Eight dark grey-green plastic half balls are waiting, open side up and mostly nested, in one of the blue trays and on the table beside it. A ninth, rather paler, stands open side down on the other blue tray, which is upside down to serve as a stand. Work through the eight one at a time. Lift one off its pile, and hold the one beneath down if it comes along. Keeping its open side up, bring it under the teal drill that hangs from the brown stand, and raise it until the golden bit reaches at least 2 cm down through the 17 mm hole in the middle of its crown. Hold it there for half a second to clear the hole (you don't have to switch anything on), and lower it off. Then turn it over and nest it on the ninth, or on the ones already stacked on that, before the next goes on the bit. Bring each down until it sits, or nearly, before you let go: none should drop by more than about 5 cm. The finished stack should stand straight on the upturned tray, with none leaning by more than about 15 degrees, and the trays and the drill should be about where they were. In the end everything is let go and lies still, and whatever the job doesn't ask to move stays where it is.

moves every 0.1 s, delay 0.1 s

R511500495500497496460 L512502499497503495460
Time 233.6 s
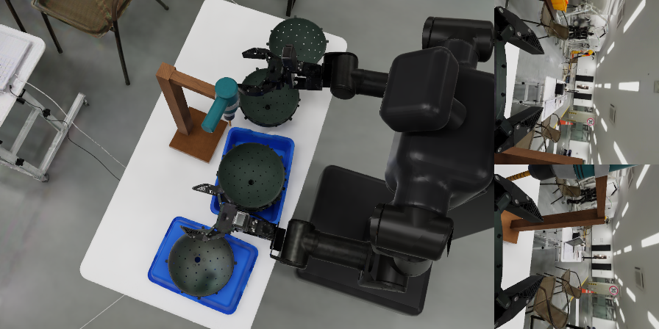C573 R487801416403517520520501598104e635780390 L451795308404499528528493596104e594782266

R523500491500494493460 L524504498494506491460
R539498486500491489460e538482531 L541505495490509486460e525482447
R550500482500489484460e544476537 L552508494488512481460e523474434
R555498479502486483463 L558506497486514480463
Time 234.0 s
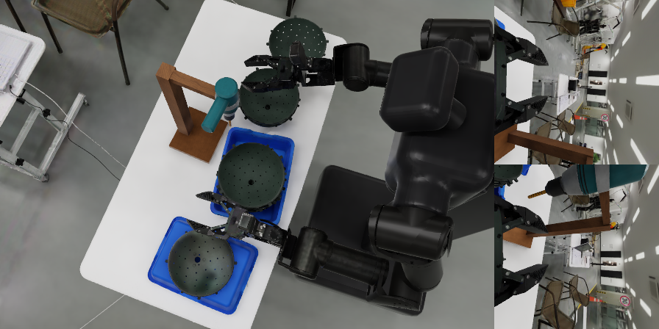C573 R501802410406533509509500600057e645775397 L465799307410523538539497592058e600777253

R555497479501486484473 L557505496486513480473
R553499481501488484486 L554504495487513481486e503477461
R551498482501489485500 L551503494488512482495e495482468
R536498487501491489500 L535502494490508488500
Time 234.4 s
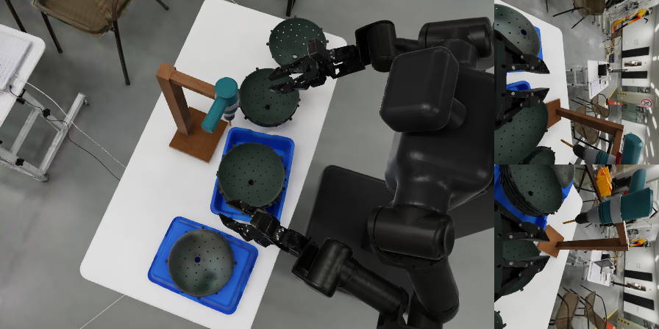C573 R522802401416554492491500600031e657766406 L488803305430555546555499584031e604769237

R523499493501494493500 L521499496494505493500
R510498497501498497500 L510499498498503497500
R503499499 L501497499
hold
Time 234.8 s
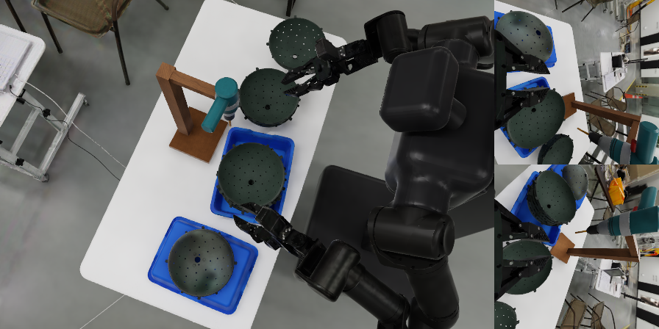C573 R528801399420559489486500599030e660762410 L493802304436561546559500581030e602767233

hold
hold
R499504487500494501500
R498508475500488502500
R500517458501480503500
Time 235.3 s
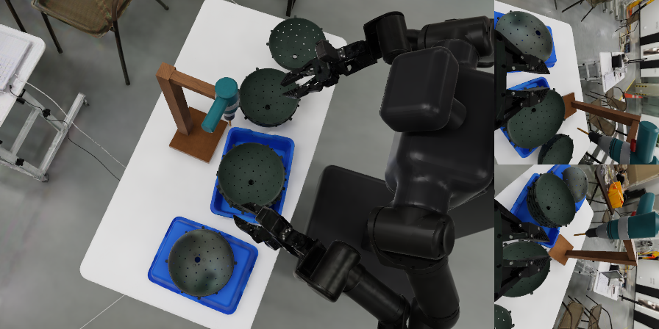C573 R527802395420557483478499598030e659761413 L494802304436561546559500581030e602767233

R500522447503475504500
R502525441503473503500
R501522441504473504500
R500519442505474504500
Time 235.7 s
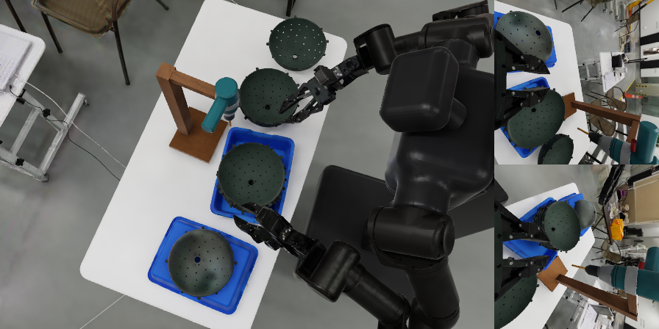C573 R527810372427554457445492583030e653760422 L494802304436561546559500581030e602766233

R500518442505474504500
R498515442505474504500
R497515443506475503500
R495511441506476503500
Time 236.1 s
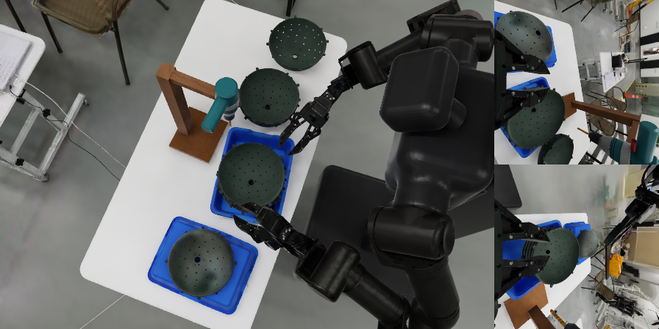C573 R528818348445555437419484557030e638765424 L494802304436561546559500581030e602766233

R494510441507476503500
R494506456506482502500
R494502470504489501500
R496501486502495501500
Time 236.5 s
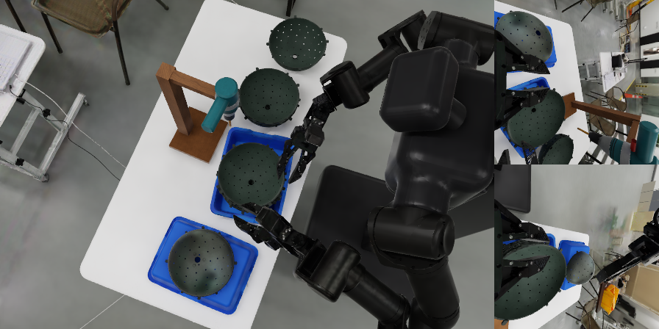C573 R527822330461560430408479533030e624771421 L494802304436561546559500581030e602766233

R498499494
hold
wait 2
R500512501 L504512501500506498500
R501524501500499499500 L509523501500512497500
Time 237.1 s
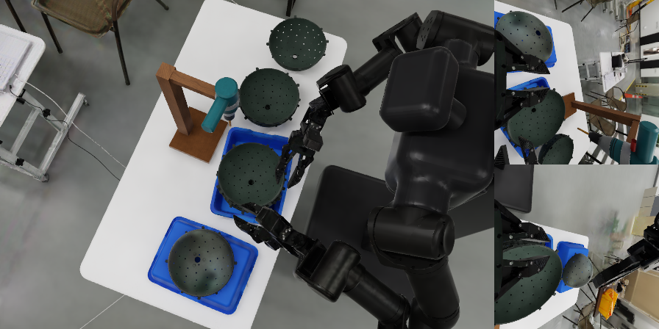C573 R526823328462560429408478531030e621772420 L494803305438561549562499579030e600764230

R501528502 L517539499496520496500
R500525501 L524549501494527496500
R499516500 L527550501489527494500
R500511500 L529547501485526493500
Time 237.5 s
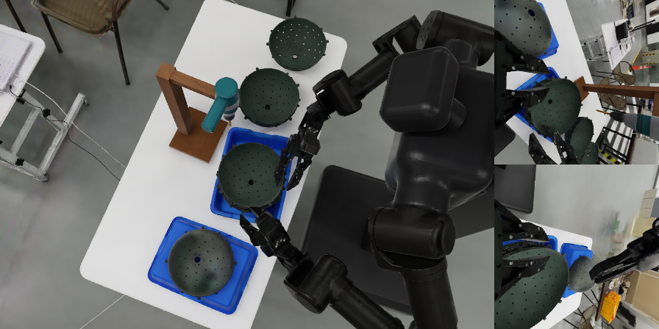C573 R527833329463560429407479530030e621773419 L502820305461569561584501554030e590756219

R499504500 L526533503483524492500
R500502501 L524525502481521490500
L516511503485514492500
L510502504490508494500
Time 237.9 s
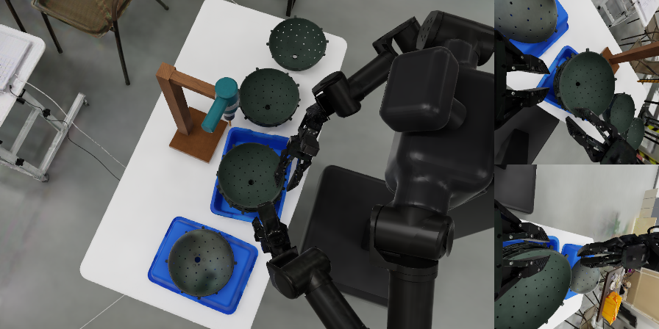C573 R527834329463560429407479530030e620773418 L512832305487587549596498528030e571752215

L505499505496504497500
L500498504
L500499502
hold
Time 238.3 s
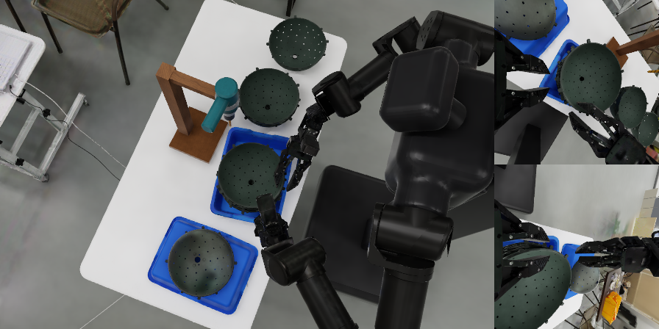C573 R527834329463560429407479530030e620773418 L514832305491589546597497525030e565752216

hold
R500500500500500500470 L497506507500500500470
R500500500500500500470 L494513513500501500470
R500500500500500500480 L494513514500501500479
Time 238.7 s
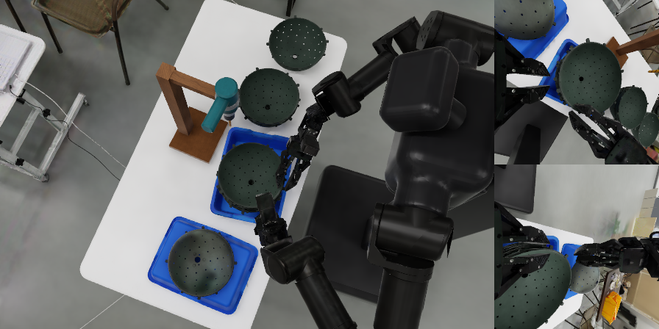C573 R527834329463560429407479530005e620773418 L513834308492589546597497524003e563754218

L495509514
L497504510
L498501507
R500497500 L498501504
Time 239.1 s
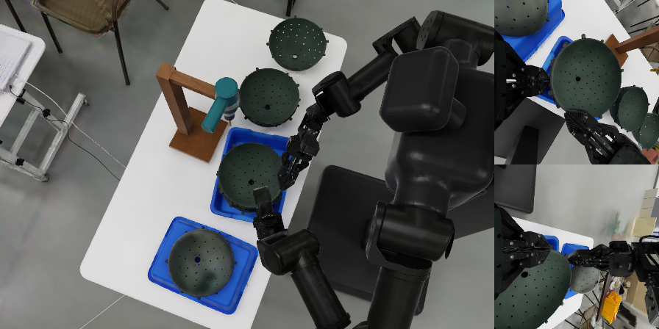C573 R527834329463560429407479530005e621773419 L511836312492589546597497524000e561757221

R500494500 L499502503
R500490500 L499502501
R499487499 L499502501
R499489498
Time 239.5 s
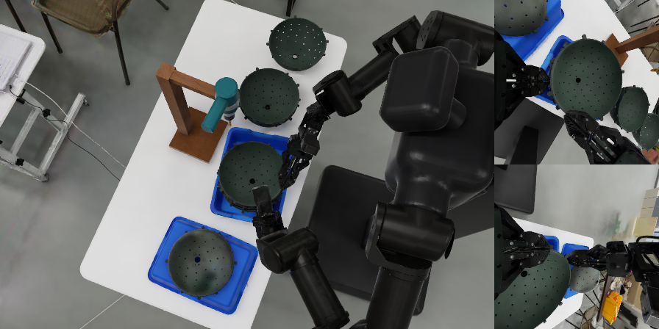C573 R527832330463561430407480531005e621773419 L511837312492589546597497524000e561758222

R499489498
R499489498
R499490499
R500490499
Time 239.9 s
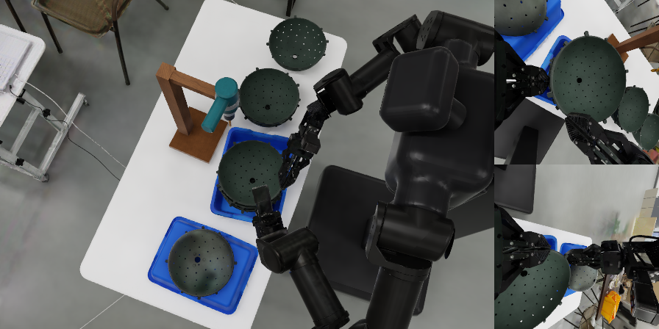C573 R527828329463561429407479531005e621773420 L511837312492589546597497524000e561758222

R500490499
R499490499
R499493499
R499496500
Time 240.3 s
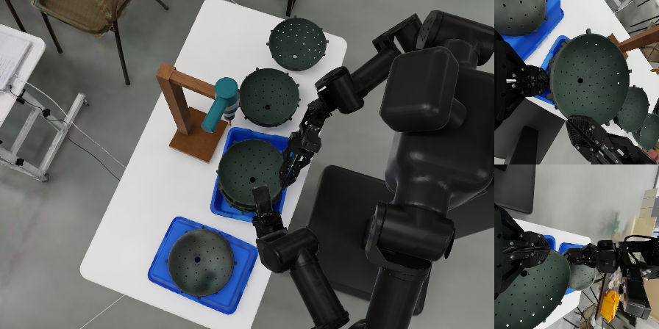C573 R527826329463561429407479531005e621772420 L511837312492589546597497524000e561758222

R500498500
R500498500
R499498499
R499497499
R500498499
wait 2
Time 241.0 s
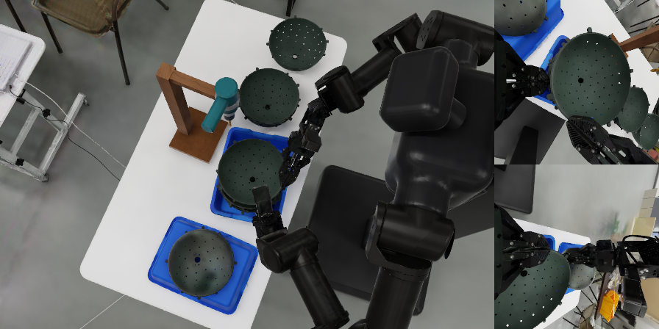C573 R527825329463560429407479531005e621772421 L511837312492589546597497524000e561757221

hold
R502490503 L504500486
R504480506501500501496 L509500472
R511471516502500500496 L528500482503493497500
R518466522503501499496 L546500502507487494500
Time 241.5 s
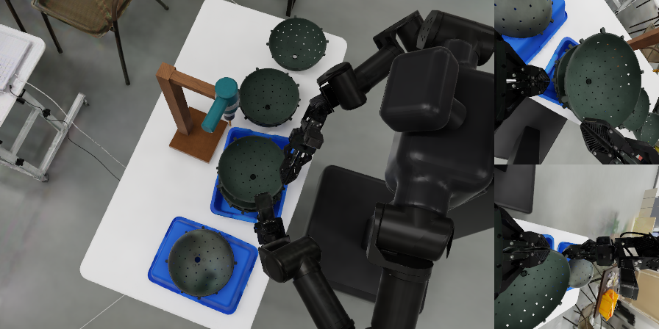C573 R529818332463561430407479530005e623770424 L514837307490588547596497527000e568756219

R521469530503503498496 L535490518513481492500
R525474533503504496496 L512481523517477494500
R525486541504505494496 L486473524518475498500
R523491543505506493496 L476471524518475498500
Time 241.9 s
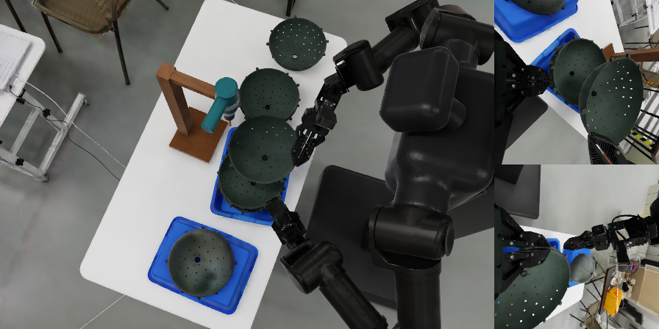C573 R538807345463565434408483534005e630762432 L522830317480576562583480552000e588762224

R515502548507508491496 L467469524518475498500
R507507548507509490496 L467469524518476498500
R493514546507509490496 L473475518514482500500
R481517542507507492496 L482482511510488500500
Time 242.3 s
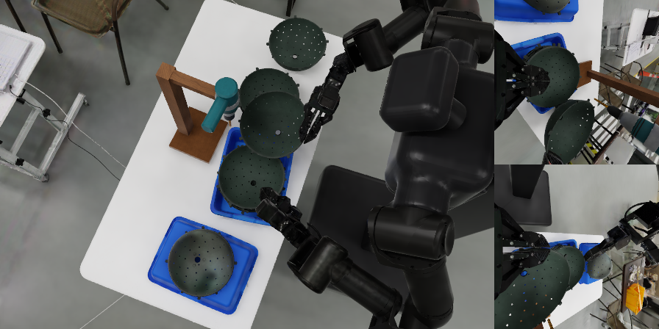C573 R541810363467576445410493544005e633756437 L510818326461561569563463569000e601770238

R466516532506506495496 L491491504505495500500
R458514523504506498496 L496497501
R452504506501506504496
R451498494499505508496 Le496497492
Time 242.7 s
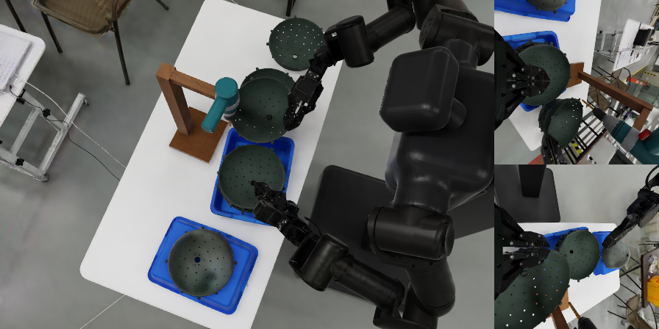C573 R526815373464580452414493551005e624760436 L507816327457558570560460570000e603772242

R456487480496504511496 Le495496491
R462480475495505513496 L501501499
R469474472494505515496
R473472470493505515496
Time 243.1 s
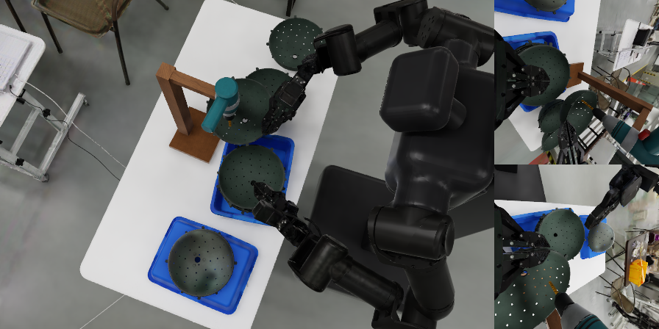C573 R510807364447569450421480558005e619766429 L507816327457558570560460570000e602771241

R482479478494504510496
R488486484496503507496
R493494494499502504496
R499499497 Le497498494
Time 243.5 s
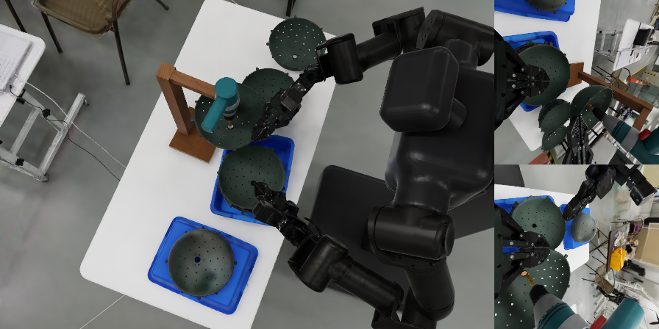C573 R504801357437559449426475562005e619770424 L507816327457558570560460570000e602771240

Le497498495
hold
hold
hold
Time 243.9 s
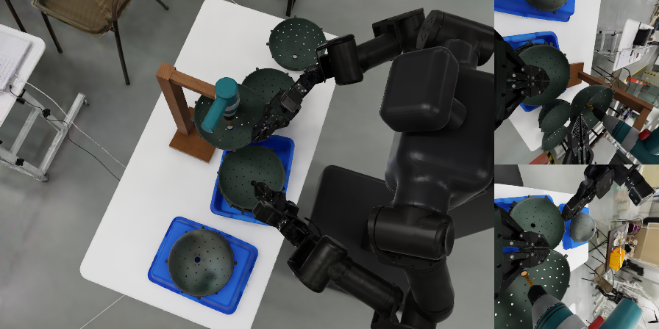C573 R504801357437559449426475562005e619771423 L507816327457558570560460570000e601771239

hold
R501497499
R503494499
R502490499
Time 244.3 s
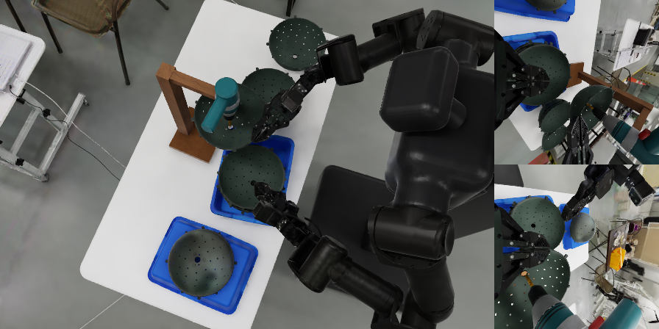C573 R505800357437559449426475562005e619771423 L507816327457558570560460570000e601771239

R500487500
R499484500
R499482500
R499481500
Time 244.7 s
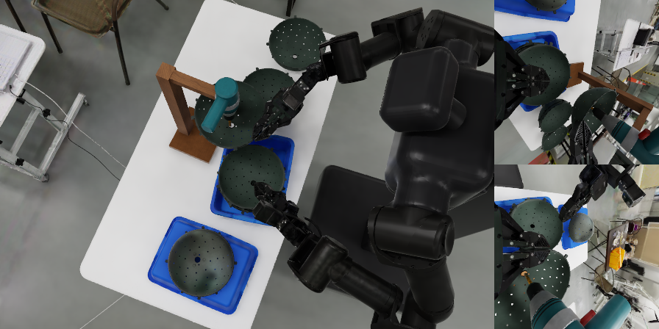C573 R505795357437560450426475562005e617770424 L507816327457558570560460570000e601771239

R499482500
R498483500
R499485499
R499491500
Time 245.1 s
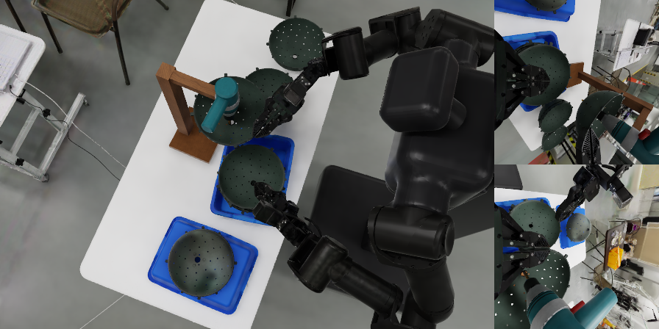C573 R505789357437560450426475563005e615770424 L507816327457558570560460570000e601771239

R499496499
hold
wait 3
L503499501505500497530
L506498503510499495530
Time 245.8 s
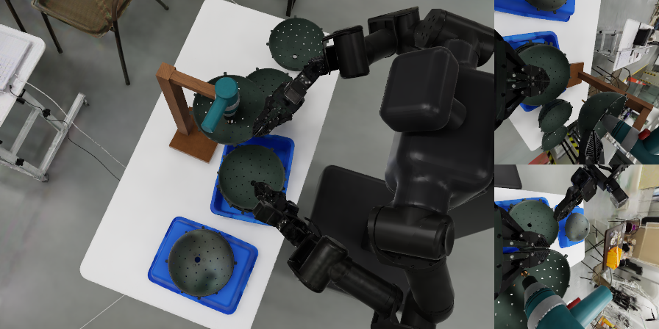C573 R505788357437559450426474562005e614770424 L508815328459556572560457568005e602771239

R500506500 L507498501516498493524
R500511500 L511497503521499491509
R501518501 L511499500521499490500e508495497
R501521502 L511498500521498490500e506496497
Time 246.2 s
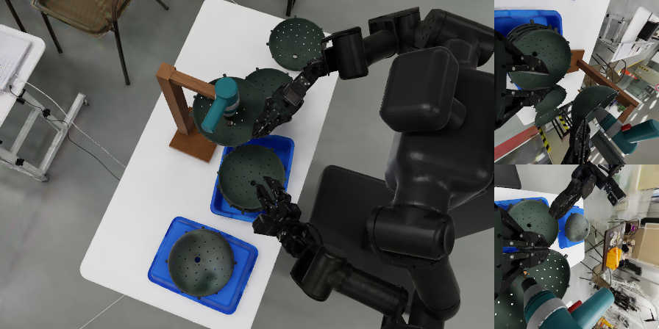C573 R504791356437558449426474562005e616770424 L512813330464538585552433552029e606770240

R501524502 L512499500521498490500
R501526502 L514499501522499490500
R499518495488501500496 L513498502523499490500
R497510489475502502496 L513498502523498490500
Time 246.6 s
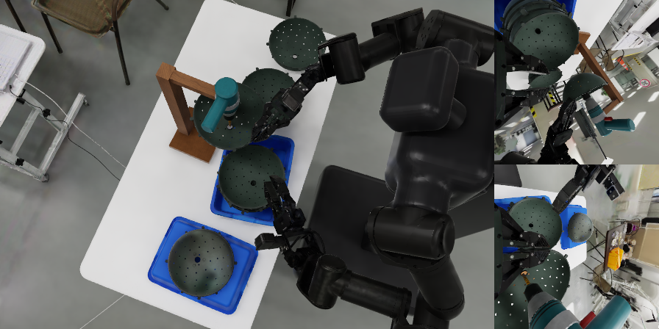C573 R504798354437554444425478563005e621772421 L518811331466513593541413527029e608769241

R495505491469505502496 L512496503523497490500e499502502
R496503492467506500496 L513496503522498490500e496502500
R498498490467505500496 L515498504522499491500
R499497490467505500496 L513495505523498491500
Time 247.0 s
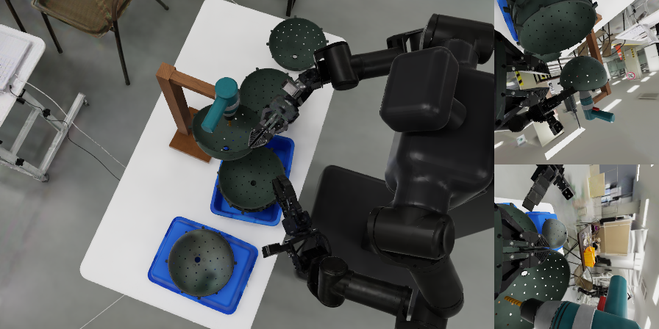C573 R502796349432522430429507570005e629777409 L523808332463486592528404497029e608771244

R505492480466504501496 L512494507523497491500
R511489471467503502496 L511494508523498491500e493508510
R519480463475500501496 L509493509522498492500e489508508
R524474458483498501496e514499487 L510494511520499493500
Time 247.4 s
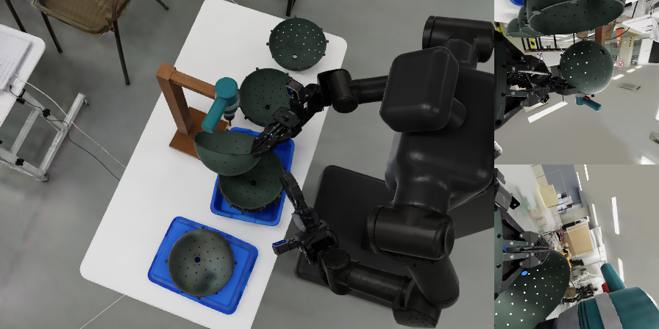C573 R506790339430489430431535563005e634780395 L528805334457462582517408466029e607774250

R521473468489497502496e510497502 L507494509515499494500
R518485476494496500496 L504496507510499496500
R508493490 L501497502505499499500e493502497
R503497496 L500499502e493501494
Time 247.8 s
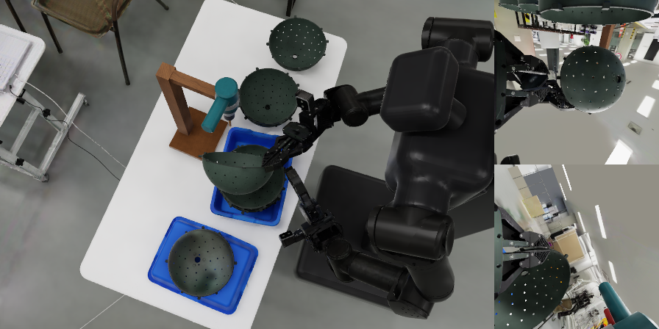C573 R512782329433480429428540557005e637780393 L530803336452452573512414451029e606776253

L501500502
L500499502
hold
hold
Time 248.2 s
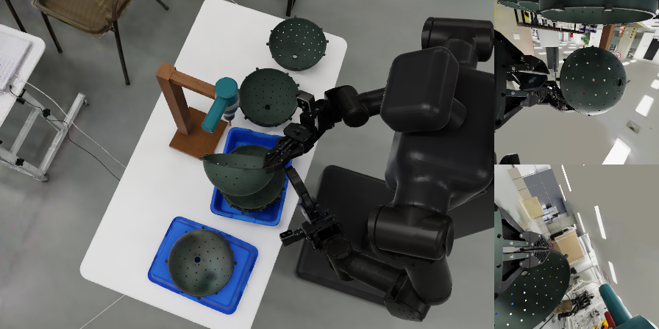C573 R512782329432480429428541557005e637780393 L530803336453452574512414451029e604776252

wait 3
L495498505499499500500
L491497508
L490496507499498501500
L491497506e491501494
L494498504e490500490
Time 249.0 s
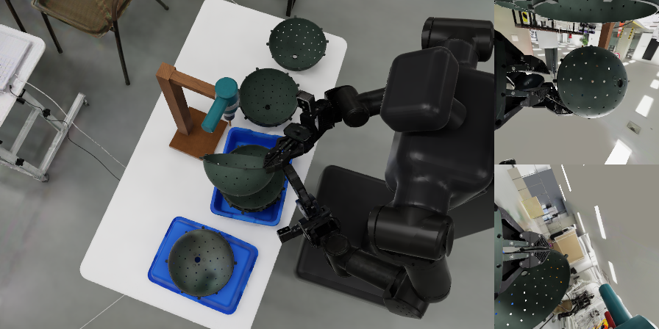C573 R512782329432480429428541557005e637780393 L526802339451453573514413453029e603776253

L498498504
L496498504
L493497503
L495497502e492500493
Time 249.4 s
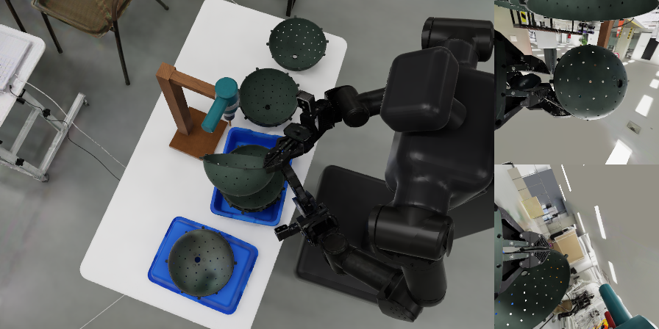C573 R512782329432480429428541557005e637780393 L524802341452453574513413453029e600777251

L496497501e492499492
L499499502
L499499501
L499499500
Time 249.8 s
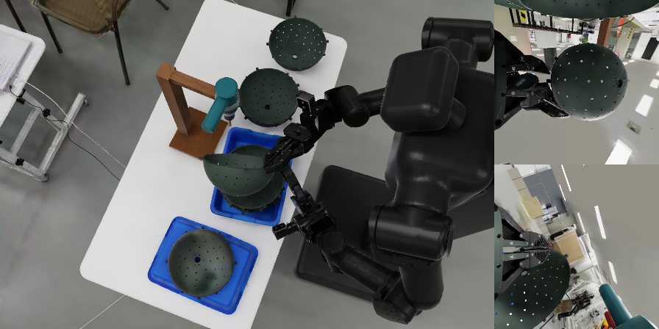C573 R512782329432480429428541557005e637780393 L523801341452453574513413453029e599777250

hold
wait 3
L500500500500500500470
L500500500500500500470
L500500500500500500480
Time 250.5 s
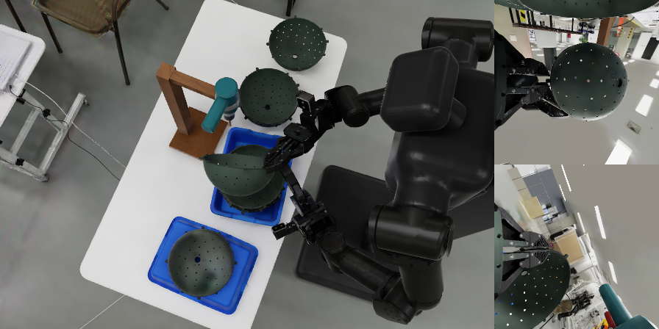C573 R512782329432480429428541557005e637780393 L523801341452453574514413453010e598777250

L500500500500500500491
L500500500500500500491
L500500500500500500491
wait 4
R501501501500500500526
R502501502500500500526
R508503508500500500521
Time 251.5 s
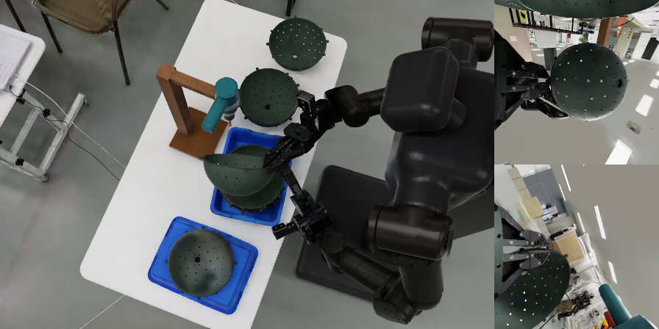C573 R512782329432480429428541557023e638779394 L523801341452453574513413453010e598777249

R514504515500500500508e510493518
R520508522e515490523 L498502495497500502491e493497489
R524511524 L496504490494501503491e490495483
R528522514510495497500 L491508479486503508491
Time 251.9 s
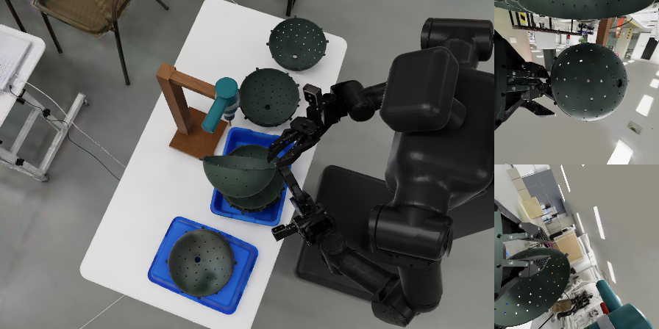C573 R519783337433479429428541556030e642776401 L523802339453455576515411457010e596775245

R529533504518490494500 L487510470481504512491
R527540496524487494500 L480514457476504516491
R524545492527487495500 L479516454473504517491
R515546487528487497500 L477516451472504518491
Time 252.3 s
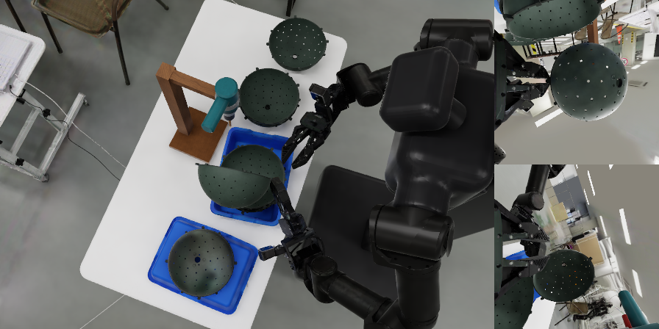C573 R530800335445509417422529555030e643771412 L516808324465475590532406487010e589768232

R508547483529487498500 L478516451473505518491
R500545483529487501500 L476516450473505518491
R497542484528487504500 L475515449474505517491
R489533488528489507500 L474514449475505517491
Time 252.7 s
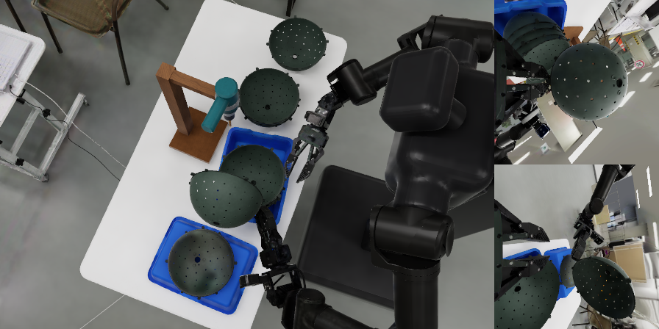C573 R533821330460545420413507548030e633772417 L507815305475504597555419518010e581757219

R483524489527490508500 L473514449475505517491e485477483
R478506491519493507500 L473513450475506517491e486479486
R477495492512495505500 L471512450475505517491
R485494496506498503500 L470513450476505516491
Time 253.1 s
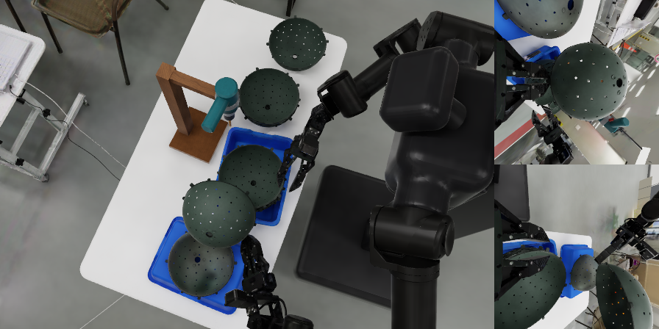C573 R526828327463565433409487538030e621774417 L496821284479534592575446538010e574748212

R493495497 L472514450476506514491
L472517451476506512491
L471518452476505511491
L471524455476505510491
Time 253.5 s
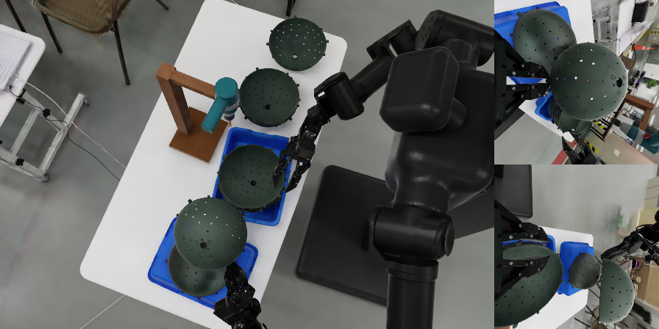C573 R525826326463565434408485538030e617775416 L486829264478560577586475544010e567741209

L473527457475505508491
L475527465477503505491
L477527471480503504491
L486528486489502502491
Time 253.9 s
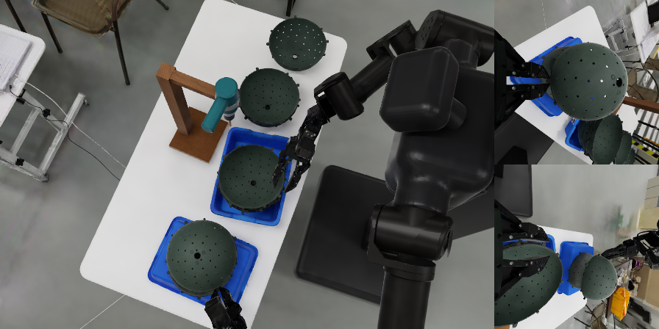C573 R525826326462565434409485538030e617775416 L476841248476581554590498543010e560741211

L493529498
L498526503
L498520502
L497514501
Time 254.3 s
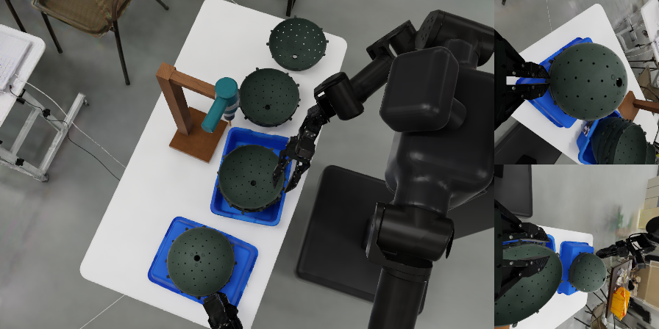C573 R525826326462565434409485538030e617775416 L475852248476582551590500543010e558749216

L498511501
L498505500
hold
hold
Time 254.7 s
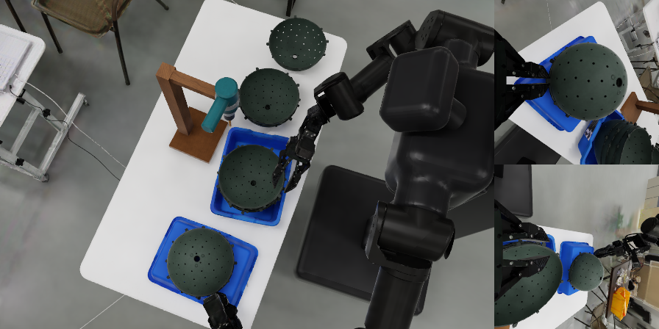C573 R525826326462565434409485538030e617775416 L475855248476582552590499543010e557751218

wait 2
R502510502 L500500501500500500521
R504520503500499500500 L500500500500500500521
R505526504 L501498497500500500518
R504525503 L503496494500500500507
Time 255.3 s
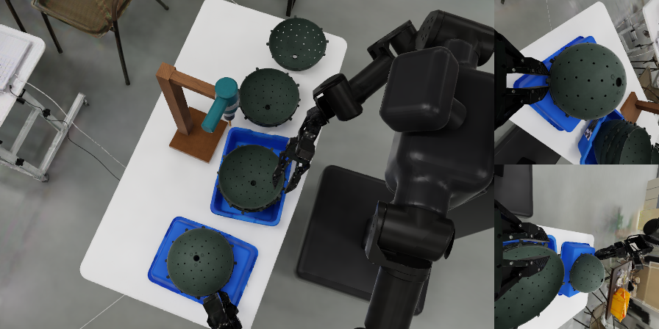C573 R525832327463565433408485537030e618775416 L475854248476582552590500543028e557750217

R502518502 L508489483
R502512500 L513482476
R501505500 L520491492499500497500
R501502499 L527503514499501495500
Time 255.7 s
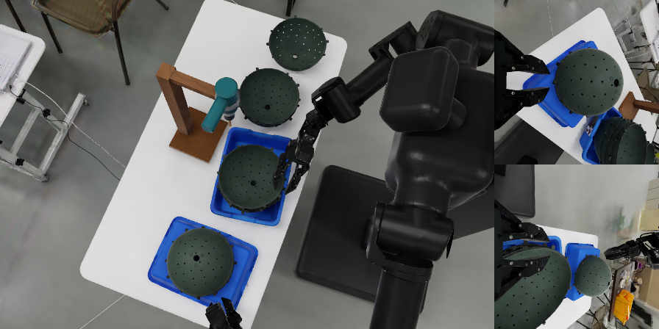C573 R526837327463565434408485537030e618775416 L478849242476582551590499544030e559746213

L531508526500502494500
L520505516500501496500
L518503517500500496500
L521503523499500496500
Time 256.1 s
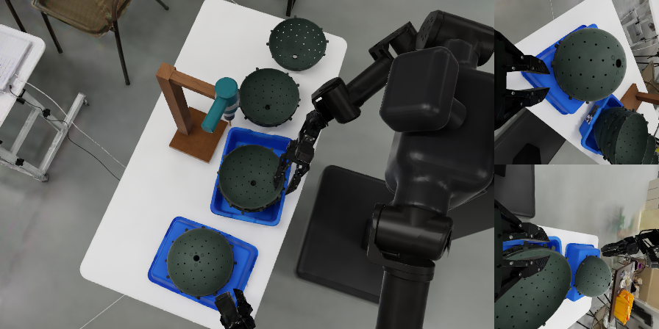C573 R526837327463565434408485537030e618775416 L487851250482584552590493543030e562742211

L526503529500501496500
L519502520
L516501521
L515500527498500499500
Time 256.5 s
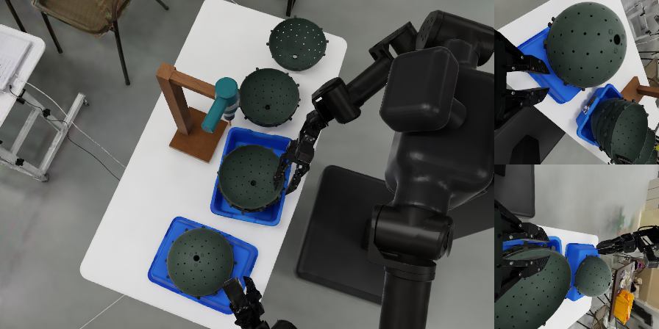C573 R526837327463565434408485537030e618775415 L494852260484584552590491543030e563741210

L519500534
L514499524
L516499523499501500500
L517498527
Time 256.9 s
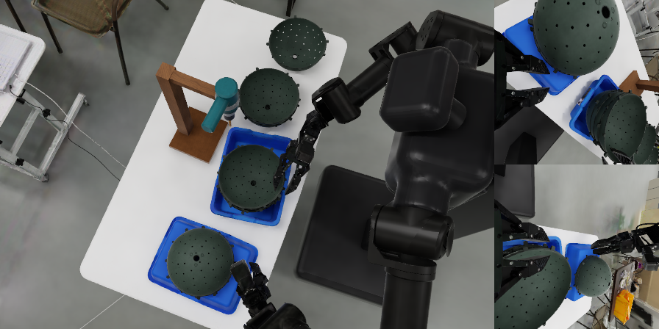C573 R526837327463565434408485537030e618775415 L499852270484585549590492543030e564740209

L520496534499502501500
L515498523
L516496523499501500500
L517494526
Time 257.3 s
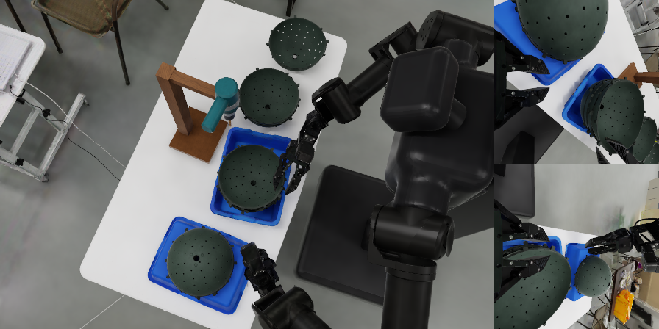C573 R526837327463565434408485537030e618775415 L505850281483586548591494542030e566742210

L521491534499500500500e508511504
L514494524e507510504
L512491524
L514489525500499500500
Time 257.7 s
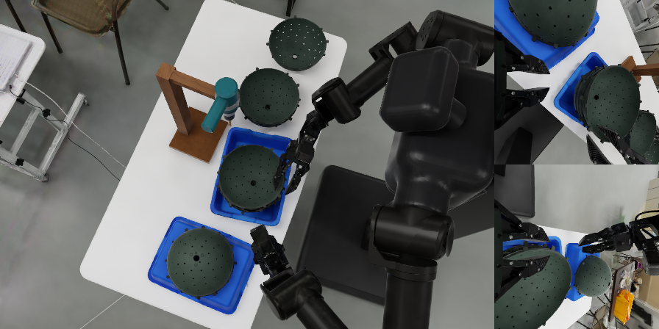C573 R526837327463565434408485537030e618775415 L511847291483587546590495543030e568745211

L520486532
L514490523
L512489520501498500500
L513488519501497499500
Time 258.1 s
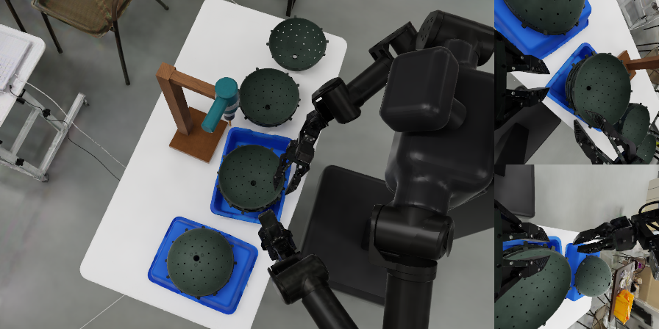C573 R526837327463565434408485537030e618775415 L517843300482587546589495545030e569748213

L514487520502498498500
L510490515
L507491512501498500500
L505494509
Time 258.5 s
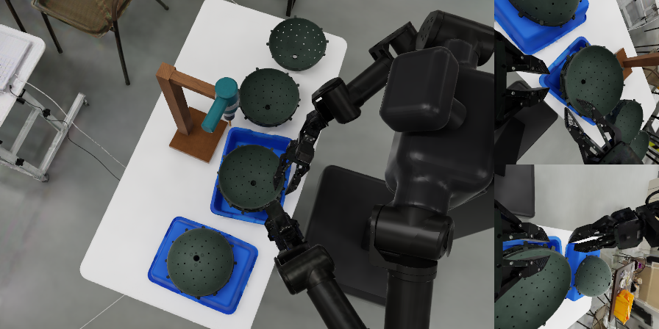C573 R526837327463565434408485537030e618775415 L521839307482586548588492547030e572751214

L505496506
L505496505500499499500
L505495505
L503495505501499500500
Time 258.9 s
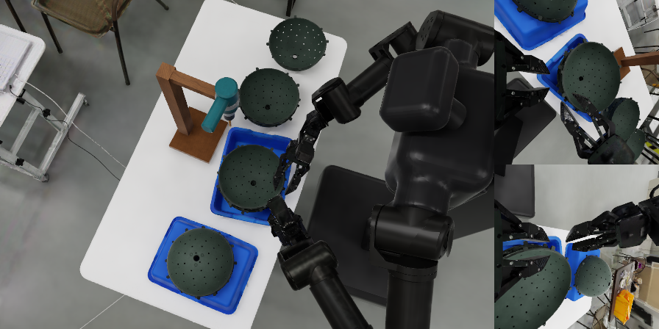C573 R526837327463565434408485537030e618775415 L523837310482586548587491548030e573753216

L504496505
L506497505
L504498503
L502499501
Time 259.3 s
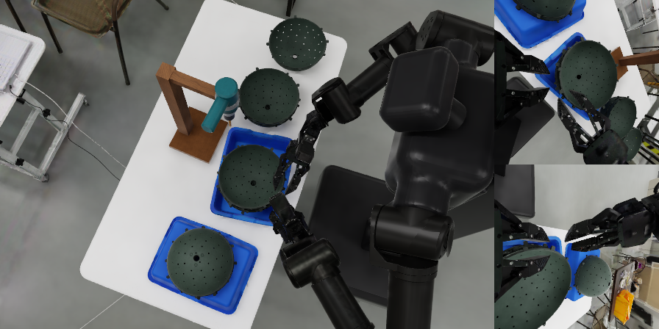C573 R526837327463565434408485537030e618775415 L524835311482586548587491549030e574754216

hold
hold
hold
R500500500500500500470 L497507504500499500470
R500500500500500500470 L492514509500500500470
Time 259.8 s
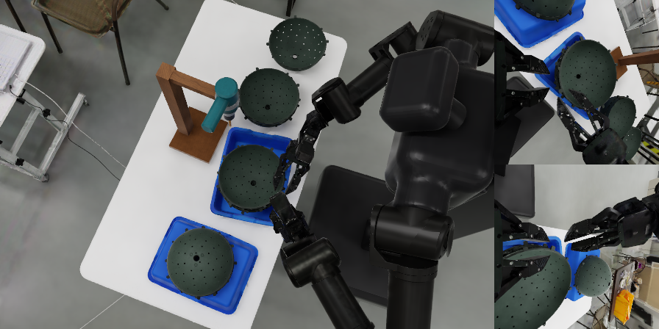C573 R526837327463565434408485537021e618775415 L524836312481586548587491549021e573756217

R500500500500500500480 L491513511500500500480
R500500500500500500495 L492509512
L495505509
L496502505
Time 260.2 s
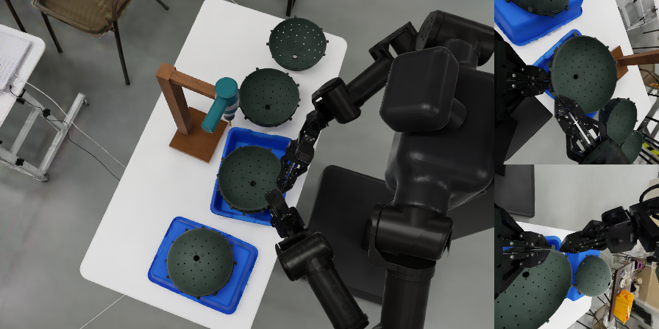C573 R526837327463565434408485537005e618775416 L521840316482586548587491549000e572759221

R500497500 L496501503
R500494500 L497501502
R500489499 L497501502
R500486498 L498501502
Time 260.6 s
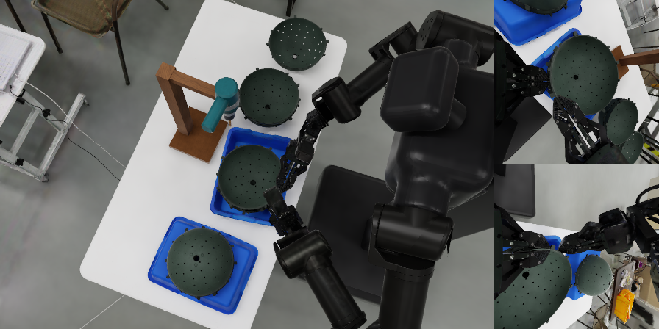C573 R526836328463566434408485537005e618775416 L520841317482586548587491549000e571761222

R499489498 L498501501
R499491499 L499500501
R499491500
R498489499
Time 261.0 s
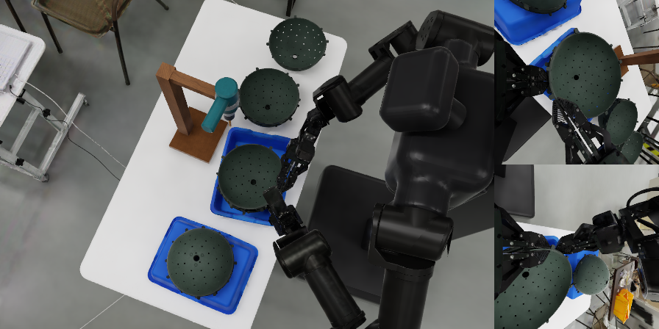C573 R526833327463565434408485537005e618775416 L520841317482586548587491549000e571761222

R498489500
R497489500
R498490500
R498493501
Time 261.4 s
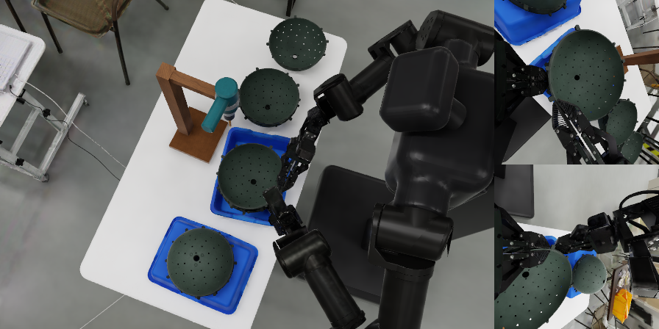C573 R526830327463565434408486537005e618775416 L520841317481586548587491549000e571761222

R498496501
R498498501
R498498501
R499498501
R499498501
R499498500
hold
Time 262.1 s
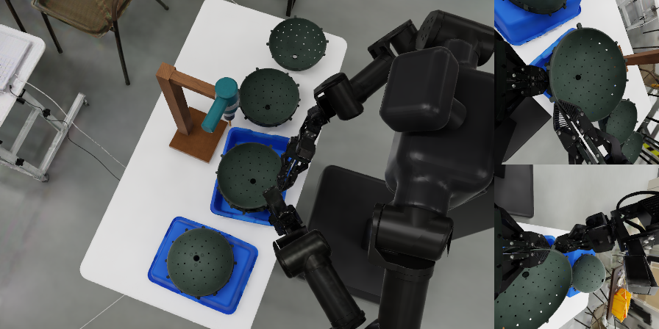C573 R525829327463565434408485537005e618774417 L520841317481586548587491549000e571760221

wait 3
R503491505499499500496 L509500488
R506483511498498500496 L518499476
R510474521498500499496 L496495464502492497500
R516468527499502498496 L468489461504484496500
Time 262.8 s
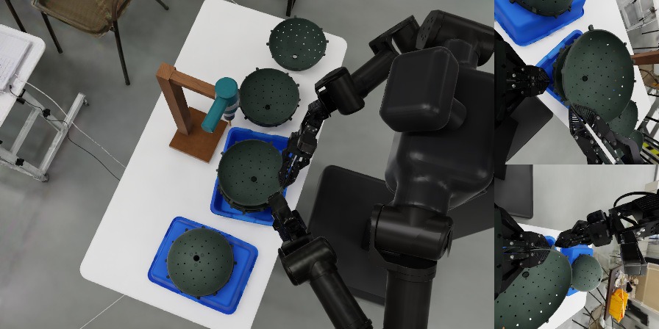C573 R528822331465564432408487536005e621771421 L523840310482585550585488552000e575757218

R522469532500503498496 L459474491511480499500
R526472533500504496496 L471462527519479500500
R526481538501505493496 L483457546524480501500
R522486542502506491496 L486458547524482502500
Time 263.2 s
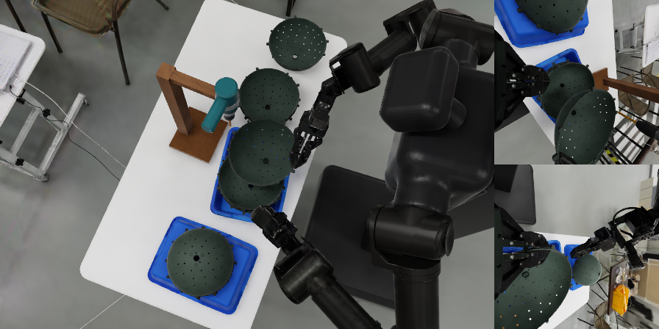C573 R537810344465565433409493541005e629764430 L509826316466572561567473569000e584759221

R512496548504507489496 L494470536518487501500
R503501550505507489496 L497479525512492500500
R484508544505507492496 L500491512506496500500
R470513538504508495496 L500497504
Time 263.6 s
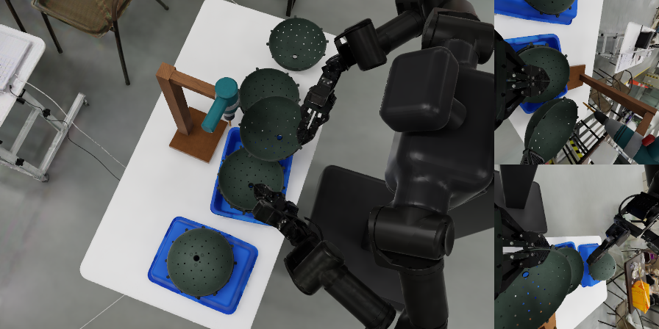C573 R539811362470574440413504549005e631759434 L507816327456558568558460572000e593765228

R457509521502508502496
R452504505501507508496
R453493489500506513496
R456485481498506516496
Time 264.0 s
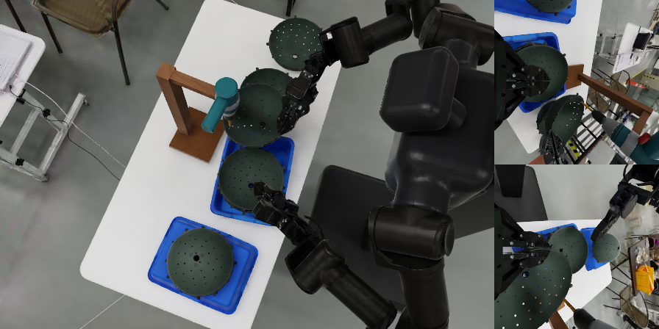C573 R521812367457572446419495558005e625764431 L507817327456558568557460572000e594765228

R461478477497506516496
R465477478498508515496
R474481482499506511496
R484486484498503507496
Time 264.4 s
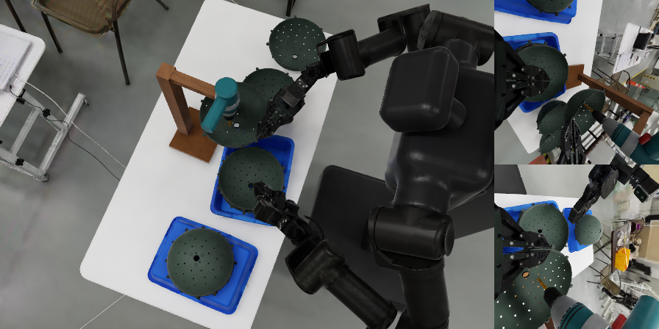C573 R506803359438560449427481566005e622770424 L507817327456559568557460572000e594765228

R491493494499502504496
R497498498
hold
hold
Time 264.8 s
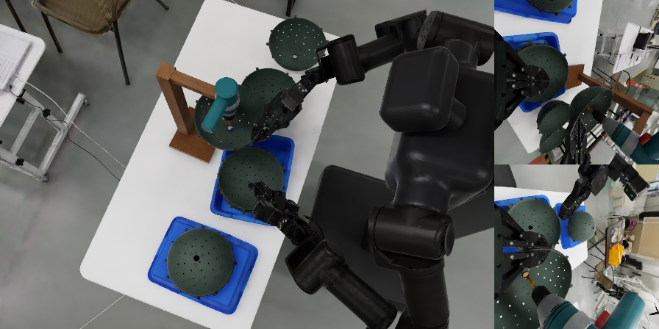C573 R504801357435557450429479567005e621771422 L507817327456558568557460572000e594765228

R499499501
R499497502
R500491502
R500486500
R499483499
R499482500
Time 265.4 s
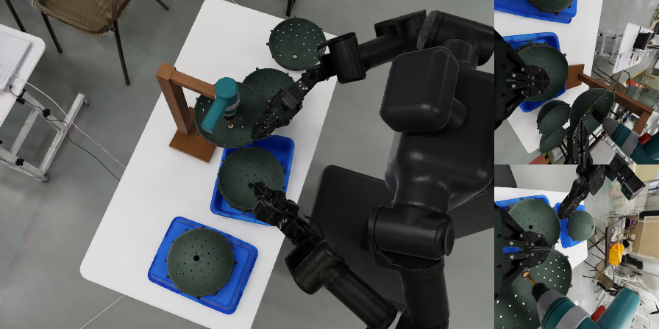C573 R504798358435558450429479567005e620771422 L507817327456558568557460572000e594765228

R499481500
R499481499
R499483499
R499485499
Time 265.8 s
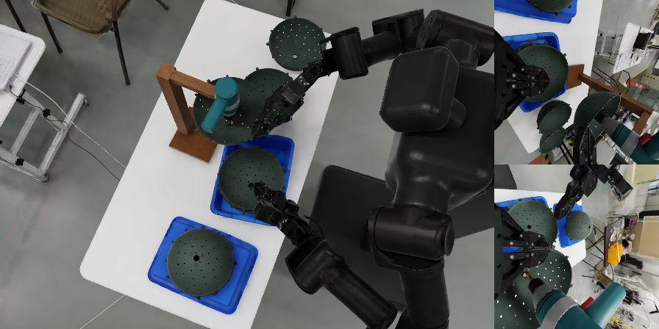C573 R504791358435558450429479567005e617771423 L507817327456558568557460572000e594765228

R499491499
R499495499
hold
hold
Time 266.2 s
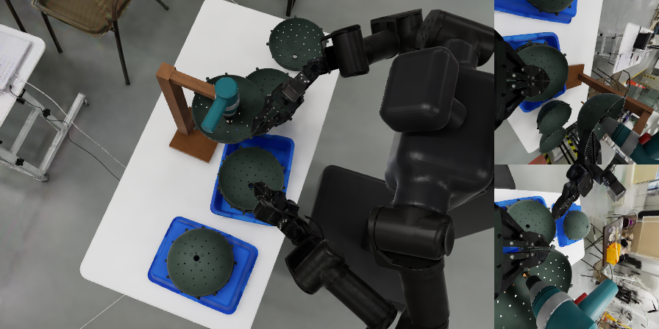C573 R504789358435557450429479567005e616771423 L507817327456558568557460572000e595765228

hold
L503500502504500499530
L505500503508500498530
R500506499 L508504503513500497524
R500511500 L510504504517499497509
R501519501 L513507503518499497500
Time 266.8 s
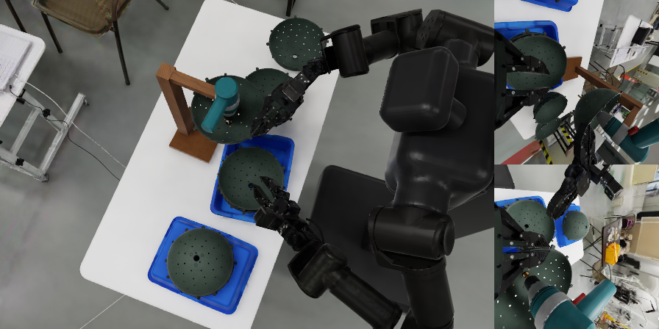C573 R504790357435556449429478567005e617771423 L509815330457545579557445562029e599764229

R501522502 L515506504518499497500
R502526501 L514506503518499497500
R502527502 L515505504518499498500
R506524485488499501496 L515505504518499498500
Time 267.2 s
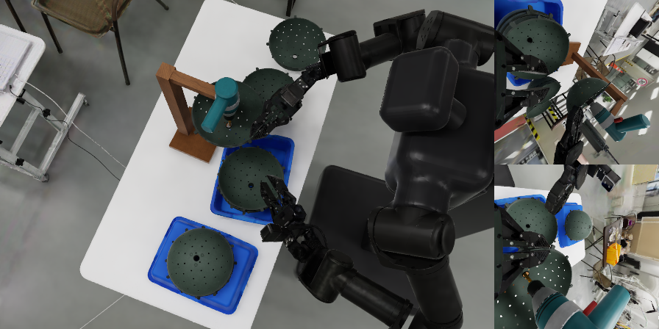C573 R503798357435556449429478567005e622772420 L515815332458522588555429544030e605765234

R509518470474499504496 L515505505518499498500
R512520468466502500496 L512503505518499499500
R511521472464503497496 L511501506518500499500
R510502471464503499496 L510500506519500499500
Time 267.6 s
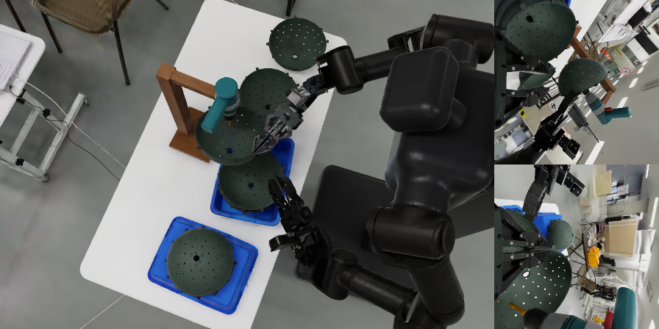C573 R506801344433525430429506570005e631776410 L521815334458498591554419523030e608769241

R510485470464504502496 L508499507519499500500
R511466476464503502496 L507499509518499500500
R512460483464502501496 L506497510518499500500e485514518
R510456493464500498496 L505496510518499500500e482513517
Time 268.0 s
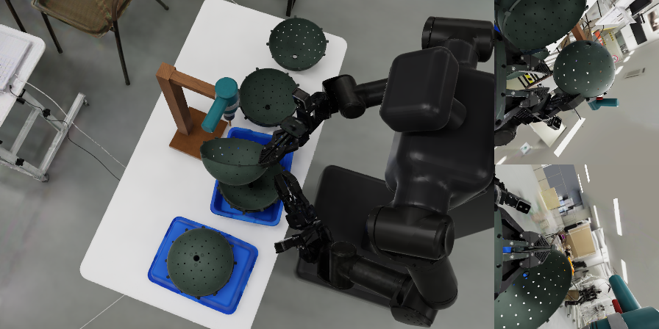C573 R510787335431485430430538561005e637779396 L524813336456472585554416500030e606775251

R510460498464498494496e507499491 L507497512517500501500
R507469501475497495496e504498504 L504497510512500501500
R507481498485496496496 L501499506507500500500
R504490499492498498496 L499499502503499500500e491503499
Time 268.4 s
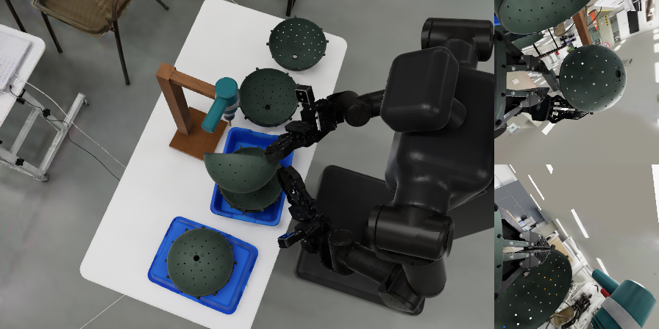C573 R513774335431463438432563538005e639779392 L527812339457456579555418484030e602778257

R502498499 L499500502e493501496
L502501502
hold
hold
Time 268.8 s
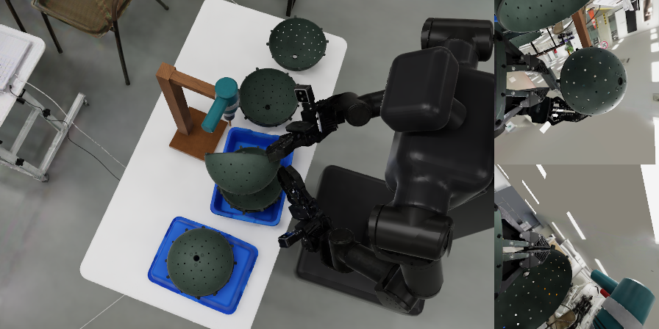C573 R513773334431462438432564536005e639779391 L527812340456456578554418484030e600779257

hold
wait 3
L493495504
L486490507501501500500
L486488507
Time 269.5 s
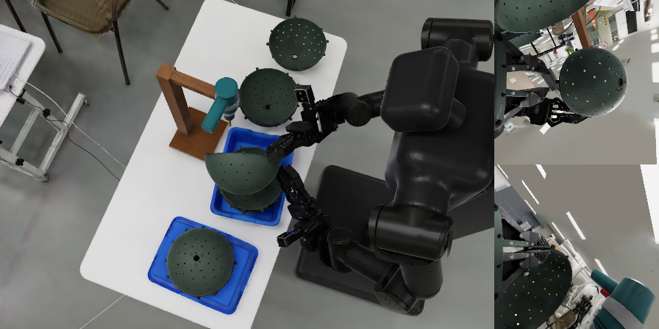C573 R513773334431462438432564536005e639779391 L524810341456456578554418484030e599779256

L489491506e488500491
L494495504e489500490
L499496505
L500498503
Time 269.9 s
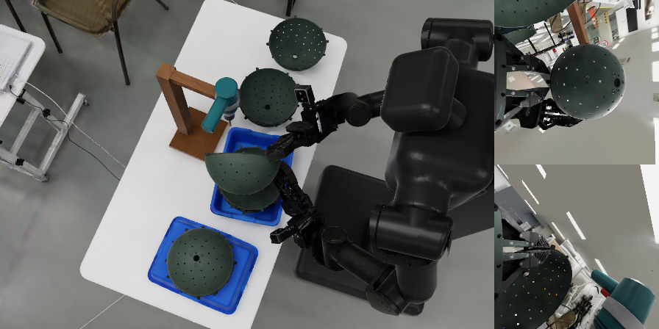C573 R513773334431462438432564536005e639779391 L521808343457455578554418483030e595779254

hold
hold
hold
L500500500500500500470
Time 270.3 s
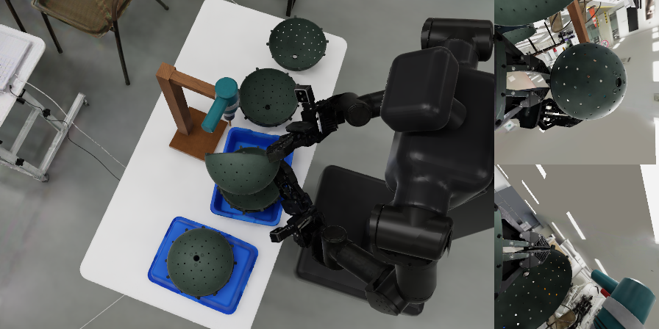C573 R513773334431462438432564536005e639779391 L521808343457455578555418483030e595779254

L500500500500500500470
L500499500500500500480
L500500500499500500491
L500500500500500500491
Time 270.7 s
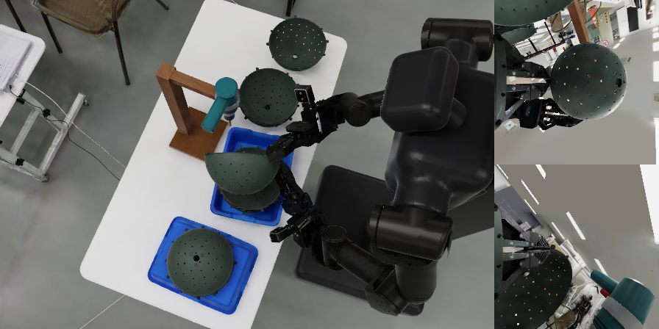C573 R513773335431462438432564536005e639779391 L521807343457455578554418483010e595779254

L500500500500500500491
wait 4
R501500501500500500526
R503501501500500500526
R509505507500500500521
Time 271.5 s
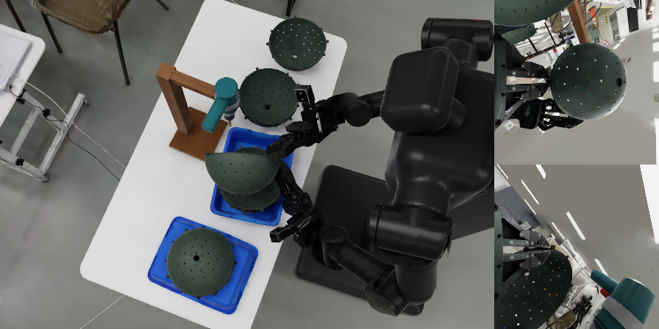C573 R513774334431462438432564536023e640779392 L521808343457456578554418483010e595779253

R514508513501500500508e509494517
R519512520e514491521 L498501494497501501491e492498488
R525515521 L495503489495501502491e489496482
R521524513510498501500 L490507477489502506491
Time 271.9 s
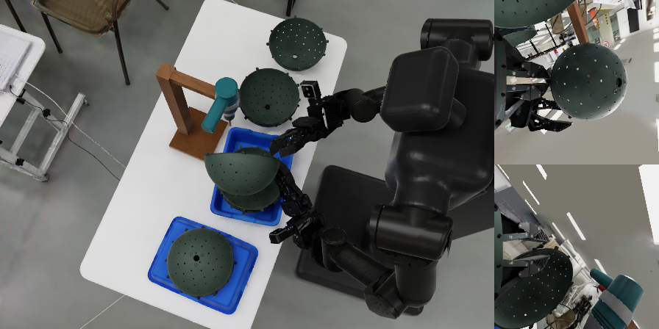C573 R521777341432462438432564536030e643776398 L520808340458458580555418486010e593778249

R516533504521496501500 L486509469484503508491
R513538501528494503500 L479512455480502511491
R513541501531492504500 L478512451478503512491
R510543498531492504500 L477513449477503512491
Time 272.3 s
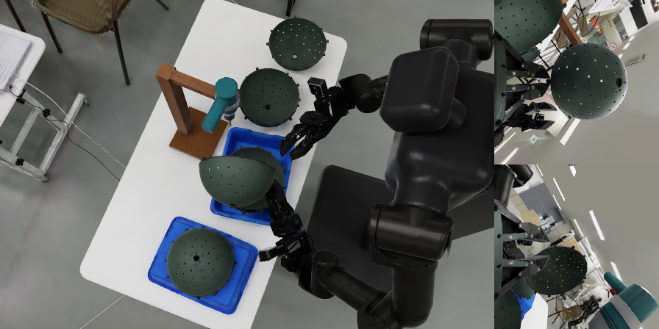C573 R528792341439485422426545550030e645773407 L513813325466476591566425505010e586772236

R509543495531492504500 L476511449477504513491
R505541490531491505500 L476511449477504512491
R501541487531491505500 L474510448477504512491
R495538483530491506500 L475509449478505512491
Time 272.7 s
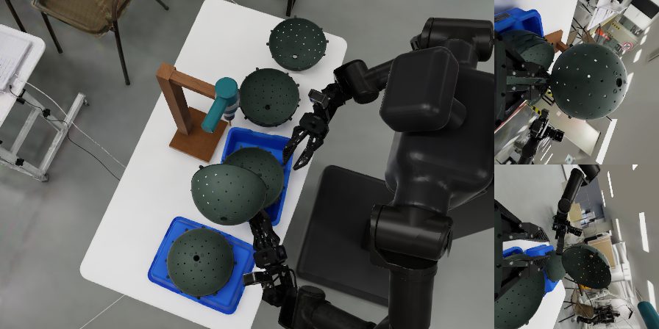C573 R530812337448521417418515555030e640771415 L503818305474503597579443523010e577761222

R491536480530491506500 L474508449478505512491
R488534478530491506500 L472507448478505511491
R487531476529491506500 L472507448477505510491e483477486
R489521480521494505500 L471507449477506510491e483479489
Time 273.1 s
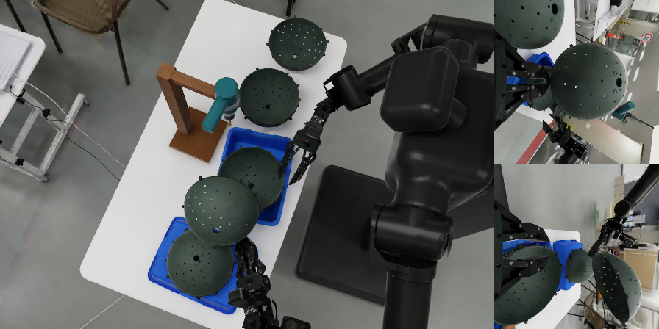C573 R527830330456554428411487544030e630774415 L493822284480531593589466530010e569750214

R492511485513496504500 L470506449478505510491
R496505493506498502500 L469508450478505509491
R497500496 L469510451477506507491
R498499500 L469515452477505505491
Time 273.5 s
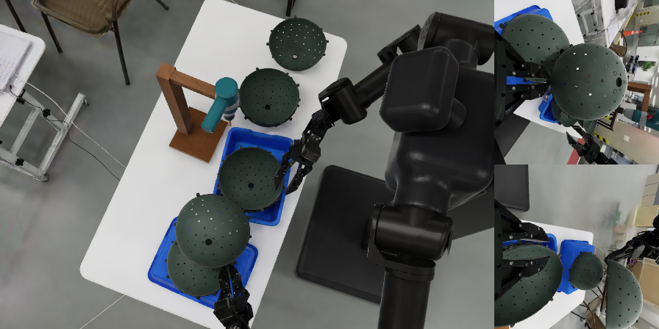C573 R526833326456560433410479539030e624776413 L482827263483558580595487529010e561744212

L469519454477504503491
L472523463478503501491
L473522470479502500491
L483524486489501500491
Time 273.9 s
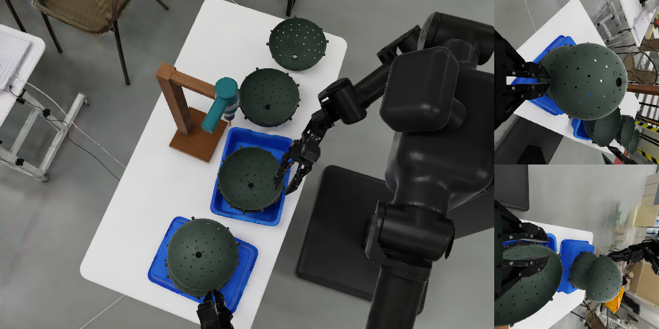C573 R525833326456560433410479539030e624776413 L472837246486581557596498526010e553744215

L493527499
L500527502
L498521501
L497514500
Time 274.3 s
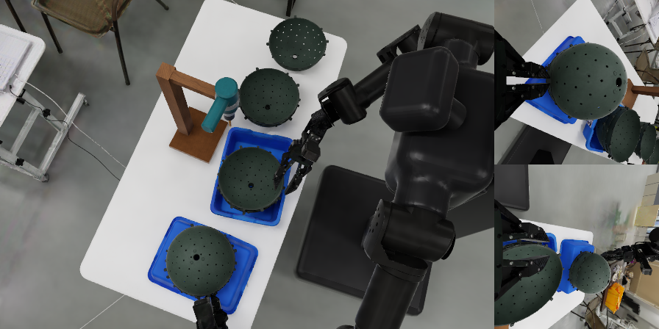C573 R525833326456560433411479539030e624776413 L470847246486582555597499526010e549750221

L498510501
L499505500
hold
hold
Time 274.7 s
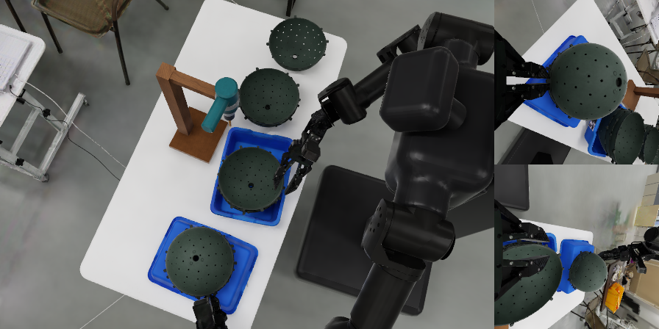C573 R525833326456560433411479539030e624776413 L470850246486582555596499526010e547752224

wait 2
R501511501 L500500501500500500521
R501521502 L500500501500500500521
R503527502 L501498497500500500518
R502525500 L502496493500500500507
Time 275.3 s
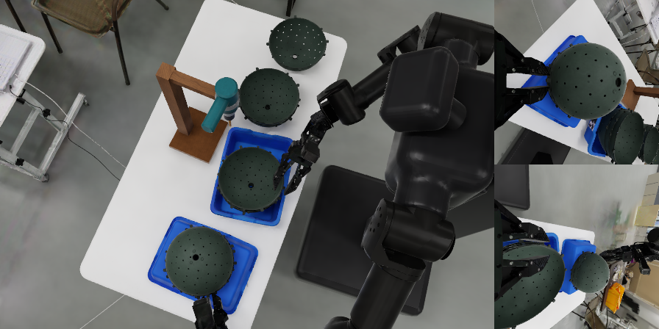C573 R525839327456560433411478539030e624776413 L470849246486582556597499526028e547752223

R501518499 L505489482
R501512499 L508482474
R500505499 L515500489494491491500
R501502499 L515511503494491490500
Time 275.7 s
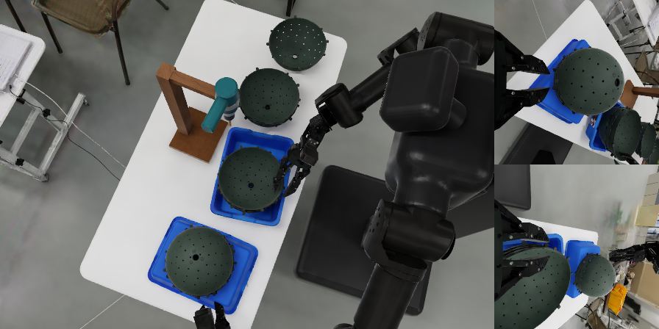C573 R525844327456560433411479539030e623777411 L471846238485584552594496533030e550748219

L525521520492489485500
L536518525491482485500
L551511540494482487500
L555505545496491493500
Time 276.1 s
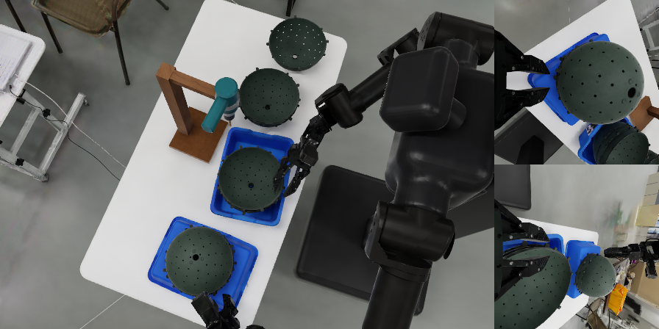C573 R525844327456560433411479539030e623777411 L484852249491591541582484555030e555744214

L548501549498497498500
L540497554499501503500
L535496555499503505500
L534494558500505505500
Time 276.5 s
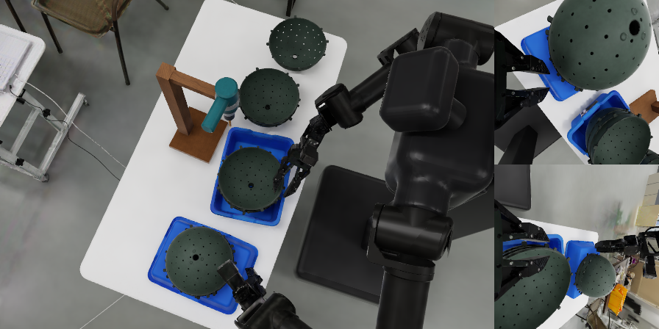C573 R526844327456560433411479539030e623777411 L499852269487592538581488557030e563743211

L533493558500505505500e518520507
L533490558501504505500e519524510
L533487559501502505500
L532483556501501505500
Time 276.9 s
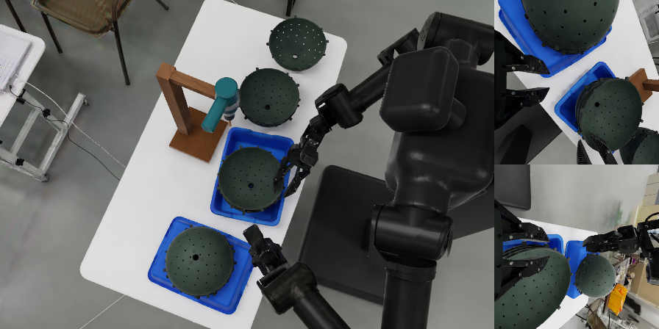C573 R526844327456560433411479539030e623777411 L512848291481591537584496554030e569751214

L532480556503500505500
L524483542503500503500
L519488529502500501500
L507494512
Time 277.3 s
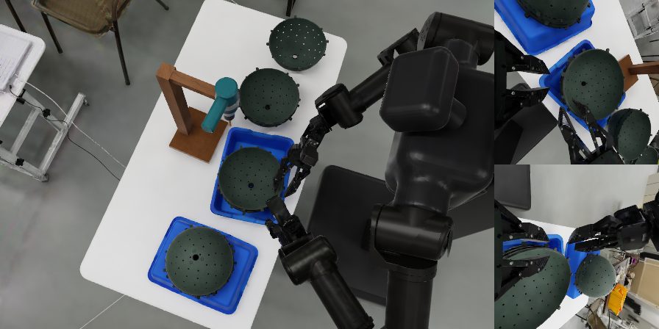C573 R526844327456560433411479539030e623777411 L521842308476589539584499554030e575759220

L504498506
hold
hold
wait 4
R500500500500499500470 L496507505500500501470
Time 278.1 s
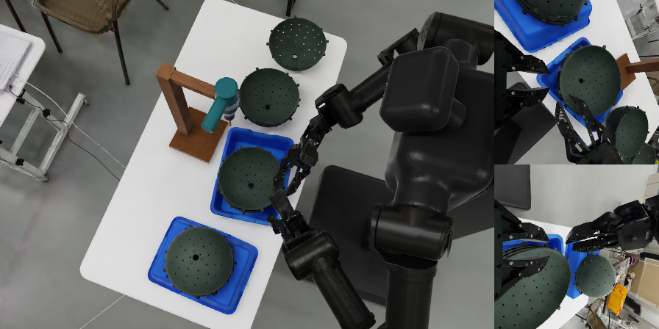C573 R526844327456560433411479539030e623777411 L522841310476588540584499554030e575761222

R500500500500499500470 L492514510500500501470
R499501501500500500480 L492513512501500500480
R500500501500500500495 L493509512
R500501501500500499495 L494504509
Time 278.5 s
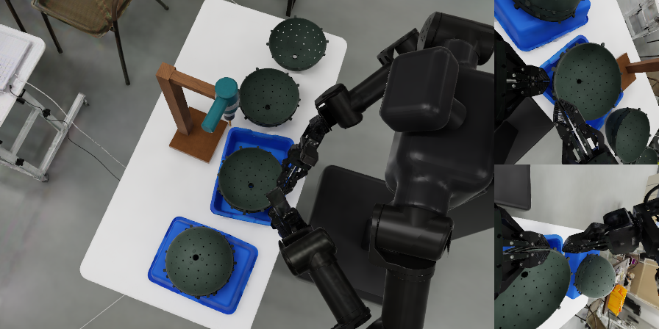C573 R526844326457560433410479539006e623777411 L519846314475588540584499554000e574763224

R500500501500500499495 L496501507
R500497501 L497501504
R500495500 L498501503
R501490500 L499501502
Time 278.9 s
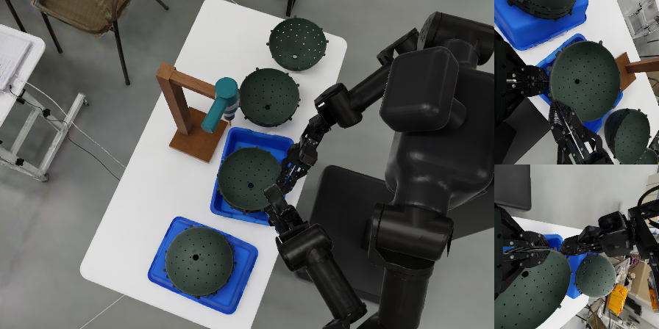C573 R525843327457561433410479539006e623777412 L518847315475588540584499554000e572765226

R501487499 L499501502
R500490498 L499500502
R499488496
R500490498
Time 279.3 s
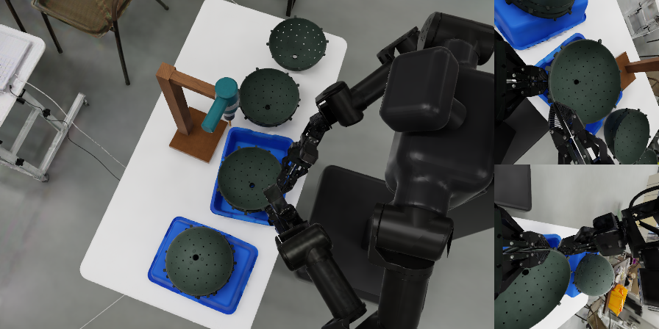C573 R526840327457561433410480539006e623776412 L518847316475588540584499554000e572765227

R500489498
R500491499
R500491500
R500490500
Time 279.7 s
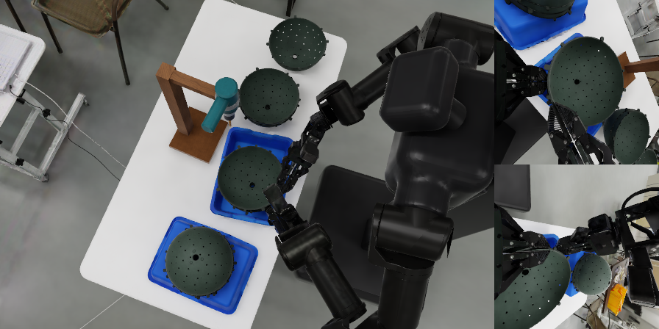C573 R526837327457561433410479539006e623776413 L518847316475588540584499554000e572765227

R500493500
R500496499
hold
hold
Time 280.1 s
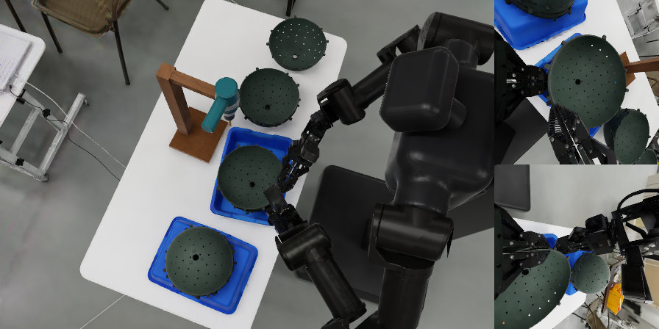C573 R526835327457561433410479539006e624776414 L518847316475588540584499554000e573764225

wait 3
R499490502499500500495 L508500487
R497481504498501500495 L516500475
R492470510496503500495 L496502465501494498500
R490464515494504498495 L471501465504488496500
R485463522491507496495 L462483487510484498500
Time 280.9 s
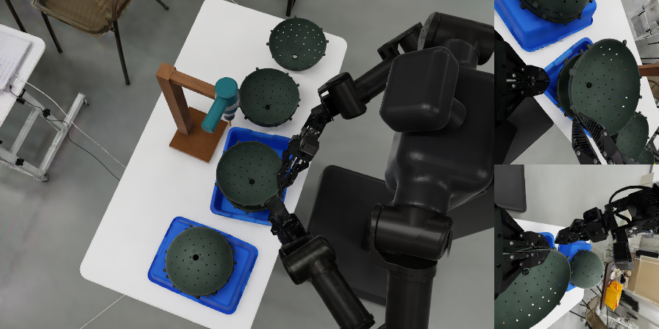C573 R524824330456557431411484543006e625775415 L515847306474587542580494560000e577760221

R483465525489509494495 L472466512516483499500
R480473530492511495495 L486458530519486500500
R477477533495512497495 L491457533519488501500
R476480534505510503495 L497457536520489501500
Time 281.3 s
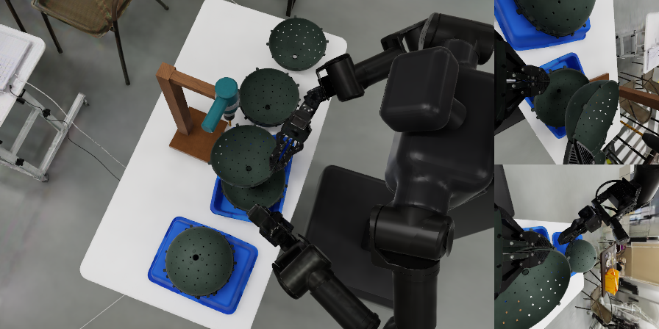C573 R517813341451553431417497556006e626774417 L508831316465574557566476571000e585763224

R475481534514508509495 L498457535520489501500
R476475530514507509495 L500468526515492501500
R478472527511507507495 L500478517510495501500
R483476520507505505495 L501491507505498500500
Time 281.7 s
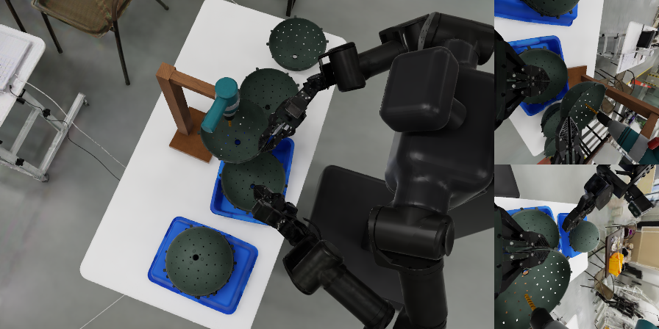C573 R508805354438558447425479563006e624772420 L507817327457560568558461572000e593766229

R487482514504503504495 L501498502
R493491507502502502495
R496496503
R498499501
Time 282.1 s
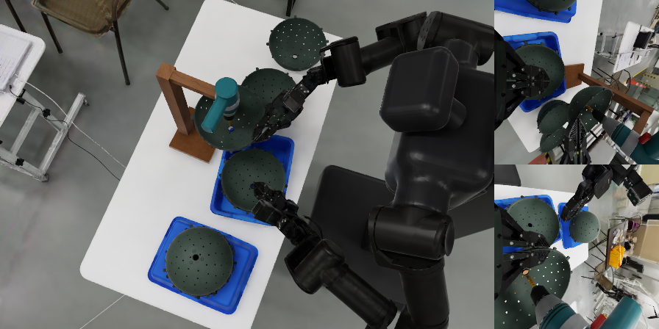C573 R505801357436558451428475564006e622772421 L507817328456558568558460571000e594766230

R498499501
R498499501
R498499501
hold
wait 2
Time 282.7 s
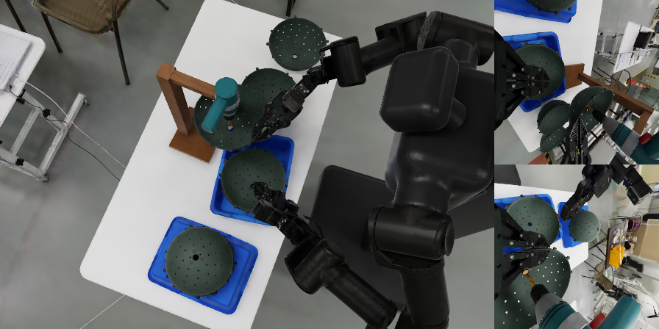C573 R505800358435558451428474565006e621772421 L507817327456558568558460571000e595766230

hold
R500497500
R501493500
R501488500
R500485499
R500484499
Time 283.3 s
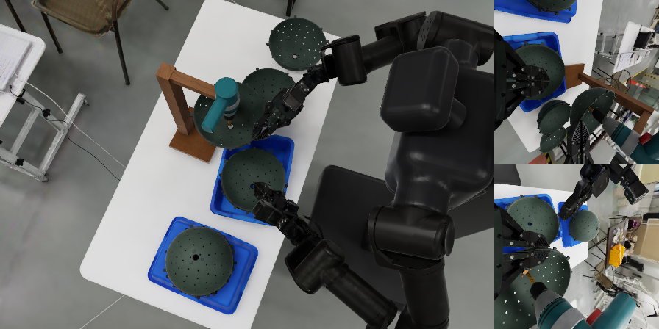C573 R505797358435559452428474565006e620772421 L507817327456558568558460571000e595766230

R500482499
R500482499
R499481499
R500483499
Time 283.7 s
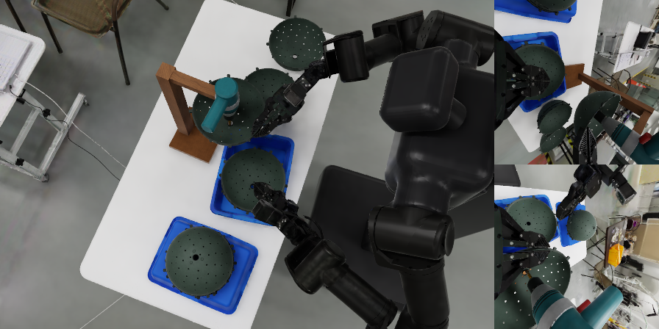C573 R505791358435559451428474565006e618771422 L507817327456558568558460571000e595766230

R500485499
R500492498
R500496498
hold
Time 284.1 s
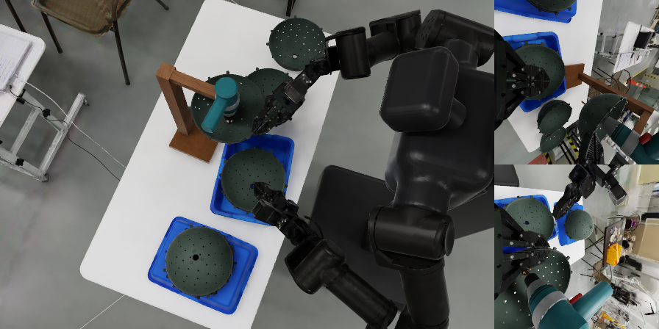C573 R504787358435558452429474565006e616771422 L507817327456558568558460571000e595766230

hold
R502500499
R502500499
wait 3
L500499499501501502530
L500499497502502504530
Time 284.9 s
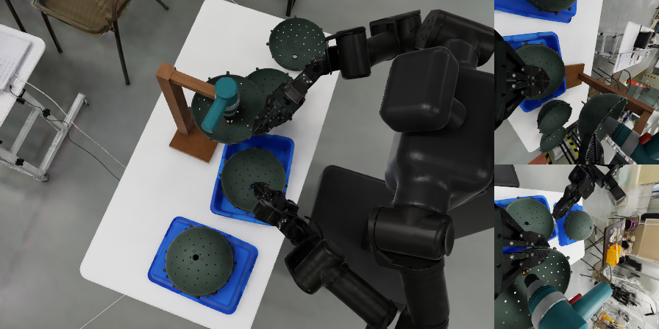C573 R505787358435558451428474565006e616771422 L506816327456557569559460570005e595765229

R500505500 L501501495504504507524
R500511500 L501501495506506509509
R500519501 L504504493506506509500
R500522501 L503503492506506509500
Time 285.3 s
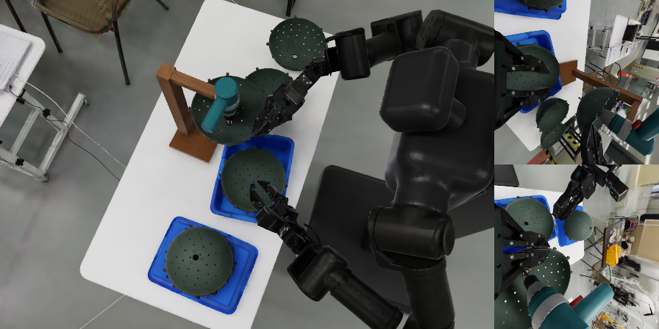C573 R504790357435557450428474564006e618771422 L506815325454546576568463563029e597762226

R501524501 L504503493505506509500
R501526502 L504502493505506510500
R503519494488499499495 L505501493505506510500
R505512488476498499495 L505502492505505510500
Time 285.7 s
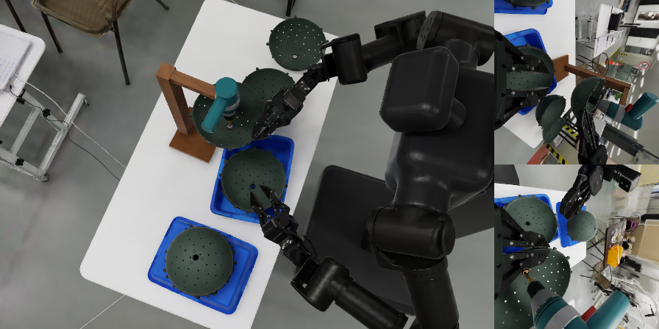C573 R505797355436553445427478564006e623772420 L507815323456533583578469554029e599761225

R507507490469500499495 L505501493506505510500
R509505491467500498495 L505501493505506510500
R510501492466501497495 L504500493505506510500
R509499493466501497495 L504499494505505511500
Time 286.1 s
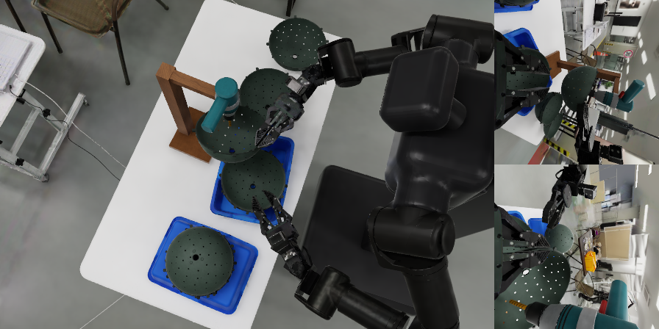C573 R508796350437522425425510566006e632775411 L508815319458519589586476546029e599763227

R512491491466500498495 L504499494505505511500
R514486490467500499495 L504498495505506511500
R517478490467499500495 L504497495504506511500
R520473490466497501495 L505497496504505511500
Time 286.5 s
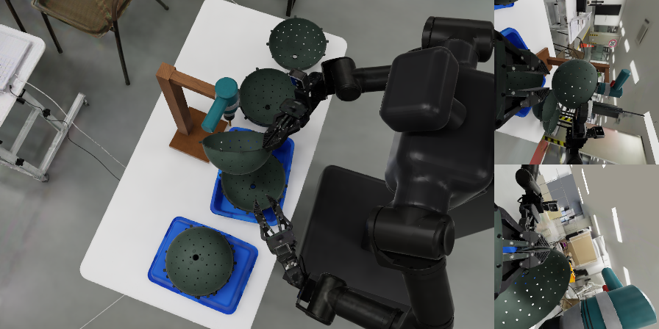C573 R514788346439484422424540551006e636778399 L510814317463507593592487538029e597767231

R521470493466495500495 L505496497505505512500
R520470494467493499495e503501490 L505496498505505512500
R520471496468491498495e501500499 L504495498504505511500
R521473496469488497495 L504495498504505511500
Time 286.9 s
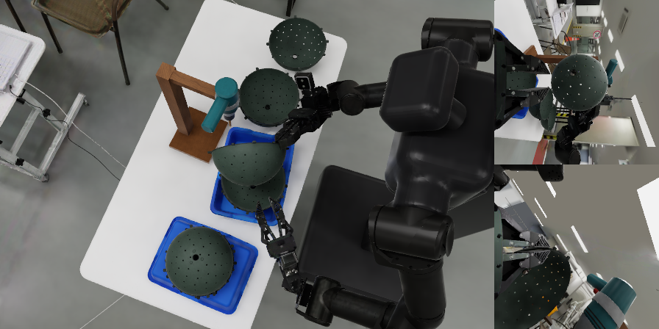C573 R523774344446447434420557519006e638779392 L512811315469494595595500531029e593772237

R519475498470486496495 L504494499504505512500
R517477499471486496495 L504495500504504512500
R511485499479489497495e496501504 L503496501503503508500
R507491498485492498495e495500508 L502498501502502505500
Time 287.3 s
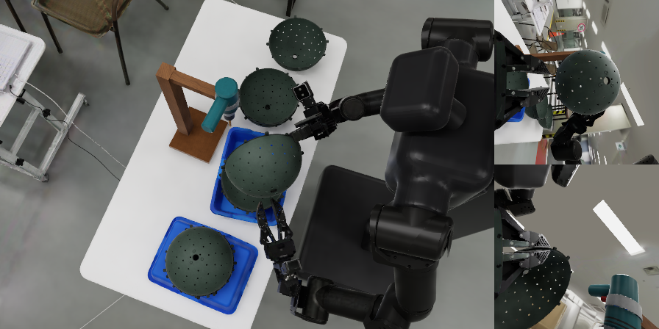C573 R529764345453426451423561481006e638780391 L513809314475485596596512527029e589775241

R504497497494496499495 L502499501500502503500
R502500497 L502500502
L503500502
L503500502
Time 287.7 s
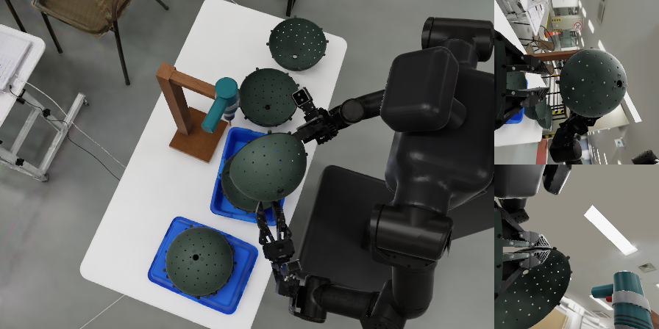C573 R530763345454424454424560475006e637780393 L513809314476484596595513527029e588776243

L503500502
L503500501
hold
hold
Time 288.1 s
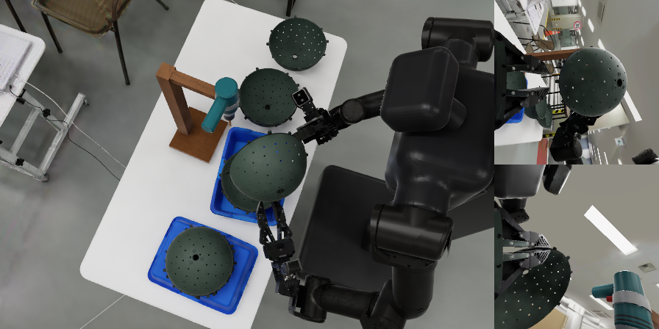C573 R530763344454424454424561475005e637780393 L513809314476484596596514526029e588776243

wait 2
L498496506
L496492513
L497491513
L499492510
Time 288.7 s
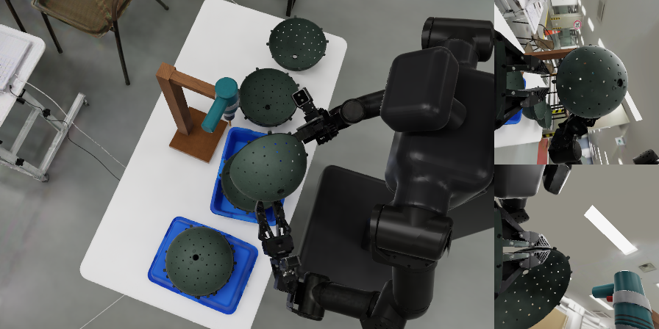C573 R531763344454424454424561475005e637780393 L512807318477484596596515525029e588776242

L500495506
L500497504
L500499502
hold
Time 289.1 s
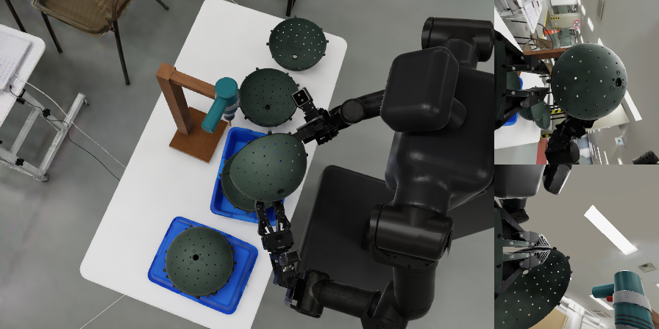C573 R531763344454424454424561475005e637780393 L512805320477484596596515525029e589776242

hold
hold
L499501500499500500470
L499500500499500500470
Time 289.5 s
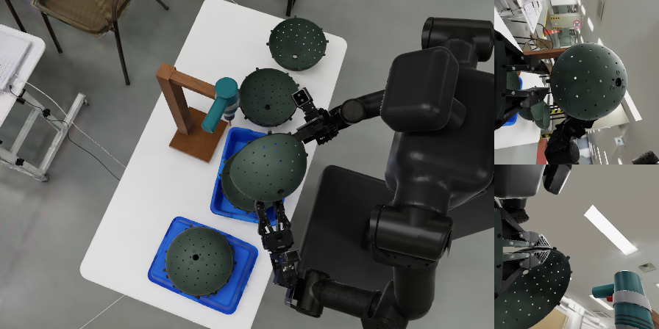C573 R531763344454424454424561475005e637780393 L512805320477485596596515525020e589776242

L500499499500500500480
L500500499500500500491
L500500500500500500491
L499500500500500500491
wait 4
R500501501500500500525
R501502502500500500525
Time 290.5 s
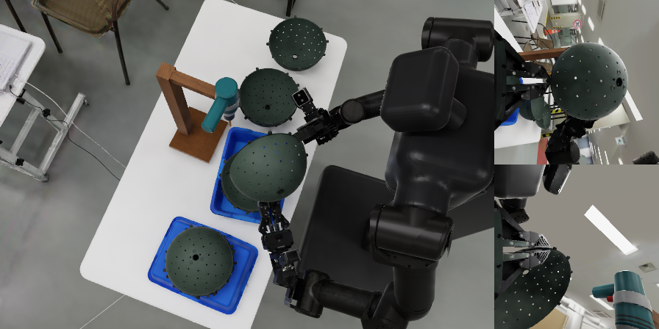C573 R531763344454424454425561475008e637780393 L512805320477485596596515525010e589775242

R505509506500500500521
R509516510500500500508
R512524514e501497514 L498501494498498501491
R515528516e501497515 L495504488496496503491
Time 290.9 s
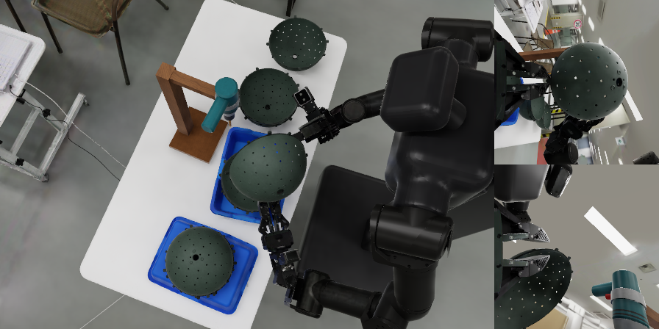C573 R534768348455423455424560475029e637779395 L511805320476486596595515526010e589775241

R508530504511498501500 L489510475491493505491
R499529494521498504500 L483515465486490507491
R494530491528498508500 L478519454481487507491
R493533489531498509500 L476521449477485507491
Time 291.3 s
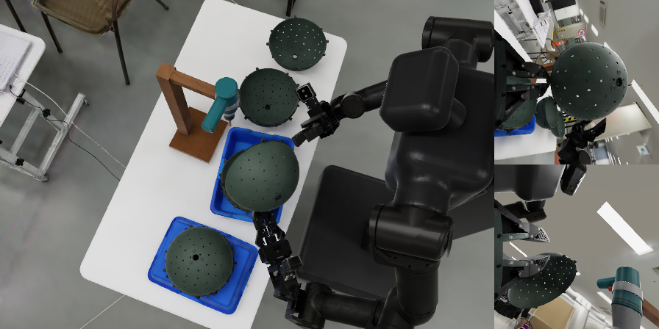C573 R536781347460436435421560488029e634778402 L505811307464501593589529534010e592771236

R492535489532498509500 L475521446475485503491
R493535488532497509500 L475519445476486499491
R493536488531497510500 L475517446476488493491
R493535488531497511500 L476516446477488489491
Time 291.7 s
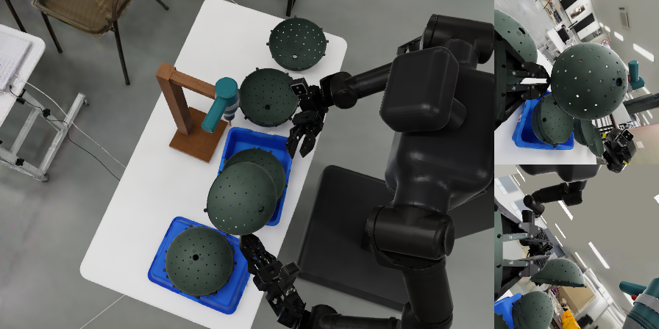C573 R534797341470468410414549512029e628777409 L493821285447534578583540539010e597764228

R493536488531497511500 L477511447480490484491e501479480
R494535489531497512500 L479510447483491480491
R494536489530497512500 L476507447487490476491
R495536489530496512500 L476509449490489472491
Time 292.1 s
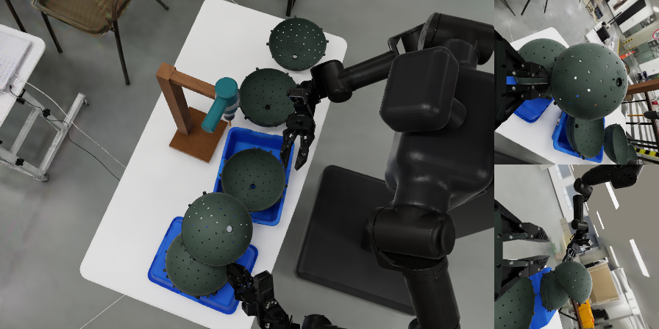C573 R531813337475508404407525526029e624775415 L485828262453567557587524543010e592756219

R496536489530497513500 L477510460493490474491
R496534489530497514500 L480511469496490477491
R499534488529497513500 L489520486498495487491
R499533488528497514500 L494527496499499497491
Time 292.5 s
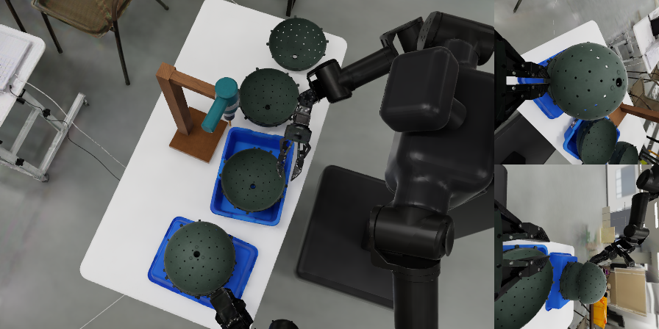C573 R529830333473546415404494528029e622774418 L477833249470583547585500553010e577753215

R500524490520498510500 L501529502
R501515492513499507500 L502524501
R500506495506500504500 L500515501
R501500495 L500512500
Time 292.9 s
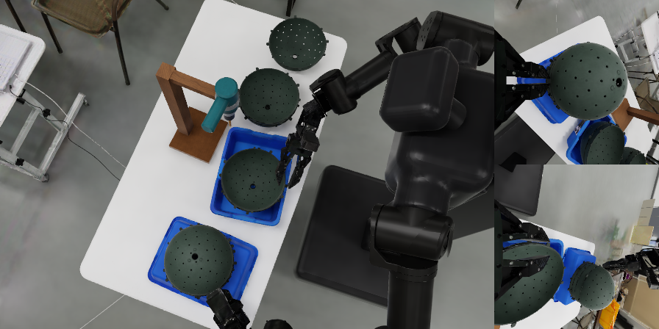C573 R529838331468560427405478523029e621774418 L478843249471583547585499553010e573756217

L499506500
L500503500
hold
hold
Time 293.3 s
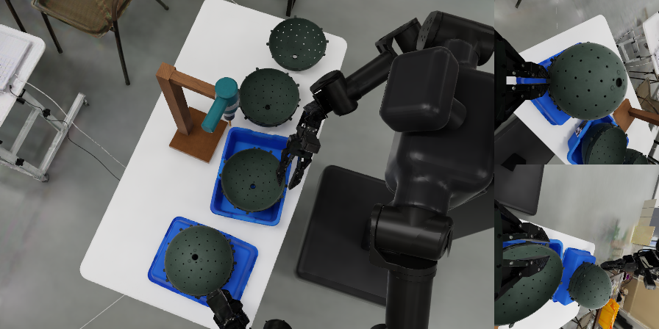C573 R529838331468560427405478523029e621774417 L478844249471583547585500553010e573757218

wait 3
R501511501 L501500500500500500521
R502521501501500499500 L501500500500500500521
R502526502 L503498497500500500518
R499522500 L504496494500500500507
R499517501 L509488485
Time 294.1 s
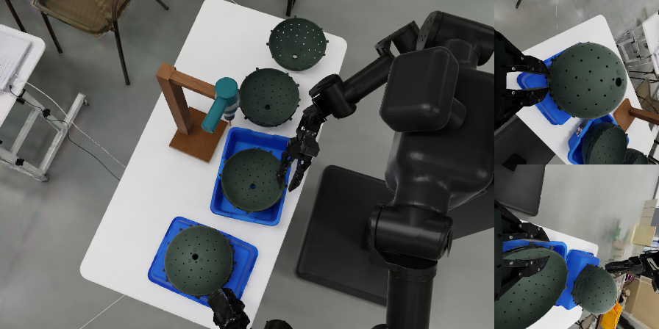C573 R530847331468561427405479523029e620775416 L479844249471583547585500553029e575756217

R499510500 L514481478
R499504500 L525491504499499499500
L534505535499498497500
L541510555500499496500
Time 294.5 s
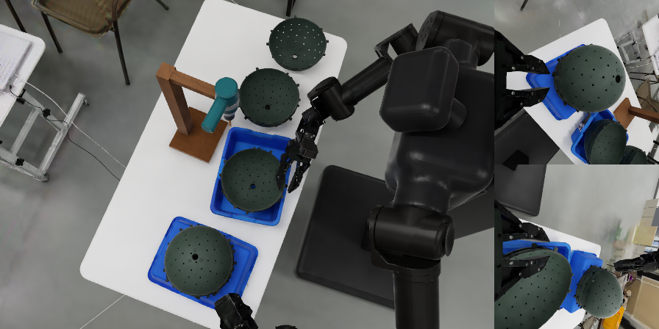C573 R530849331469561427405479523029e619776414 L487841251471584546583499555030e582754216

L540509556499499497500
L539507558499499498500
L539507559499499498500
L538505560500499498500
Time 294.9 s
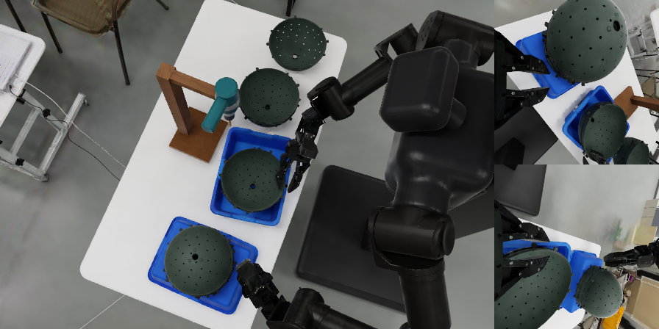C573 R529849331468561427405479523029e619776414 L502845272472586543582498558030e592759221

L538504560500498498500
L538503560499498498500
L538502561500498499500
L537501560500498499500
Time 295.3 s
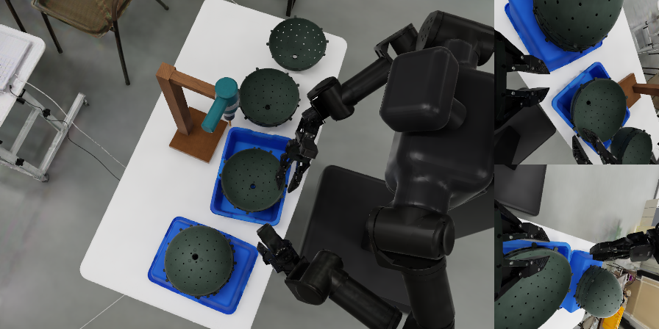C573 R529849331468561427405479523029e619776414 L517847295472587539579498561030e598765230

L539501559499497498500
L529498547
L521498535
L508500514
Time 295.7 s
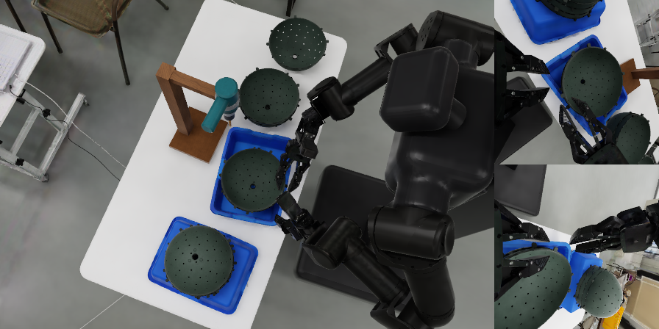C573 R529849331468561427405479523029e619776414 L529847313472588537577498563030e603770239

L504500505
hold
hold
R500500500500500500471 L494506503499499500470
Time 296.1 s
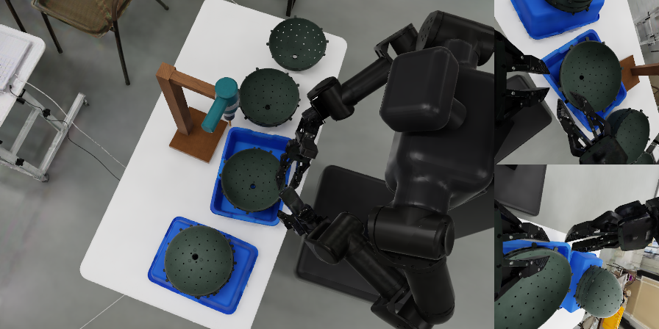C573 R529849331468561427405479523029e619776414 L530847314472588538578497563030e602772241

R500500500500500500471 L488513508499499500470
R500500500500500500480 L487512511500500500480
R500500500500500500495 L489509510
R500500500500500500495 L492504508
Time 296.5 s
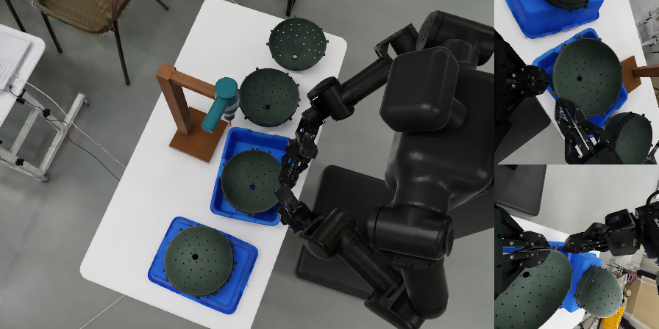C573 R529849331468561427405479523006e619776414 L525851318472588537577498564000e600774244

R500500500500500500495 L495501506
R501497500 L496500504
R501494499 L497501503
R502489499 L497501503
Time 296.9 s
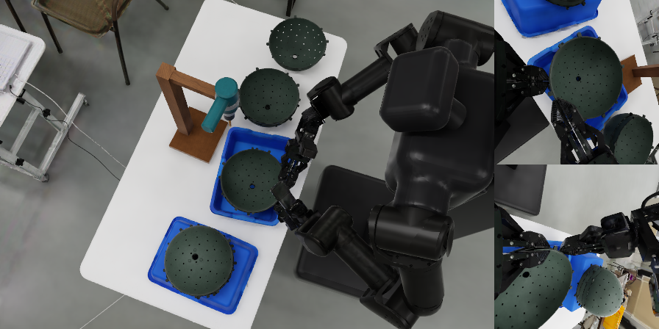C573 R529849332468561428405479524006e619775415 L524852319472589537577498564000e598775246

R501486498 L497501502
R501490498 L498500501
R501492499
R501492500
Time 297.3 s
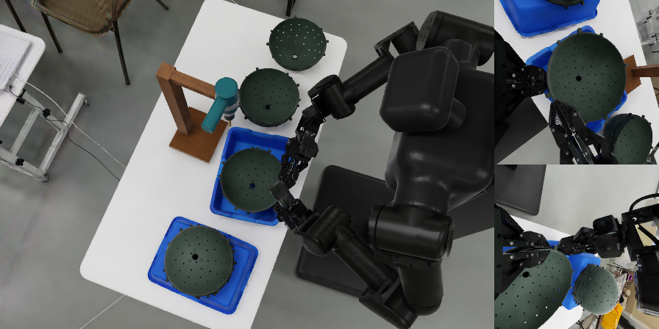C573 R529845331468561427405478523006e620775416 L524853319472588537577498564000e597776246

R501491499
R500491500
R500491501
R500491501 Le496499496
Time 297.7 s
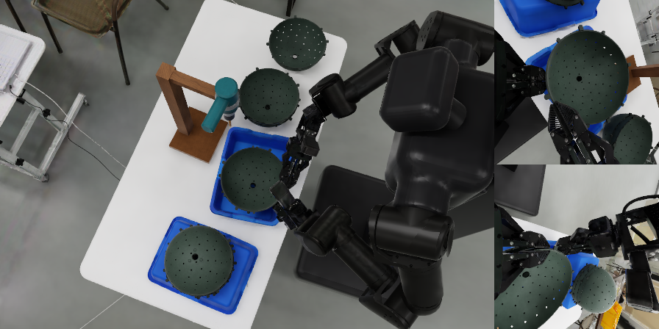C573 R529842331468561427405479523006e620775416 L524853319472588537577498564000e597776246

R501495501 Le496499496
R501497500
hold
hold
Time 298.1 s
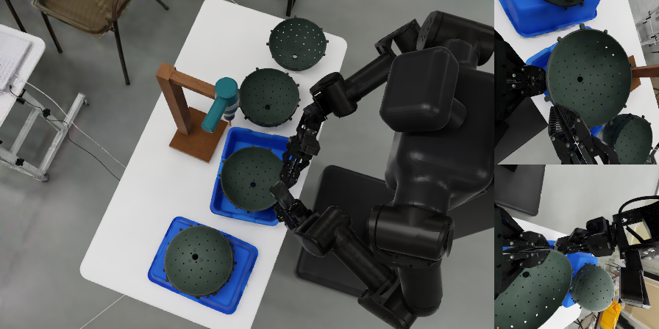C573 R529841331468561427405478523006e621774417 L523853319472588537577498564000e597776245

hold
hold
hold
hold
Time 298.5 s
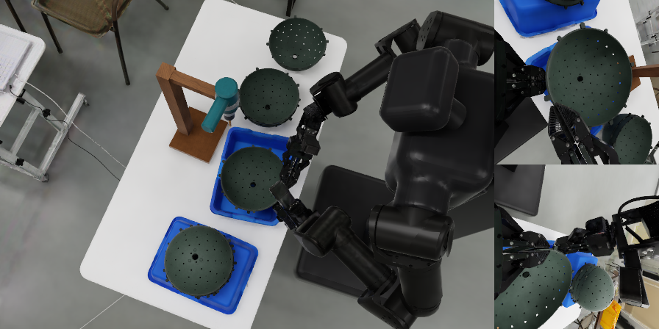C573 R529840331468561427405479523006e621774417 L524853319472588537577498564000e597775244

hold
R496490502499503500495 L510500490
R492479504498507499495 L521500479
R482466512496512498495 L502500463503495499500
R475459518495515498495 L476498455508490498500
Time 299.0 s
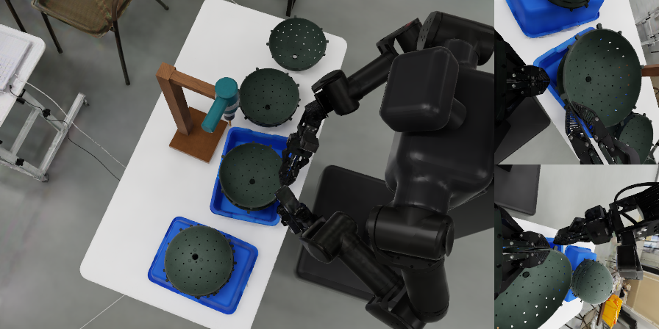C573 R526833333463560428407482533006e623774417 L527852314472587540576495565000e601772241

R469461526496517499495 L463479476513488500500
R469465530496518498495 L468462504517489501500
R471464531500516501495 L474450527519491502500
R472460530504513505495 L477449529518491502500
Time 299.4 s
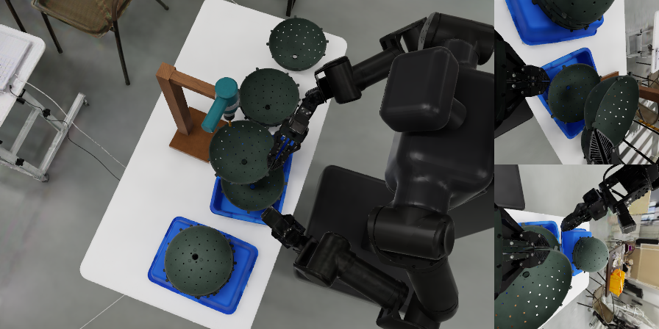C573 R515819345448559438418486555006e625774418 L515839313465577554566479572000e605771243

R475457528503511505495 L480448533518492502500
R475457528502511504495 L481450532518492502500e501508519
R480466521501509504495 L485461524514494502500e498505509
R485475514500506503495 L488475513508496502500
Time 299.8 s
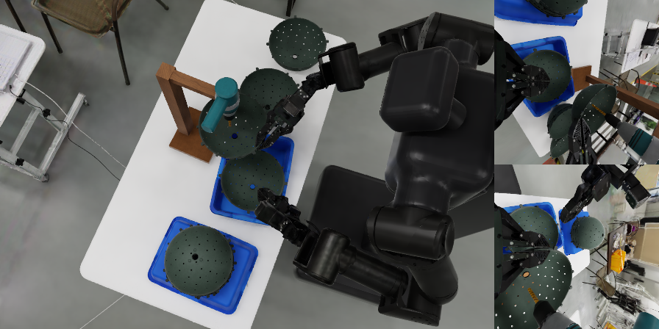C573 R506804356437558448428480566006e624774418 L508820326458561567559462571000e607774250

R493488506 L494488506504498501500
R496493502 L498496502
R499498500
hold
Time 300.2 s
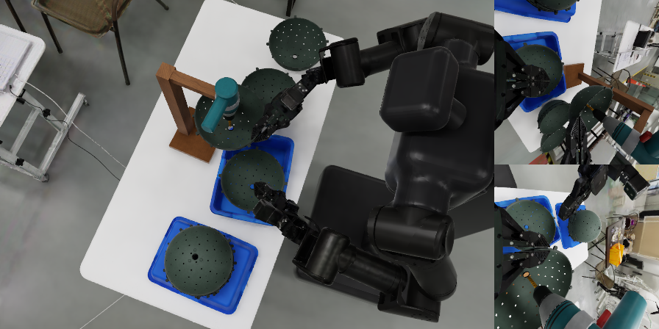C573 R504801358435557450429479568006e623774418 L507817328456558569559460571000e607775252

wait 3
R499496499
R500492499
R499487498
R499485499
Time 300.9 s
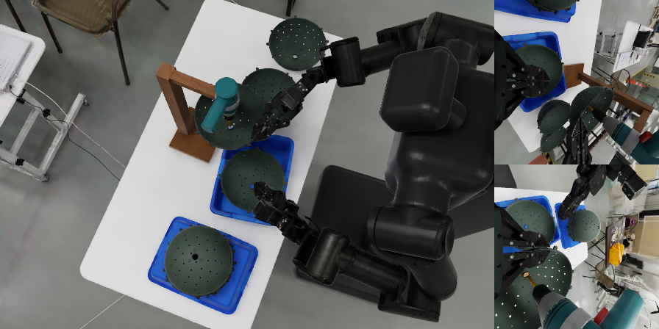C573 R505799358435558450429480568006e622774418 L507817328456558569558460571000e607775252

R499483500
R499482500
R498482500
R498481499
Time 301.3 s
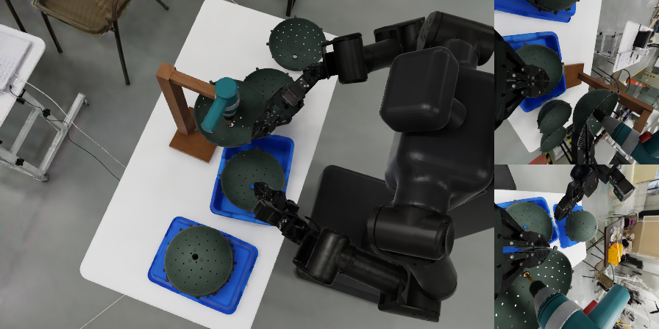C573 R505793358435558450429480568006e619774418 L507817328456558569558460571000e607775252

R499483499
R499485499
R499492500
R498496500
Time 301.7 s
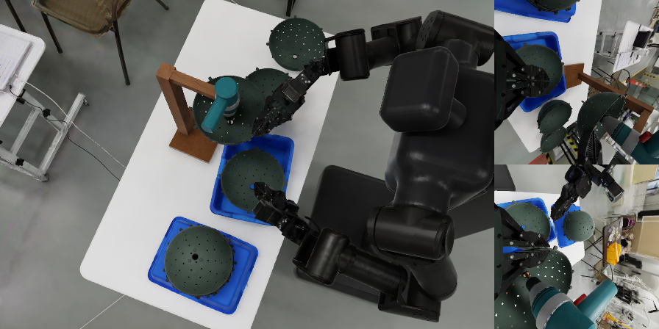C573 R504788357435557450429479568006e617773419 L507817328456558569558460571000e607775252

hold
hold
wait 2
L503499500503500499530
L506499501507500499530
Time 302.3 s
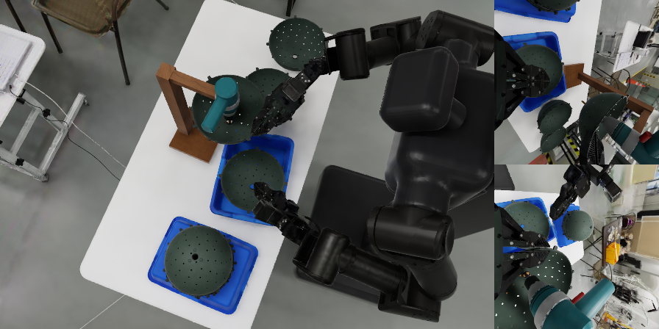C573 R504788357435557450429479568006e616773419 L507816328457557570559459570005e608774251

R500506500 L510499500511499498524
R500512500 L514500500514499498509e513485480
R501518501 L516501498515499498500e512483475
R502521501 L518505496513500497500
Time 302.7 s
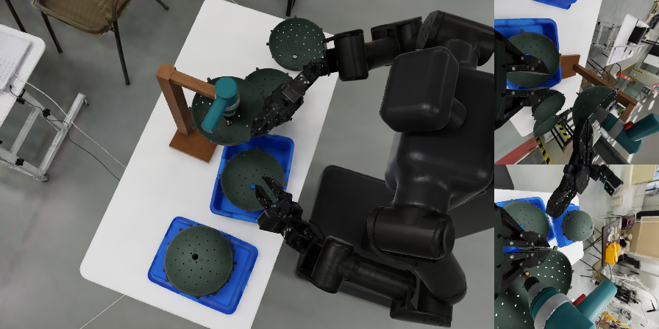C573 R504791357435556449429479568006e618774418 L511814328456542580558445561029e613770248

R502524502 L518502499514499497500
R502526502 L516500499515498498500e509489489
R498523490488501501495 L517500499516498497500e505489485
R494518478476501502495 L520502500515500497500
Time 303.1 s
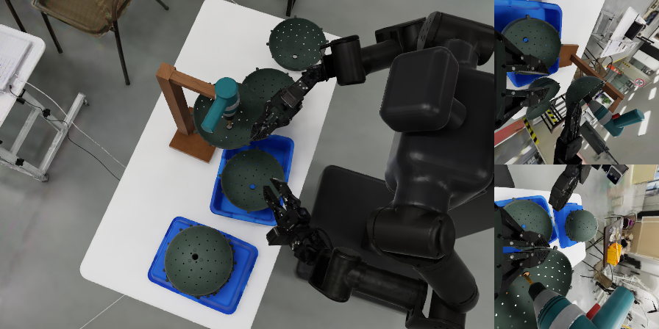C573 R503798355434552445429482568006e623775415 L517813328456524586555431547029e618766245

R495516475469504501495 L519500501515499498500
R495512473467506500495 L517499501515498498500
R504501469465506500495 L517499501515497498500e500496494
R512491466466505500495 L516499501515497499500e497497490
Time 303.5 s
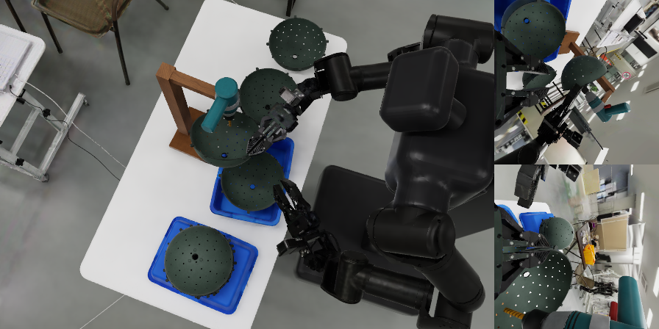C573 R501799342430519432433514573006e631779401 L523811328453504588553422532029e620764246

R524476471467500503495 L520500504515499499500
R533464478468496506495e521497488 L517498505515498498500
R532463489468494503495e515496500 L513495506515497499500e497505506
R531468491469490499495 L511494507515497500500e493507504
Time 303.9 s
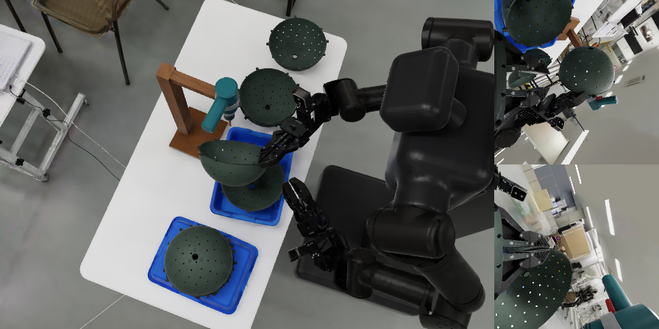C573 R512784333433480428428542556006e638780391 L530809329450485585552416516029e620765247

R524468495469491496495 L512495511515498500500
R519467496469491494495 L509494511515497499500
R513475496477493494495e503498506 L505495508510497499500e492507503
R508484497485496496495e501498512 L502497506506498500500e488505494
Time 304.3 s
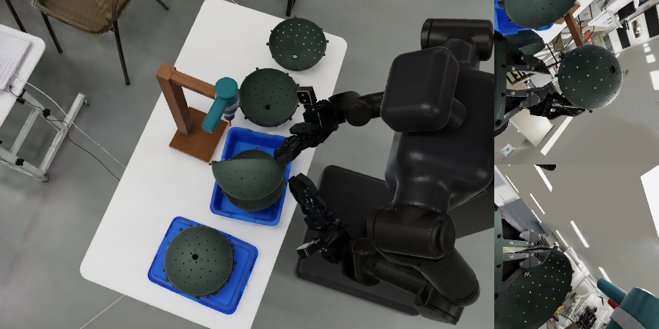C573 R520771332439455435427564524006e640779390 L534807332446470578551414502029e619768250

R506494497494497498495 L503499505
R503499498 L502499504
hold
hold
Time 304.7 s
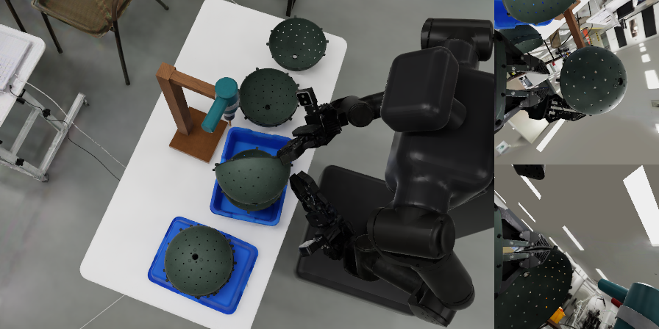C573 R521770331439453436428567519006e640779392 L535806333446468578551414500029e617769249

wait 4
L494498503
L490497505
L490495506
L492496505e487502489
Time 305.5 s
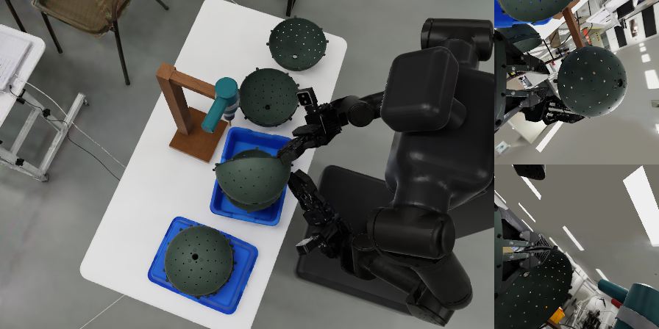C573 R521770331440453436428567519006e640779392 L532805334446468578551414500029e615769248

L494497504e486502487
L496497505
L496497504
L496497502
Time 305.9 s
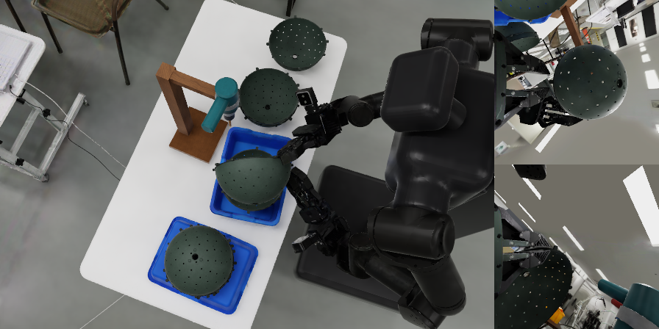C573 R521770331440453436428567519006e640779392 L529804336446468578551414500029e611770246

L497498502
L497498502e492500492
L498499501e492500492
L501499502
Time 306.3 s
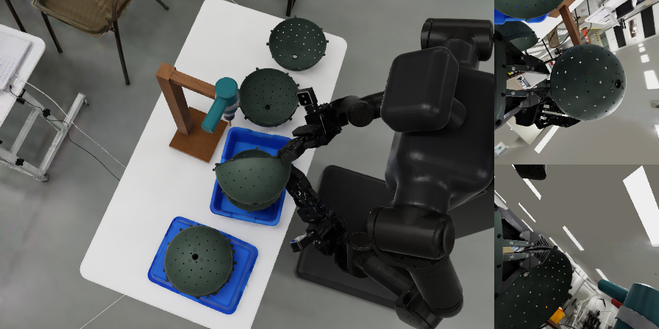C573 R521770331440453436428567519006e640779392 L528803336446468578551414500029e610770245

hold
hold
hold
L499500500500500500470
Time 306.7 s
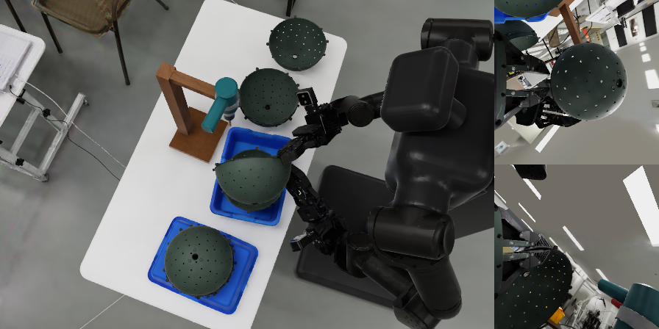C573 R521770331440453436428567519006e640779392 L528803336446468578551414500029e609770244

L500500500500500500470
L500500500500500500480
L500501500499500500491
L500501500499500500491
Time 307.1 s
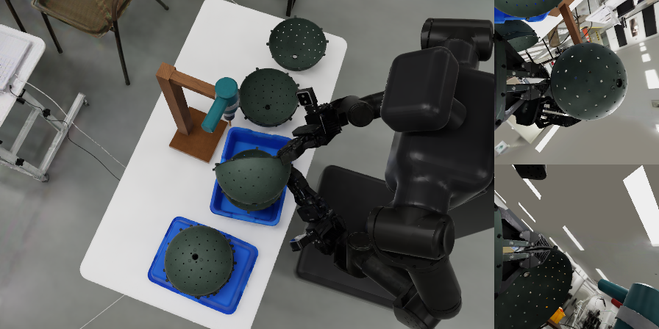C573 R521770331439453436428567519006e640779392 L528803336446468578551414500010e609770244

L500501500500500500491
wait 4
R501500501500500500525
R502501502500500500525
R507506507500501500521
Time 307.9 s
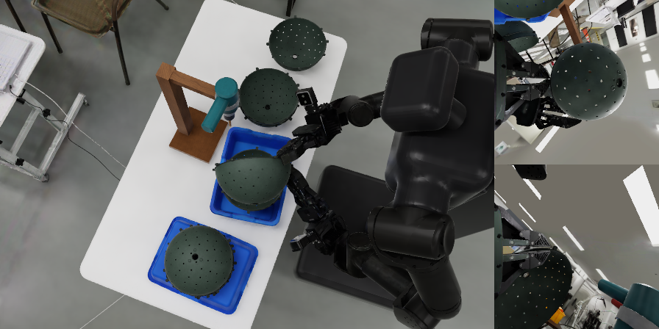C573 R521769331440452436428567518023e641778393 L528804336446468578551414500010e609770244

R512511513500501500508 L500498500
R517518519e511492519 L497500495497500502491
R520521523e512491521 L495502490494501504491e490496485
R516534513513497499500 L488506476488503508491e482492473
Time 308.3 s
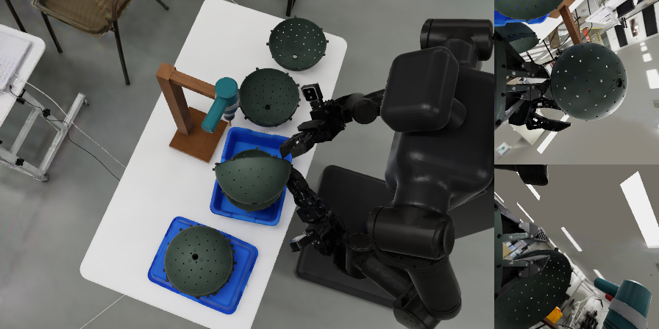C573 R528774338440451437427566519030e643776398 L527804334447470579553415503010e607769241

R508543505524496500500 L483508467483505512491
R502551503531496502500 L476510457478505515491
R500556501534495503500 L474512452476505517491
R498557497535495504500 L472512450476506517491
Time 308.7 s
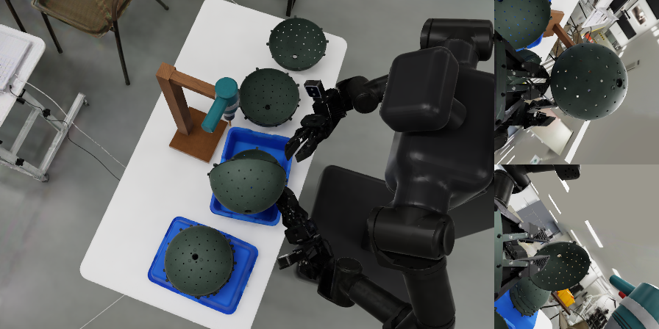C573 R530794339445480419424552538030e642774407 L519809319458485590570431521010e598764228

R496556493534494505500 L471512450476506516491
R495554489533493506500 L471510449477506516491
R492553488533493507500 L471510449477506515491
R492552486533493508500 L471510449477506514491
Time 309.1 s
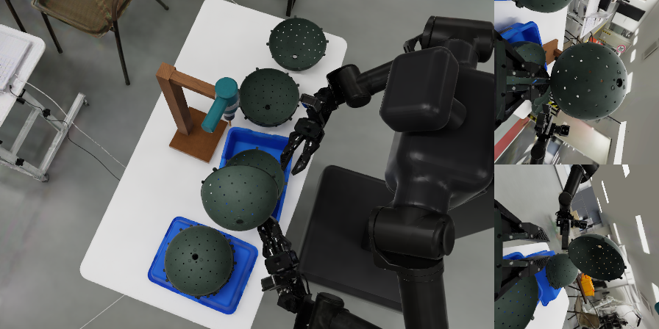C573 R529817334453519414416522550030e635774413 L508814299468509594585458532010e587755217

R493551485533492509500 L470508449478506514491e480481485
R496547486532492509500 L469508450478506513491e480483488
R496541486531493509500 L468507450478506512491
R499529488523494507500 L467505450479506511491
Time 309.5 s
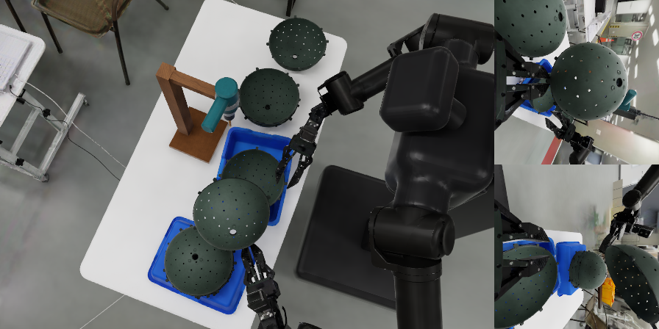C573 R527839330457554427411487543030e627775413 L497818279473533590593486533010e578747212

R500516490514496505500 L466505450480506510491
R499508497507499503500 L465506452480505507491
R499502498 L462506453480505505491
R498500500 L460510458479505500491
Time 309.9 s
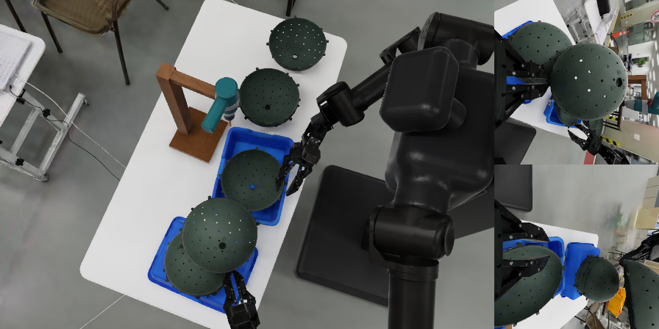C573 R527843328457560432410479538030e625776412 L484822259477556579597504526010e566742210

L457513461478504496491
L461509472478503492491
L466506481479501490491
L479512493489501495491
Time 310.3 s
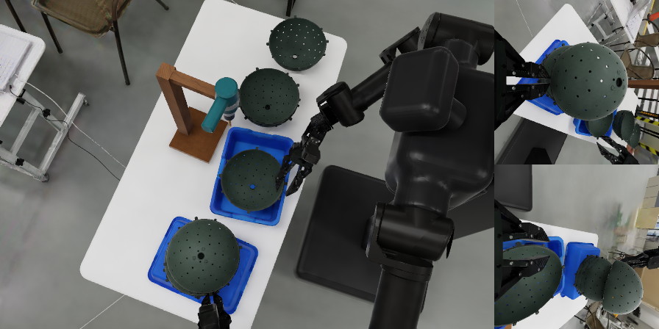C573 R527843328457560433410478538030e624776412 L471829245489581557598499520010e554741213

L489521502
L500527502
L499521501
L497513500
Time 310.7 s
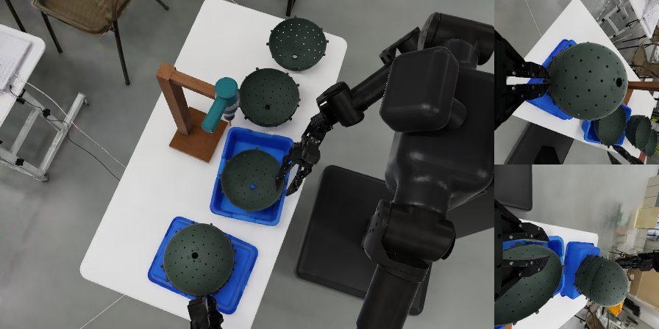C573 R527843328457560433410478538030e624776412 L469837246489583556598499520010e549746218

L498510501
L499505500
hold
hold
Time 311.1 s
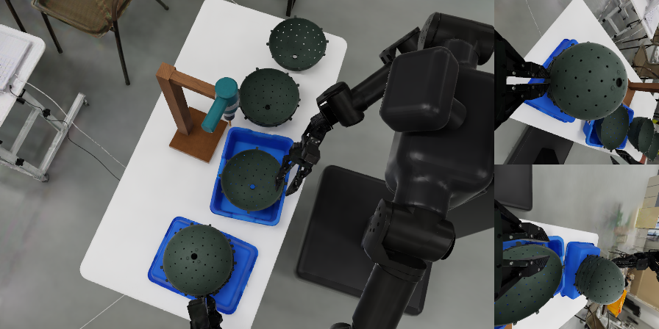C573 R527843328457560433410478538030e624776412 L468840246489582556598499520010e547749221

hold
R501509502500500499500 L501500501500500500521
R501518503499499498500 L501500501500500500521
R501523502 L501498497500500500517
R500523501 L501495492500500500507
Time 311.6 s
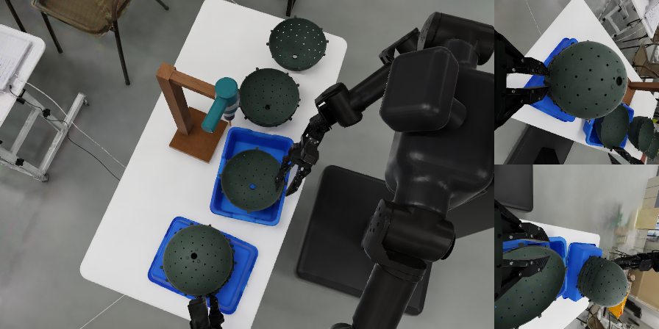C573 R527849329458560432409480537030e623777411 L468840246489582556598499520028e547748220

R501516499 L503488481
R501510500 L505482473
R500504499 L514485481506493499500
L523491495513486499500
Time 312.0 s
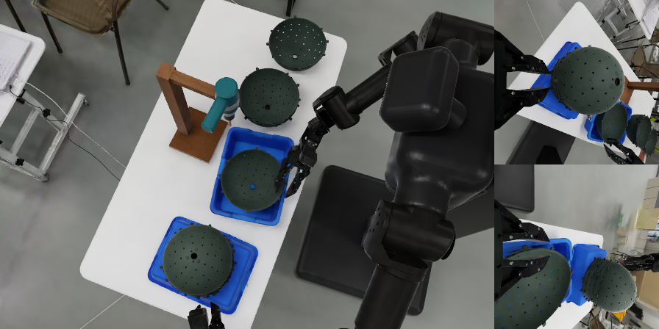C573 R527854328459561432409480537030e622778410 L469832239486579560597499524030e551745216

L537497498515486499500
L543496497516487500500
L537498496511491500500
L528502496506494499500
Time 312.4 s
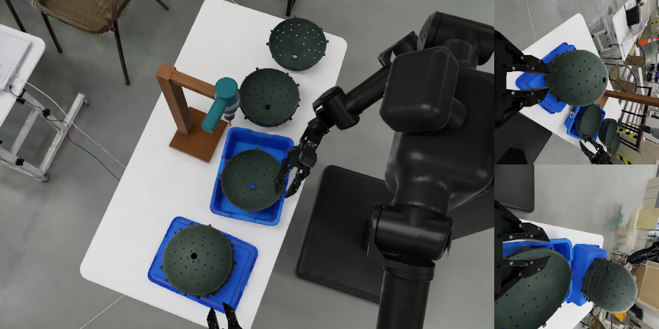C573 R527854328459561432409480537030e621778410 L483830239474565572591493540030e563742210

L513500498503497500500
L506501499
hold
hold
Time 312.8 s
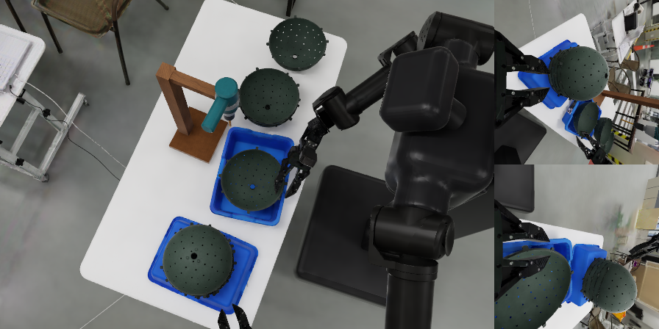C573 R527854328459560432409480537030e621778410 L486830239472563573590492542030e567741209

hold
hold
R500500500500500500470
R500500500500500500470
R500500500500500500480
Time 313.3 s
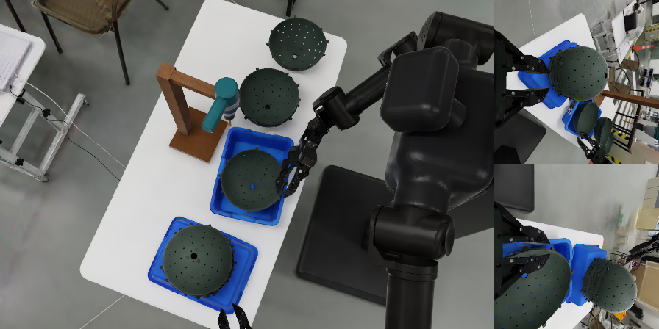C573 R527854328459560432409480537005e621778410 L486830239472563573590492542030e567741209

hold
hold
hold
R500495500
R500490500
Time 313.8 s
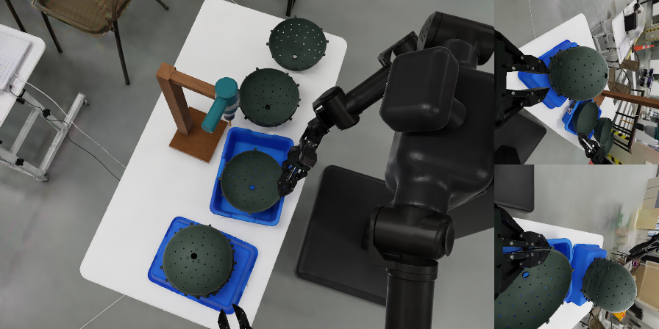C573 R527853328459561432409480537005e622777410 L486830239472563573590492543030e567741209

R500479500
R500471501
R499479500
R499492500
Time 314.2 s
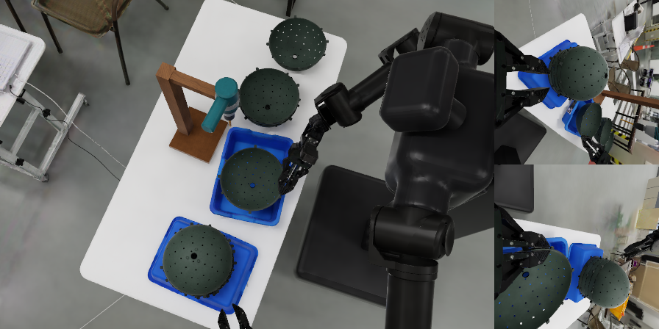C573 R527845328458560432409480537005e623777412 L486830239472563573590492543030e567741209

hold
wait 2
R495490506500503500496
R490481511500505501496
R481466518500508502496
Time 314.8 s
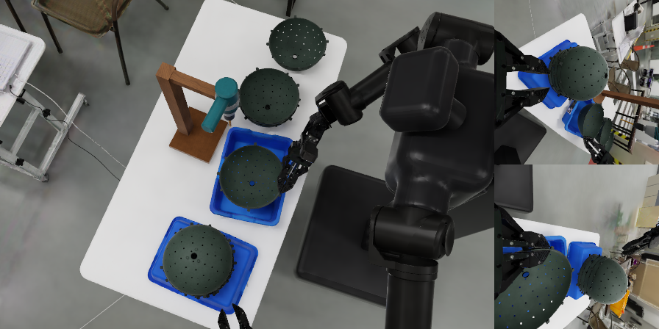C573 R525842330456561434411480540005e624776413 L486830239472563573590492543030e567741209

R476459525500511501496
R474453528499511502496
R475454528500510502496
R476454529500510501496
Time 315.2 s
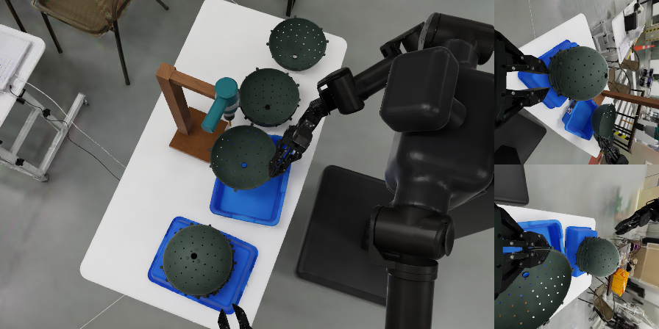C573 R516826342446561442418479554005e626775415 L486830239472563573590492543030e567741209

R476451527499509502496
R476451529499508503496
R477452529499508503496
R482463523499507503496
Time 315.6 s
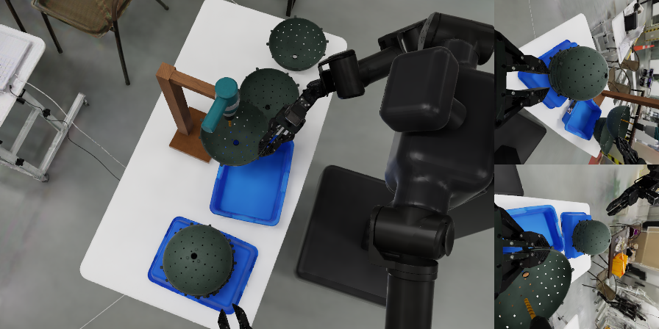C573 R508808353439560448426479564005e624774417 L486830239472563573590492543030e567741209

R486473515499504503496
R494487506
R496494502
R499498499
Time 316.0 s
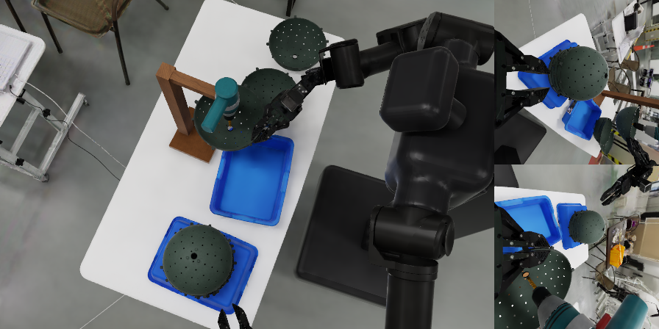C573 R504802357436558450428478566005e622774417 L486830239472563573590492543030e567741209

R499498499
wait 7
R500497501
R501493502
R500489502
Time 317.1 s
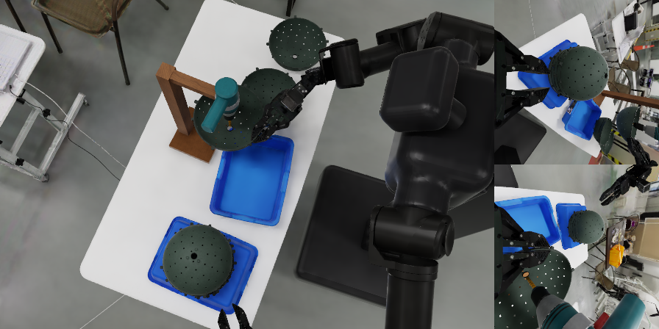C573 R504800357436558449428478566005e622774418 L486830239472563573590492543030e567741209

R499487502
R499484501
R499483501
R499482501
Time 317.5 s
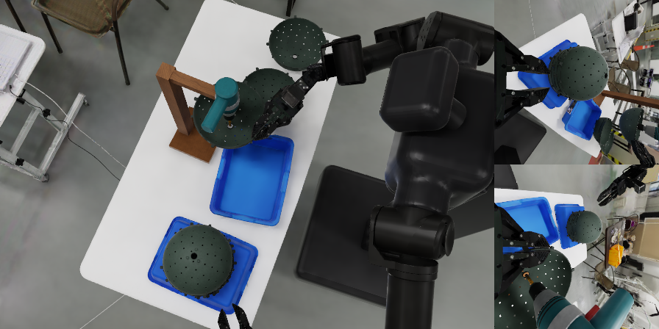C573 R505795357436558450428478566005e620774418 L486830239472563573590492543030e567741209

R499482501
R499484500
R498486500
R499492500
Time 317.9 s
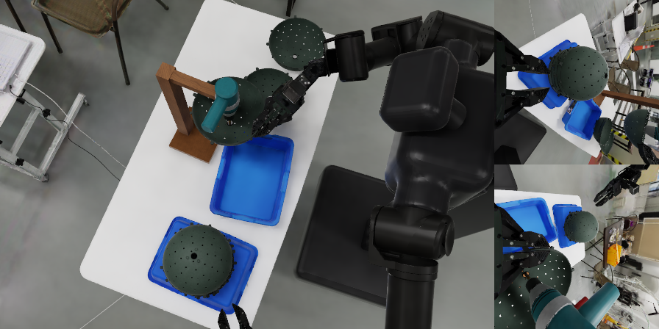C573 R505789357436558450428478566005e617773419 L486830239472563573590492543030e567741209

R499496501
hold
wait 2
L503499509503500501500
L506497517507501501500
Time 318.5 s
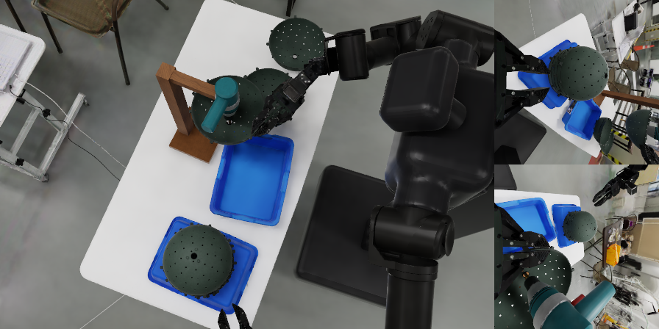C573 R504788357436558450428478566005e617773419 L486830240471562573590492542030e568742209

R500506500 L512496530512501502500
R500512500 L513495538514500503500
R501519501 L516494542516501503500
R501522501 L516493542516501503500
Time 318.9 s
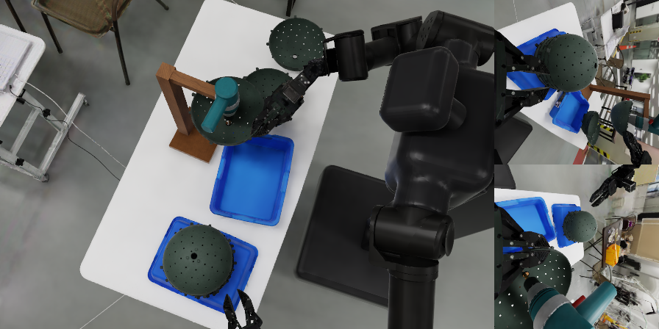C573 R504791357435557449428478566005e618773419 L491827254470545584591487539030e572748212

R501525501 L515494541515500503500
R501527502 L516492541515501503500
R504520493488500500496 L516492541515501503500
R505513485476499501496 L515492541515500503500
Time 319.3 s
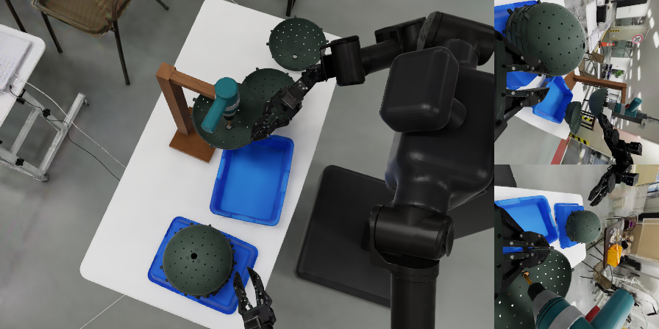C573 R504798355436552444427481566005e624774416 L497824270469526592592483536030e578756218

R507510486470500501496 L515491542515500503500
R508507487468500501496 L515491541515500503500
R510504487467500500496 L515490541515500503500
R510502487467500500496 L516491541515500503500
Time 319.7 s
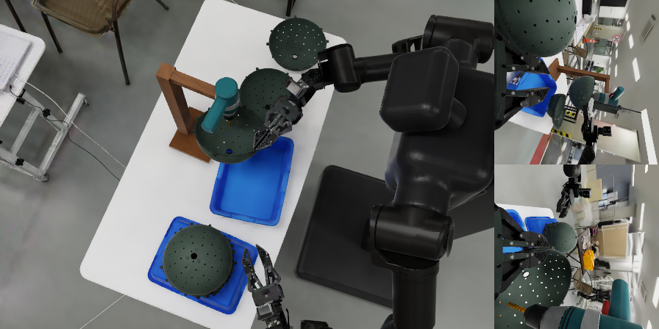C573 R507797348436519426426510566005e632777406 L504821286468504595593479532030e583765226

R513492486468499501496 L516491541514500503500
R516484486468498502496 L515491541514500502500
R520471486467496503496 L515489540514500502500
R523463486467494502496e505501487 L515489540514500502500
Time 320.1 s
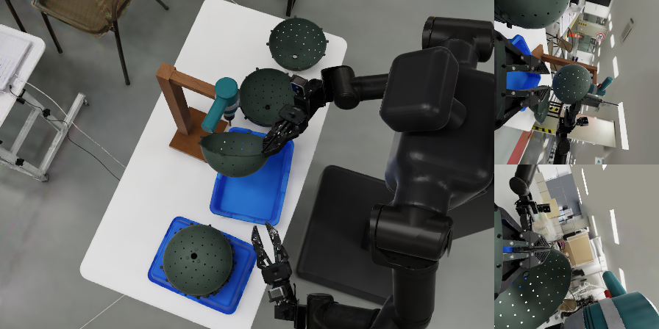C573 R514788342440480423422536552005e635780395 L510817302468484594593477528030e587773237

R525458487469492501496e505499497 L516489540513500502500
R528459486470489500496 L515489540513500502500
R526459488470488498496 L515489538512500502500
R524458489470487496496 L514489537512500501500
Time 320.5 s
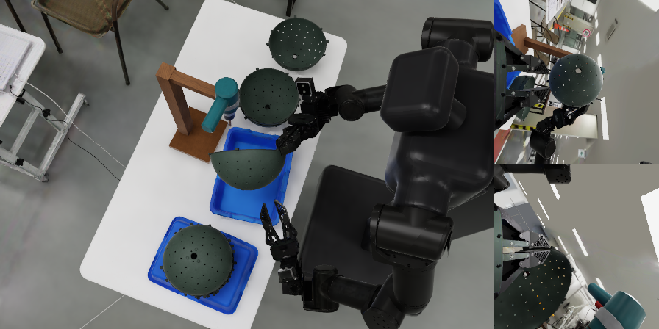C573 R523770338450446433417553520005e637780392 L517812318469467589594475523030e590778249

R518468492478490497496e503498505 L510492527509500501500
R513480494486493498496e500499510 L506495518505500501500
R507493495495496499496 L502498508
R503498497 L501499504
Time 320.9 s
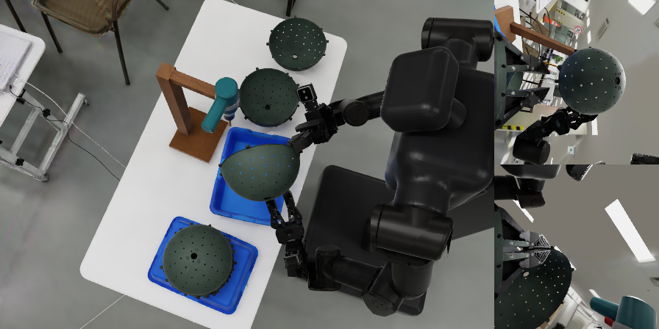C573 R529760336454433442418557498005e638779392 L520810325469459586594473522030e591781256

hold
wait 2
L498493507501501499500
L495486512
L496485511
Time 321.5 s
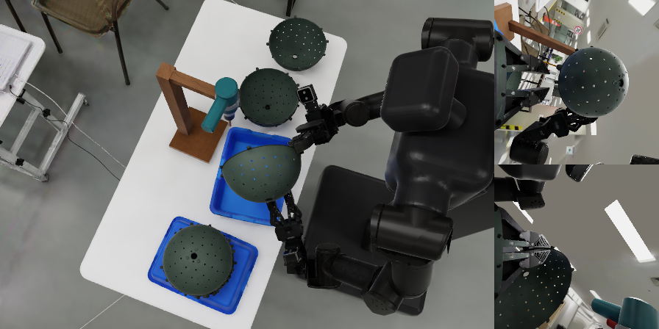C573 R529760336454433442418557498005e638779392 L518807328469459585594472521030e591781256

L497489508
L499494505e494498490
L500496503e493498490
L502498503
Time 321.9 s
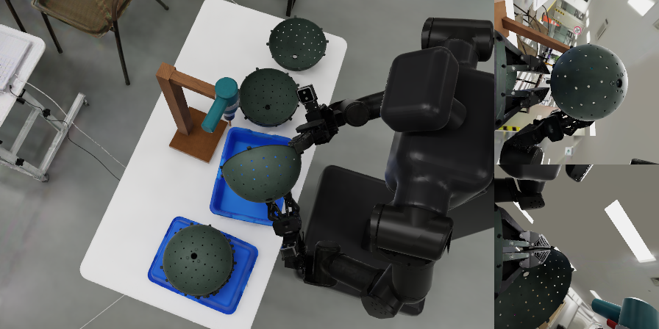C573 R529760336454433442418557498005e638779392 L517804330469459586594472521030e590780253

L500498501
L499500500
hold
hold
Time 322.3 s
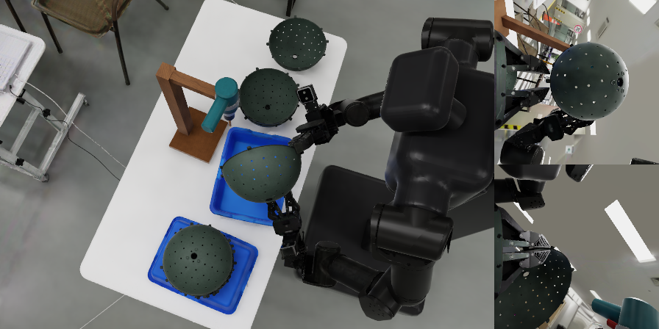C573 R529760336454433442418557498005e638779392 L517804330469459586594472520030e590780252

hold
L500499500501500500470
L500499500501500500470
L500500500500500500480
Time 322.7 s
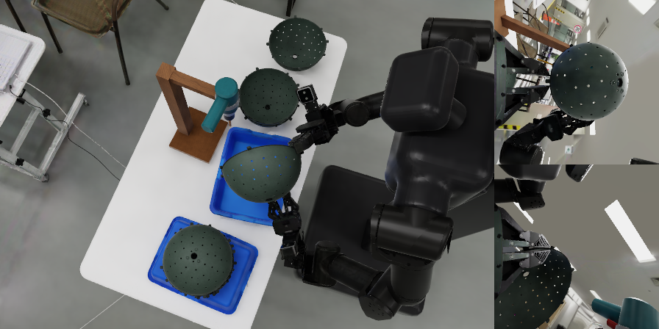C573 R529760336454433442418557498005e638779392 L517804330469458585594472520010e590780253

L500500500500500500491
L500500500500500500491
L500500500500500500491
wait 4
R500501501500500500526
R501502501500500500526
R505508507500500500521
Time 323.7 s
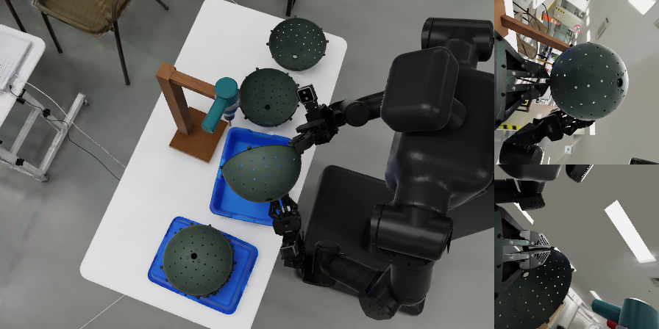C573 R529760336455432442418557498023e638779393 L517804330469458585594472520010e590780253

R509515512500500500507e503497514
R512523518e505495516 L498501495497499502491
R515527519 L496502490495498505491e493497489
R510532521511504500500 L489503476489495511491e489495483
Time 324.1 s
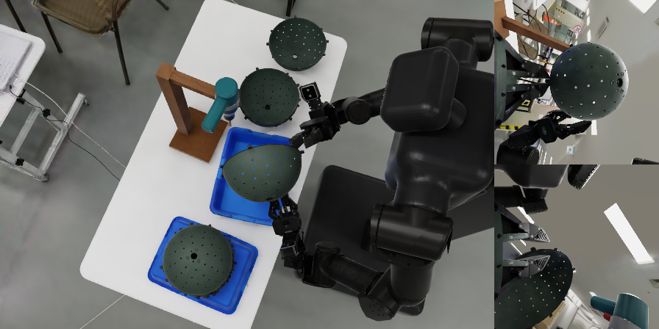C573 R535767342456431442417556497029e640778398 L517804328469460586594476523010e589779250

R505535523521509501500 L484506470484493516491
R504540528528512502500 L477507459479491520491
R505544530531513502500 L474508455476490522491
R504548532533512502500 L471506451474490522491
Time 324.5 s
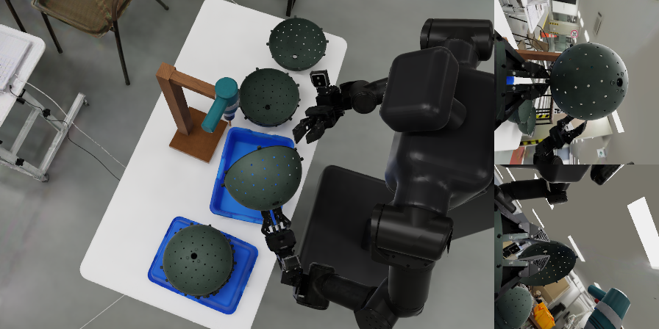C573 R537782351448454428417547530029e645774404 L509807315468477592593511535010e585776242

R503549533533511502500 L471505451473490520491
R501549535533511501500 L468504448471492517491
R501550535533511499500 L466504446470493514491
R500551536533510497500 L465502445470493508491
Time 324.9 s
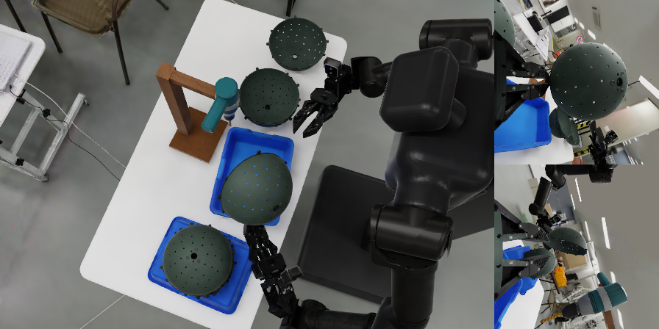C573 R537802364437490423423522560029e650768412 L497811295460508591582548531010e584767229

R499550537533509496500 L467501445470493502491
R496548539533508495500 L471500445471493494491
R495548540532508492500 L473499446472492488491
R495546541531508490500 L478501449478491480491
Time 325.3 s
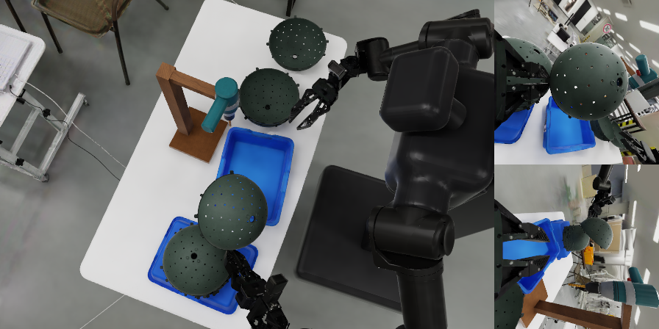C573 R535823380429531437432495574029e653763418 L483814272454549574584552518010e585753215

R495543541530508488500 L481504451484489475491
R496530531522506491500 L483512456489487472491
R496517520514504494500 L483515463494486471491
R498508509507502497500 L486515472497486474491
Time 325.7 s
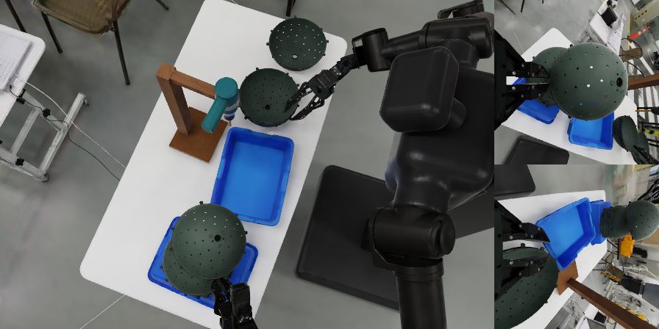C573 R534838393431559459437480575029e654759422 L477819254468576556594517529010e576742209

R498500502 L488515477498486477491
L493522489499492487491
R500501502 L495527497499498497491
R500501502 L501527501
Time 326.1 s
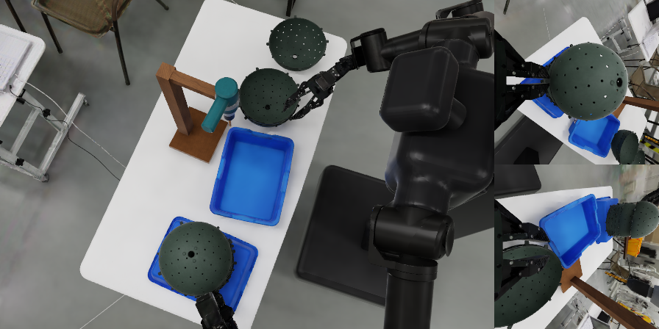C573 R534838393431560460437479575029e654759423 L474828248478583551592500540010e565740209

L500522501
L499515501
L499511501
L499505500
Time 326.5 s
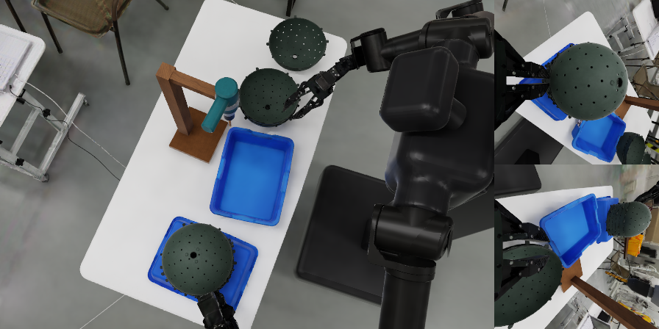C573 R534838394431560460438478575029e654759423 L474835248478583551592500540010e563743211

hold
hold
hold
R500511501 L500500501500500500521
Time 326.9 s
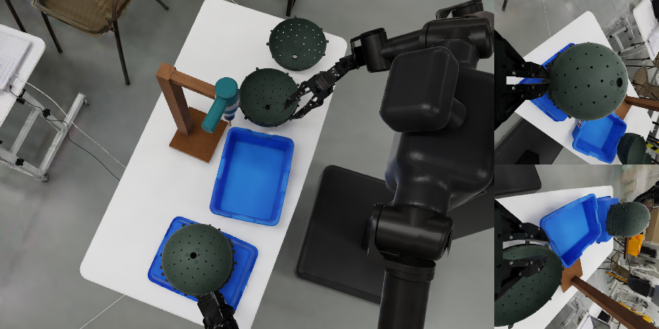C573 R534838394431560460438478575029e653760422 L474835248478583551592500540010e563744211

R500523502 L500500501500500500521
R500527501 L502498497500500500518
R499523500 L503496494500500500507
R498515499 L507488484
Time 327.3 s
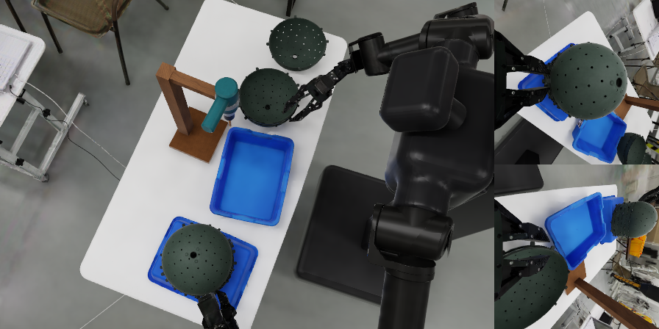C573 R534847394431560460437478575029e651762421 L474835247478583551591499540029e564743211

R499510499 L511481476
R499504499 L525499498501502497500
R499502499 L539519526503503494500
L547527543504504493500
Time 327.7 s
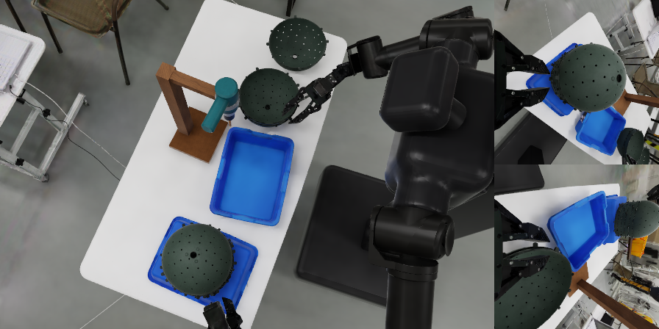C573 R534850394431560460437478575029e649764420 L483834247482582554592496538030e568741209

L546525546503504493500
L539521552502504495500
L535517557502504496500
L528512562503504498500
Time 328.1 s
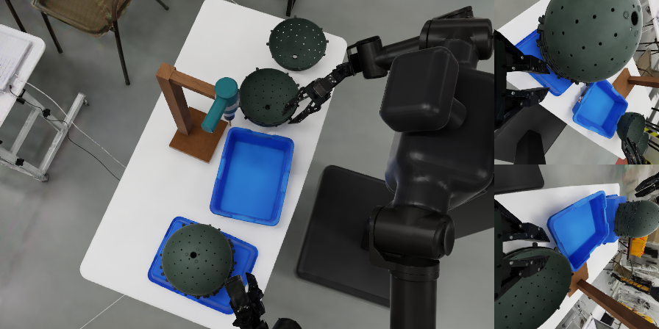C573 R534850394431560460438478575029e649764420 L499843267491582557593487534030e572745211

L523509565502504499500
L519506567501505500500
L516504568501505501500
L514502569502504501500e495530523
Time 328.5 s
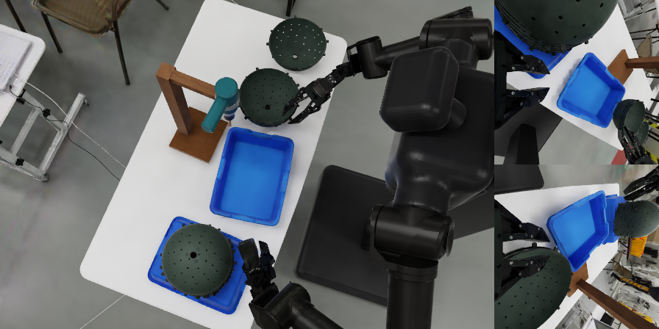C573 R534850394431560460438478575029e649764420 L507846292494582558595487529030e571753216

L513501569502504501500
L511500570501504502500
L510500569501505502500
L512499571501505502500
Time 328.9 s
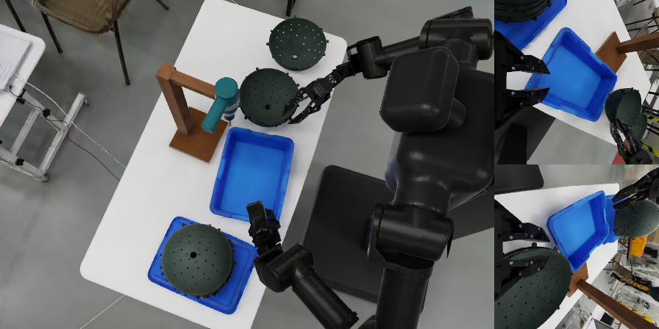C573 R534850394431560460438478575029e649764419 L512848319496581558597488523030e568765228

L511499569500504502500
L513497570500505502500
L512498569499505503500
L512498568499506503500
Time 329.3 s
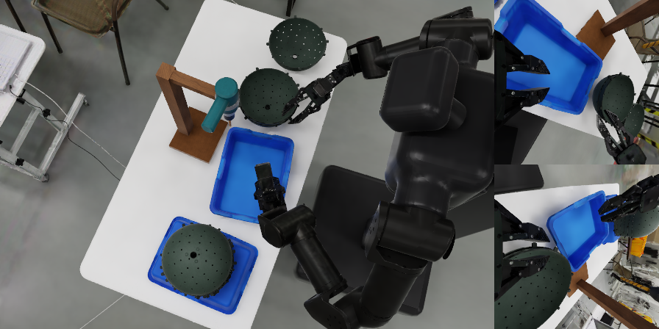C573 R534850394431560460438478575029e649764419 L516848346496582557598492518030e562775246

L513498568499506503500
L512498566498506503500
L514498565497506503500
L509497549498505503500
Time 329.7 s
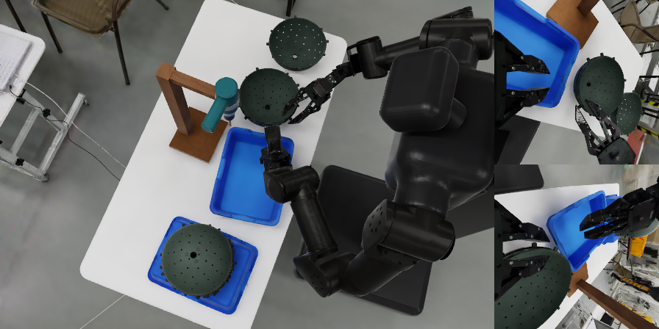C573 R534850394431560460438478575029e649764419 L522848372497584555599496511030e557780265

L507498534499504502500
L501501513
L501500504
hold
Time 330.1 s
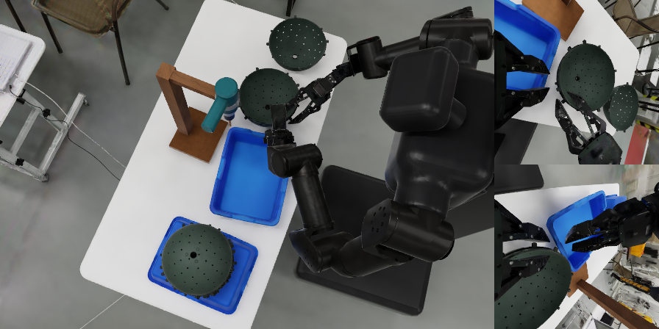C573 R534850394431560460438478575029e649764419 L524847381498584554600498507030e554780276

hold
hold
R500500500500500500471 L497508506500500501470
R500500500500500500471 L496516512500500501470
R500500500500500500480 L499514515500500500480
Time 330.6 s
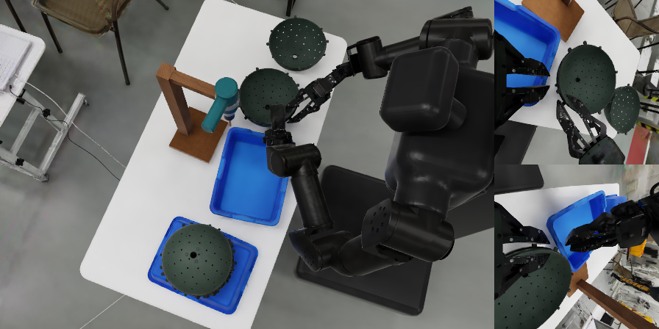C573 R533850394431560460438478575006e649764419 L523850383497584554600499507003e554780277

R500500500500500500495 L499509513
R500500500500500500495 L499503511e492496509
R500500500500500500495 L499501508e490496506
R500497500 L498501504
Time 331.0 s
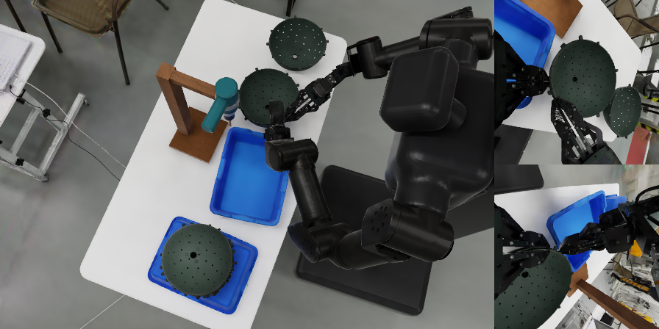C573 R533850394431560460438478575006e649764420 L522853387497584554600499508000e553779281

R500494500 L499501504
R501489499 L501500504
R500486499 L501499504
R499489498 L500500503
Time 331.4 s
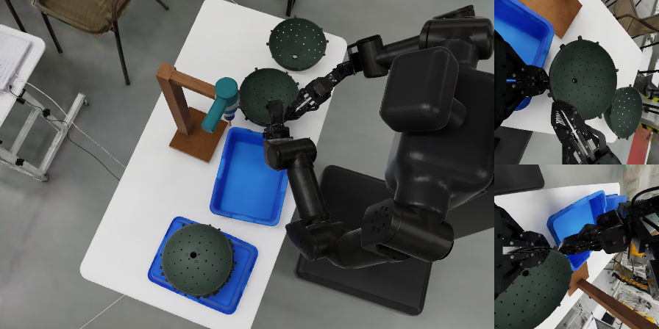C573 R534847394431561460438478575006e650763420 L522854388497584554600499507000e551779282

R500491499 L500499502e492497500
R501492500 Le491496499
R500490499
R500491500
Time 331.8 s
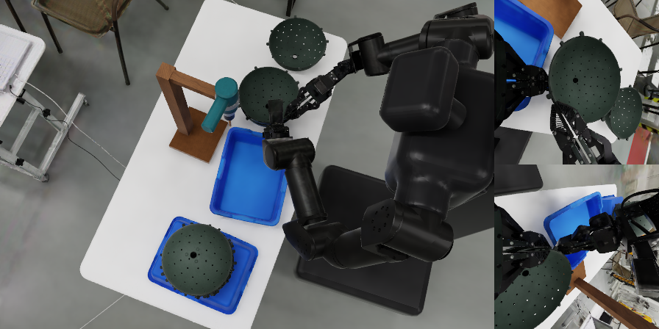C573 R534844394431560460438478575006e652762421 L521854388497584554600499507000e550778282

R500491500 L503500501
R500491501
R500494501 Le492497499
R500497500 Le492497499
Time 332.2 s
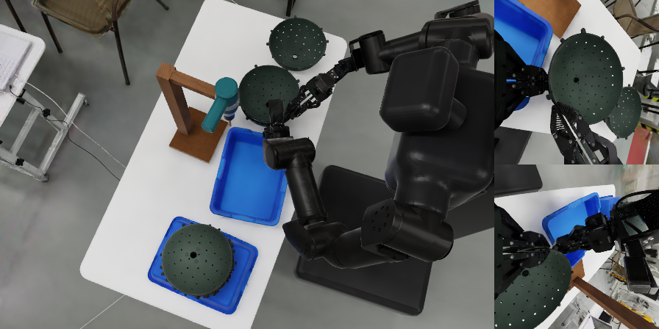C573 R534841394431560460438478575006e652761422 L523854388498584554600498507000e550778282

L497499499
hold
hold
hold
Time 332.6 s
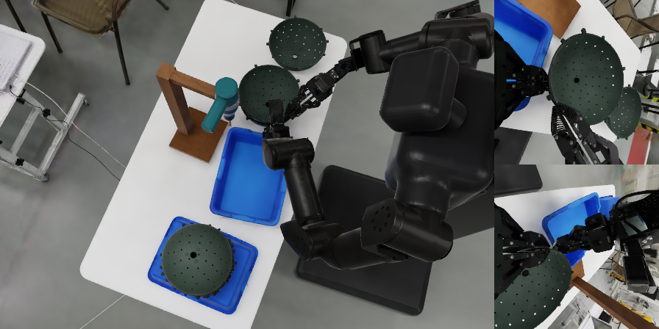C573 R534841394431560460438478575006e653760422 L522853388497584554600499507000e548778281

hold
hold
hold
hold
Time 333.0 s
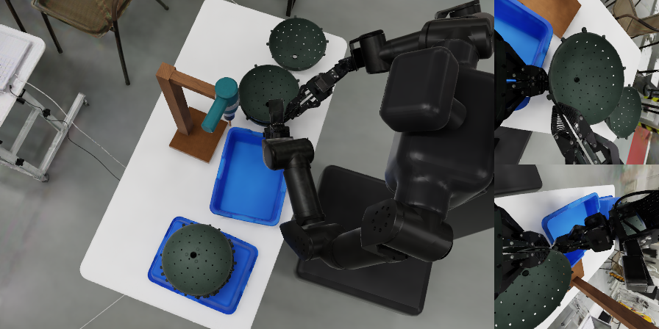C573 R534841394431560460438478575006e653760422 L522853388497584554600499507000e548778280

R497491498 L502500486
R495482495502499501495 L504500471
R487471487504498502495 L501501452503489495500
R482466481505497502495 L498498443508478491500
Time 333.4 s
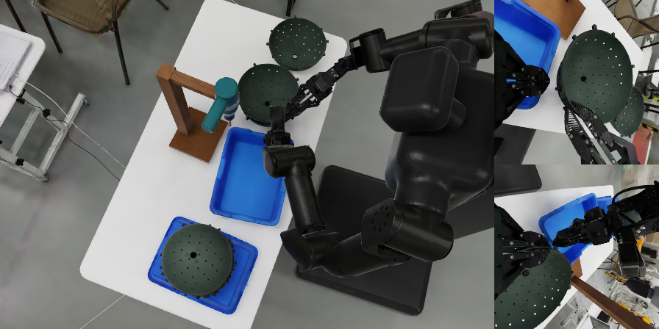C573 R532836392432562461437477574006e652760423 L522852378496583556599497512000e553778270

R474468473505495501495 L491487441511474491500
R471475470505494499495 L488475445511474492500
R468479465503494498495 L483464450512476494500
R467481463501494498495 L483461451512478495500
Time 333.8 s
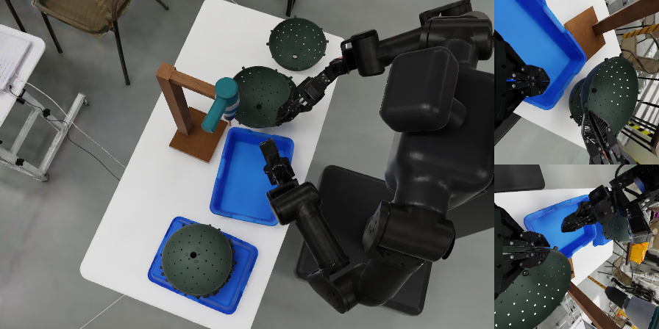C573 R523827381437567461431474568006e644763424 L518843357484574565588481544000e571779251

R469475464498496501495 L482460452511478496500
R471467467495498504495 L482460452511478497500
R475464470495499505495 L483460452511479497500
R478463472495499505495 L484461451511480497500
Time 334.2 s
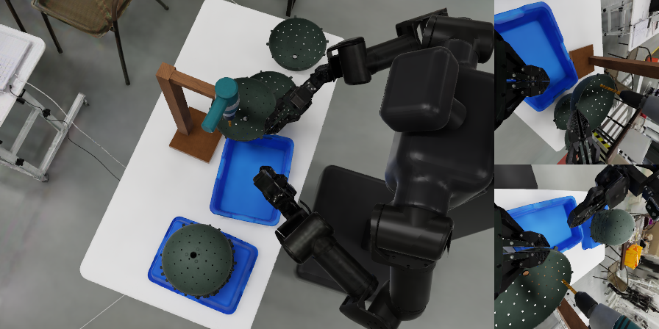C573 R513817368437564456429476566006e633770421 L511826339467564570571467563000e589775242

R479462473496499504495 L487471461508485498500
R479462474496499504495 L492482472505490499500
R483469479497499504495 L497491486502495500500e510493494
R488478486498499503495 L499498494e502495493
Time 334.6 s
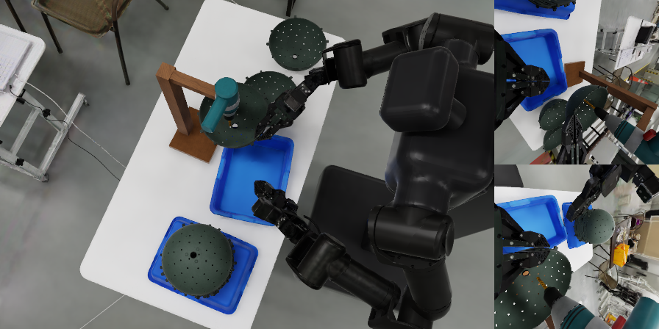C573 R506804359435558452429477567006e626773418 L507816328457558569560460570000e600772240

R494490493
R496495497
R499499499
hold
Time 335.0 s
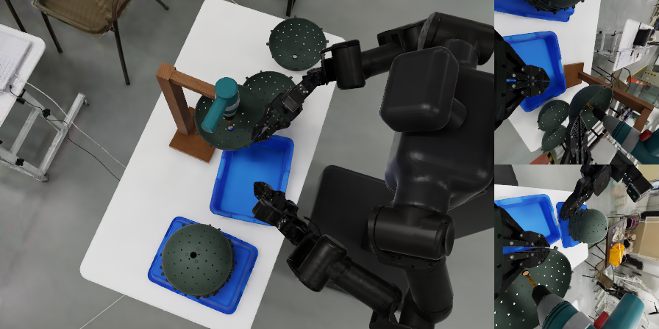C573 R504801357435557451429476567006e623774417 L507817327457558569560461570000e601771239

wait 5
R499496500
R499492500
R499487500
R500485500
R499483500
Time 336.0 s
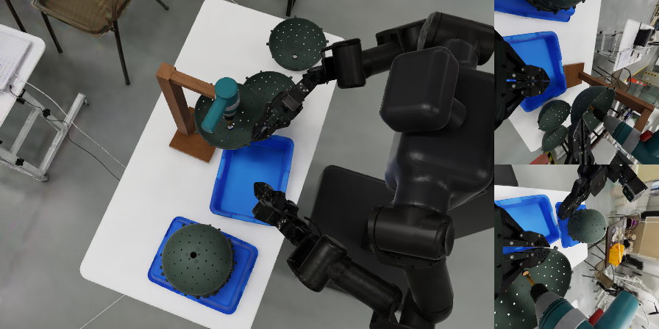C573 R504798357435558451429477567006e621774417 L507817327457558569560461570000e601771239

R499482500
R499481500
R499481500
R499483499
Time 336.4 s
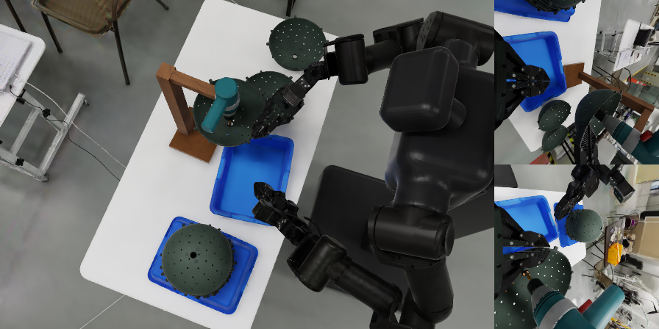C573 R504791358435558451429477567006e619774418 L507817327457558569560461570000e601771239

R499485499
R500491499
R500496500
hold
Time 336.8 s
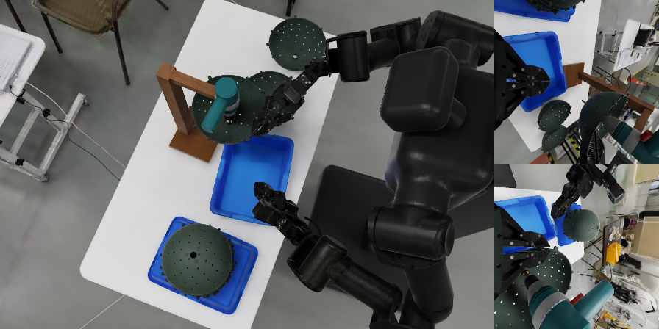C573 R504788357434557451429476567006e617774418 L507817327457558569560461570000e601771239

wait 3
L504499501504500499530
L509499503508500498530
R500505500 L516500502513499497524
R500511500 L520499503517499497509
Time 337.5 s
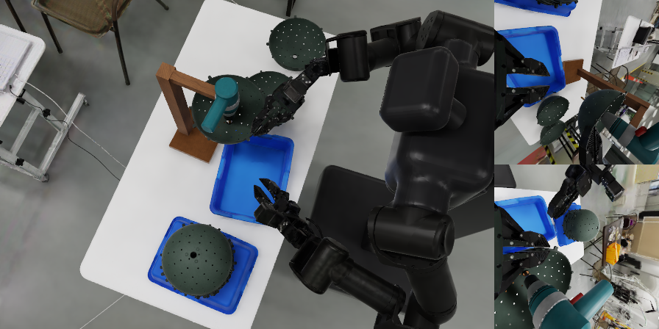C573 R504788357434557450429476566006e617774418 L510815329458550576559452564027e605769238

R500519501 L524502501517499496500
R501522501 L524502501517499496500e518487496
R501525501 L524501502518499496500e515489497
R501526501 L526502501518500496500
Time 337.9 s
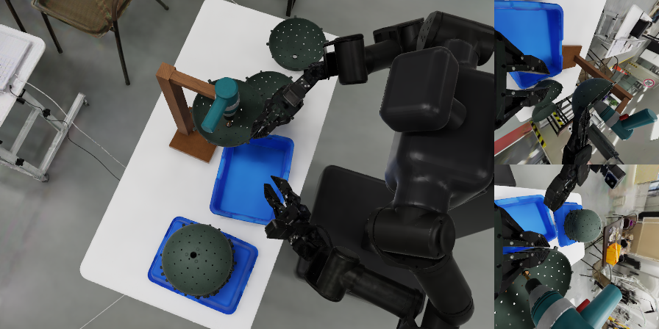C573 R504794357434556450429476566006e621774417 L519813330459530586556434549029e613765239

R501523490488500498495 L525501502517499497500
R500518479475499497495 L524500502517498497500
R501516474468502497495 L524498504518498497500e507498504
R503513470466504498495 L523498504518498498500e502500502
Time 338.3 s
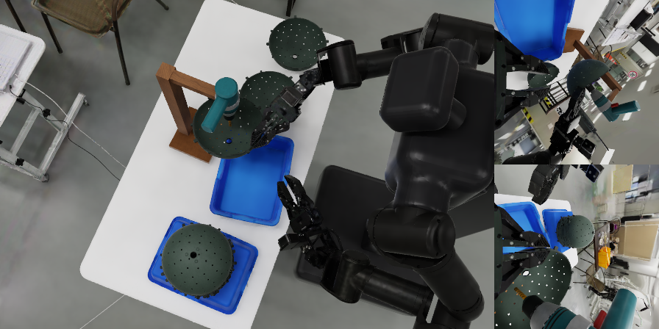C573 R503800349435540435428497569006e628777408 L528812331458507590553421531029e619763241

R517506464468508502495 L524499505517499498500
R529499460470511506495 L522498506518498498500
R540483466472508507495 L518495508518497498500
R543471477475505506495e540487484 L516494509518497498500e495509510
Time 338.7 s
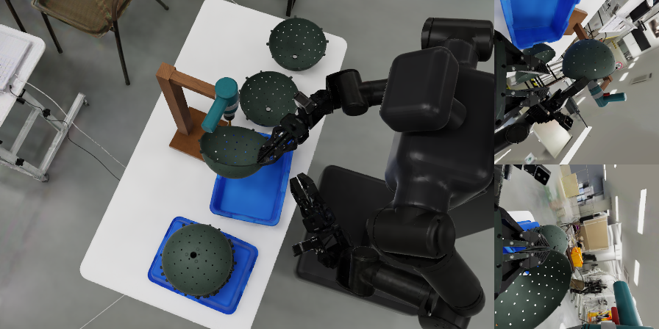C573 R512795335426503432434521572006e642778393 L537810333455484588551415511029e620765246

R541458492473502506495e532486498 L515492509518497499500e491510507
R541458498470498505495 L517493511518498500500
R534460505468498501495 L514492512518497500500
R527464506467499497495 L511493511516497499500e492512517
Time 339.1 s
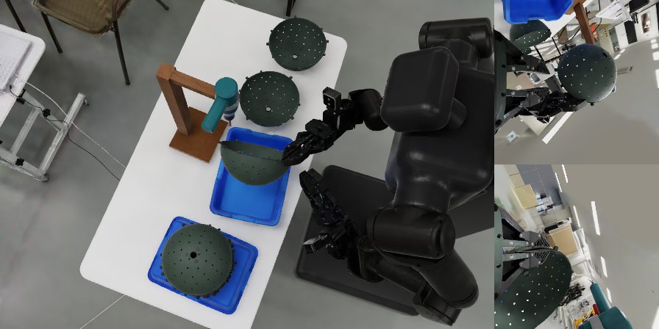C573 R527776335427469439433545558006e653773389 L544806336451462579550414490029e618768251

R519472504475499498495e513492501 L507495508511498500500e489509506
R512482501483499498495e506495507 L508496508507500501500
R506493498493499499495 L503497504504500500500
R502497498 L500499502e496502499
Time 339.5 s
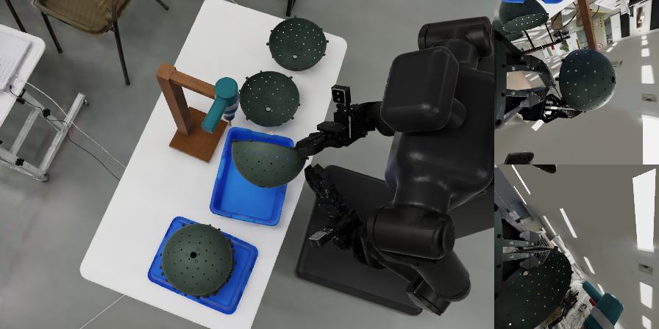C573 R532768336426456449433560544006e658771388 L546805339449454572550416481029e616771255

Le496501497
hold
hold
hold
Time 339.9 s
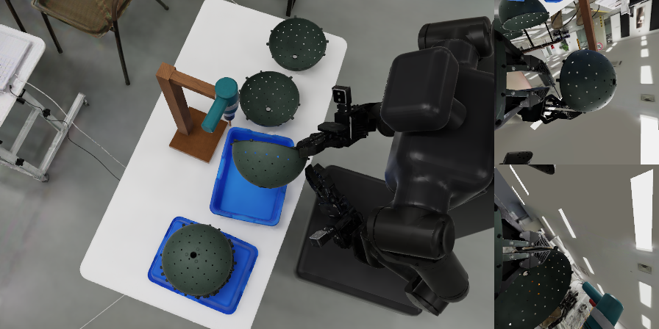C573 R533768336426456449433560544006e658771388 L546804339449453572550416481029e616771255

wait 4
L495497503
L490496505
L489494505500500502500
L492495504e485504490
L495497502e485504488
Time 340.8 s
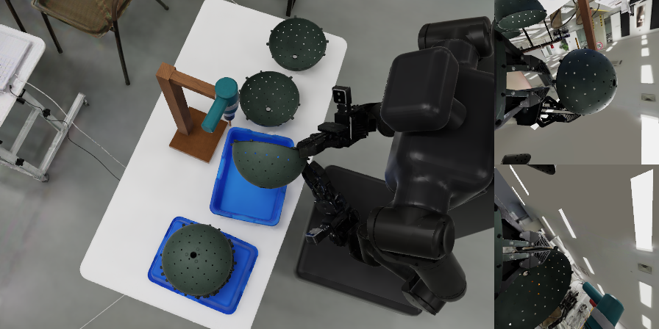C573 R533768336426456449433560544006e658771388 L542803340449453572551416482029e614772254

L498496505
L494494506
L493494504
L496496502e490502493
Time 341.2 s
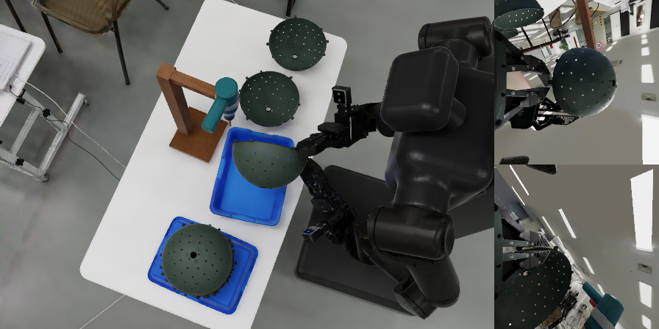C573 R533768336426456449433561544006e658771388 L540801342450453572551416481029e610773252

L499498501e491501493
L501499502
hold
hold
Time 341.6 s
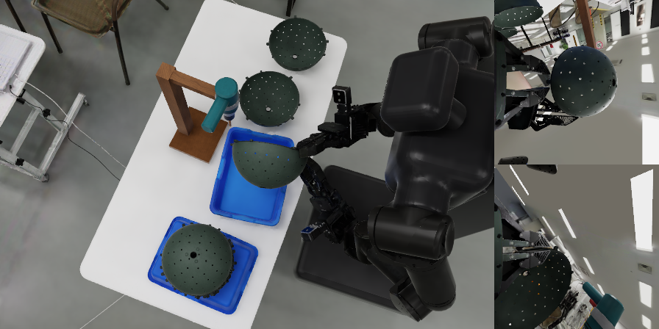C573 R533768336426456449433561544006e658771388 L540801342450453573551416481029e608774250

hold
hold
L500500500500500500470
L500500500500500500470
L500500500500500500480
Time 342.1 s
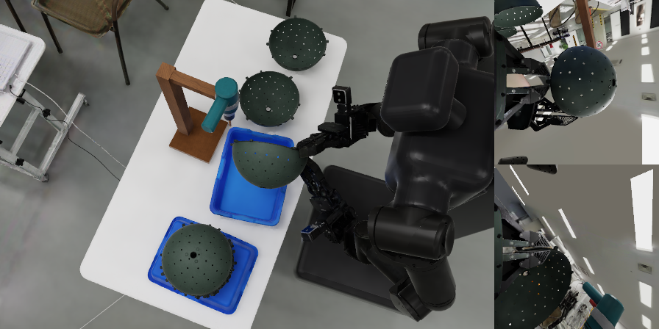C573 R532768336426456449434561544006e658771388 L540801342450452572551416481010e608774250

L500500499500500500491
L500500499500500500491
L500500500500500500491
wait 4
R501501501500500500525
R503501501500500500525
R509506506500500499521
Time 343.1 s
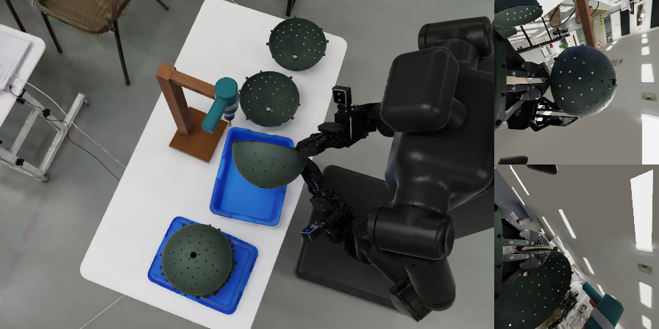C573 R533767336427455449433560544023e659770389 L540801342450453573551416481010e608774250

R514512511500500499508e507493514
R521518516e510490516 L497500495497499502491e492499490
R526521516 L495500489495499505491e489498485
R514535521512503497500 L490500478489499512491
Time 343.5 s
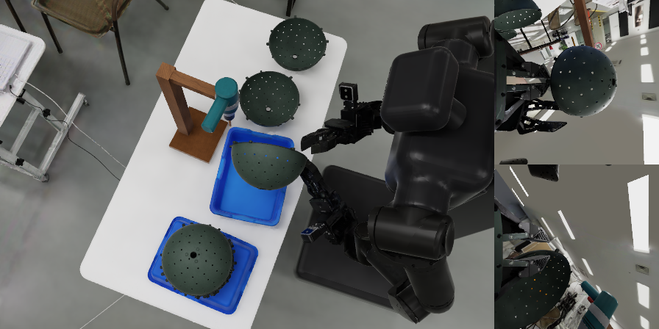C573 R541771341427454449432560543030e661768393 L538802340450454574554417485010e606773247

R500547525523505496500 L484500470484497517491
R493556532531507495500 L476503459480495521491
R492560536534507495500 L476504456478494523491
R492561539534506494500 L473506453477493524491
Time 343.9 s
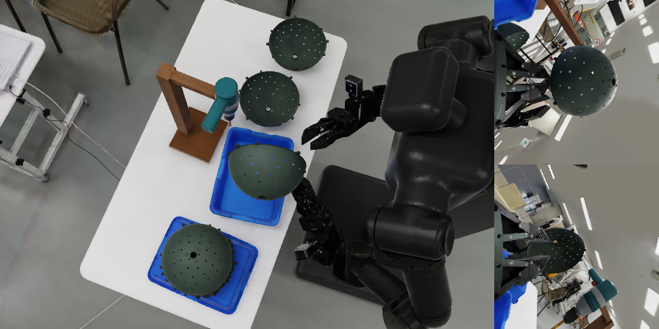C573 R540791352421480442440540569030e663765399 L531802326458462583576435509010e601770238

R491560540533506493500 L473508453478493524491
R490558541532505492500 L470509453477493524491
R489557542531505491500 L468509453477494523491
R488555544530504489500 L466509452476495522491
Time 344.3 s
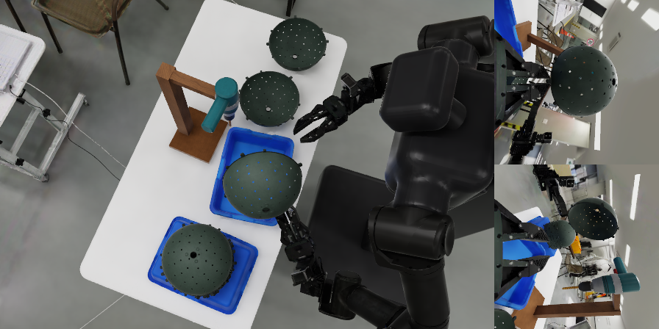C573 R536816367417516447448510585030e661763406 L520806307461476589590471532010e595767230

R488553544529503488500 L465510452475495522491e485494488
R487548545528503487500 L464509451475496519491e485492488
R486547546527503486500 L461508451476496517491
R488532536520502489500 L462506450476498514491
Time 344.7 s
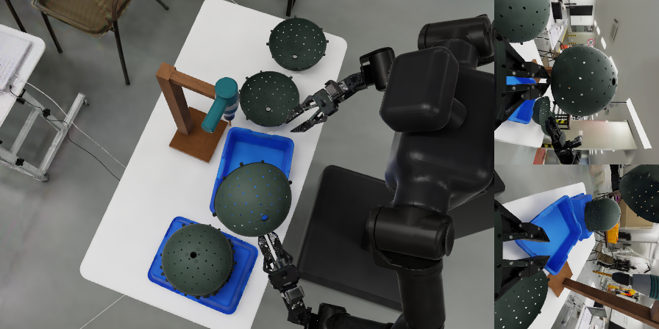C573 R533839385422552464451485586030e657763413 L506810289461499592591510539010e589763224

R491519524513502493500 L463505451477498510491
R495508512507501497500 L464504450478499505491
R497502505 L467505450479500502491
R499501503 L465505452480501497491
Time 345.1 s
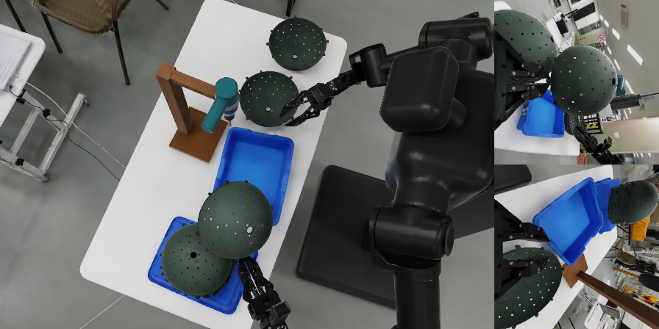C573 R530843390426560471450479584030e654764415 L492813269460524588590530533010e579754216

R500501503 L463505454480501492491
R500502503 L461505459482500484491
R500502503 L461506462484498477491
R500501503 L469504475487497476491
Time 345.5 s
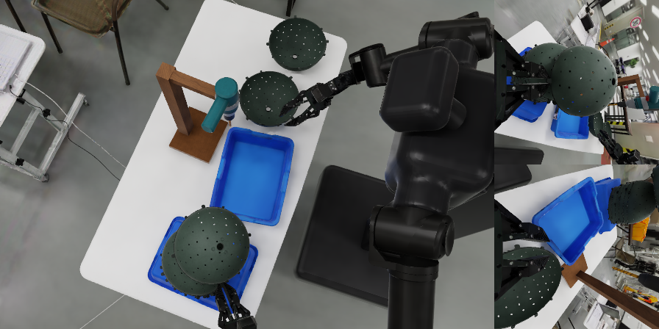C573 R530843390426560472450479584030e654764415 L477817251469555578595515527010e567743210

L475503485489495478491
L488514496494498488491
L495523501
L500527502
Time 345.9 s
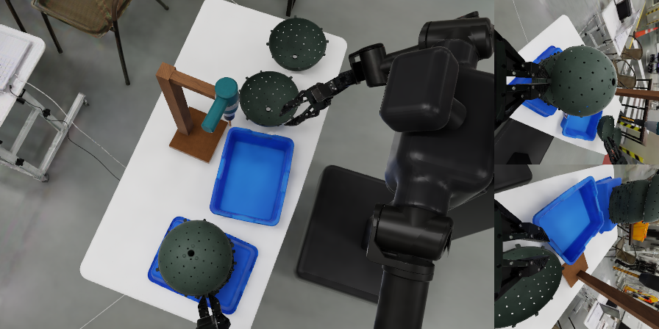C573 R530843391426561472451478584030e654764415 L472823247478568570595500530010e557739211

L498520502
L497513501
L498511501
L500506500
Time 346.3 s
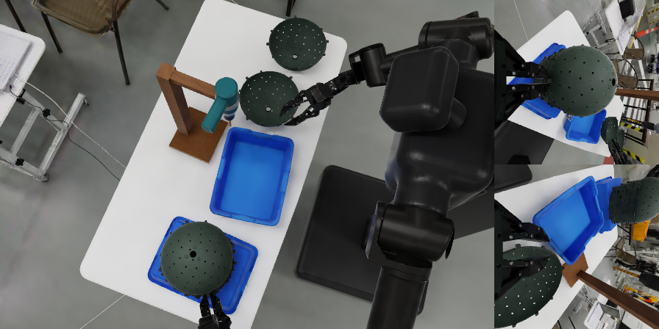C573 R530843391426561472451478584030e654764415 L471830247478567570595500530010e556746215

L500502500
hold
hold
R501511502 L501501501500500500521
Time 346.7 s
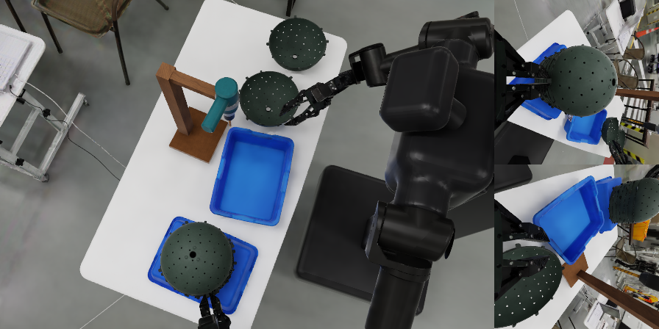C573 R530843391426561472451478584030e653765415 L471830247478567570595500530010e555747215

R502521505 L501500501500500500521
R501525503 L502499497500500500517
R499523500 L502497492500500500507
R498515498 L505490481
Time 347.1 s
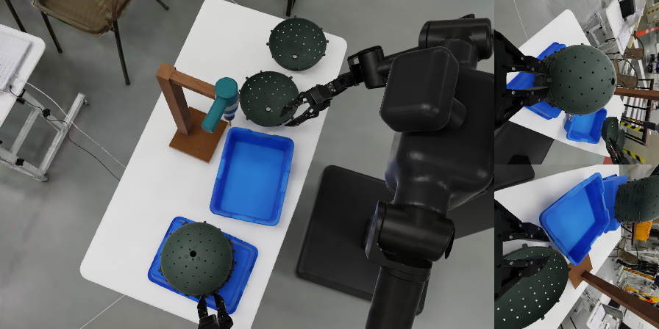C573 R531852393426561472451478584030e651766414 L472830246478567571595500530029e556746214

R499510498 L508485473
R499503498 L517486482507493502500
R499501498 L525490497514486504500
R499499498 L539497502514485504500
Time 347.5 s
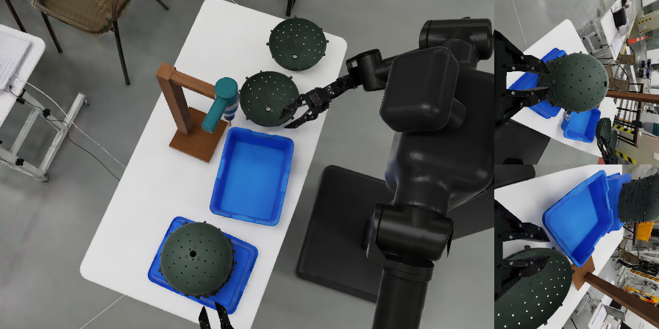C573 R531855393426561472451478584030e650768413 L476823241468558575592500540030e563743211

R499499498 L542496503514486505500
R499500498 L535497502510490504500
R499500498 L525499501507492503500
L510497500503496503500
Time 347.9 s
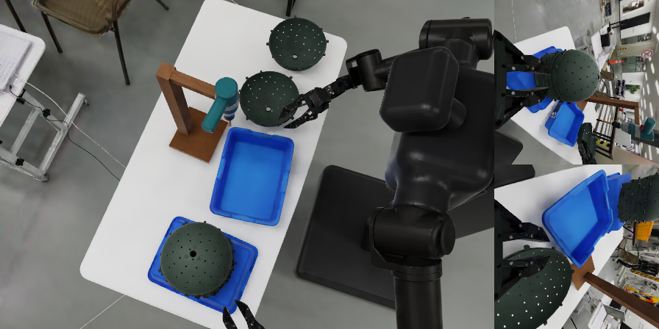C573 R531855393426561472451478584030e650768413 L489821242452543576584499554030e578743209

L504500500
hold
hold
hold
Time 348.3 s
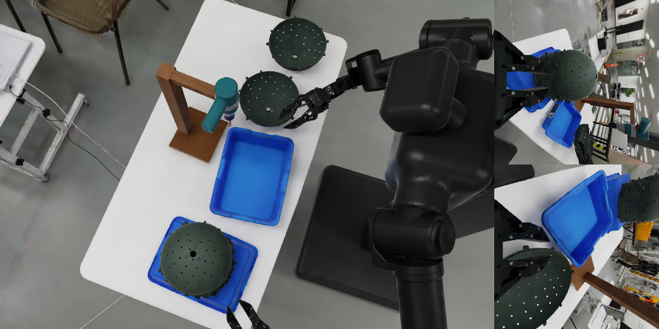C573 R531855393426561472451478584030e650768413 L490821242451542576584500555030e581743209

hold
R500500500499500500470
R500500500499500500470
R500500500500500500480
hold
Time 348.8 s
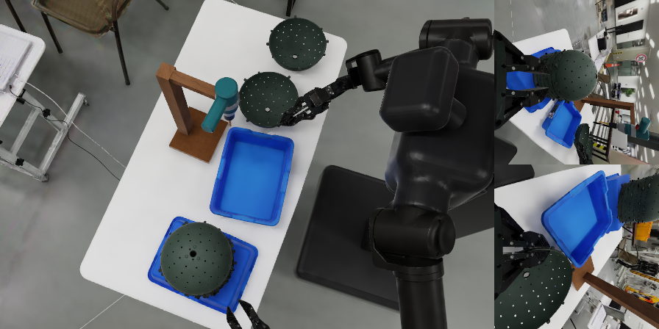C573 R531855392426560472451479584005e649768413 L490821242451542576584500555030e581743209

hold
hold
R500494500
R500489500
R500479501
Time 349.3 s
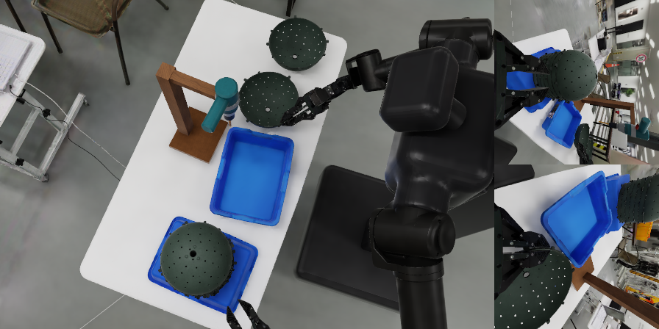C573 R531853392426561472451479584005e650767414 L490821242451542576584500555030e581743209

R501472501
R500480500
R501493500
hold
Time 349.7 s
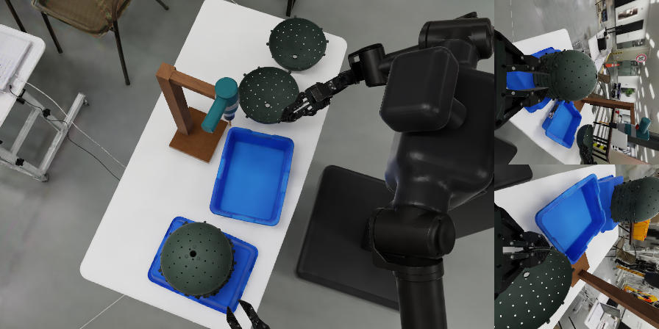C573 R531846392425560472451478584005e653765415 L490821242451542576584500555030e581743209

hold
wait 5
R494493492499498500496
R489486485499496501496
R480474476499494502496
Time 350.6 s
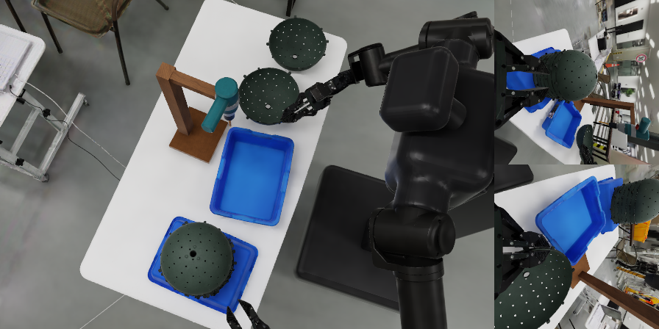C573 R529844390426560469449479583005e651765416 L490821242451542576584500555030e581743209

R476468470500492501496
R472463467500491501496
R472462467500491501496
R472460469500492502496
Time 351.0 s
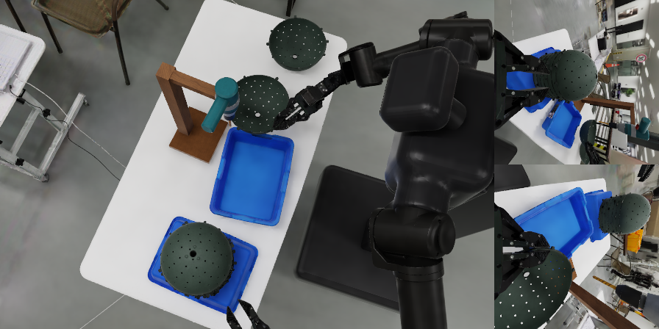C573 R521832378431561461439481577005e645768418 L490821242451542576584500555030e581743209

R472458470500493502496
R474456472500493502496
R474453472500493503496
R475453474499494504496
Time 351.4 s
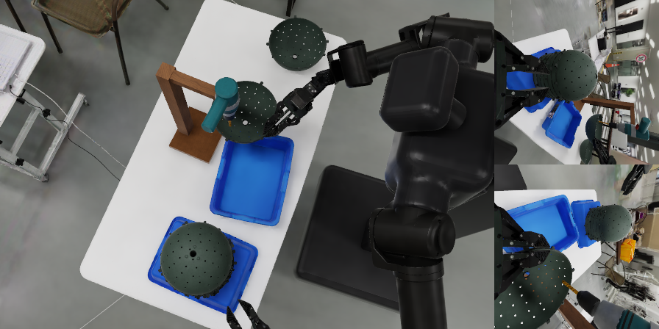C573 R512816366435561454432481570005e634771419 L490821242451542576584500555030e581743209

R476453474499495503496
R482464481499496502496
R485471486499497503496
R493487494
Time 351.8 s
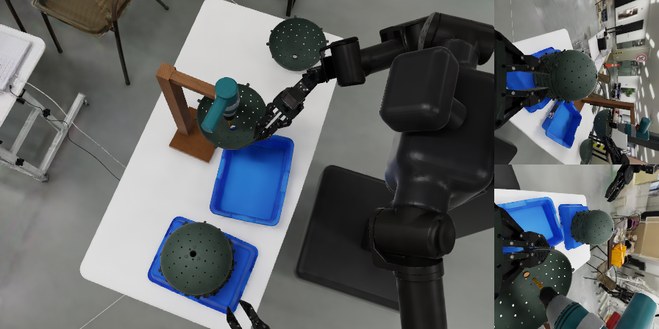C573 R505803359437559450428480567005e624773419 L490821242451542576584500555030e581743209

R497494496
hold
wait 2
R499496499
R500492499
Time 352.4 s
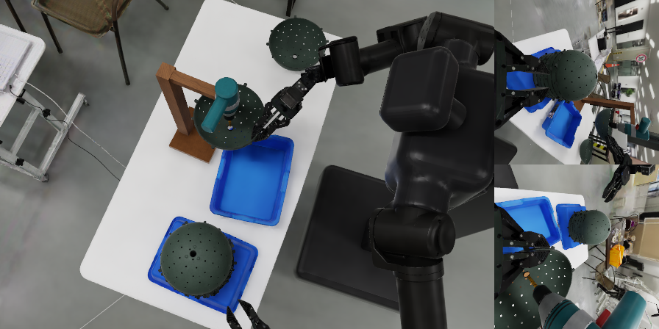C573 R505801358436558449428480567005e622773419 L490821242451542576584500555030e581743209

R500487499
R499485499
R498483500
R498482500
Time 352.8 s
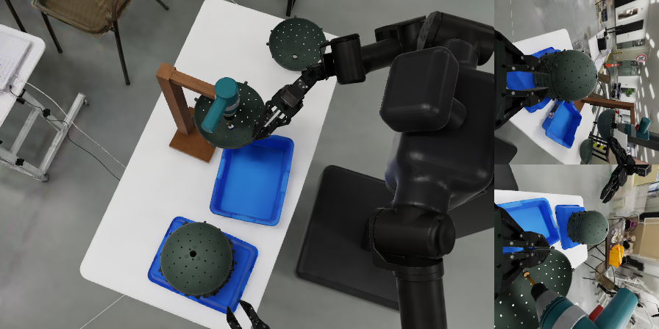C573 R505796358437558449428480567005e620773419 L490821242451542576584500555030e581743209

R498481500
R498481500
R498483500
R498485500
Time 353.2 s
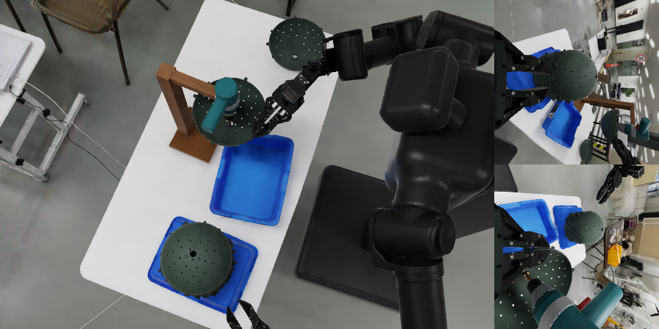C573 R505790358437558449428480567005e617773420 L490821242451542576584500555030e581743209

R499491500
R499496500
hold
hold
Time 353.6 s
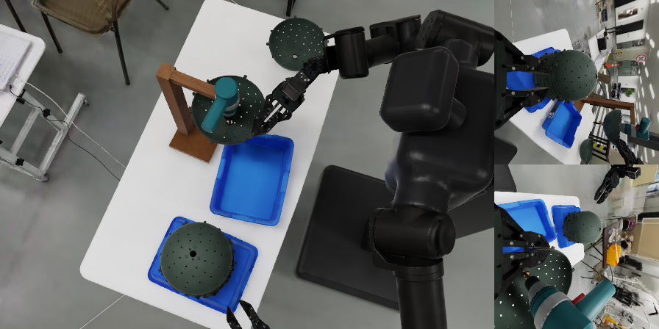C573 R504788358436558449428480566005e616773420 L490821242451542576584500555030e581744209

L504499508503501500500
L507499517506501501500
R500505501 L512497529510502503500
R500511501 L515495537513503503500
R500519502 L516493540513503503500
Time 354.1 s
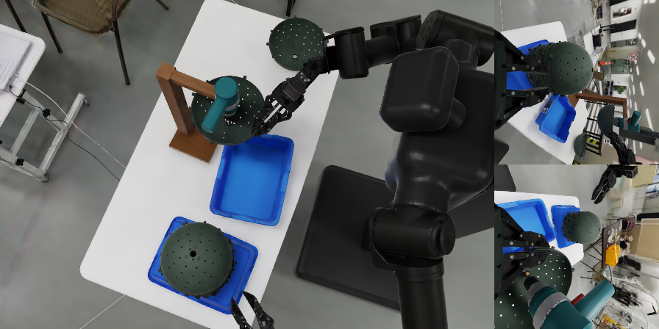C573 R504789357436557448428480566005e617773420 L494820252452531582586495552030e584748212

R500522502 L516492540512503503500
R501524501 L517492540512503502500
R502526501 L517492540512503502500
R504520493487499502496 L517490539512503502500
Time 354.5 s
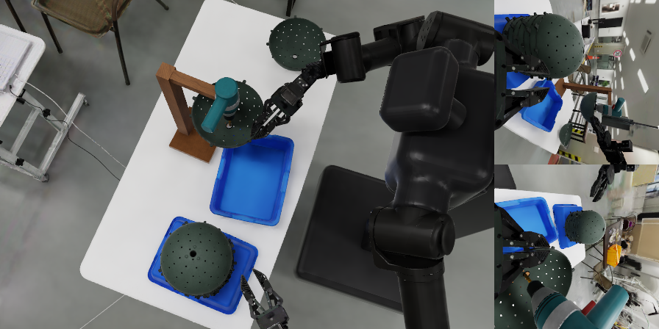C573 R504797357436557448428479566005e622774417 L501817268455516588588490547030e588754217

R506514485473499504496 L517490539512502501500
R510512489466501503496 L517490539512502501500
R512509489464501502496 L518489539511503502500
R513505491463501502496 L518489538511503502500
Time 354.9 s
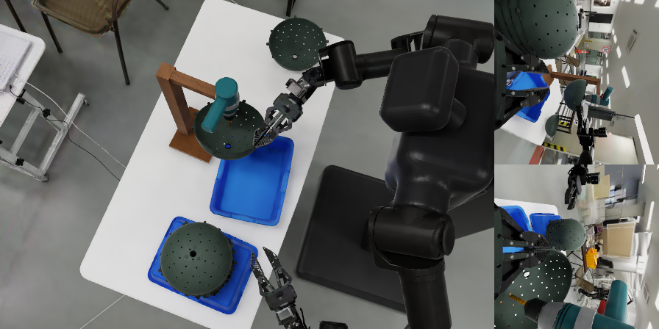C573 R507797350434522428427504568005e632776408 L509813283458501591590485542030e593760222

R513501490462500501496 L518489538511503501500e512515519
R518488491463499502496 L518489539511503501500
R522475491463499503496 L517488538511502501500
R528462494463497502496 L518488538511503501500
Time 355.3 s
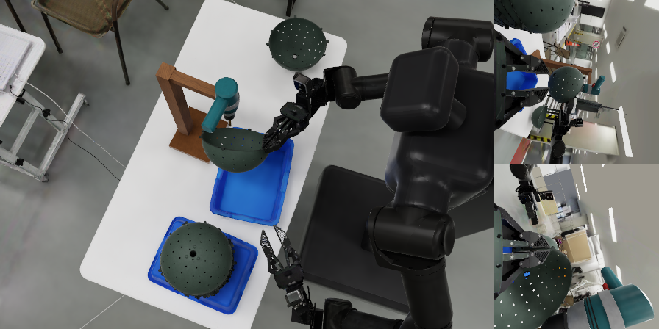C573 R514789346436477426424535555005e637779396 L516809298461486591591480536030e597765229

R532454495463494502496e515497491 L519488538511503501500
R534451496464492501496e516495500 L518487538510503501500
R535453494465489499496 L518487538510503501500
R533455496465488498496 L517487537510502501500
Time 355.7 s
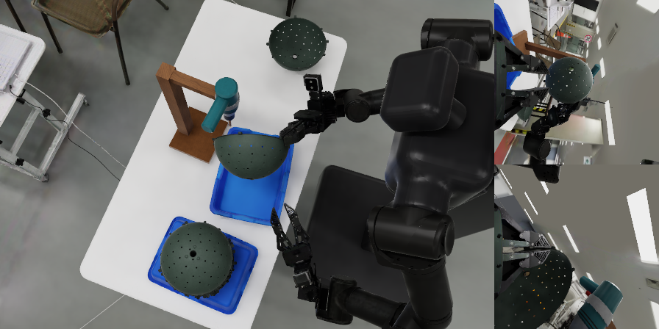C573 R527769346444440443420556521005e642778390 L524804313465473590593477529030e600770237

R530458499465488498496 L517488536510502500500
R521470499474491498496e510496501 L512491526507502500500
R514481498483494499496e505497507 L507494516504502500500
R508492497493496499496 L503497507
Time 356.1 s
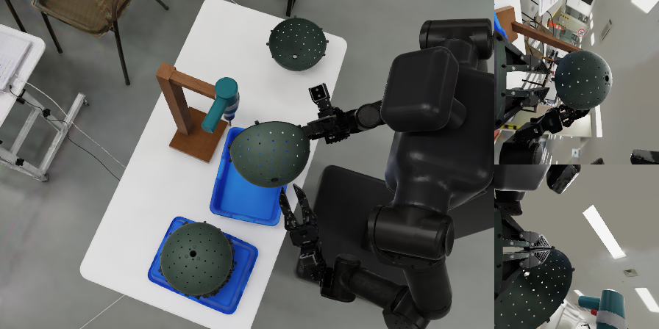C573 R535756347447423464421560488005e647777389 L529801323467465588593474524030e602773243

R504497497 L502499503
hold
hold
hold
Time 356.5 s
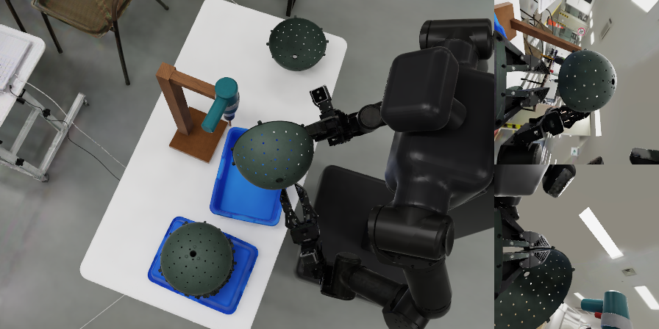C573 R536755346448422464421560486005e648776390 L529801324468464588594474523030e602773244

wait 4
L497495507
L494490513501500500500
L494488513
L495490510
L497493506
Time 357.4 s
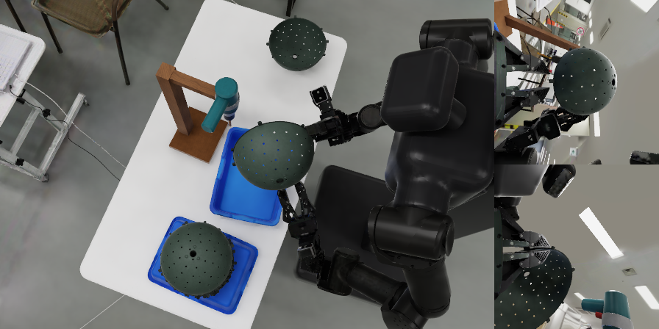C573 R536755346448423464421560486005e648776390 L527797329468463587593473523030e602773244

L498496504
L499499502
Le496499495
Le496499495
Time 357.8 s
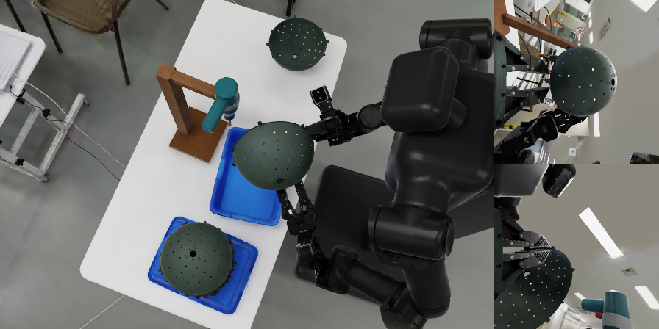C573 R536755346448423464421560486005e648776390 L526796330468463587594473523030e601773244

hold
hold
hold
L500500500500500500470
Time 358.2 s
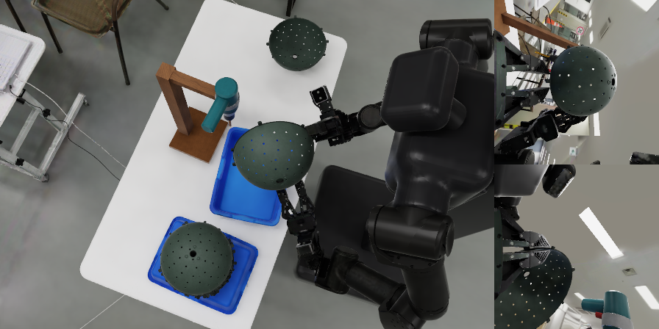C573 R536755346448423464421560486005e648776390 L526796330468463587594474523030e601773243

L500500500500500500470
L500500500500500500480
L500500500500500500491
L500500500500500500491
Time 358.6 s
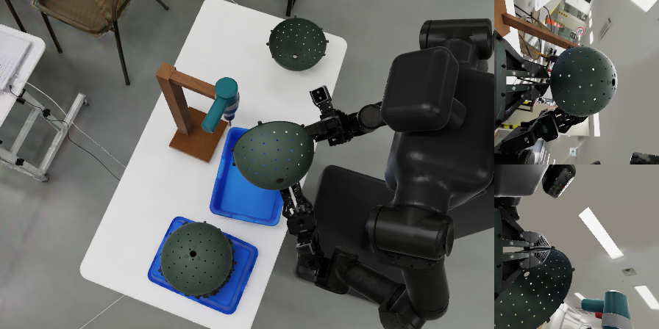C573 R536755346448422464421560486005e648776390 L526796330468463587594473523010e601773243

L500499500500500500491
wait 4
R500501500500500500526
R501502501500500500526
R506509504500500500521
R510516507500500500508
R514525511e502497512 L498502494498498501491
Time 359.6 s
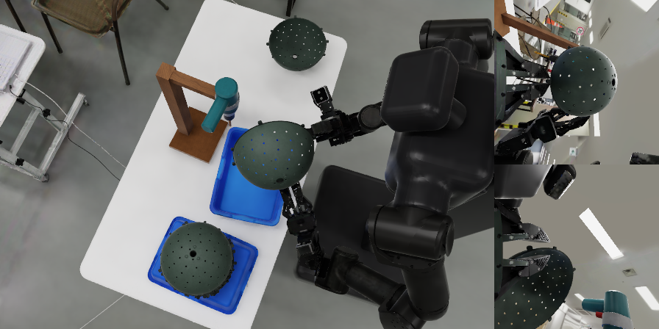C573 R539758347449422464421559486029e648776391 L526796330468463587594473523010e601773242

R517528514e502497513 L495502489496496502491
R515530522512503500500 L488504477490490505491
R511530533523508501500 L483506467485485507491
R511534545532511501500 L479510460480483508491
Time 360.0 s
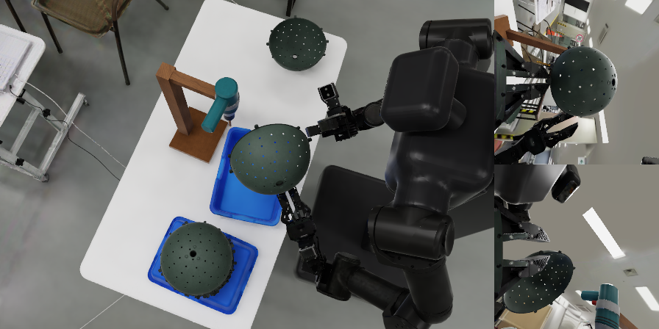C573 R545769356447428455419559500030e651772399 L522797322458472587591484539010e604770239

R513538549535511500500 L477512458477482508491
R513542552536511500500 L475511456475481507491
R513543552536511500500 L475511456474482504491
R512544553535511499500 L473509453473483500491
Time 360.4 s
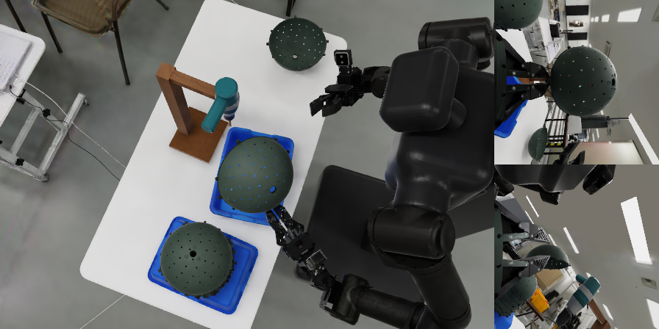C573 R550785375439456434422547540030e656765411 L511803306438498578578510562010e612761233

R511544553533510499500 L472508452473484497491
R510545553532509497500 L473504452476487493491
R509544554532509496500 L473503452479489489491
R509543555531509495500 L473501451484491486491
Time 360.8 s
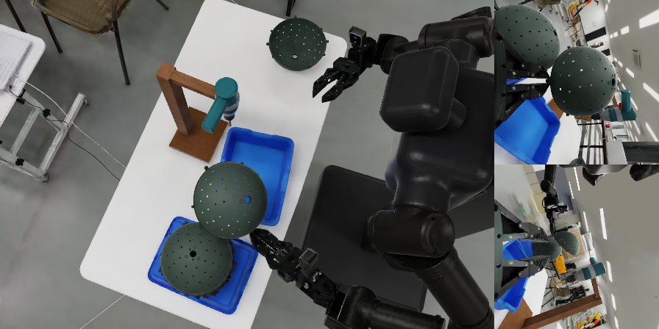C573 R554804396429491430430523568030e659759417 L499808285425531559566526570010e617750226

R508543554529508495500e502493507 L473500452488492485491
R507542554527507494500e500495506 L473502452493494482491
R505541557526508493500 L473503452498495480491
R503539557524508491500 L473505455501496480491
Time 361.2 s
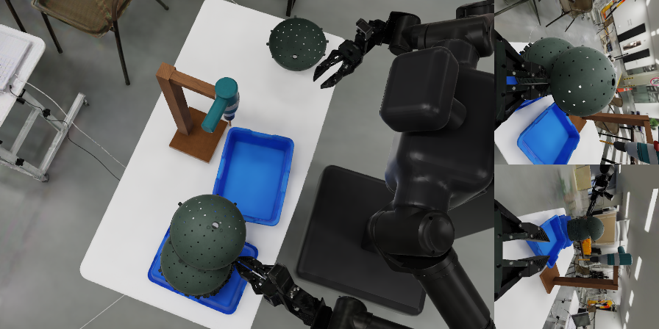C573 R557822417423525441439499579030e659756421 L490811266434557548565513574010e609745218

R503538557523508490500 L475508460503497480491
R502537556521507489500 L483516476502498489491
R502536556520507489500 L490523490
R500525543515505492500 L500528500
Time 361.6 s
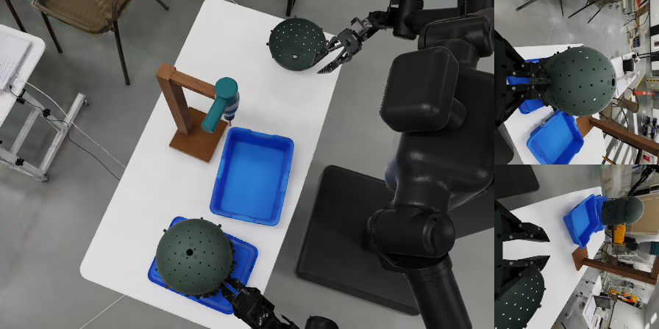C573 R559839440425553462446483582030e657754425 L484818256443567548565500576010e598745213

R499516529510504494500 L500523501
R498507514505502497500 L499516501
R498500504 L499512500
R498498501 L499505500
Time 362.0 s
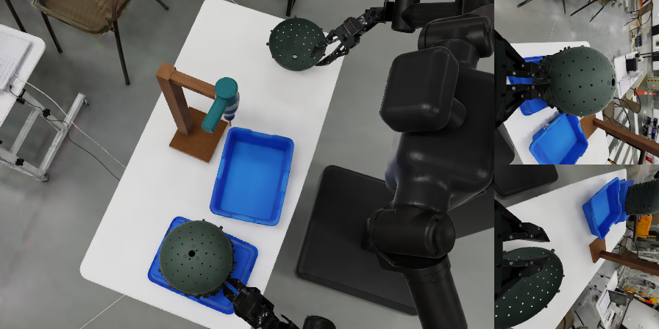C573 R559843447427561469448479582030e656753427 L484825256443567548564500576010e597748214

R499498501
hold
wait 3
R500510502 L499500500500500501521
R501521503 L499500500500500501521
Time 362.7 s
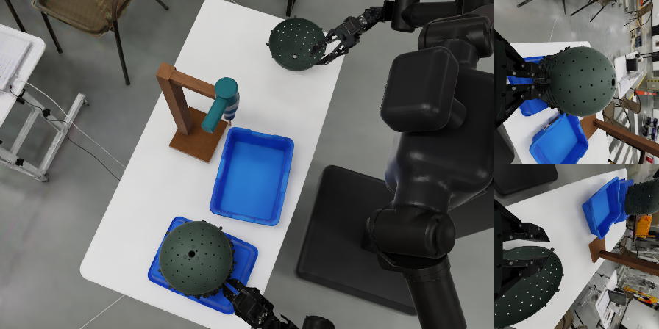C573 R559844448427560469447478582030e654754427 L484825256443567548565500576012e597748214

R500526502 L503499497500500500518
R498524501 L506498494500500500507
R497516500 L515492487
R497510500 L520488483
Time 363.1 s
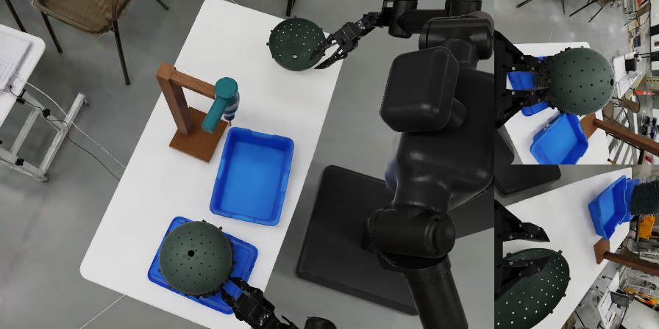C573 R559853448427561469447478582030e649760426 L486824254443566549565500576030e599747214

R498505500 L515491486
R500503499 L514492495500495499500
R500502499 L515492502501492498500
L516493504501493498500
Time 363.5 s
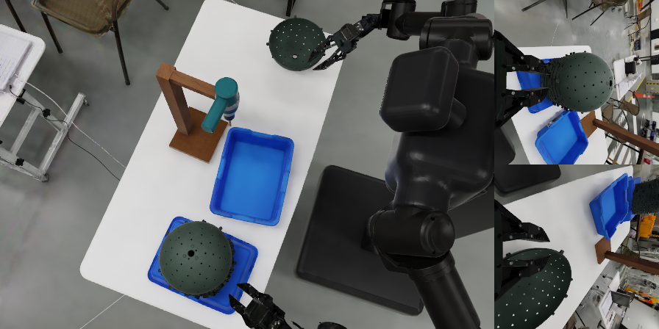C573 R559854449426560469448478582030e647761425 L492820252441567545560499580030e606744215

R500501498 L512494503500494499500
R500501498 L510495502500495500500
L507497502500497500500
L507498501500497499500
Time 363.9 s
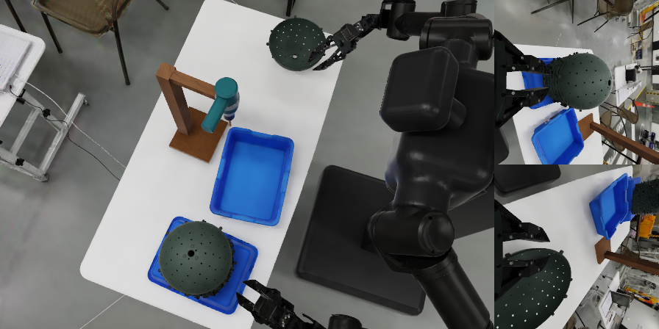C573 R559854448427560469448478582030e647761425 L496818253438567541554498584030e613743218

L507497501501496499500
L507497501501496500500
L507497500501496500500
L505499500
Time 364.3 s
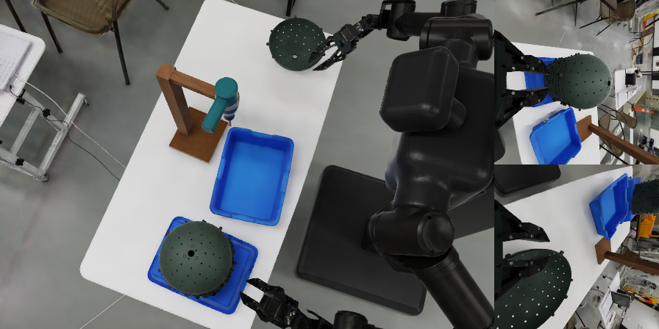C573 R559854448427560469448479582030e647761425 L498817253437567539550497587030e616743219

L502500500
hold
hold
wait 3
R500500500499500500470
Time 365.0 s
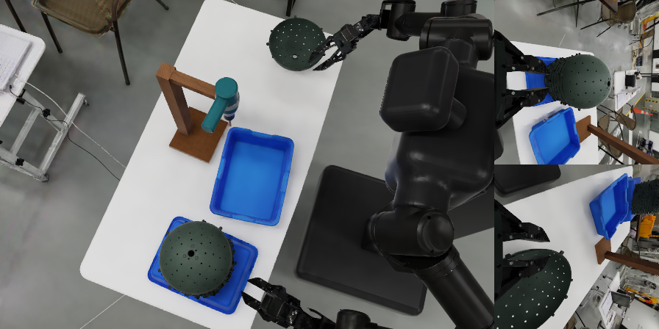C573 R559854448427560469448479582030e646761425 L499816253436567538549497587030e617742220

R500500500499500500470
R499499501500500501480
hold
hold
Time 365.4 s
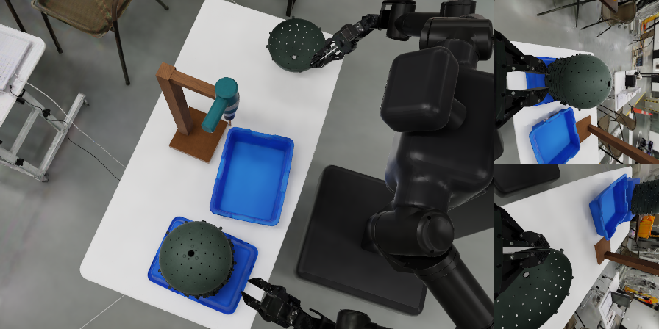C573 R559854448426560469447479582005e646761425 L499816253436567538549497587030e617742220

hold
R500495500
R500490500
R500479501
R501471502
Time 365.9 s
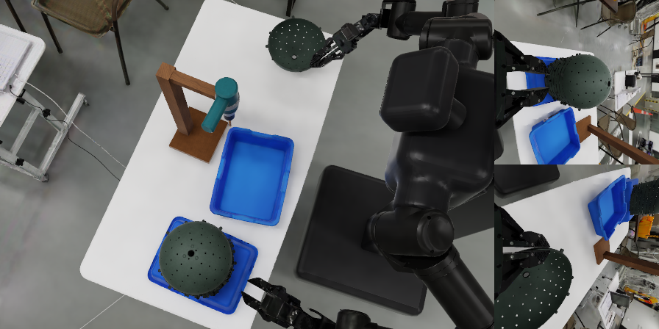C573 R558851448426560468448479583005e649759426 L499816253436567538549497587030e617742220

R502480500
R503494499
hold
hold
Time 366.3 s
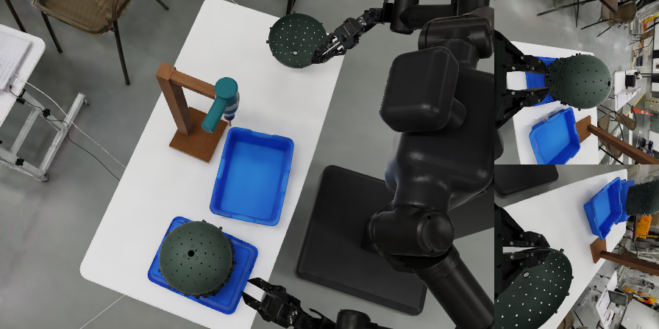C573 R559846448427560468447479582005e653755427 L499816253436567538549497587030e617742220

hold
R500499501
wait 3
R493497490500499500496
R487495480499497500496
R482493470499495501496
R482494468499495501496
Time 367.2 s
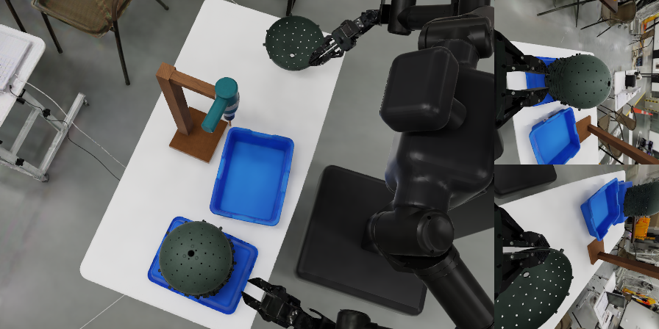C573 R554844442427560466445479581005e654755427 L499816253436567538549497587030e617742220

R482493466499495501496
R488495476500496500496
R487495475500496500496
R485495472500496500496
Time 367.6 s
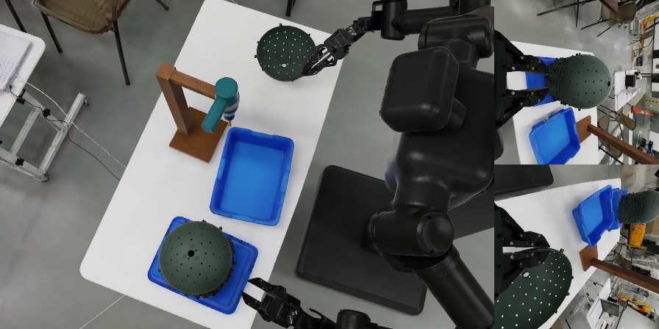C573 R548842432429559462441479578005e654755427 L499816253436567538549497587030e617742220

R481492466499495501496
R486494477499497501496
R486493477500497501496
R484494472500497500496
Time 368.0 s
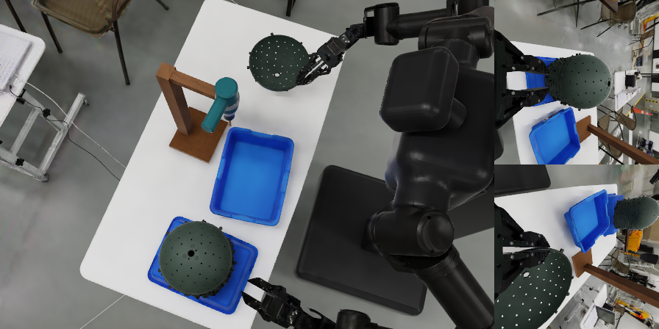C573 R543840422431559459438479575005e654756427 L499816253436567538549497587030e617742220

R479490465500496500496
R485493476
R485491476500497501496
R484492473500497500496
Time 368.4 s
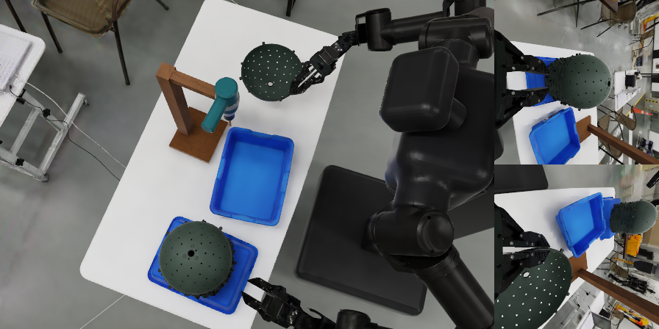C573 R537837412433560456435479573005e652757426 L499816253436567538549497587030e617742220

R479489466500496501496
R485492477
R485491477500498500496
R483492473500497499496
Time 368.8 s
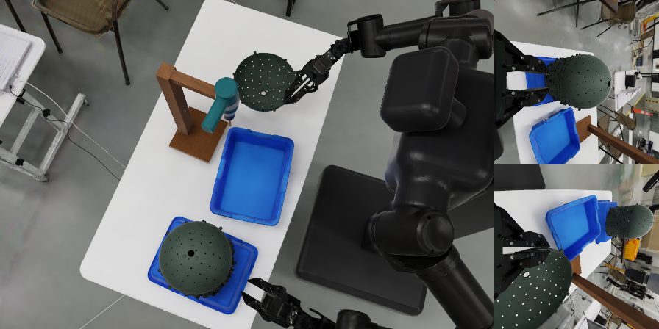C573 R531835402435561455432480571005e649760425 L499816253436567538549497587030e617742220

R479487465500496501496
R485491476
R485490476500498500496
R483490473500498499496
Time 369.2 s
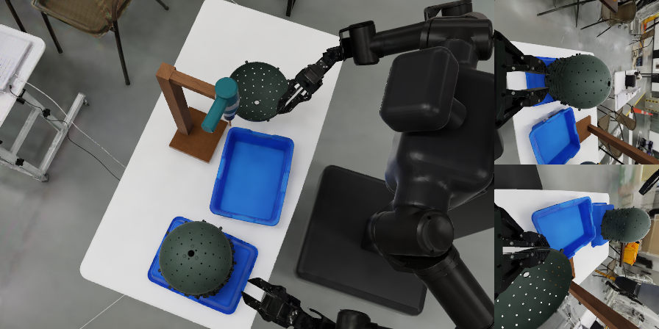C573 R525832392437562453430480568005e645763424 L499816253436567538549497587030e617742220

R480484465500496500496
R486488476
R481480471
R476475462
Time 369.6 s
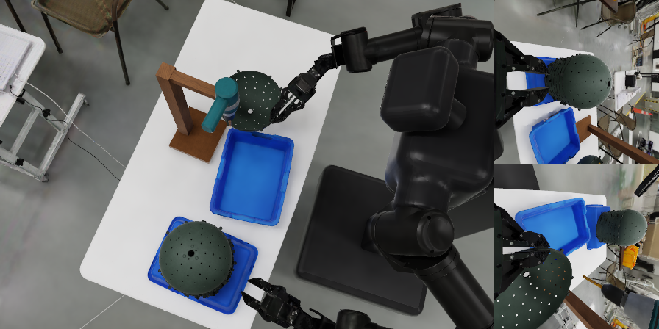C573 R519828382439563452428481567005e639767422 L499816253436567538549497587030e617742220

R472460453498498503496
R473455456498499503496
R475452462498500504496
R477449462497500505496
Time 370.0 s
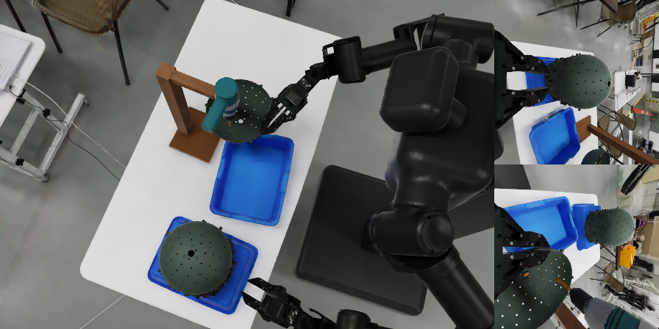C573 R509813366438561451428480567005e631772418 L499816253436567538549497587030e617742220

R483461473497500504496
R487471479498500503496
R493486490
R497492494
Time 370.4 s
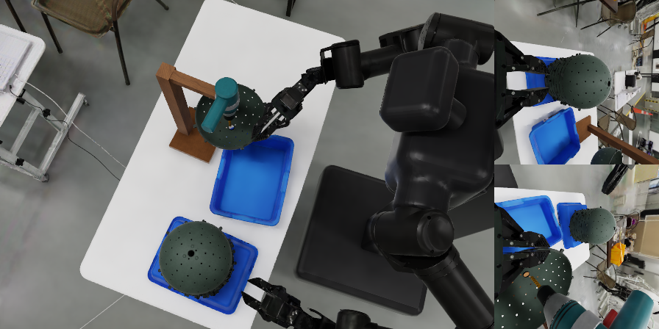C573 R504802358435557450429480568005e624775415 L499816253436567538549497587030e617742220

R499498499
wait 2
R500494499
R501490499
R500486499
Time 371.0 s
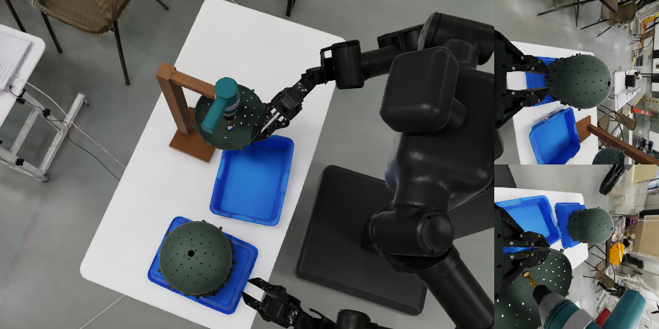C573 R504800357435557450430480568005e623775415 L499816253436567538549497587030e617742220

R500485500
R499483501
R499482500
R498482500
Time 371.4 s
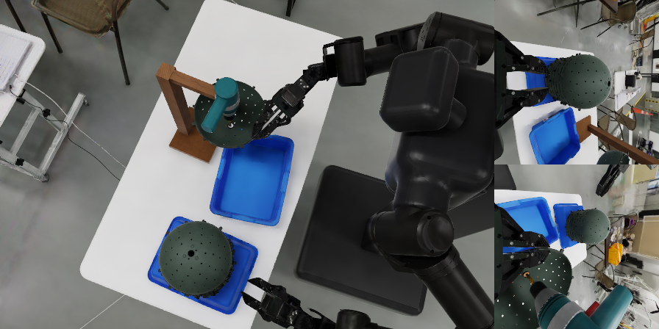C573 R505794358435558450430480568005e620775415 L499816253436567538549497587030e617742220

R499481499
R499483499
R499485499
R499492499
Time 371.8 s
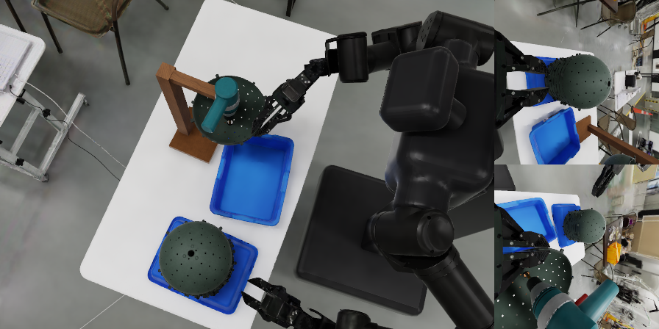C573 R504788358435558450430480568005e617775416 L499816253436567538549497587030e617742220

R499496499
hold
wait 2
L505499509505501499500
L510498518509501498500
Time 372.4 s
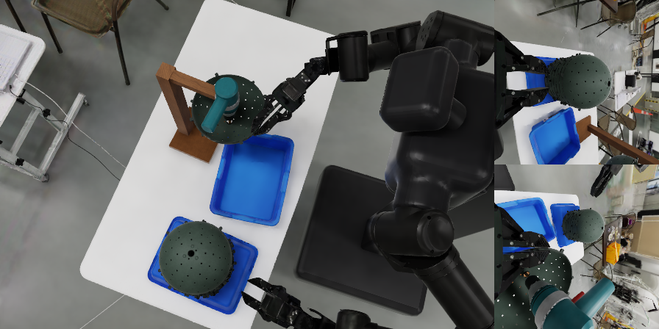C573 R504787358435557450430479568005e617775416 L499816255437566541549494587030e617743221

R500506500 L516497530515502496500
R500511500 L520495540520503495500
R501519501 L521494542522503495500
R501522502 L522494542522503496500
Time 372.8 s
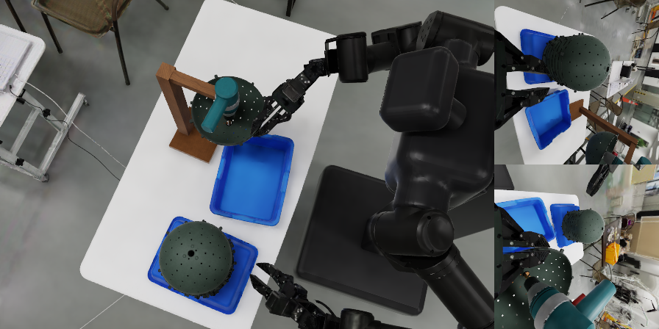C573 R504790357435556449429479568005e619775416 L507814270443557559551468580030e620744223

R502525502 L521494542522503496500
R501527502 L522494542522503495500
R502523490489501503496 L521493542522504495500
R504520478477502506496 L522493541522504494500
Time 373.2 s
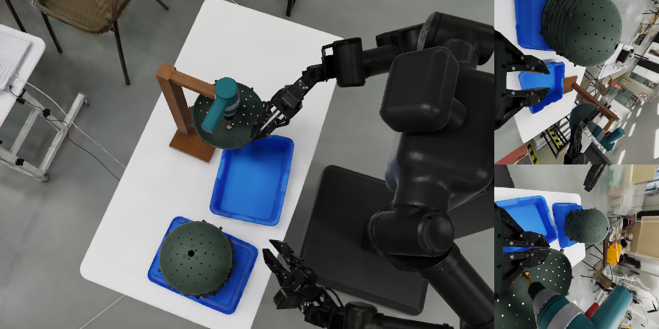C573 R503797355433551446430480568005e625776412 L517811287449538577552442562030e622747227

R509520475470503505496 L521492542521503494500
R510518476468504504496 L522492542521503495500
R512511479468503503496 L522491543522503495500
R514508480468502502496 L522492542522503494500
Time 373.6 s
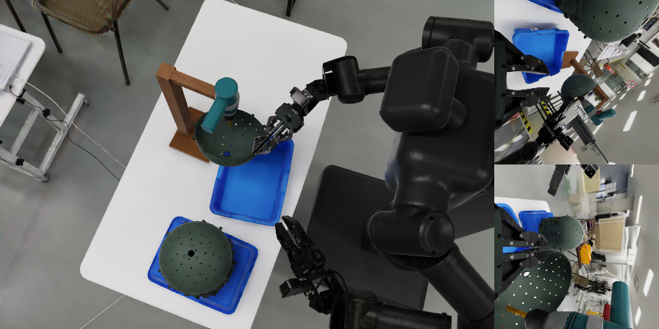C573 R506799344428516432432507573005e636778399 L526807304455516588549422539030e623752232

R521490486468501503496 L522490542522503494500
R528476489468500503496e516497489 L522490542522503495500
R531464492470499503496e520493499 L522490542522503495500e494514511
R535461490473497501496 L522490542522503494500e492514510
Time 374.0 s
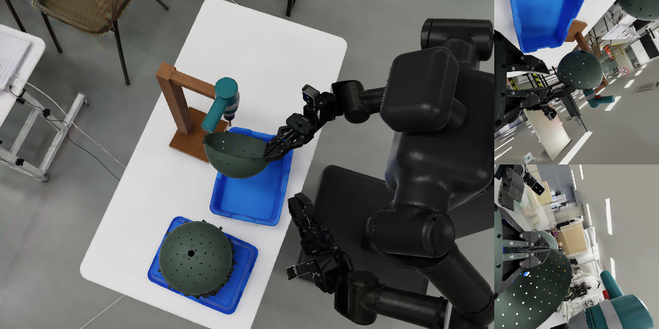C573 R515788339428479433431535563005e643778390 L535803320459490591543410510030e623758239

R534456490473498498496 L523491541520504494500
R532453491473499497496 L522490539520503494500
R524464492479499497496e521489501 L514492528514501496500
R517476494485499497496e513492508 L509495519509501497500e490507500
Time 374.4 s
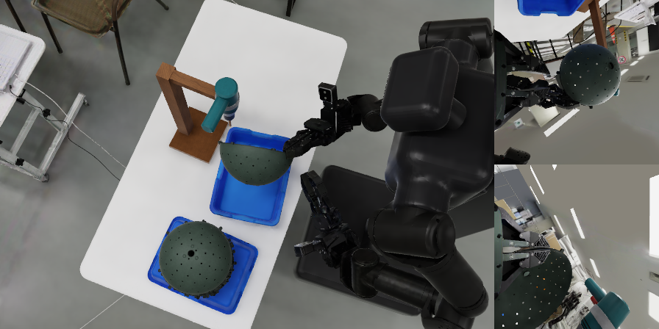C573 R526770337428458445431557545005e651774388 L543799335461470587536408485030e621763244

R510491495494498498496 L503497508504501499500e489503492
R505498496 L504501504
hold
hold
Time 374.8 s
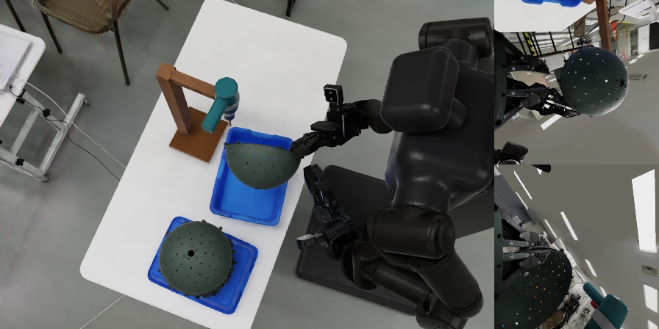C573 R529768336429456446432560541005e654773389 L544799337461468586535408481030e619764244

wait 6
L495498504500499500500
L491496507
L490494508501498500500
L491495506e490503494
L495497504e489501489
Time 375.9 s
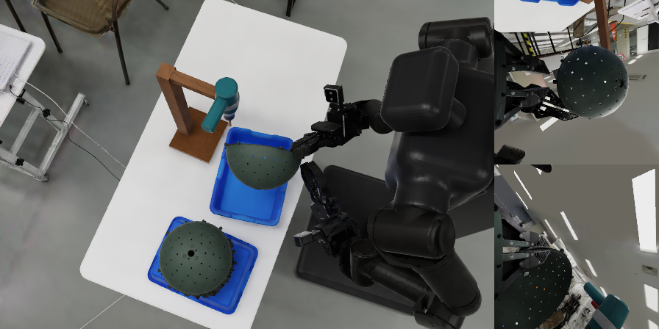C573 R529768336429456446432560541005e654773389 L541797339459467585535408482030e618765244

L497498504
L496497504
L494496503
L495497503
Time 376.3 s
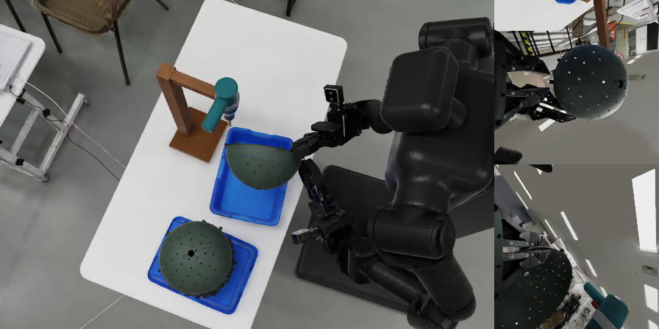C573 R529768336429456446432560541005e654773389 L539797341459468585535408482030e615766242

L496497502e492501493
L496497502e491500492
L499498502
L499498501
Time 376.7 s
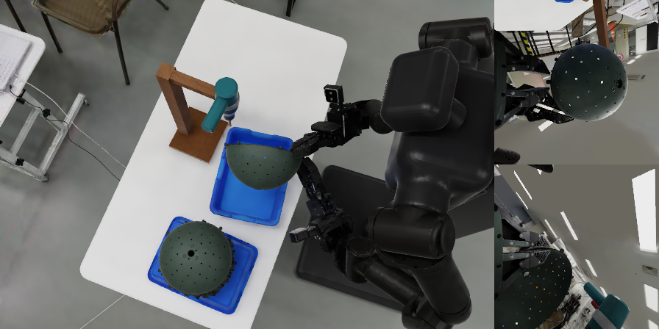C573 R529768336429456446432560541005e654773389 L538796342460468585535408482030e613766241

hold
hold
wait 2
L500500500500500500470
L500500500499500500470
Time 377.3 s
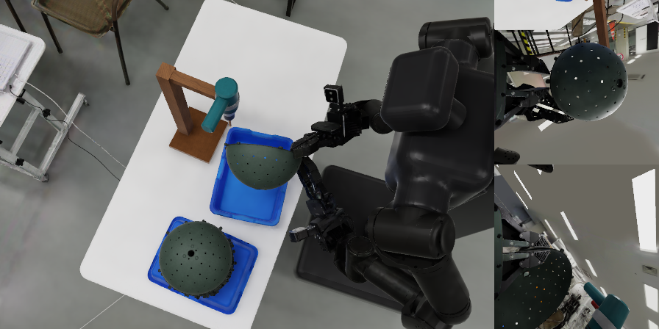C573 R529768336429456446432560541005e654773389 L538796342459467585535408482021e613766241

L500500500499500500480
L501501500500500500491
L501501500500500500491
L500501500500500500491
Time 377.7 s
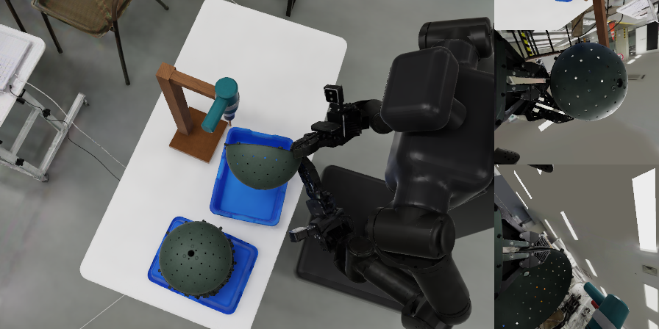C573 R529768335429456446432560541005e654773390 L538796342459468585535408482010e613766240

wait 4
R501500501500500500526
R502501502500500500526
R508506507500500500521
R514510512500501500508
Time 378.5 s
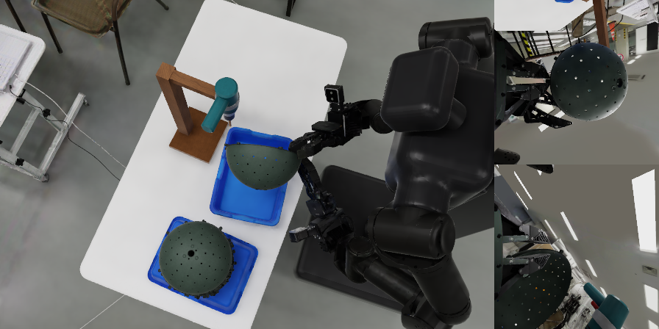C573 R530768337429455446431560541028e655772391 L538796342459468586535408482010e612766240

R520517516e512490514 L496499497497500501491
R525520519e513488516 L492501494493500502491
R524518522 L484503485485499504491
R520513528 L477505479479499505491
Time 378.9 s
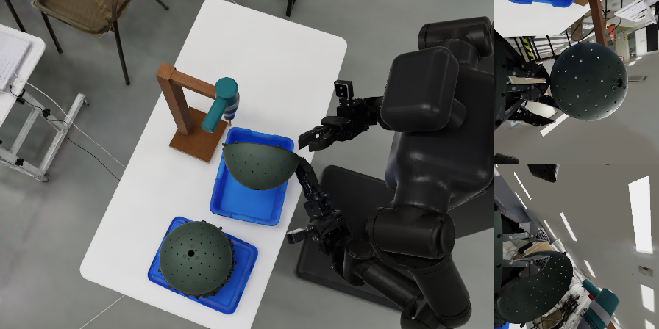C573 R539773344429454447431560541030e659768395 L534797339459477589537407493010e611763235

R515509525 L471503473473498506491e486475461
R511508519 L468503470470498507491e485471461
R506505510 L469500469470498507491
R502504504 L468500469470497507491
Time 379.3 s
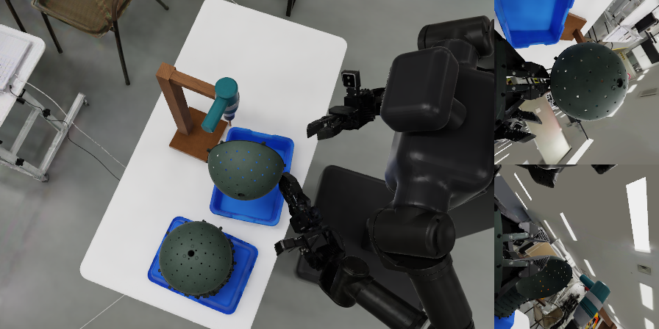C573 R544775352429455446431560541030e662765399 L521801328456513589544416533010e606754222

R500502501 L471496470470496508491
L472495469470496508491
L477492467471494508491
L479489465471491510491
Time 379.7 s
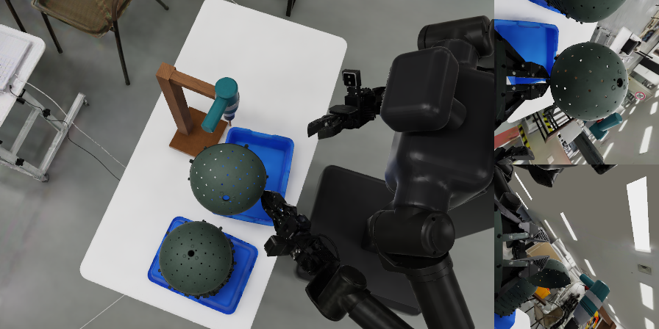C573 R544775352429455446431560541030e663765400 L509801314447544572547444569010e602745214

L482491462473488509491
L483492460475486508491
L483501456477483504491
L483508455479480501491
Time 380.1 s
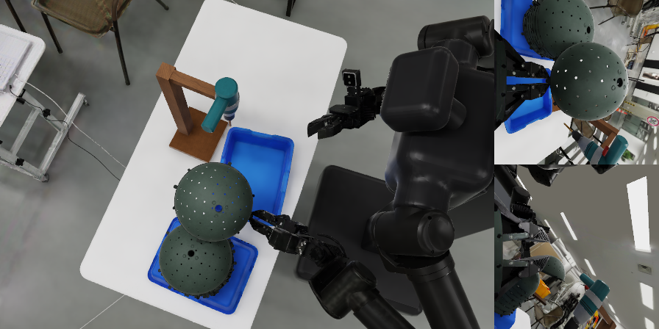C573 R544775352428455446432560542030e663765400 L501800295429560537532481593010e601742212

L481514457483483495491
L479517460487486489491
L474513459491491486491
L474509463495495483491
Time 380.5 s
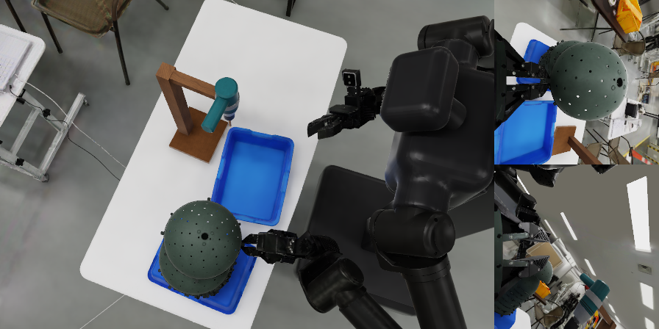C573 R544775352428455446432560542030e663765400 L496808279437577510511497599010e593746212

L480515475497497491491
L486522489
L502528501
L502523501
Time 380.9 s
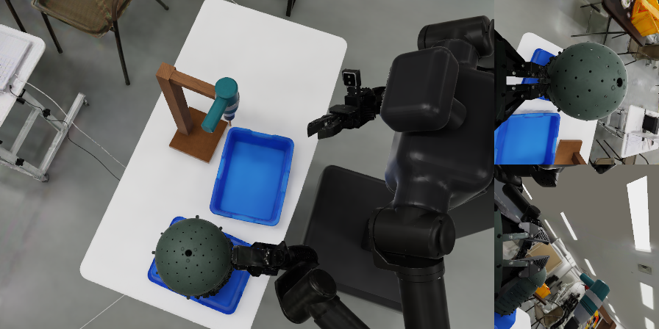C573 R544775352428456446432560542030e663765400 L490816272443582506509499600010e584747211

L501516501
L501513501
L500506500
hold
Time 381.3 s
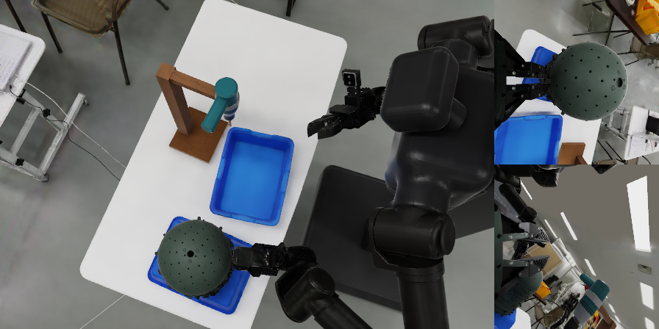C573 R544775352428456446432560542030e663765400 L491821272443582506508499600010e584748212

hold
hold
L500500500500500500521
L500500500500500500521
L500500500500500500518
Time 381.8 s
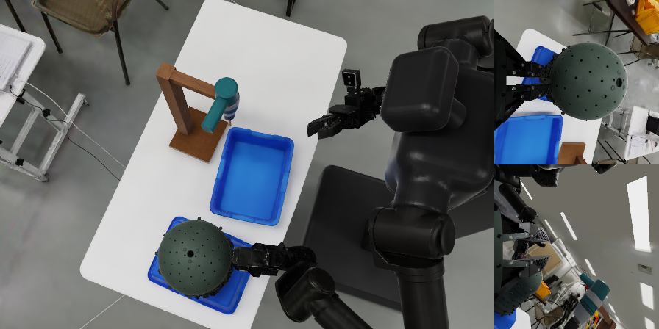C573 R544775352428456446432560542030e663765400 L491821272443582506509498600023e584748212

L500500500500500500507
hold
hold
hold
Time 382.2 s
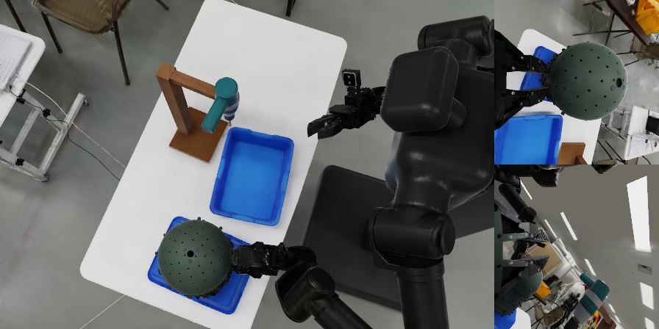C573 R544775352428456446432560542030e663765400 L491821272443582506508498600030e585748212

hold
L504499500
L507497500
L517489498
L526481497
L527482499501493502500
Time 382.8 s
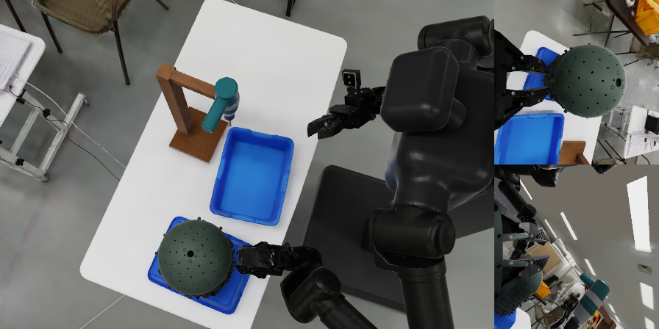C573 R544775352428456446432560542030e663765400 L496817272443582506508498600030e590747212

L523485501502486504500
L519489502501492502500
L515491500500500500500
L507495496
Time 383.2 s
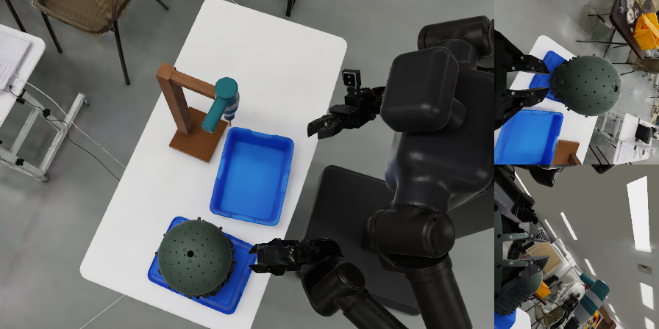C573 R544775352428456446432560542030e663765400 L503811272439579501498497600030e600746214

L503499498
hold
hold
hold
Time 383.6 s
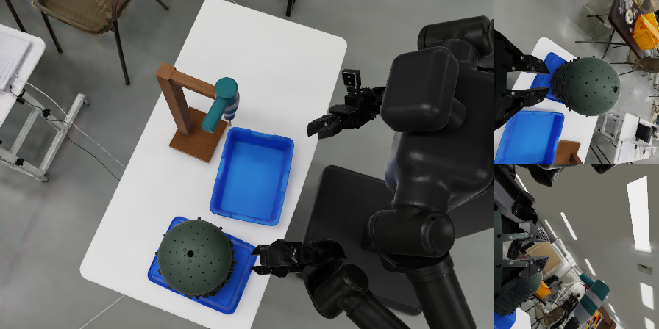C573 R544775352428456446432560542030e663765400 L504811271439579501498498600030e601744213

hold
hold
hold
hold
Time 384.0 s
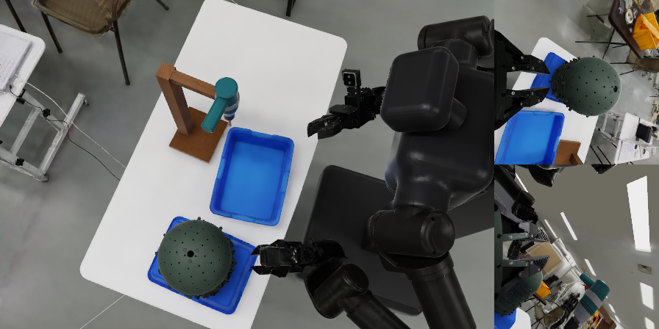C573 R544775352428456446432560542030e663765400 L504811271439579501498498600030e601744213

hold
hold
hold
hold
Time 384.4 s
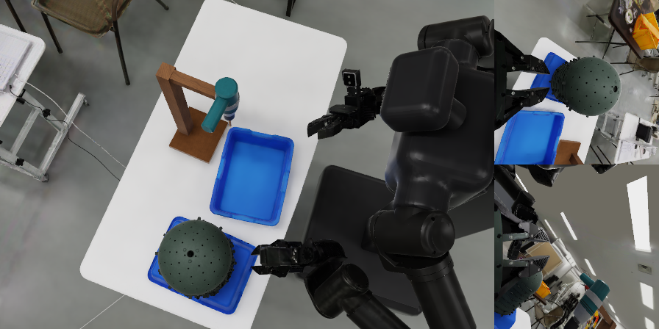C573 R544775352428456446432560542030e663765400 L504811271439579501498498600030e601744213

hold
hold
hold
hold
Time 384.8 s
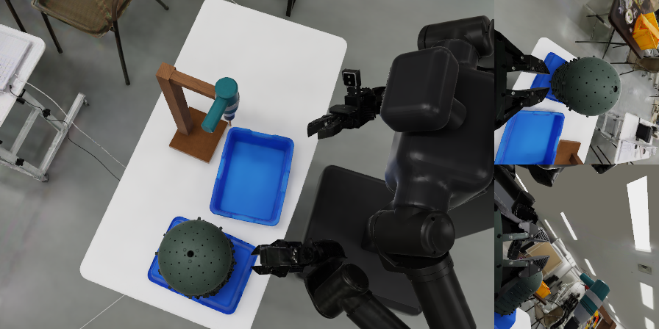C573 R544775352428456446432560542030e663765400 L504811271439579501498498600030e601744213

done
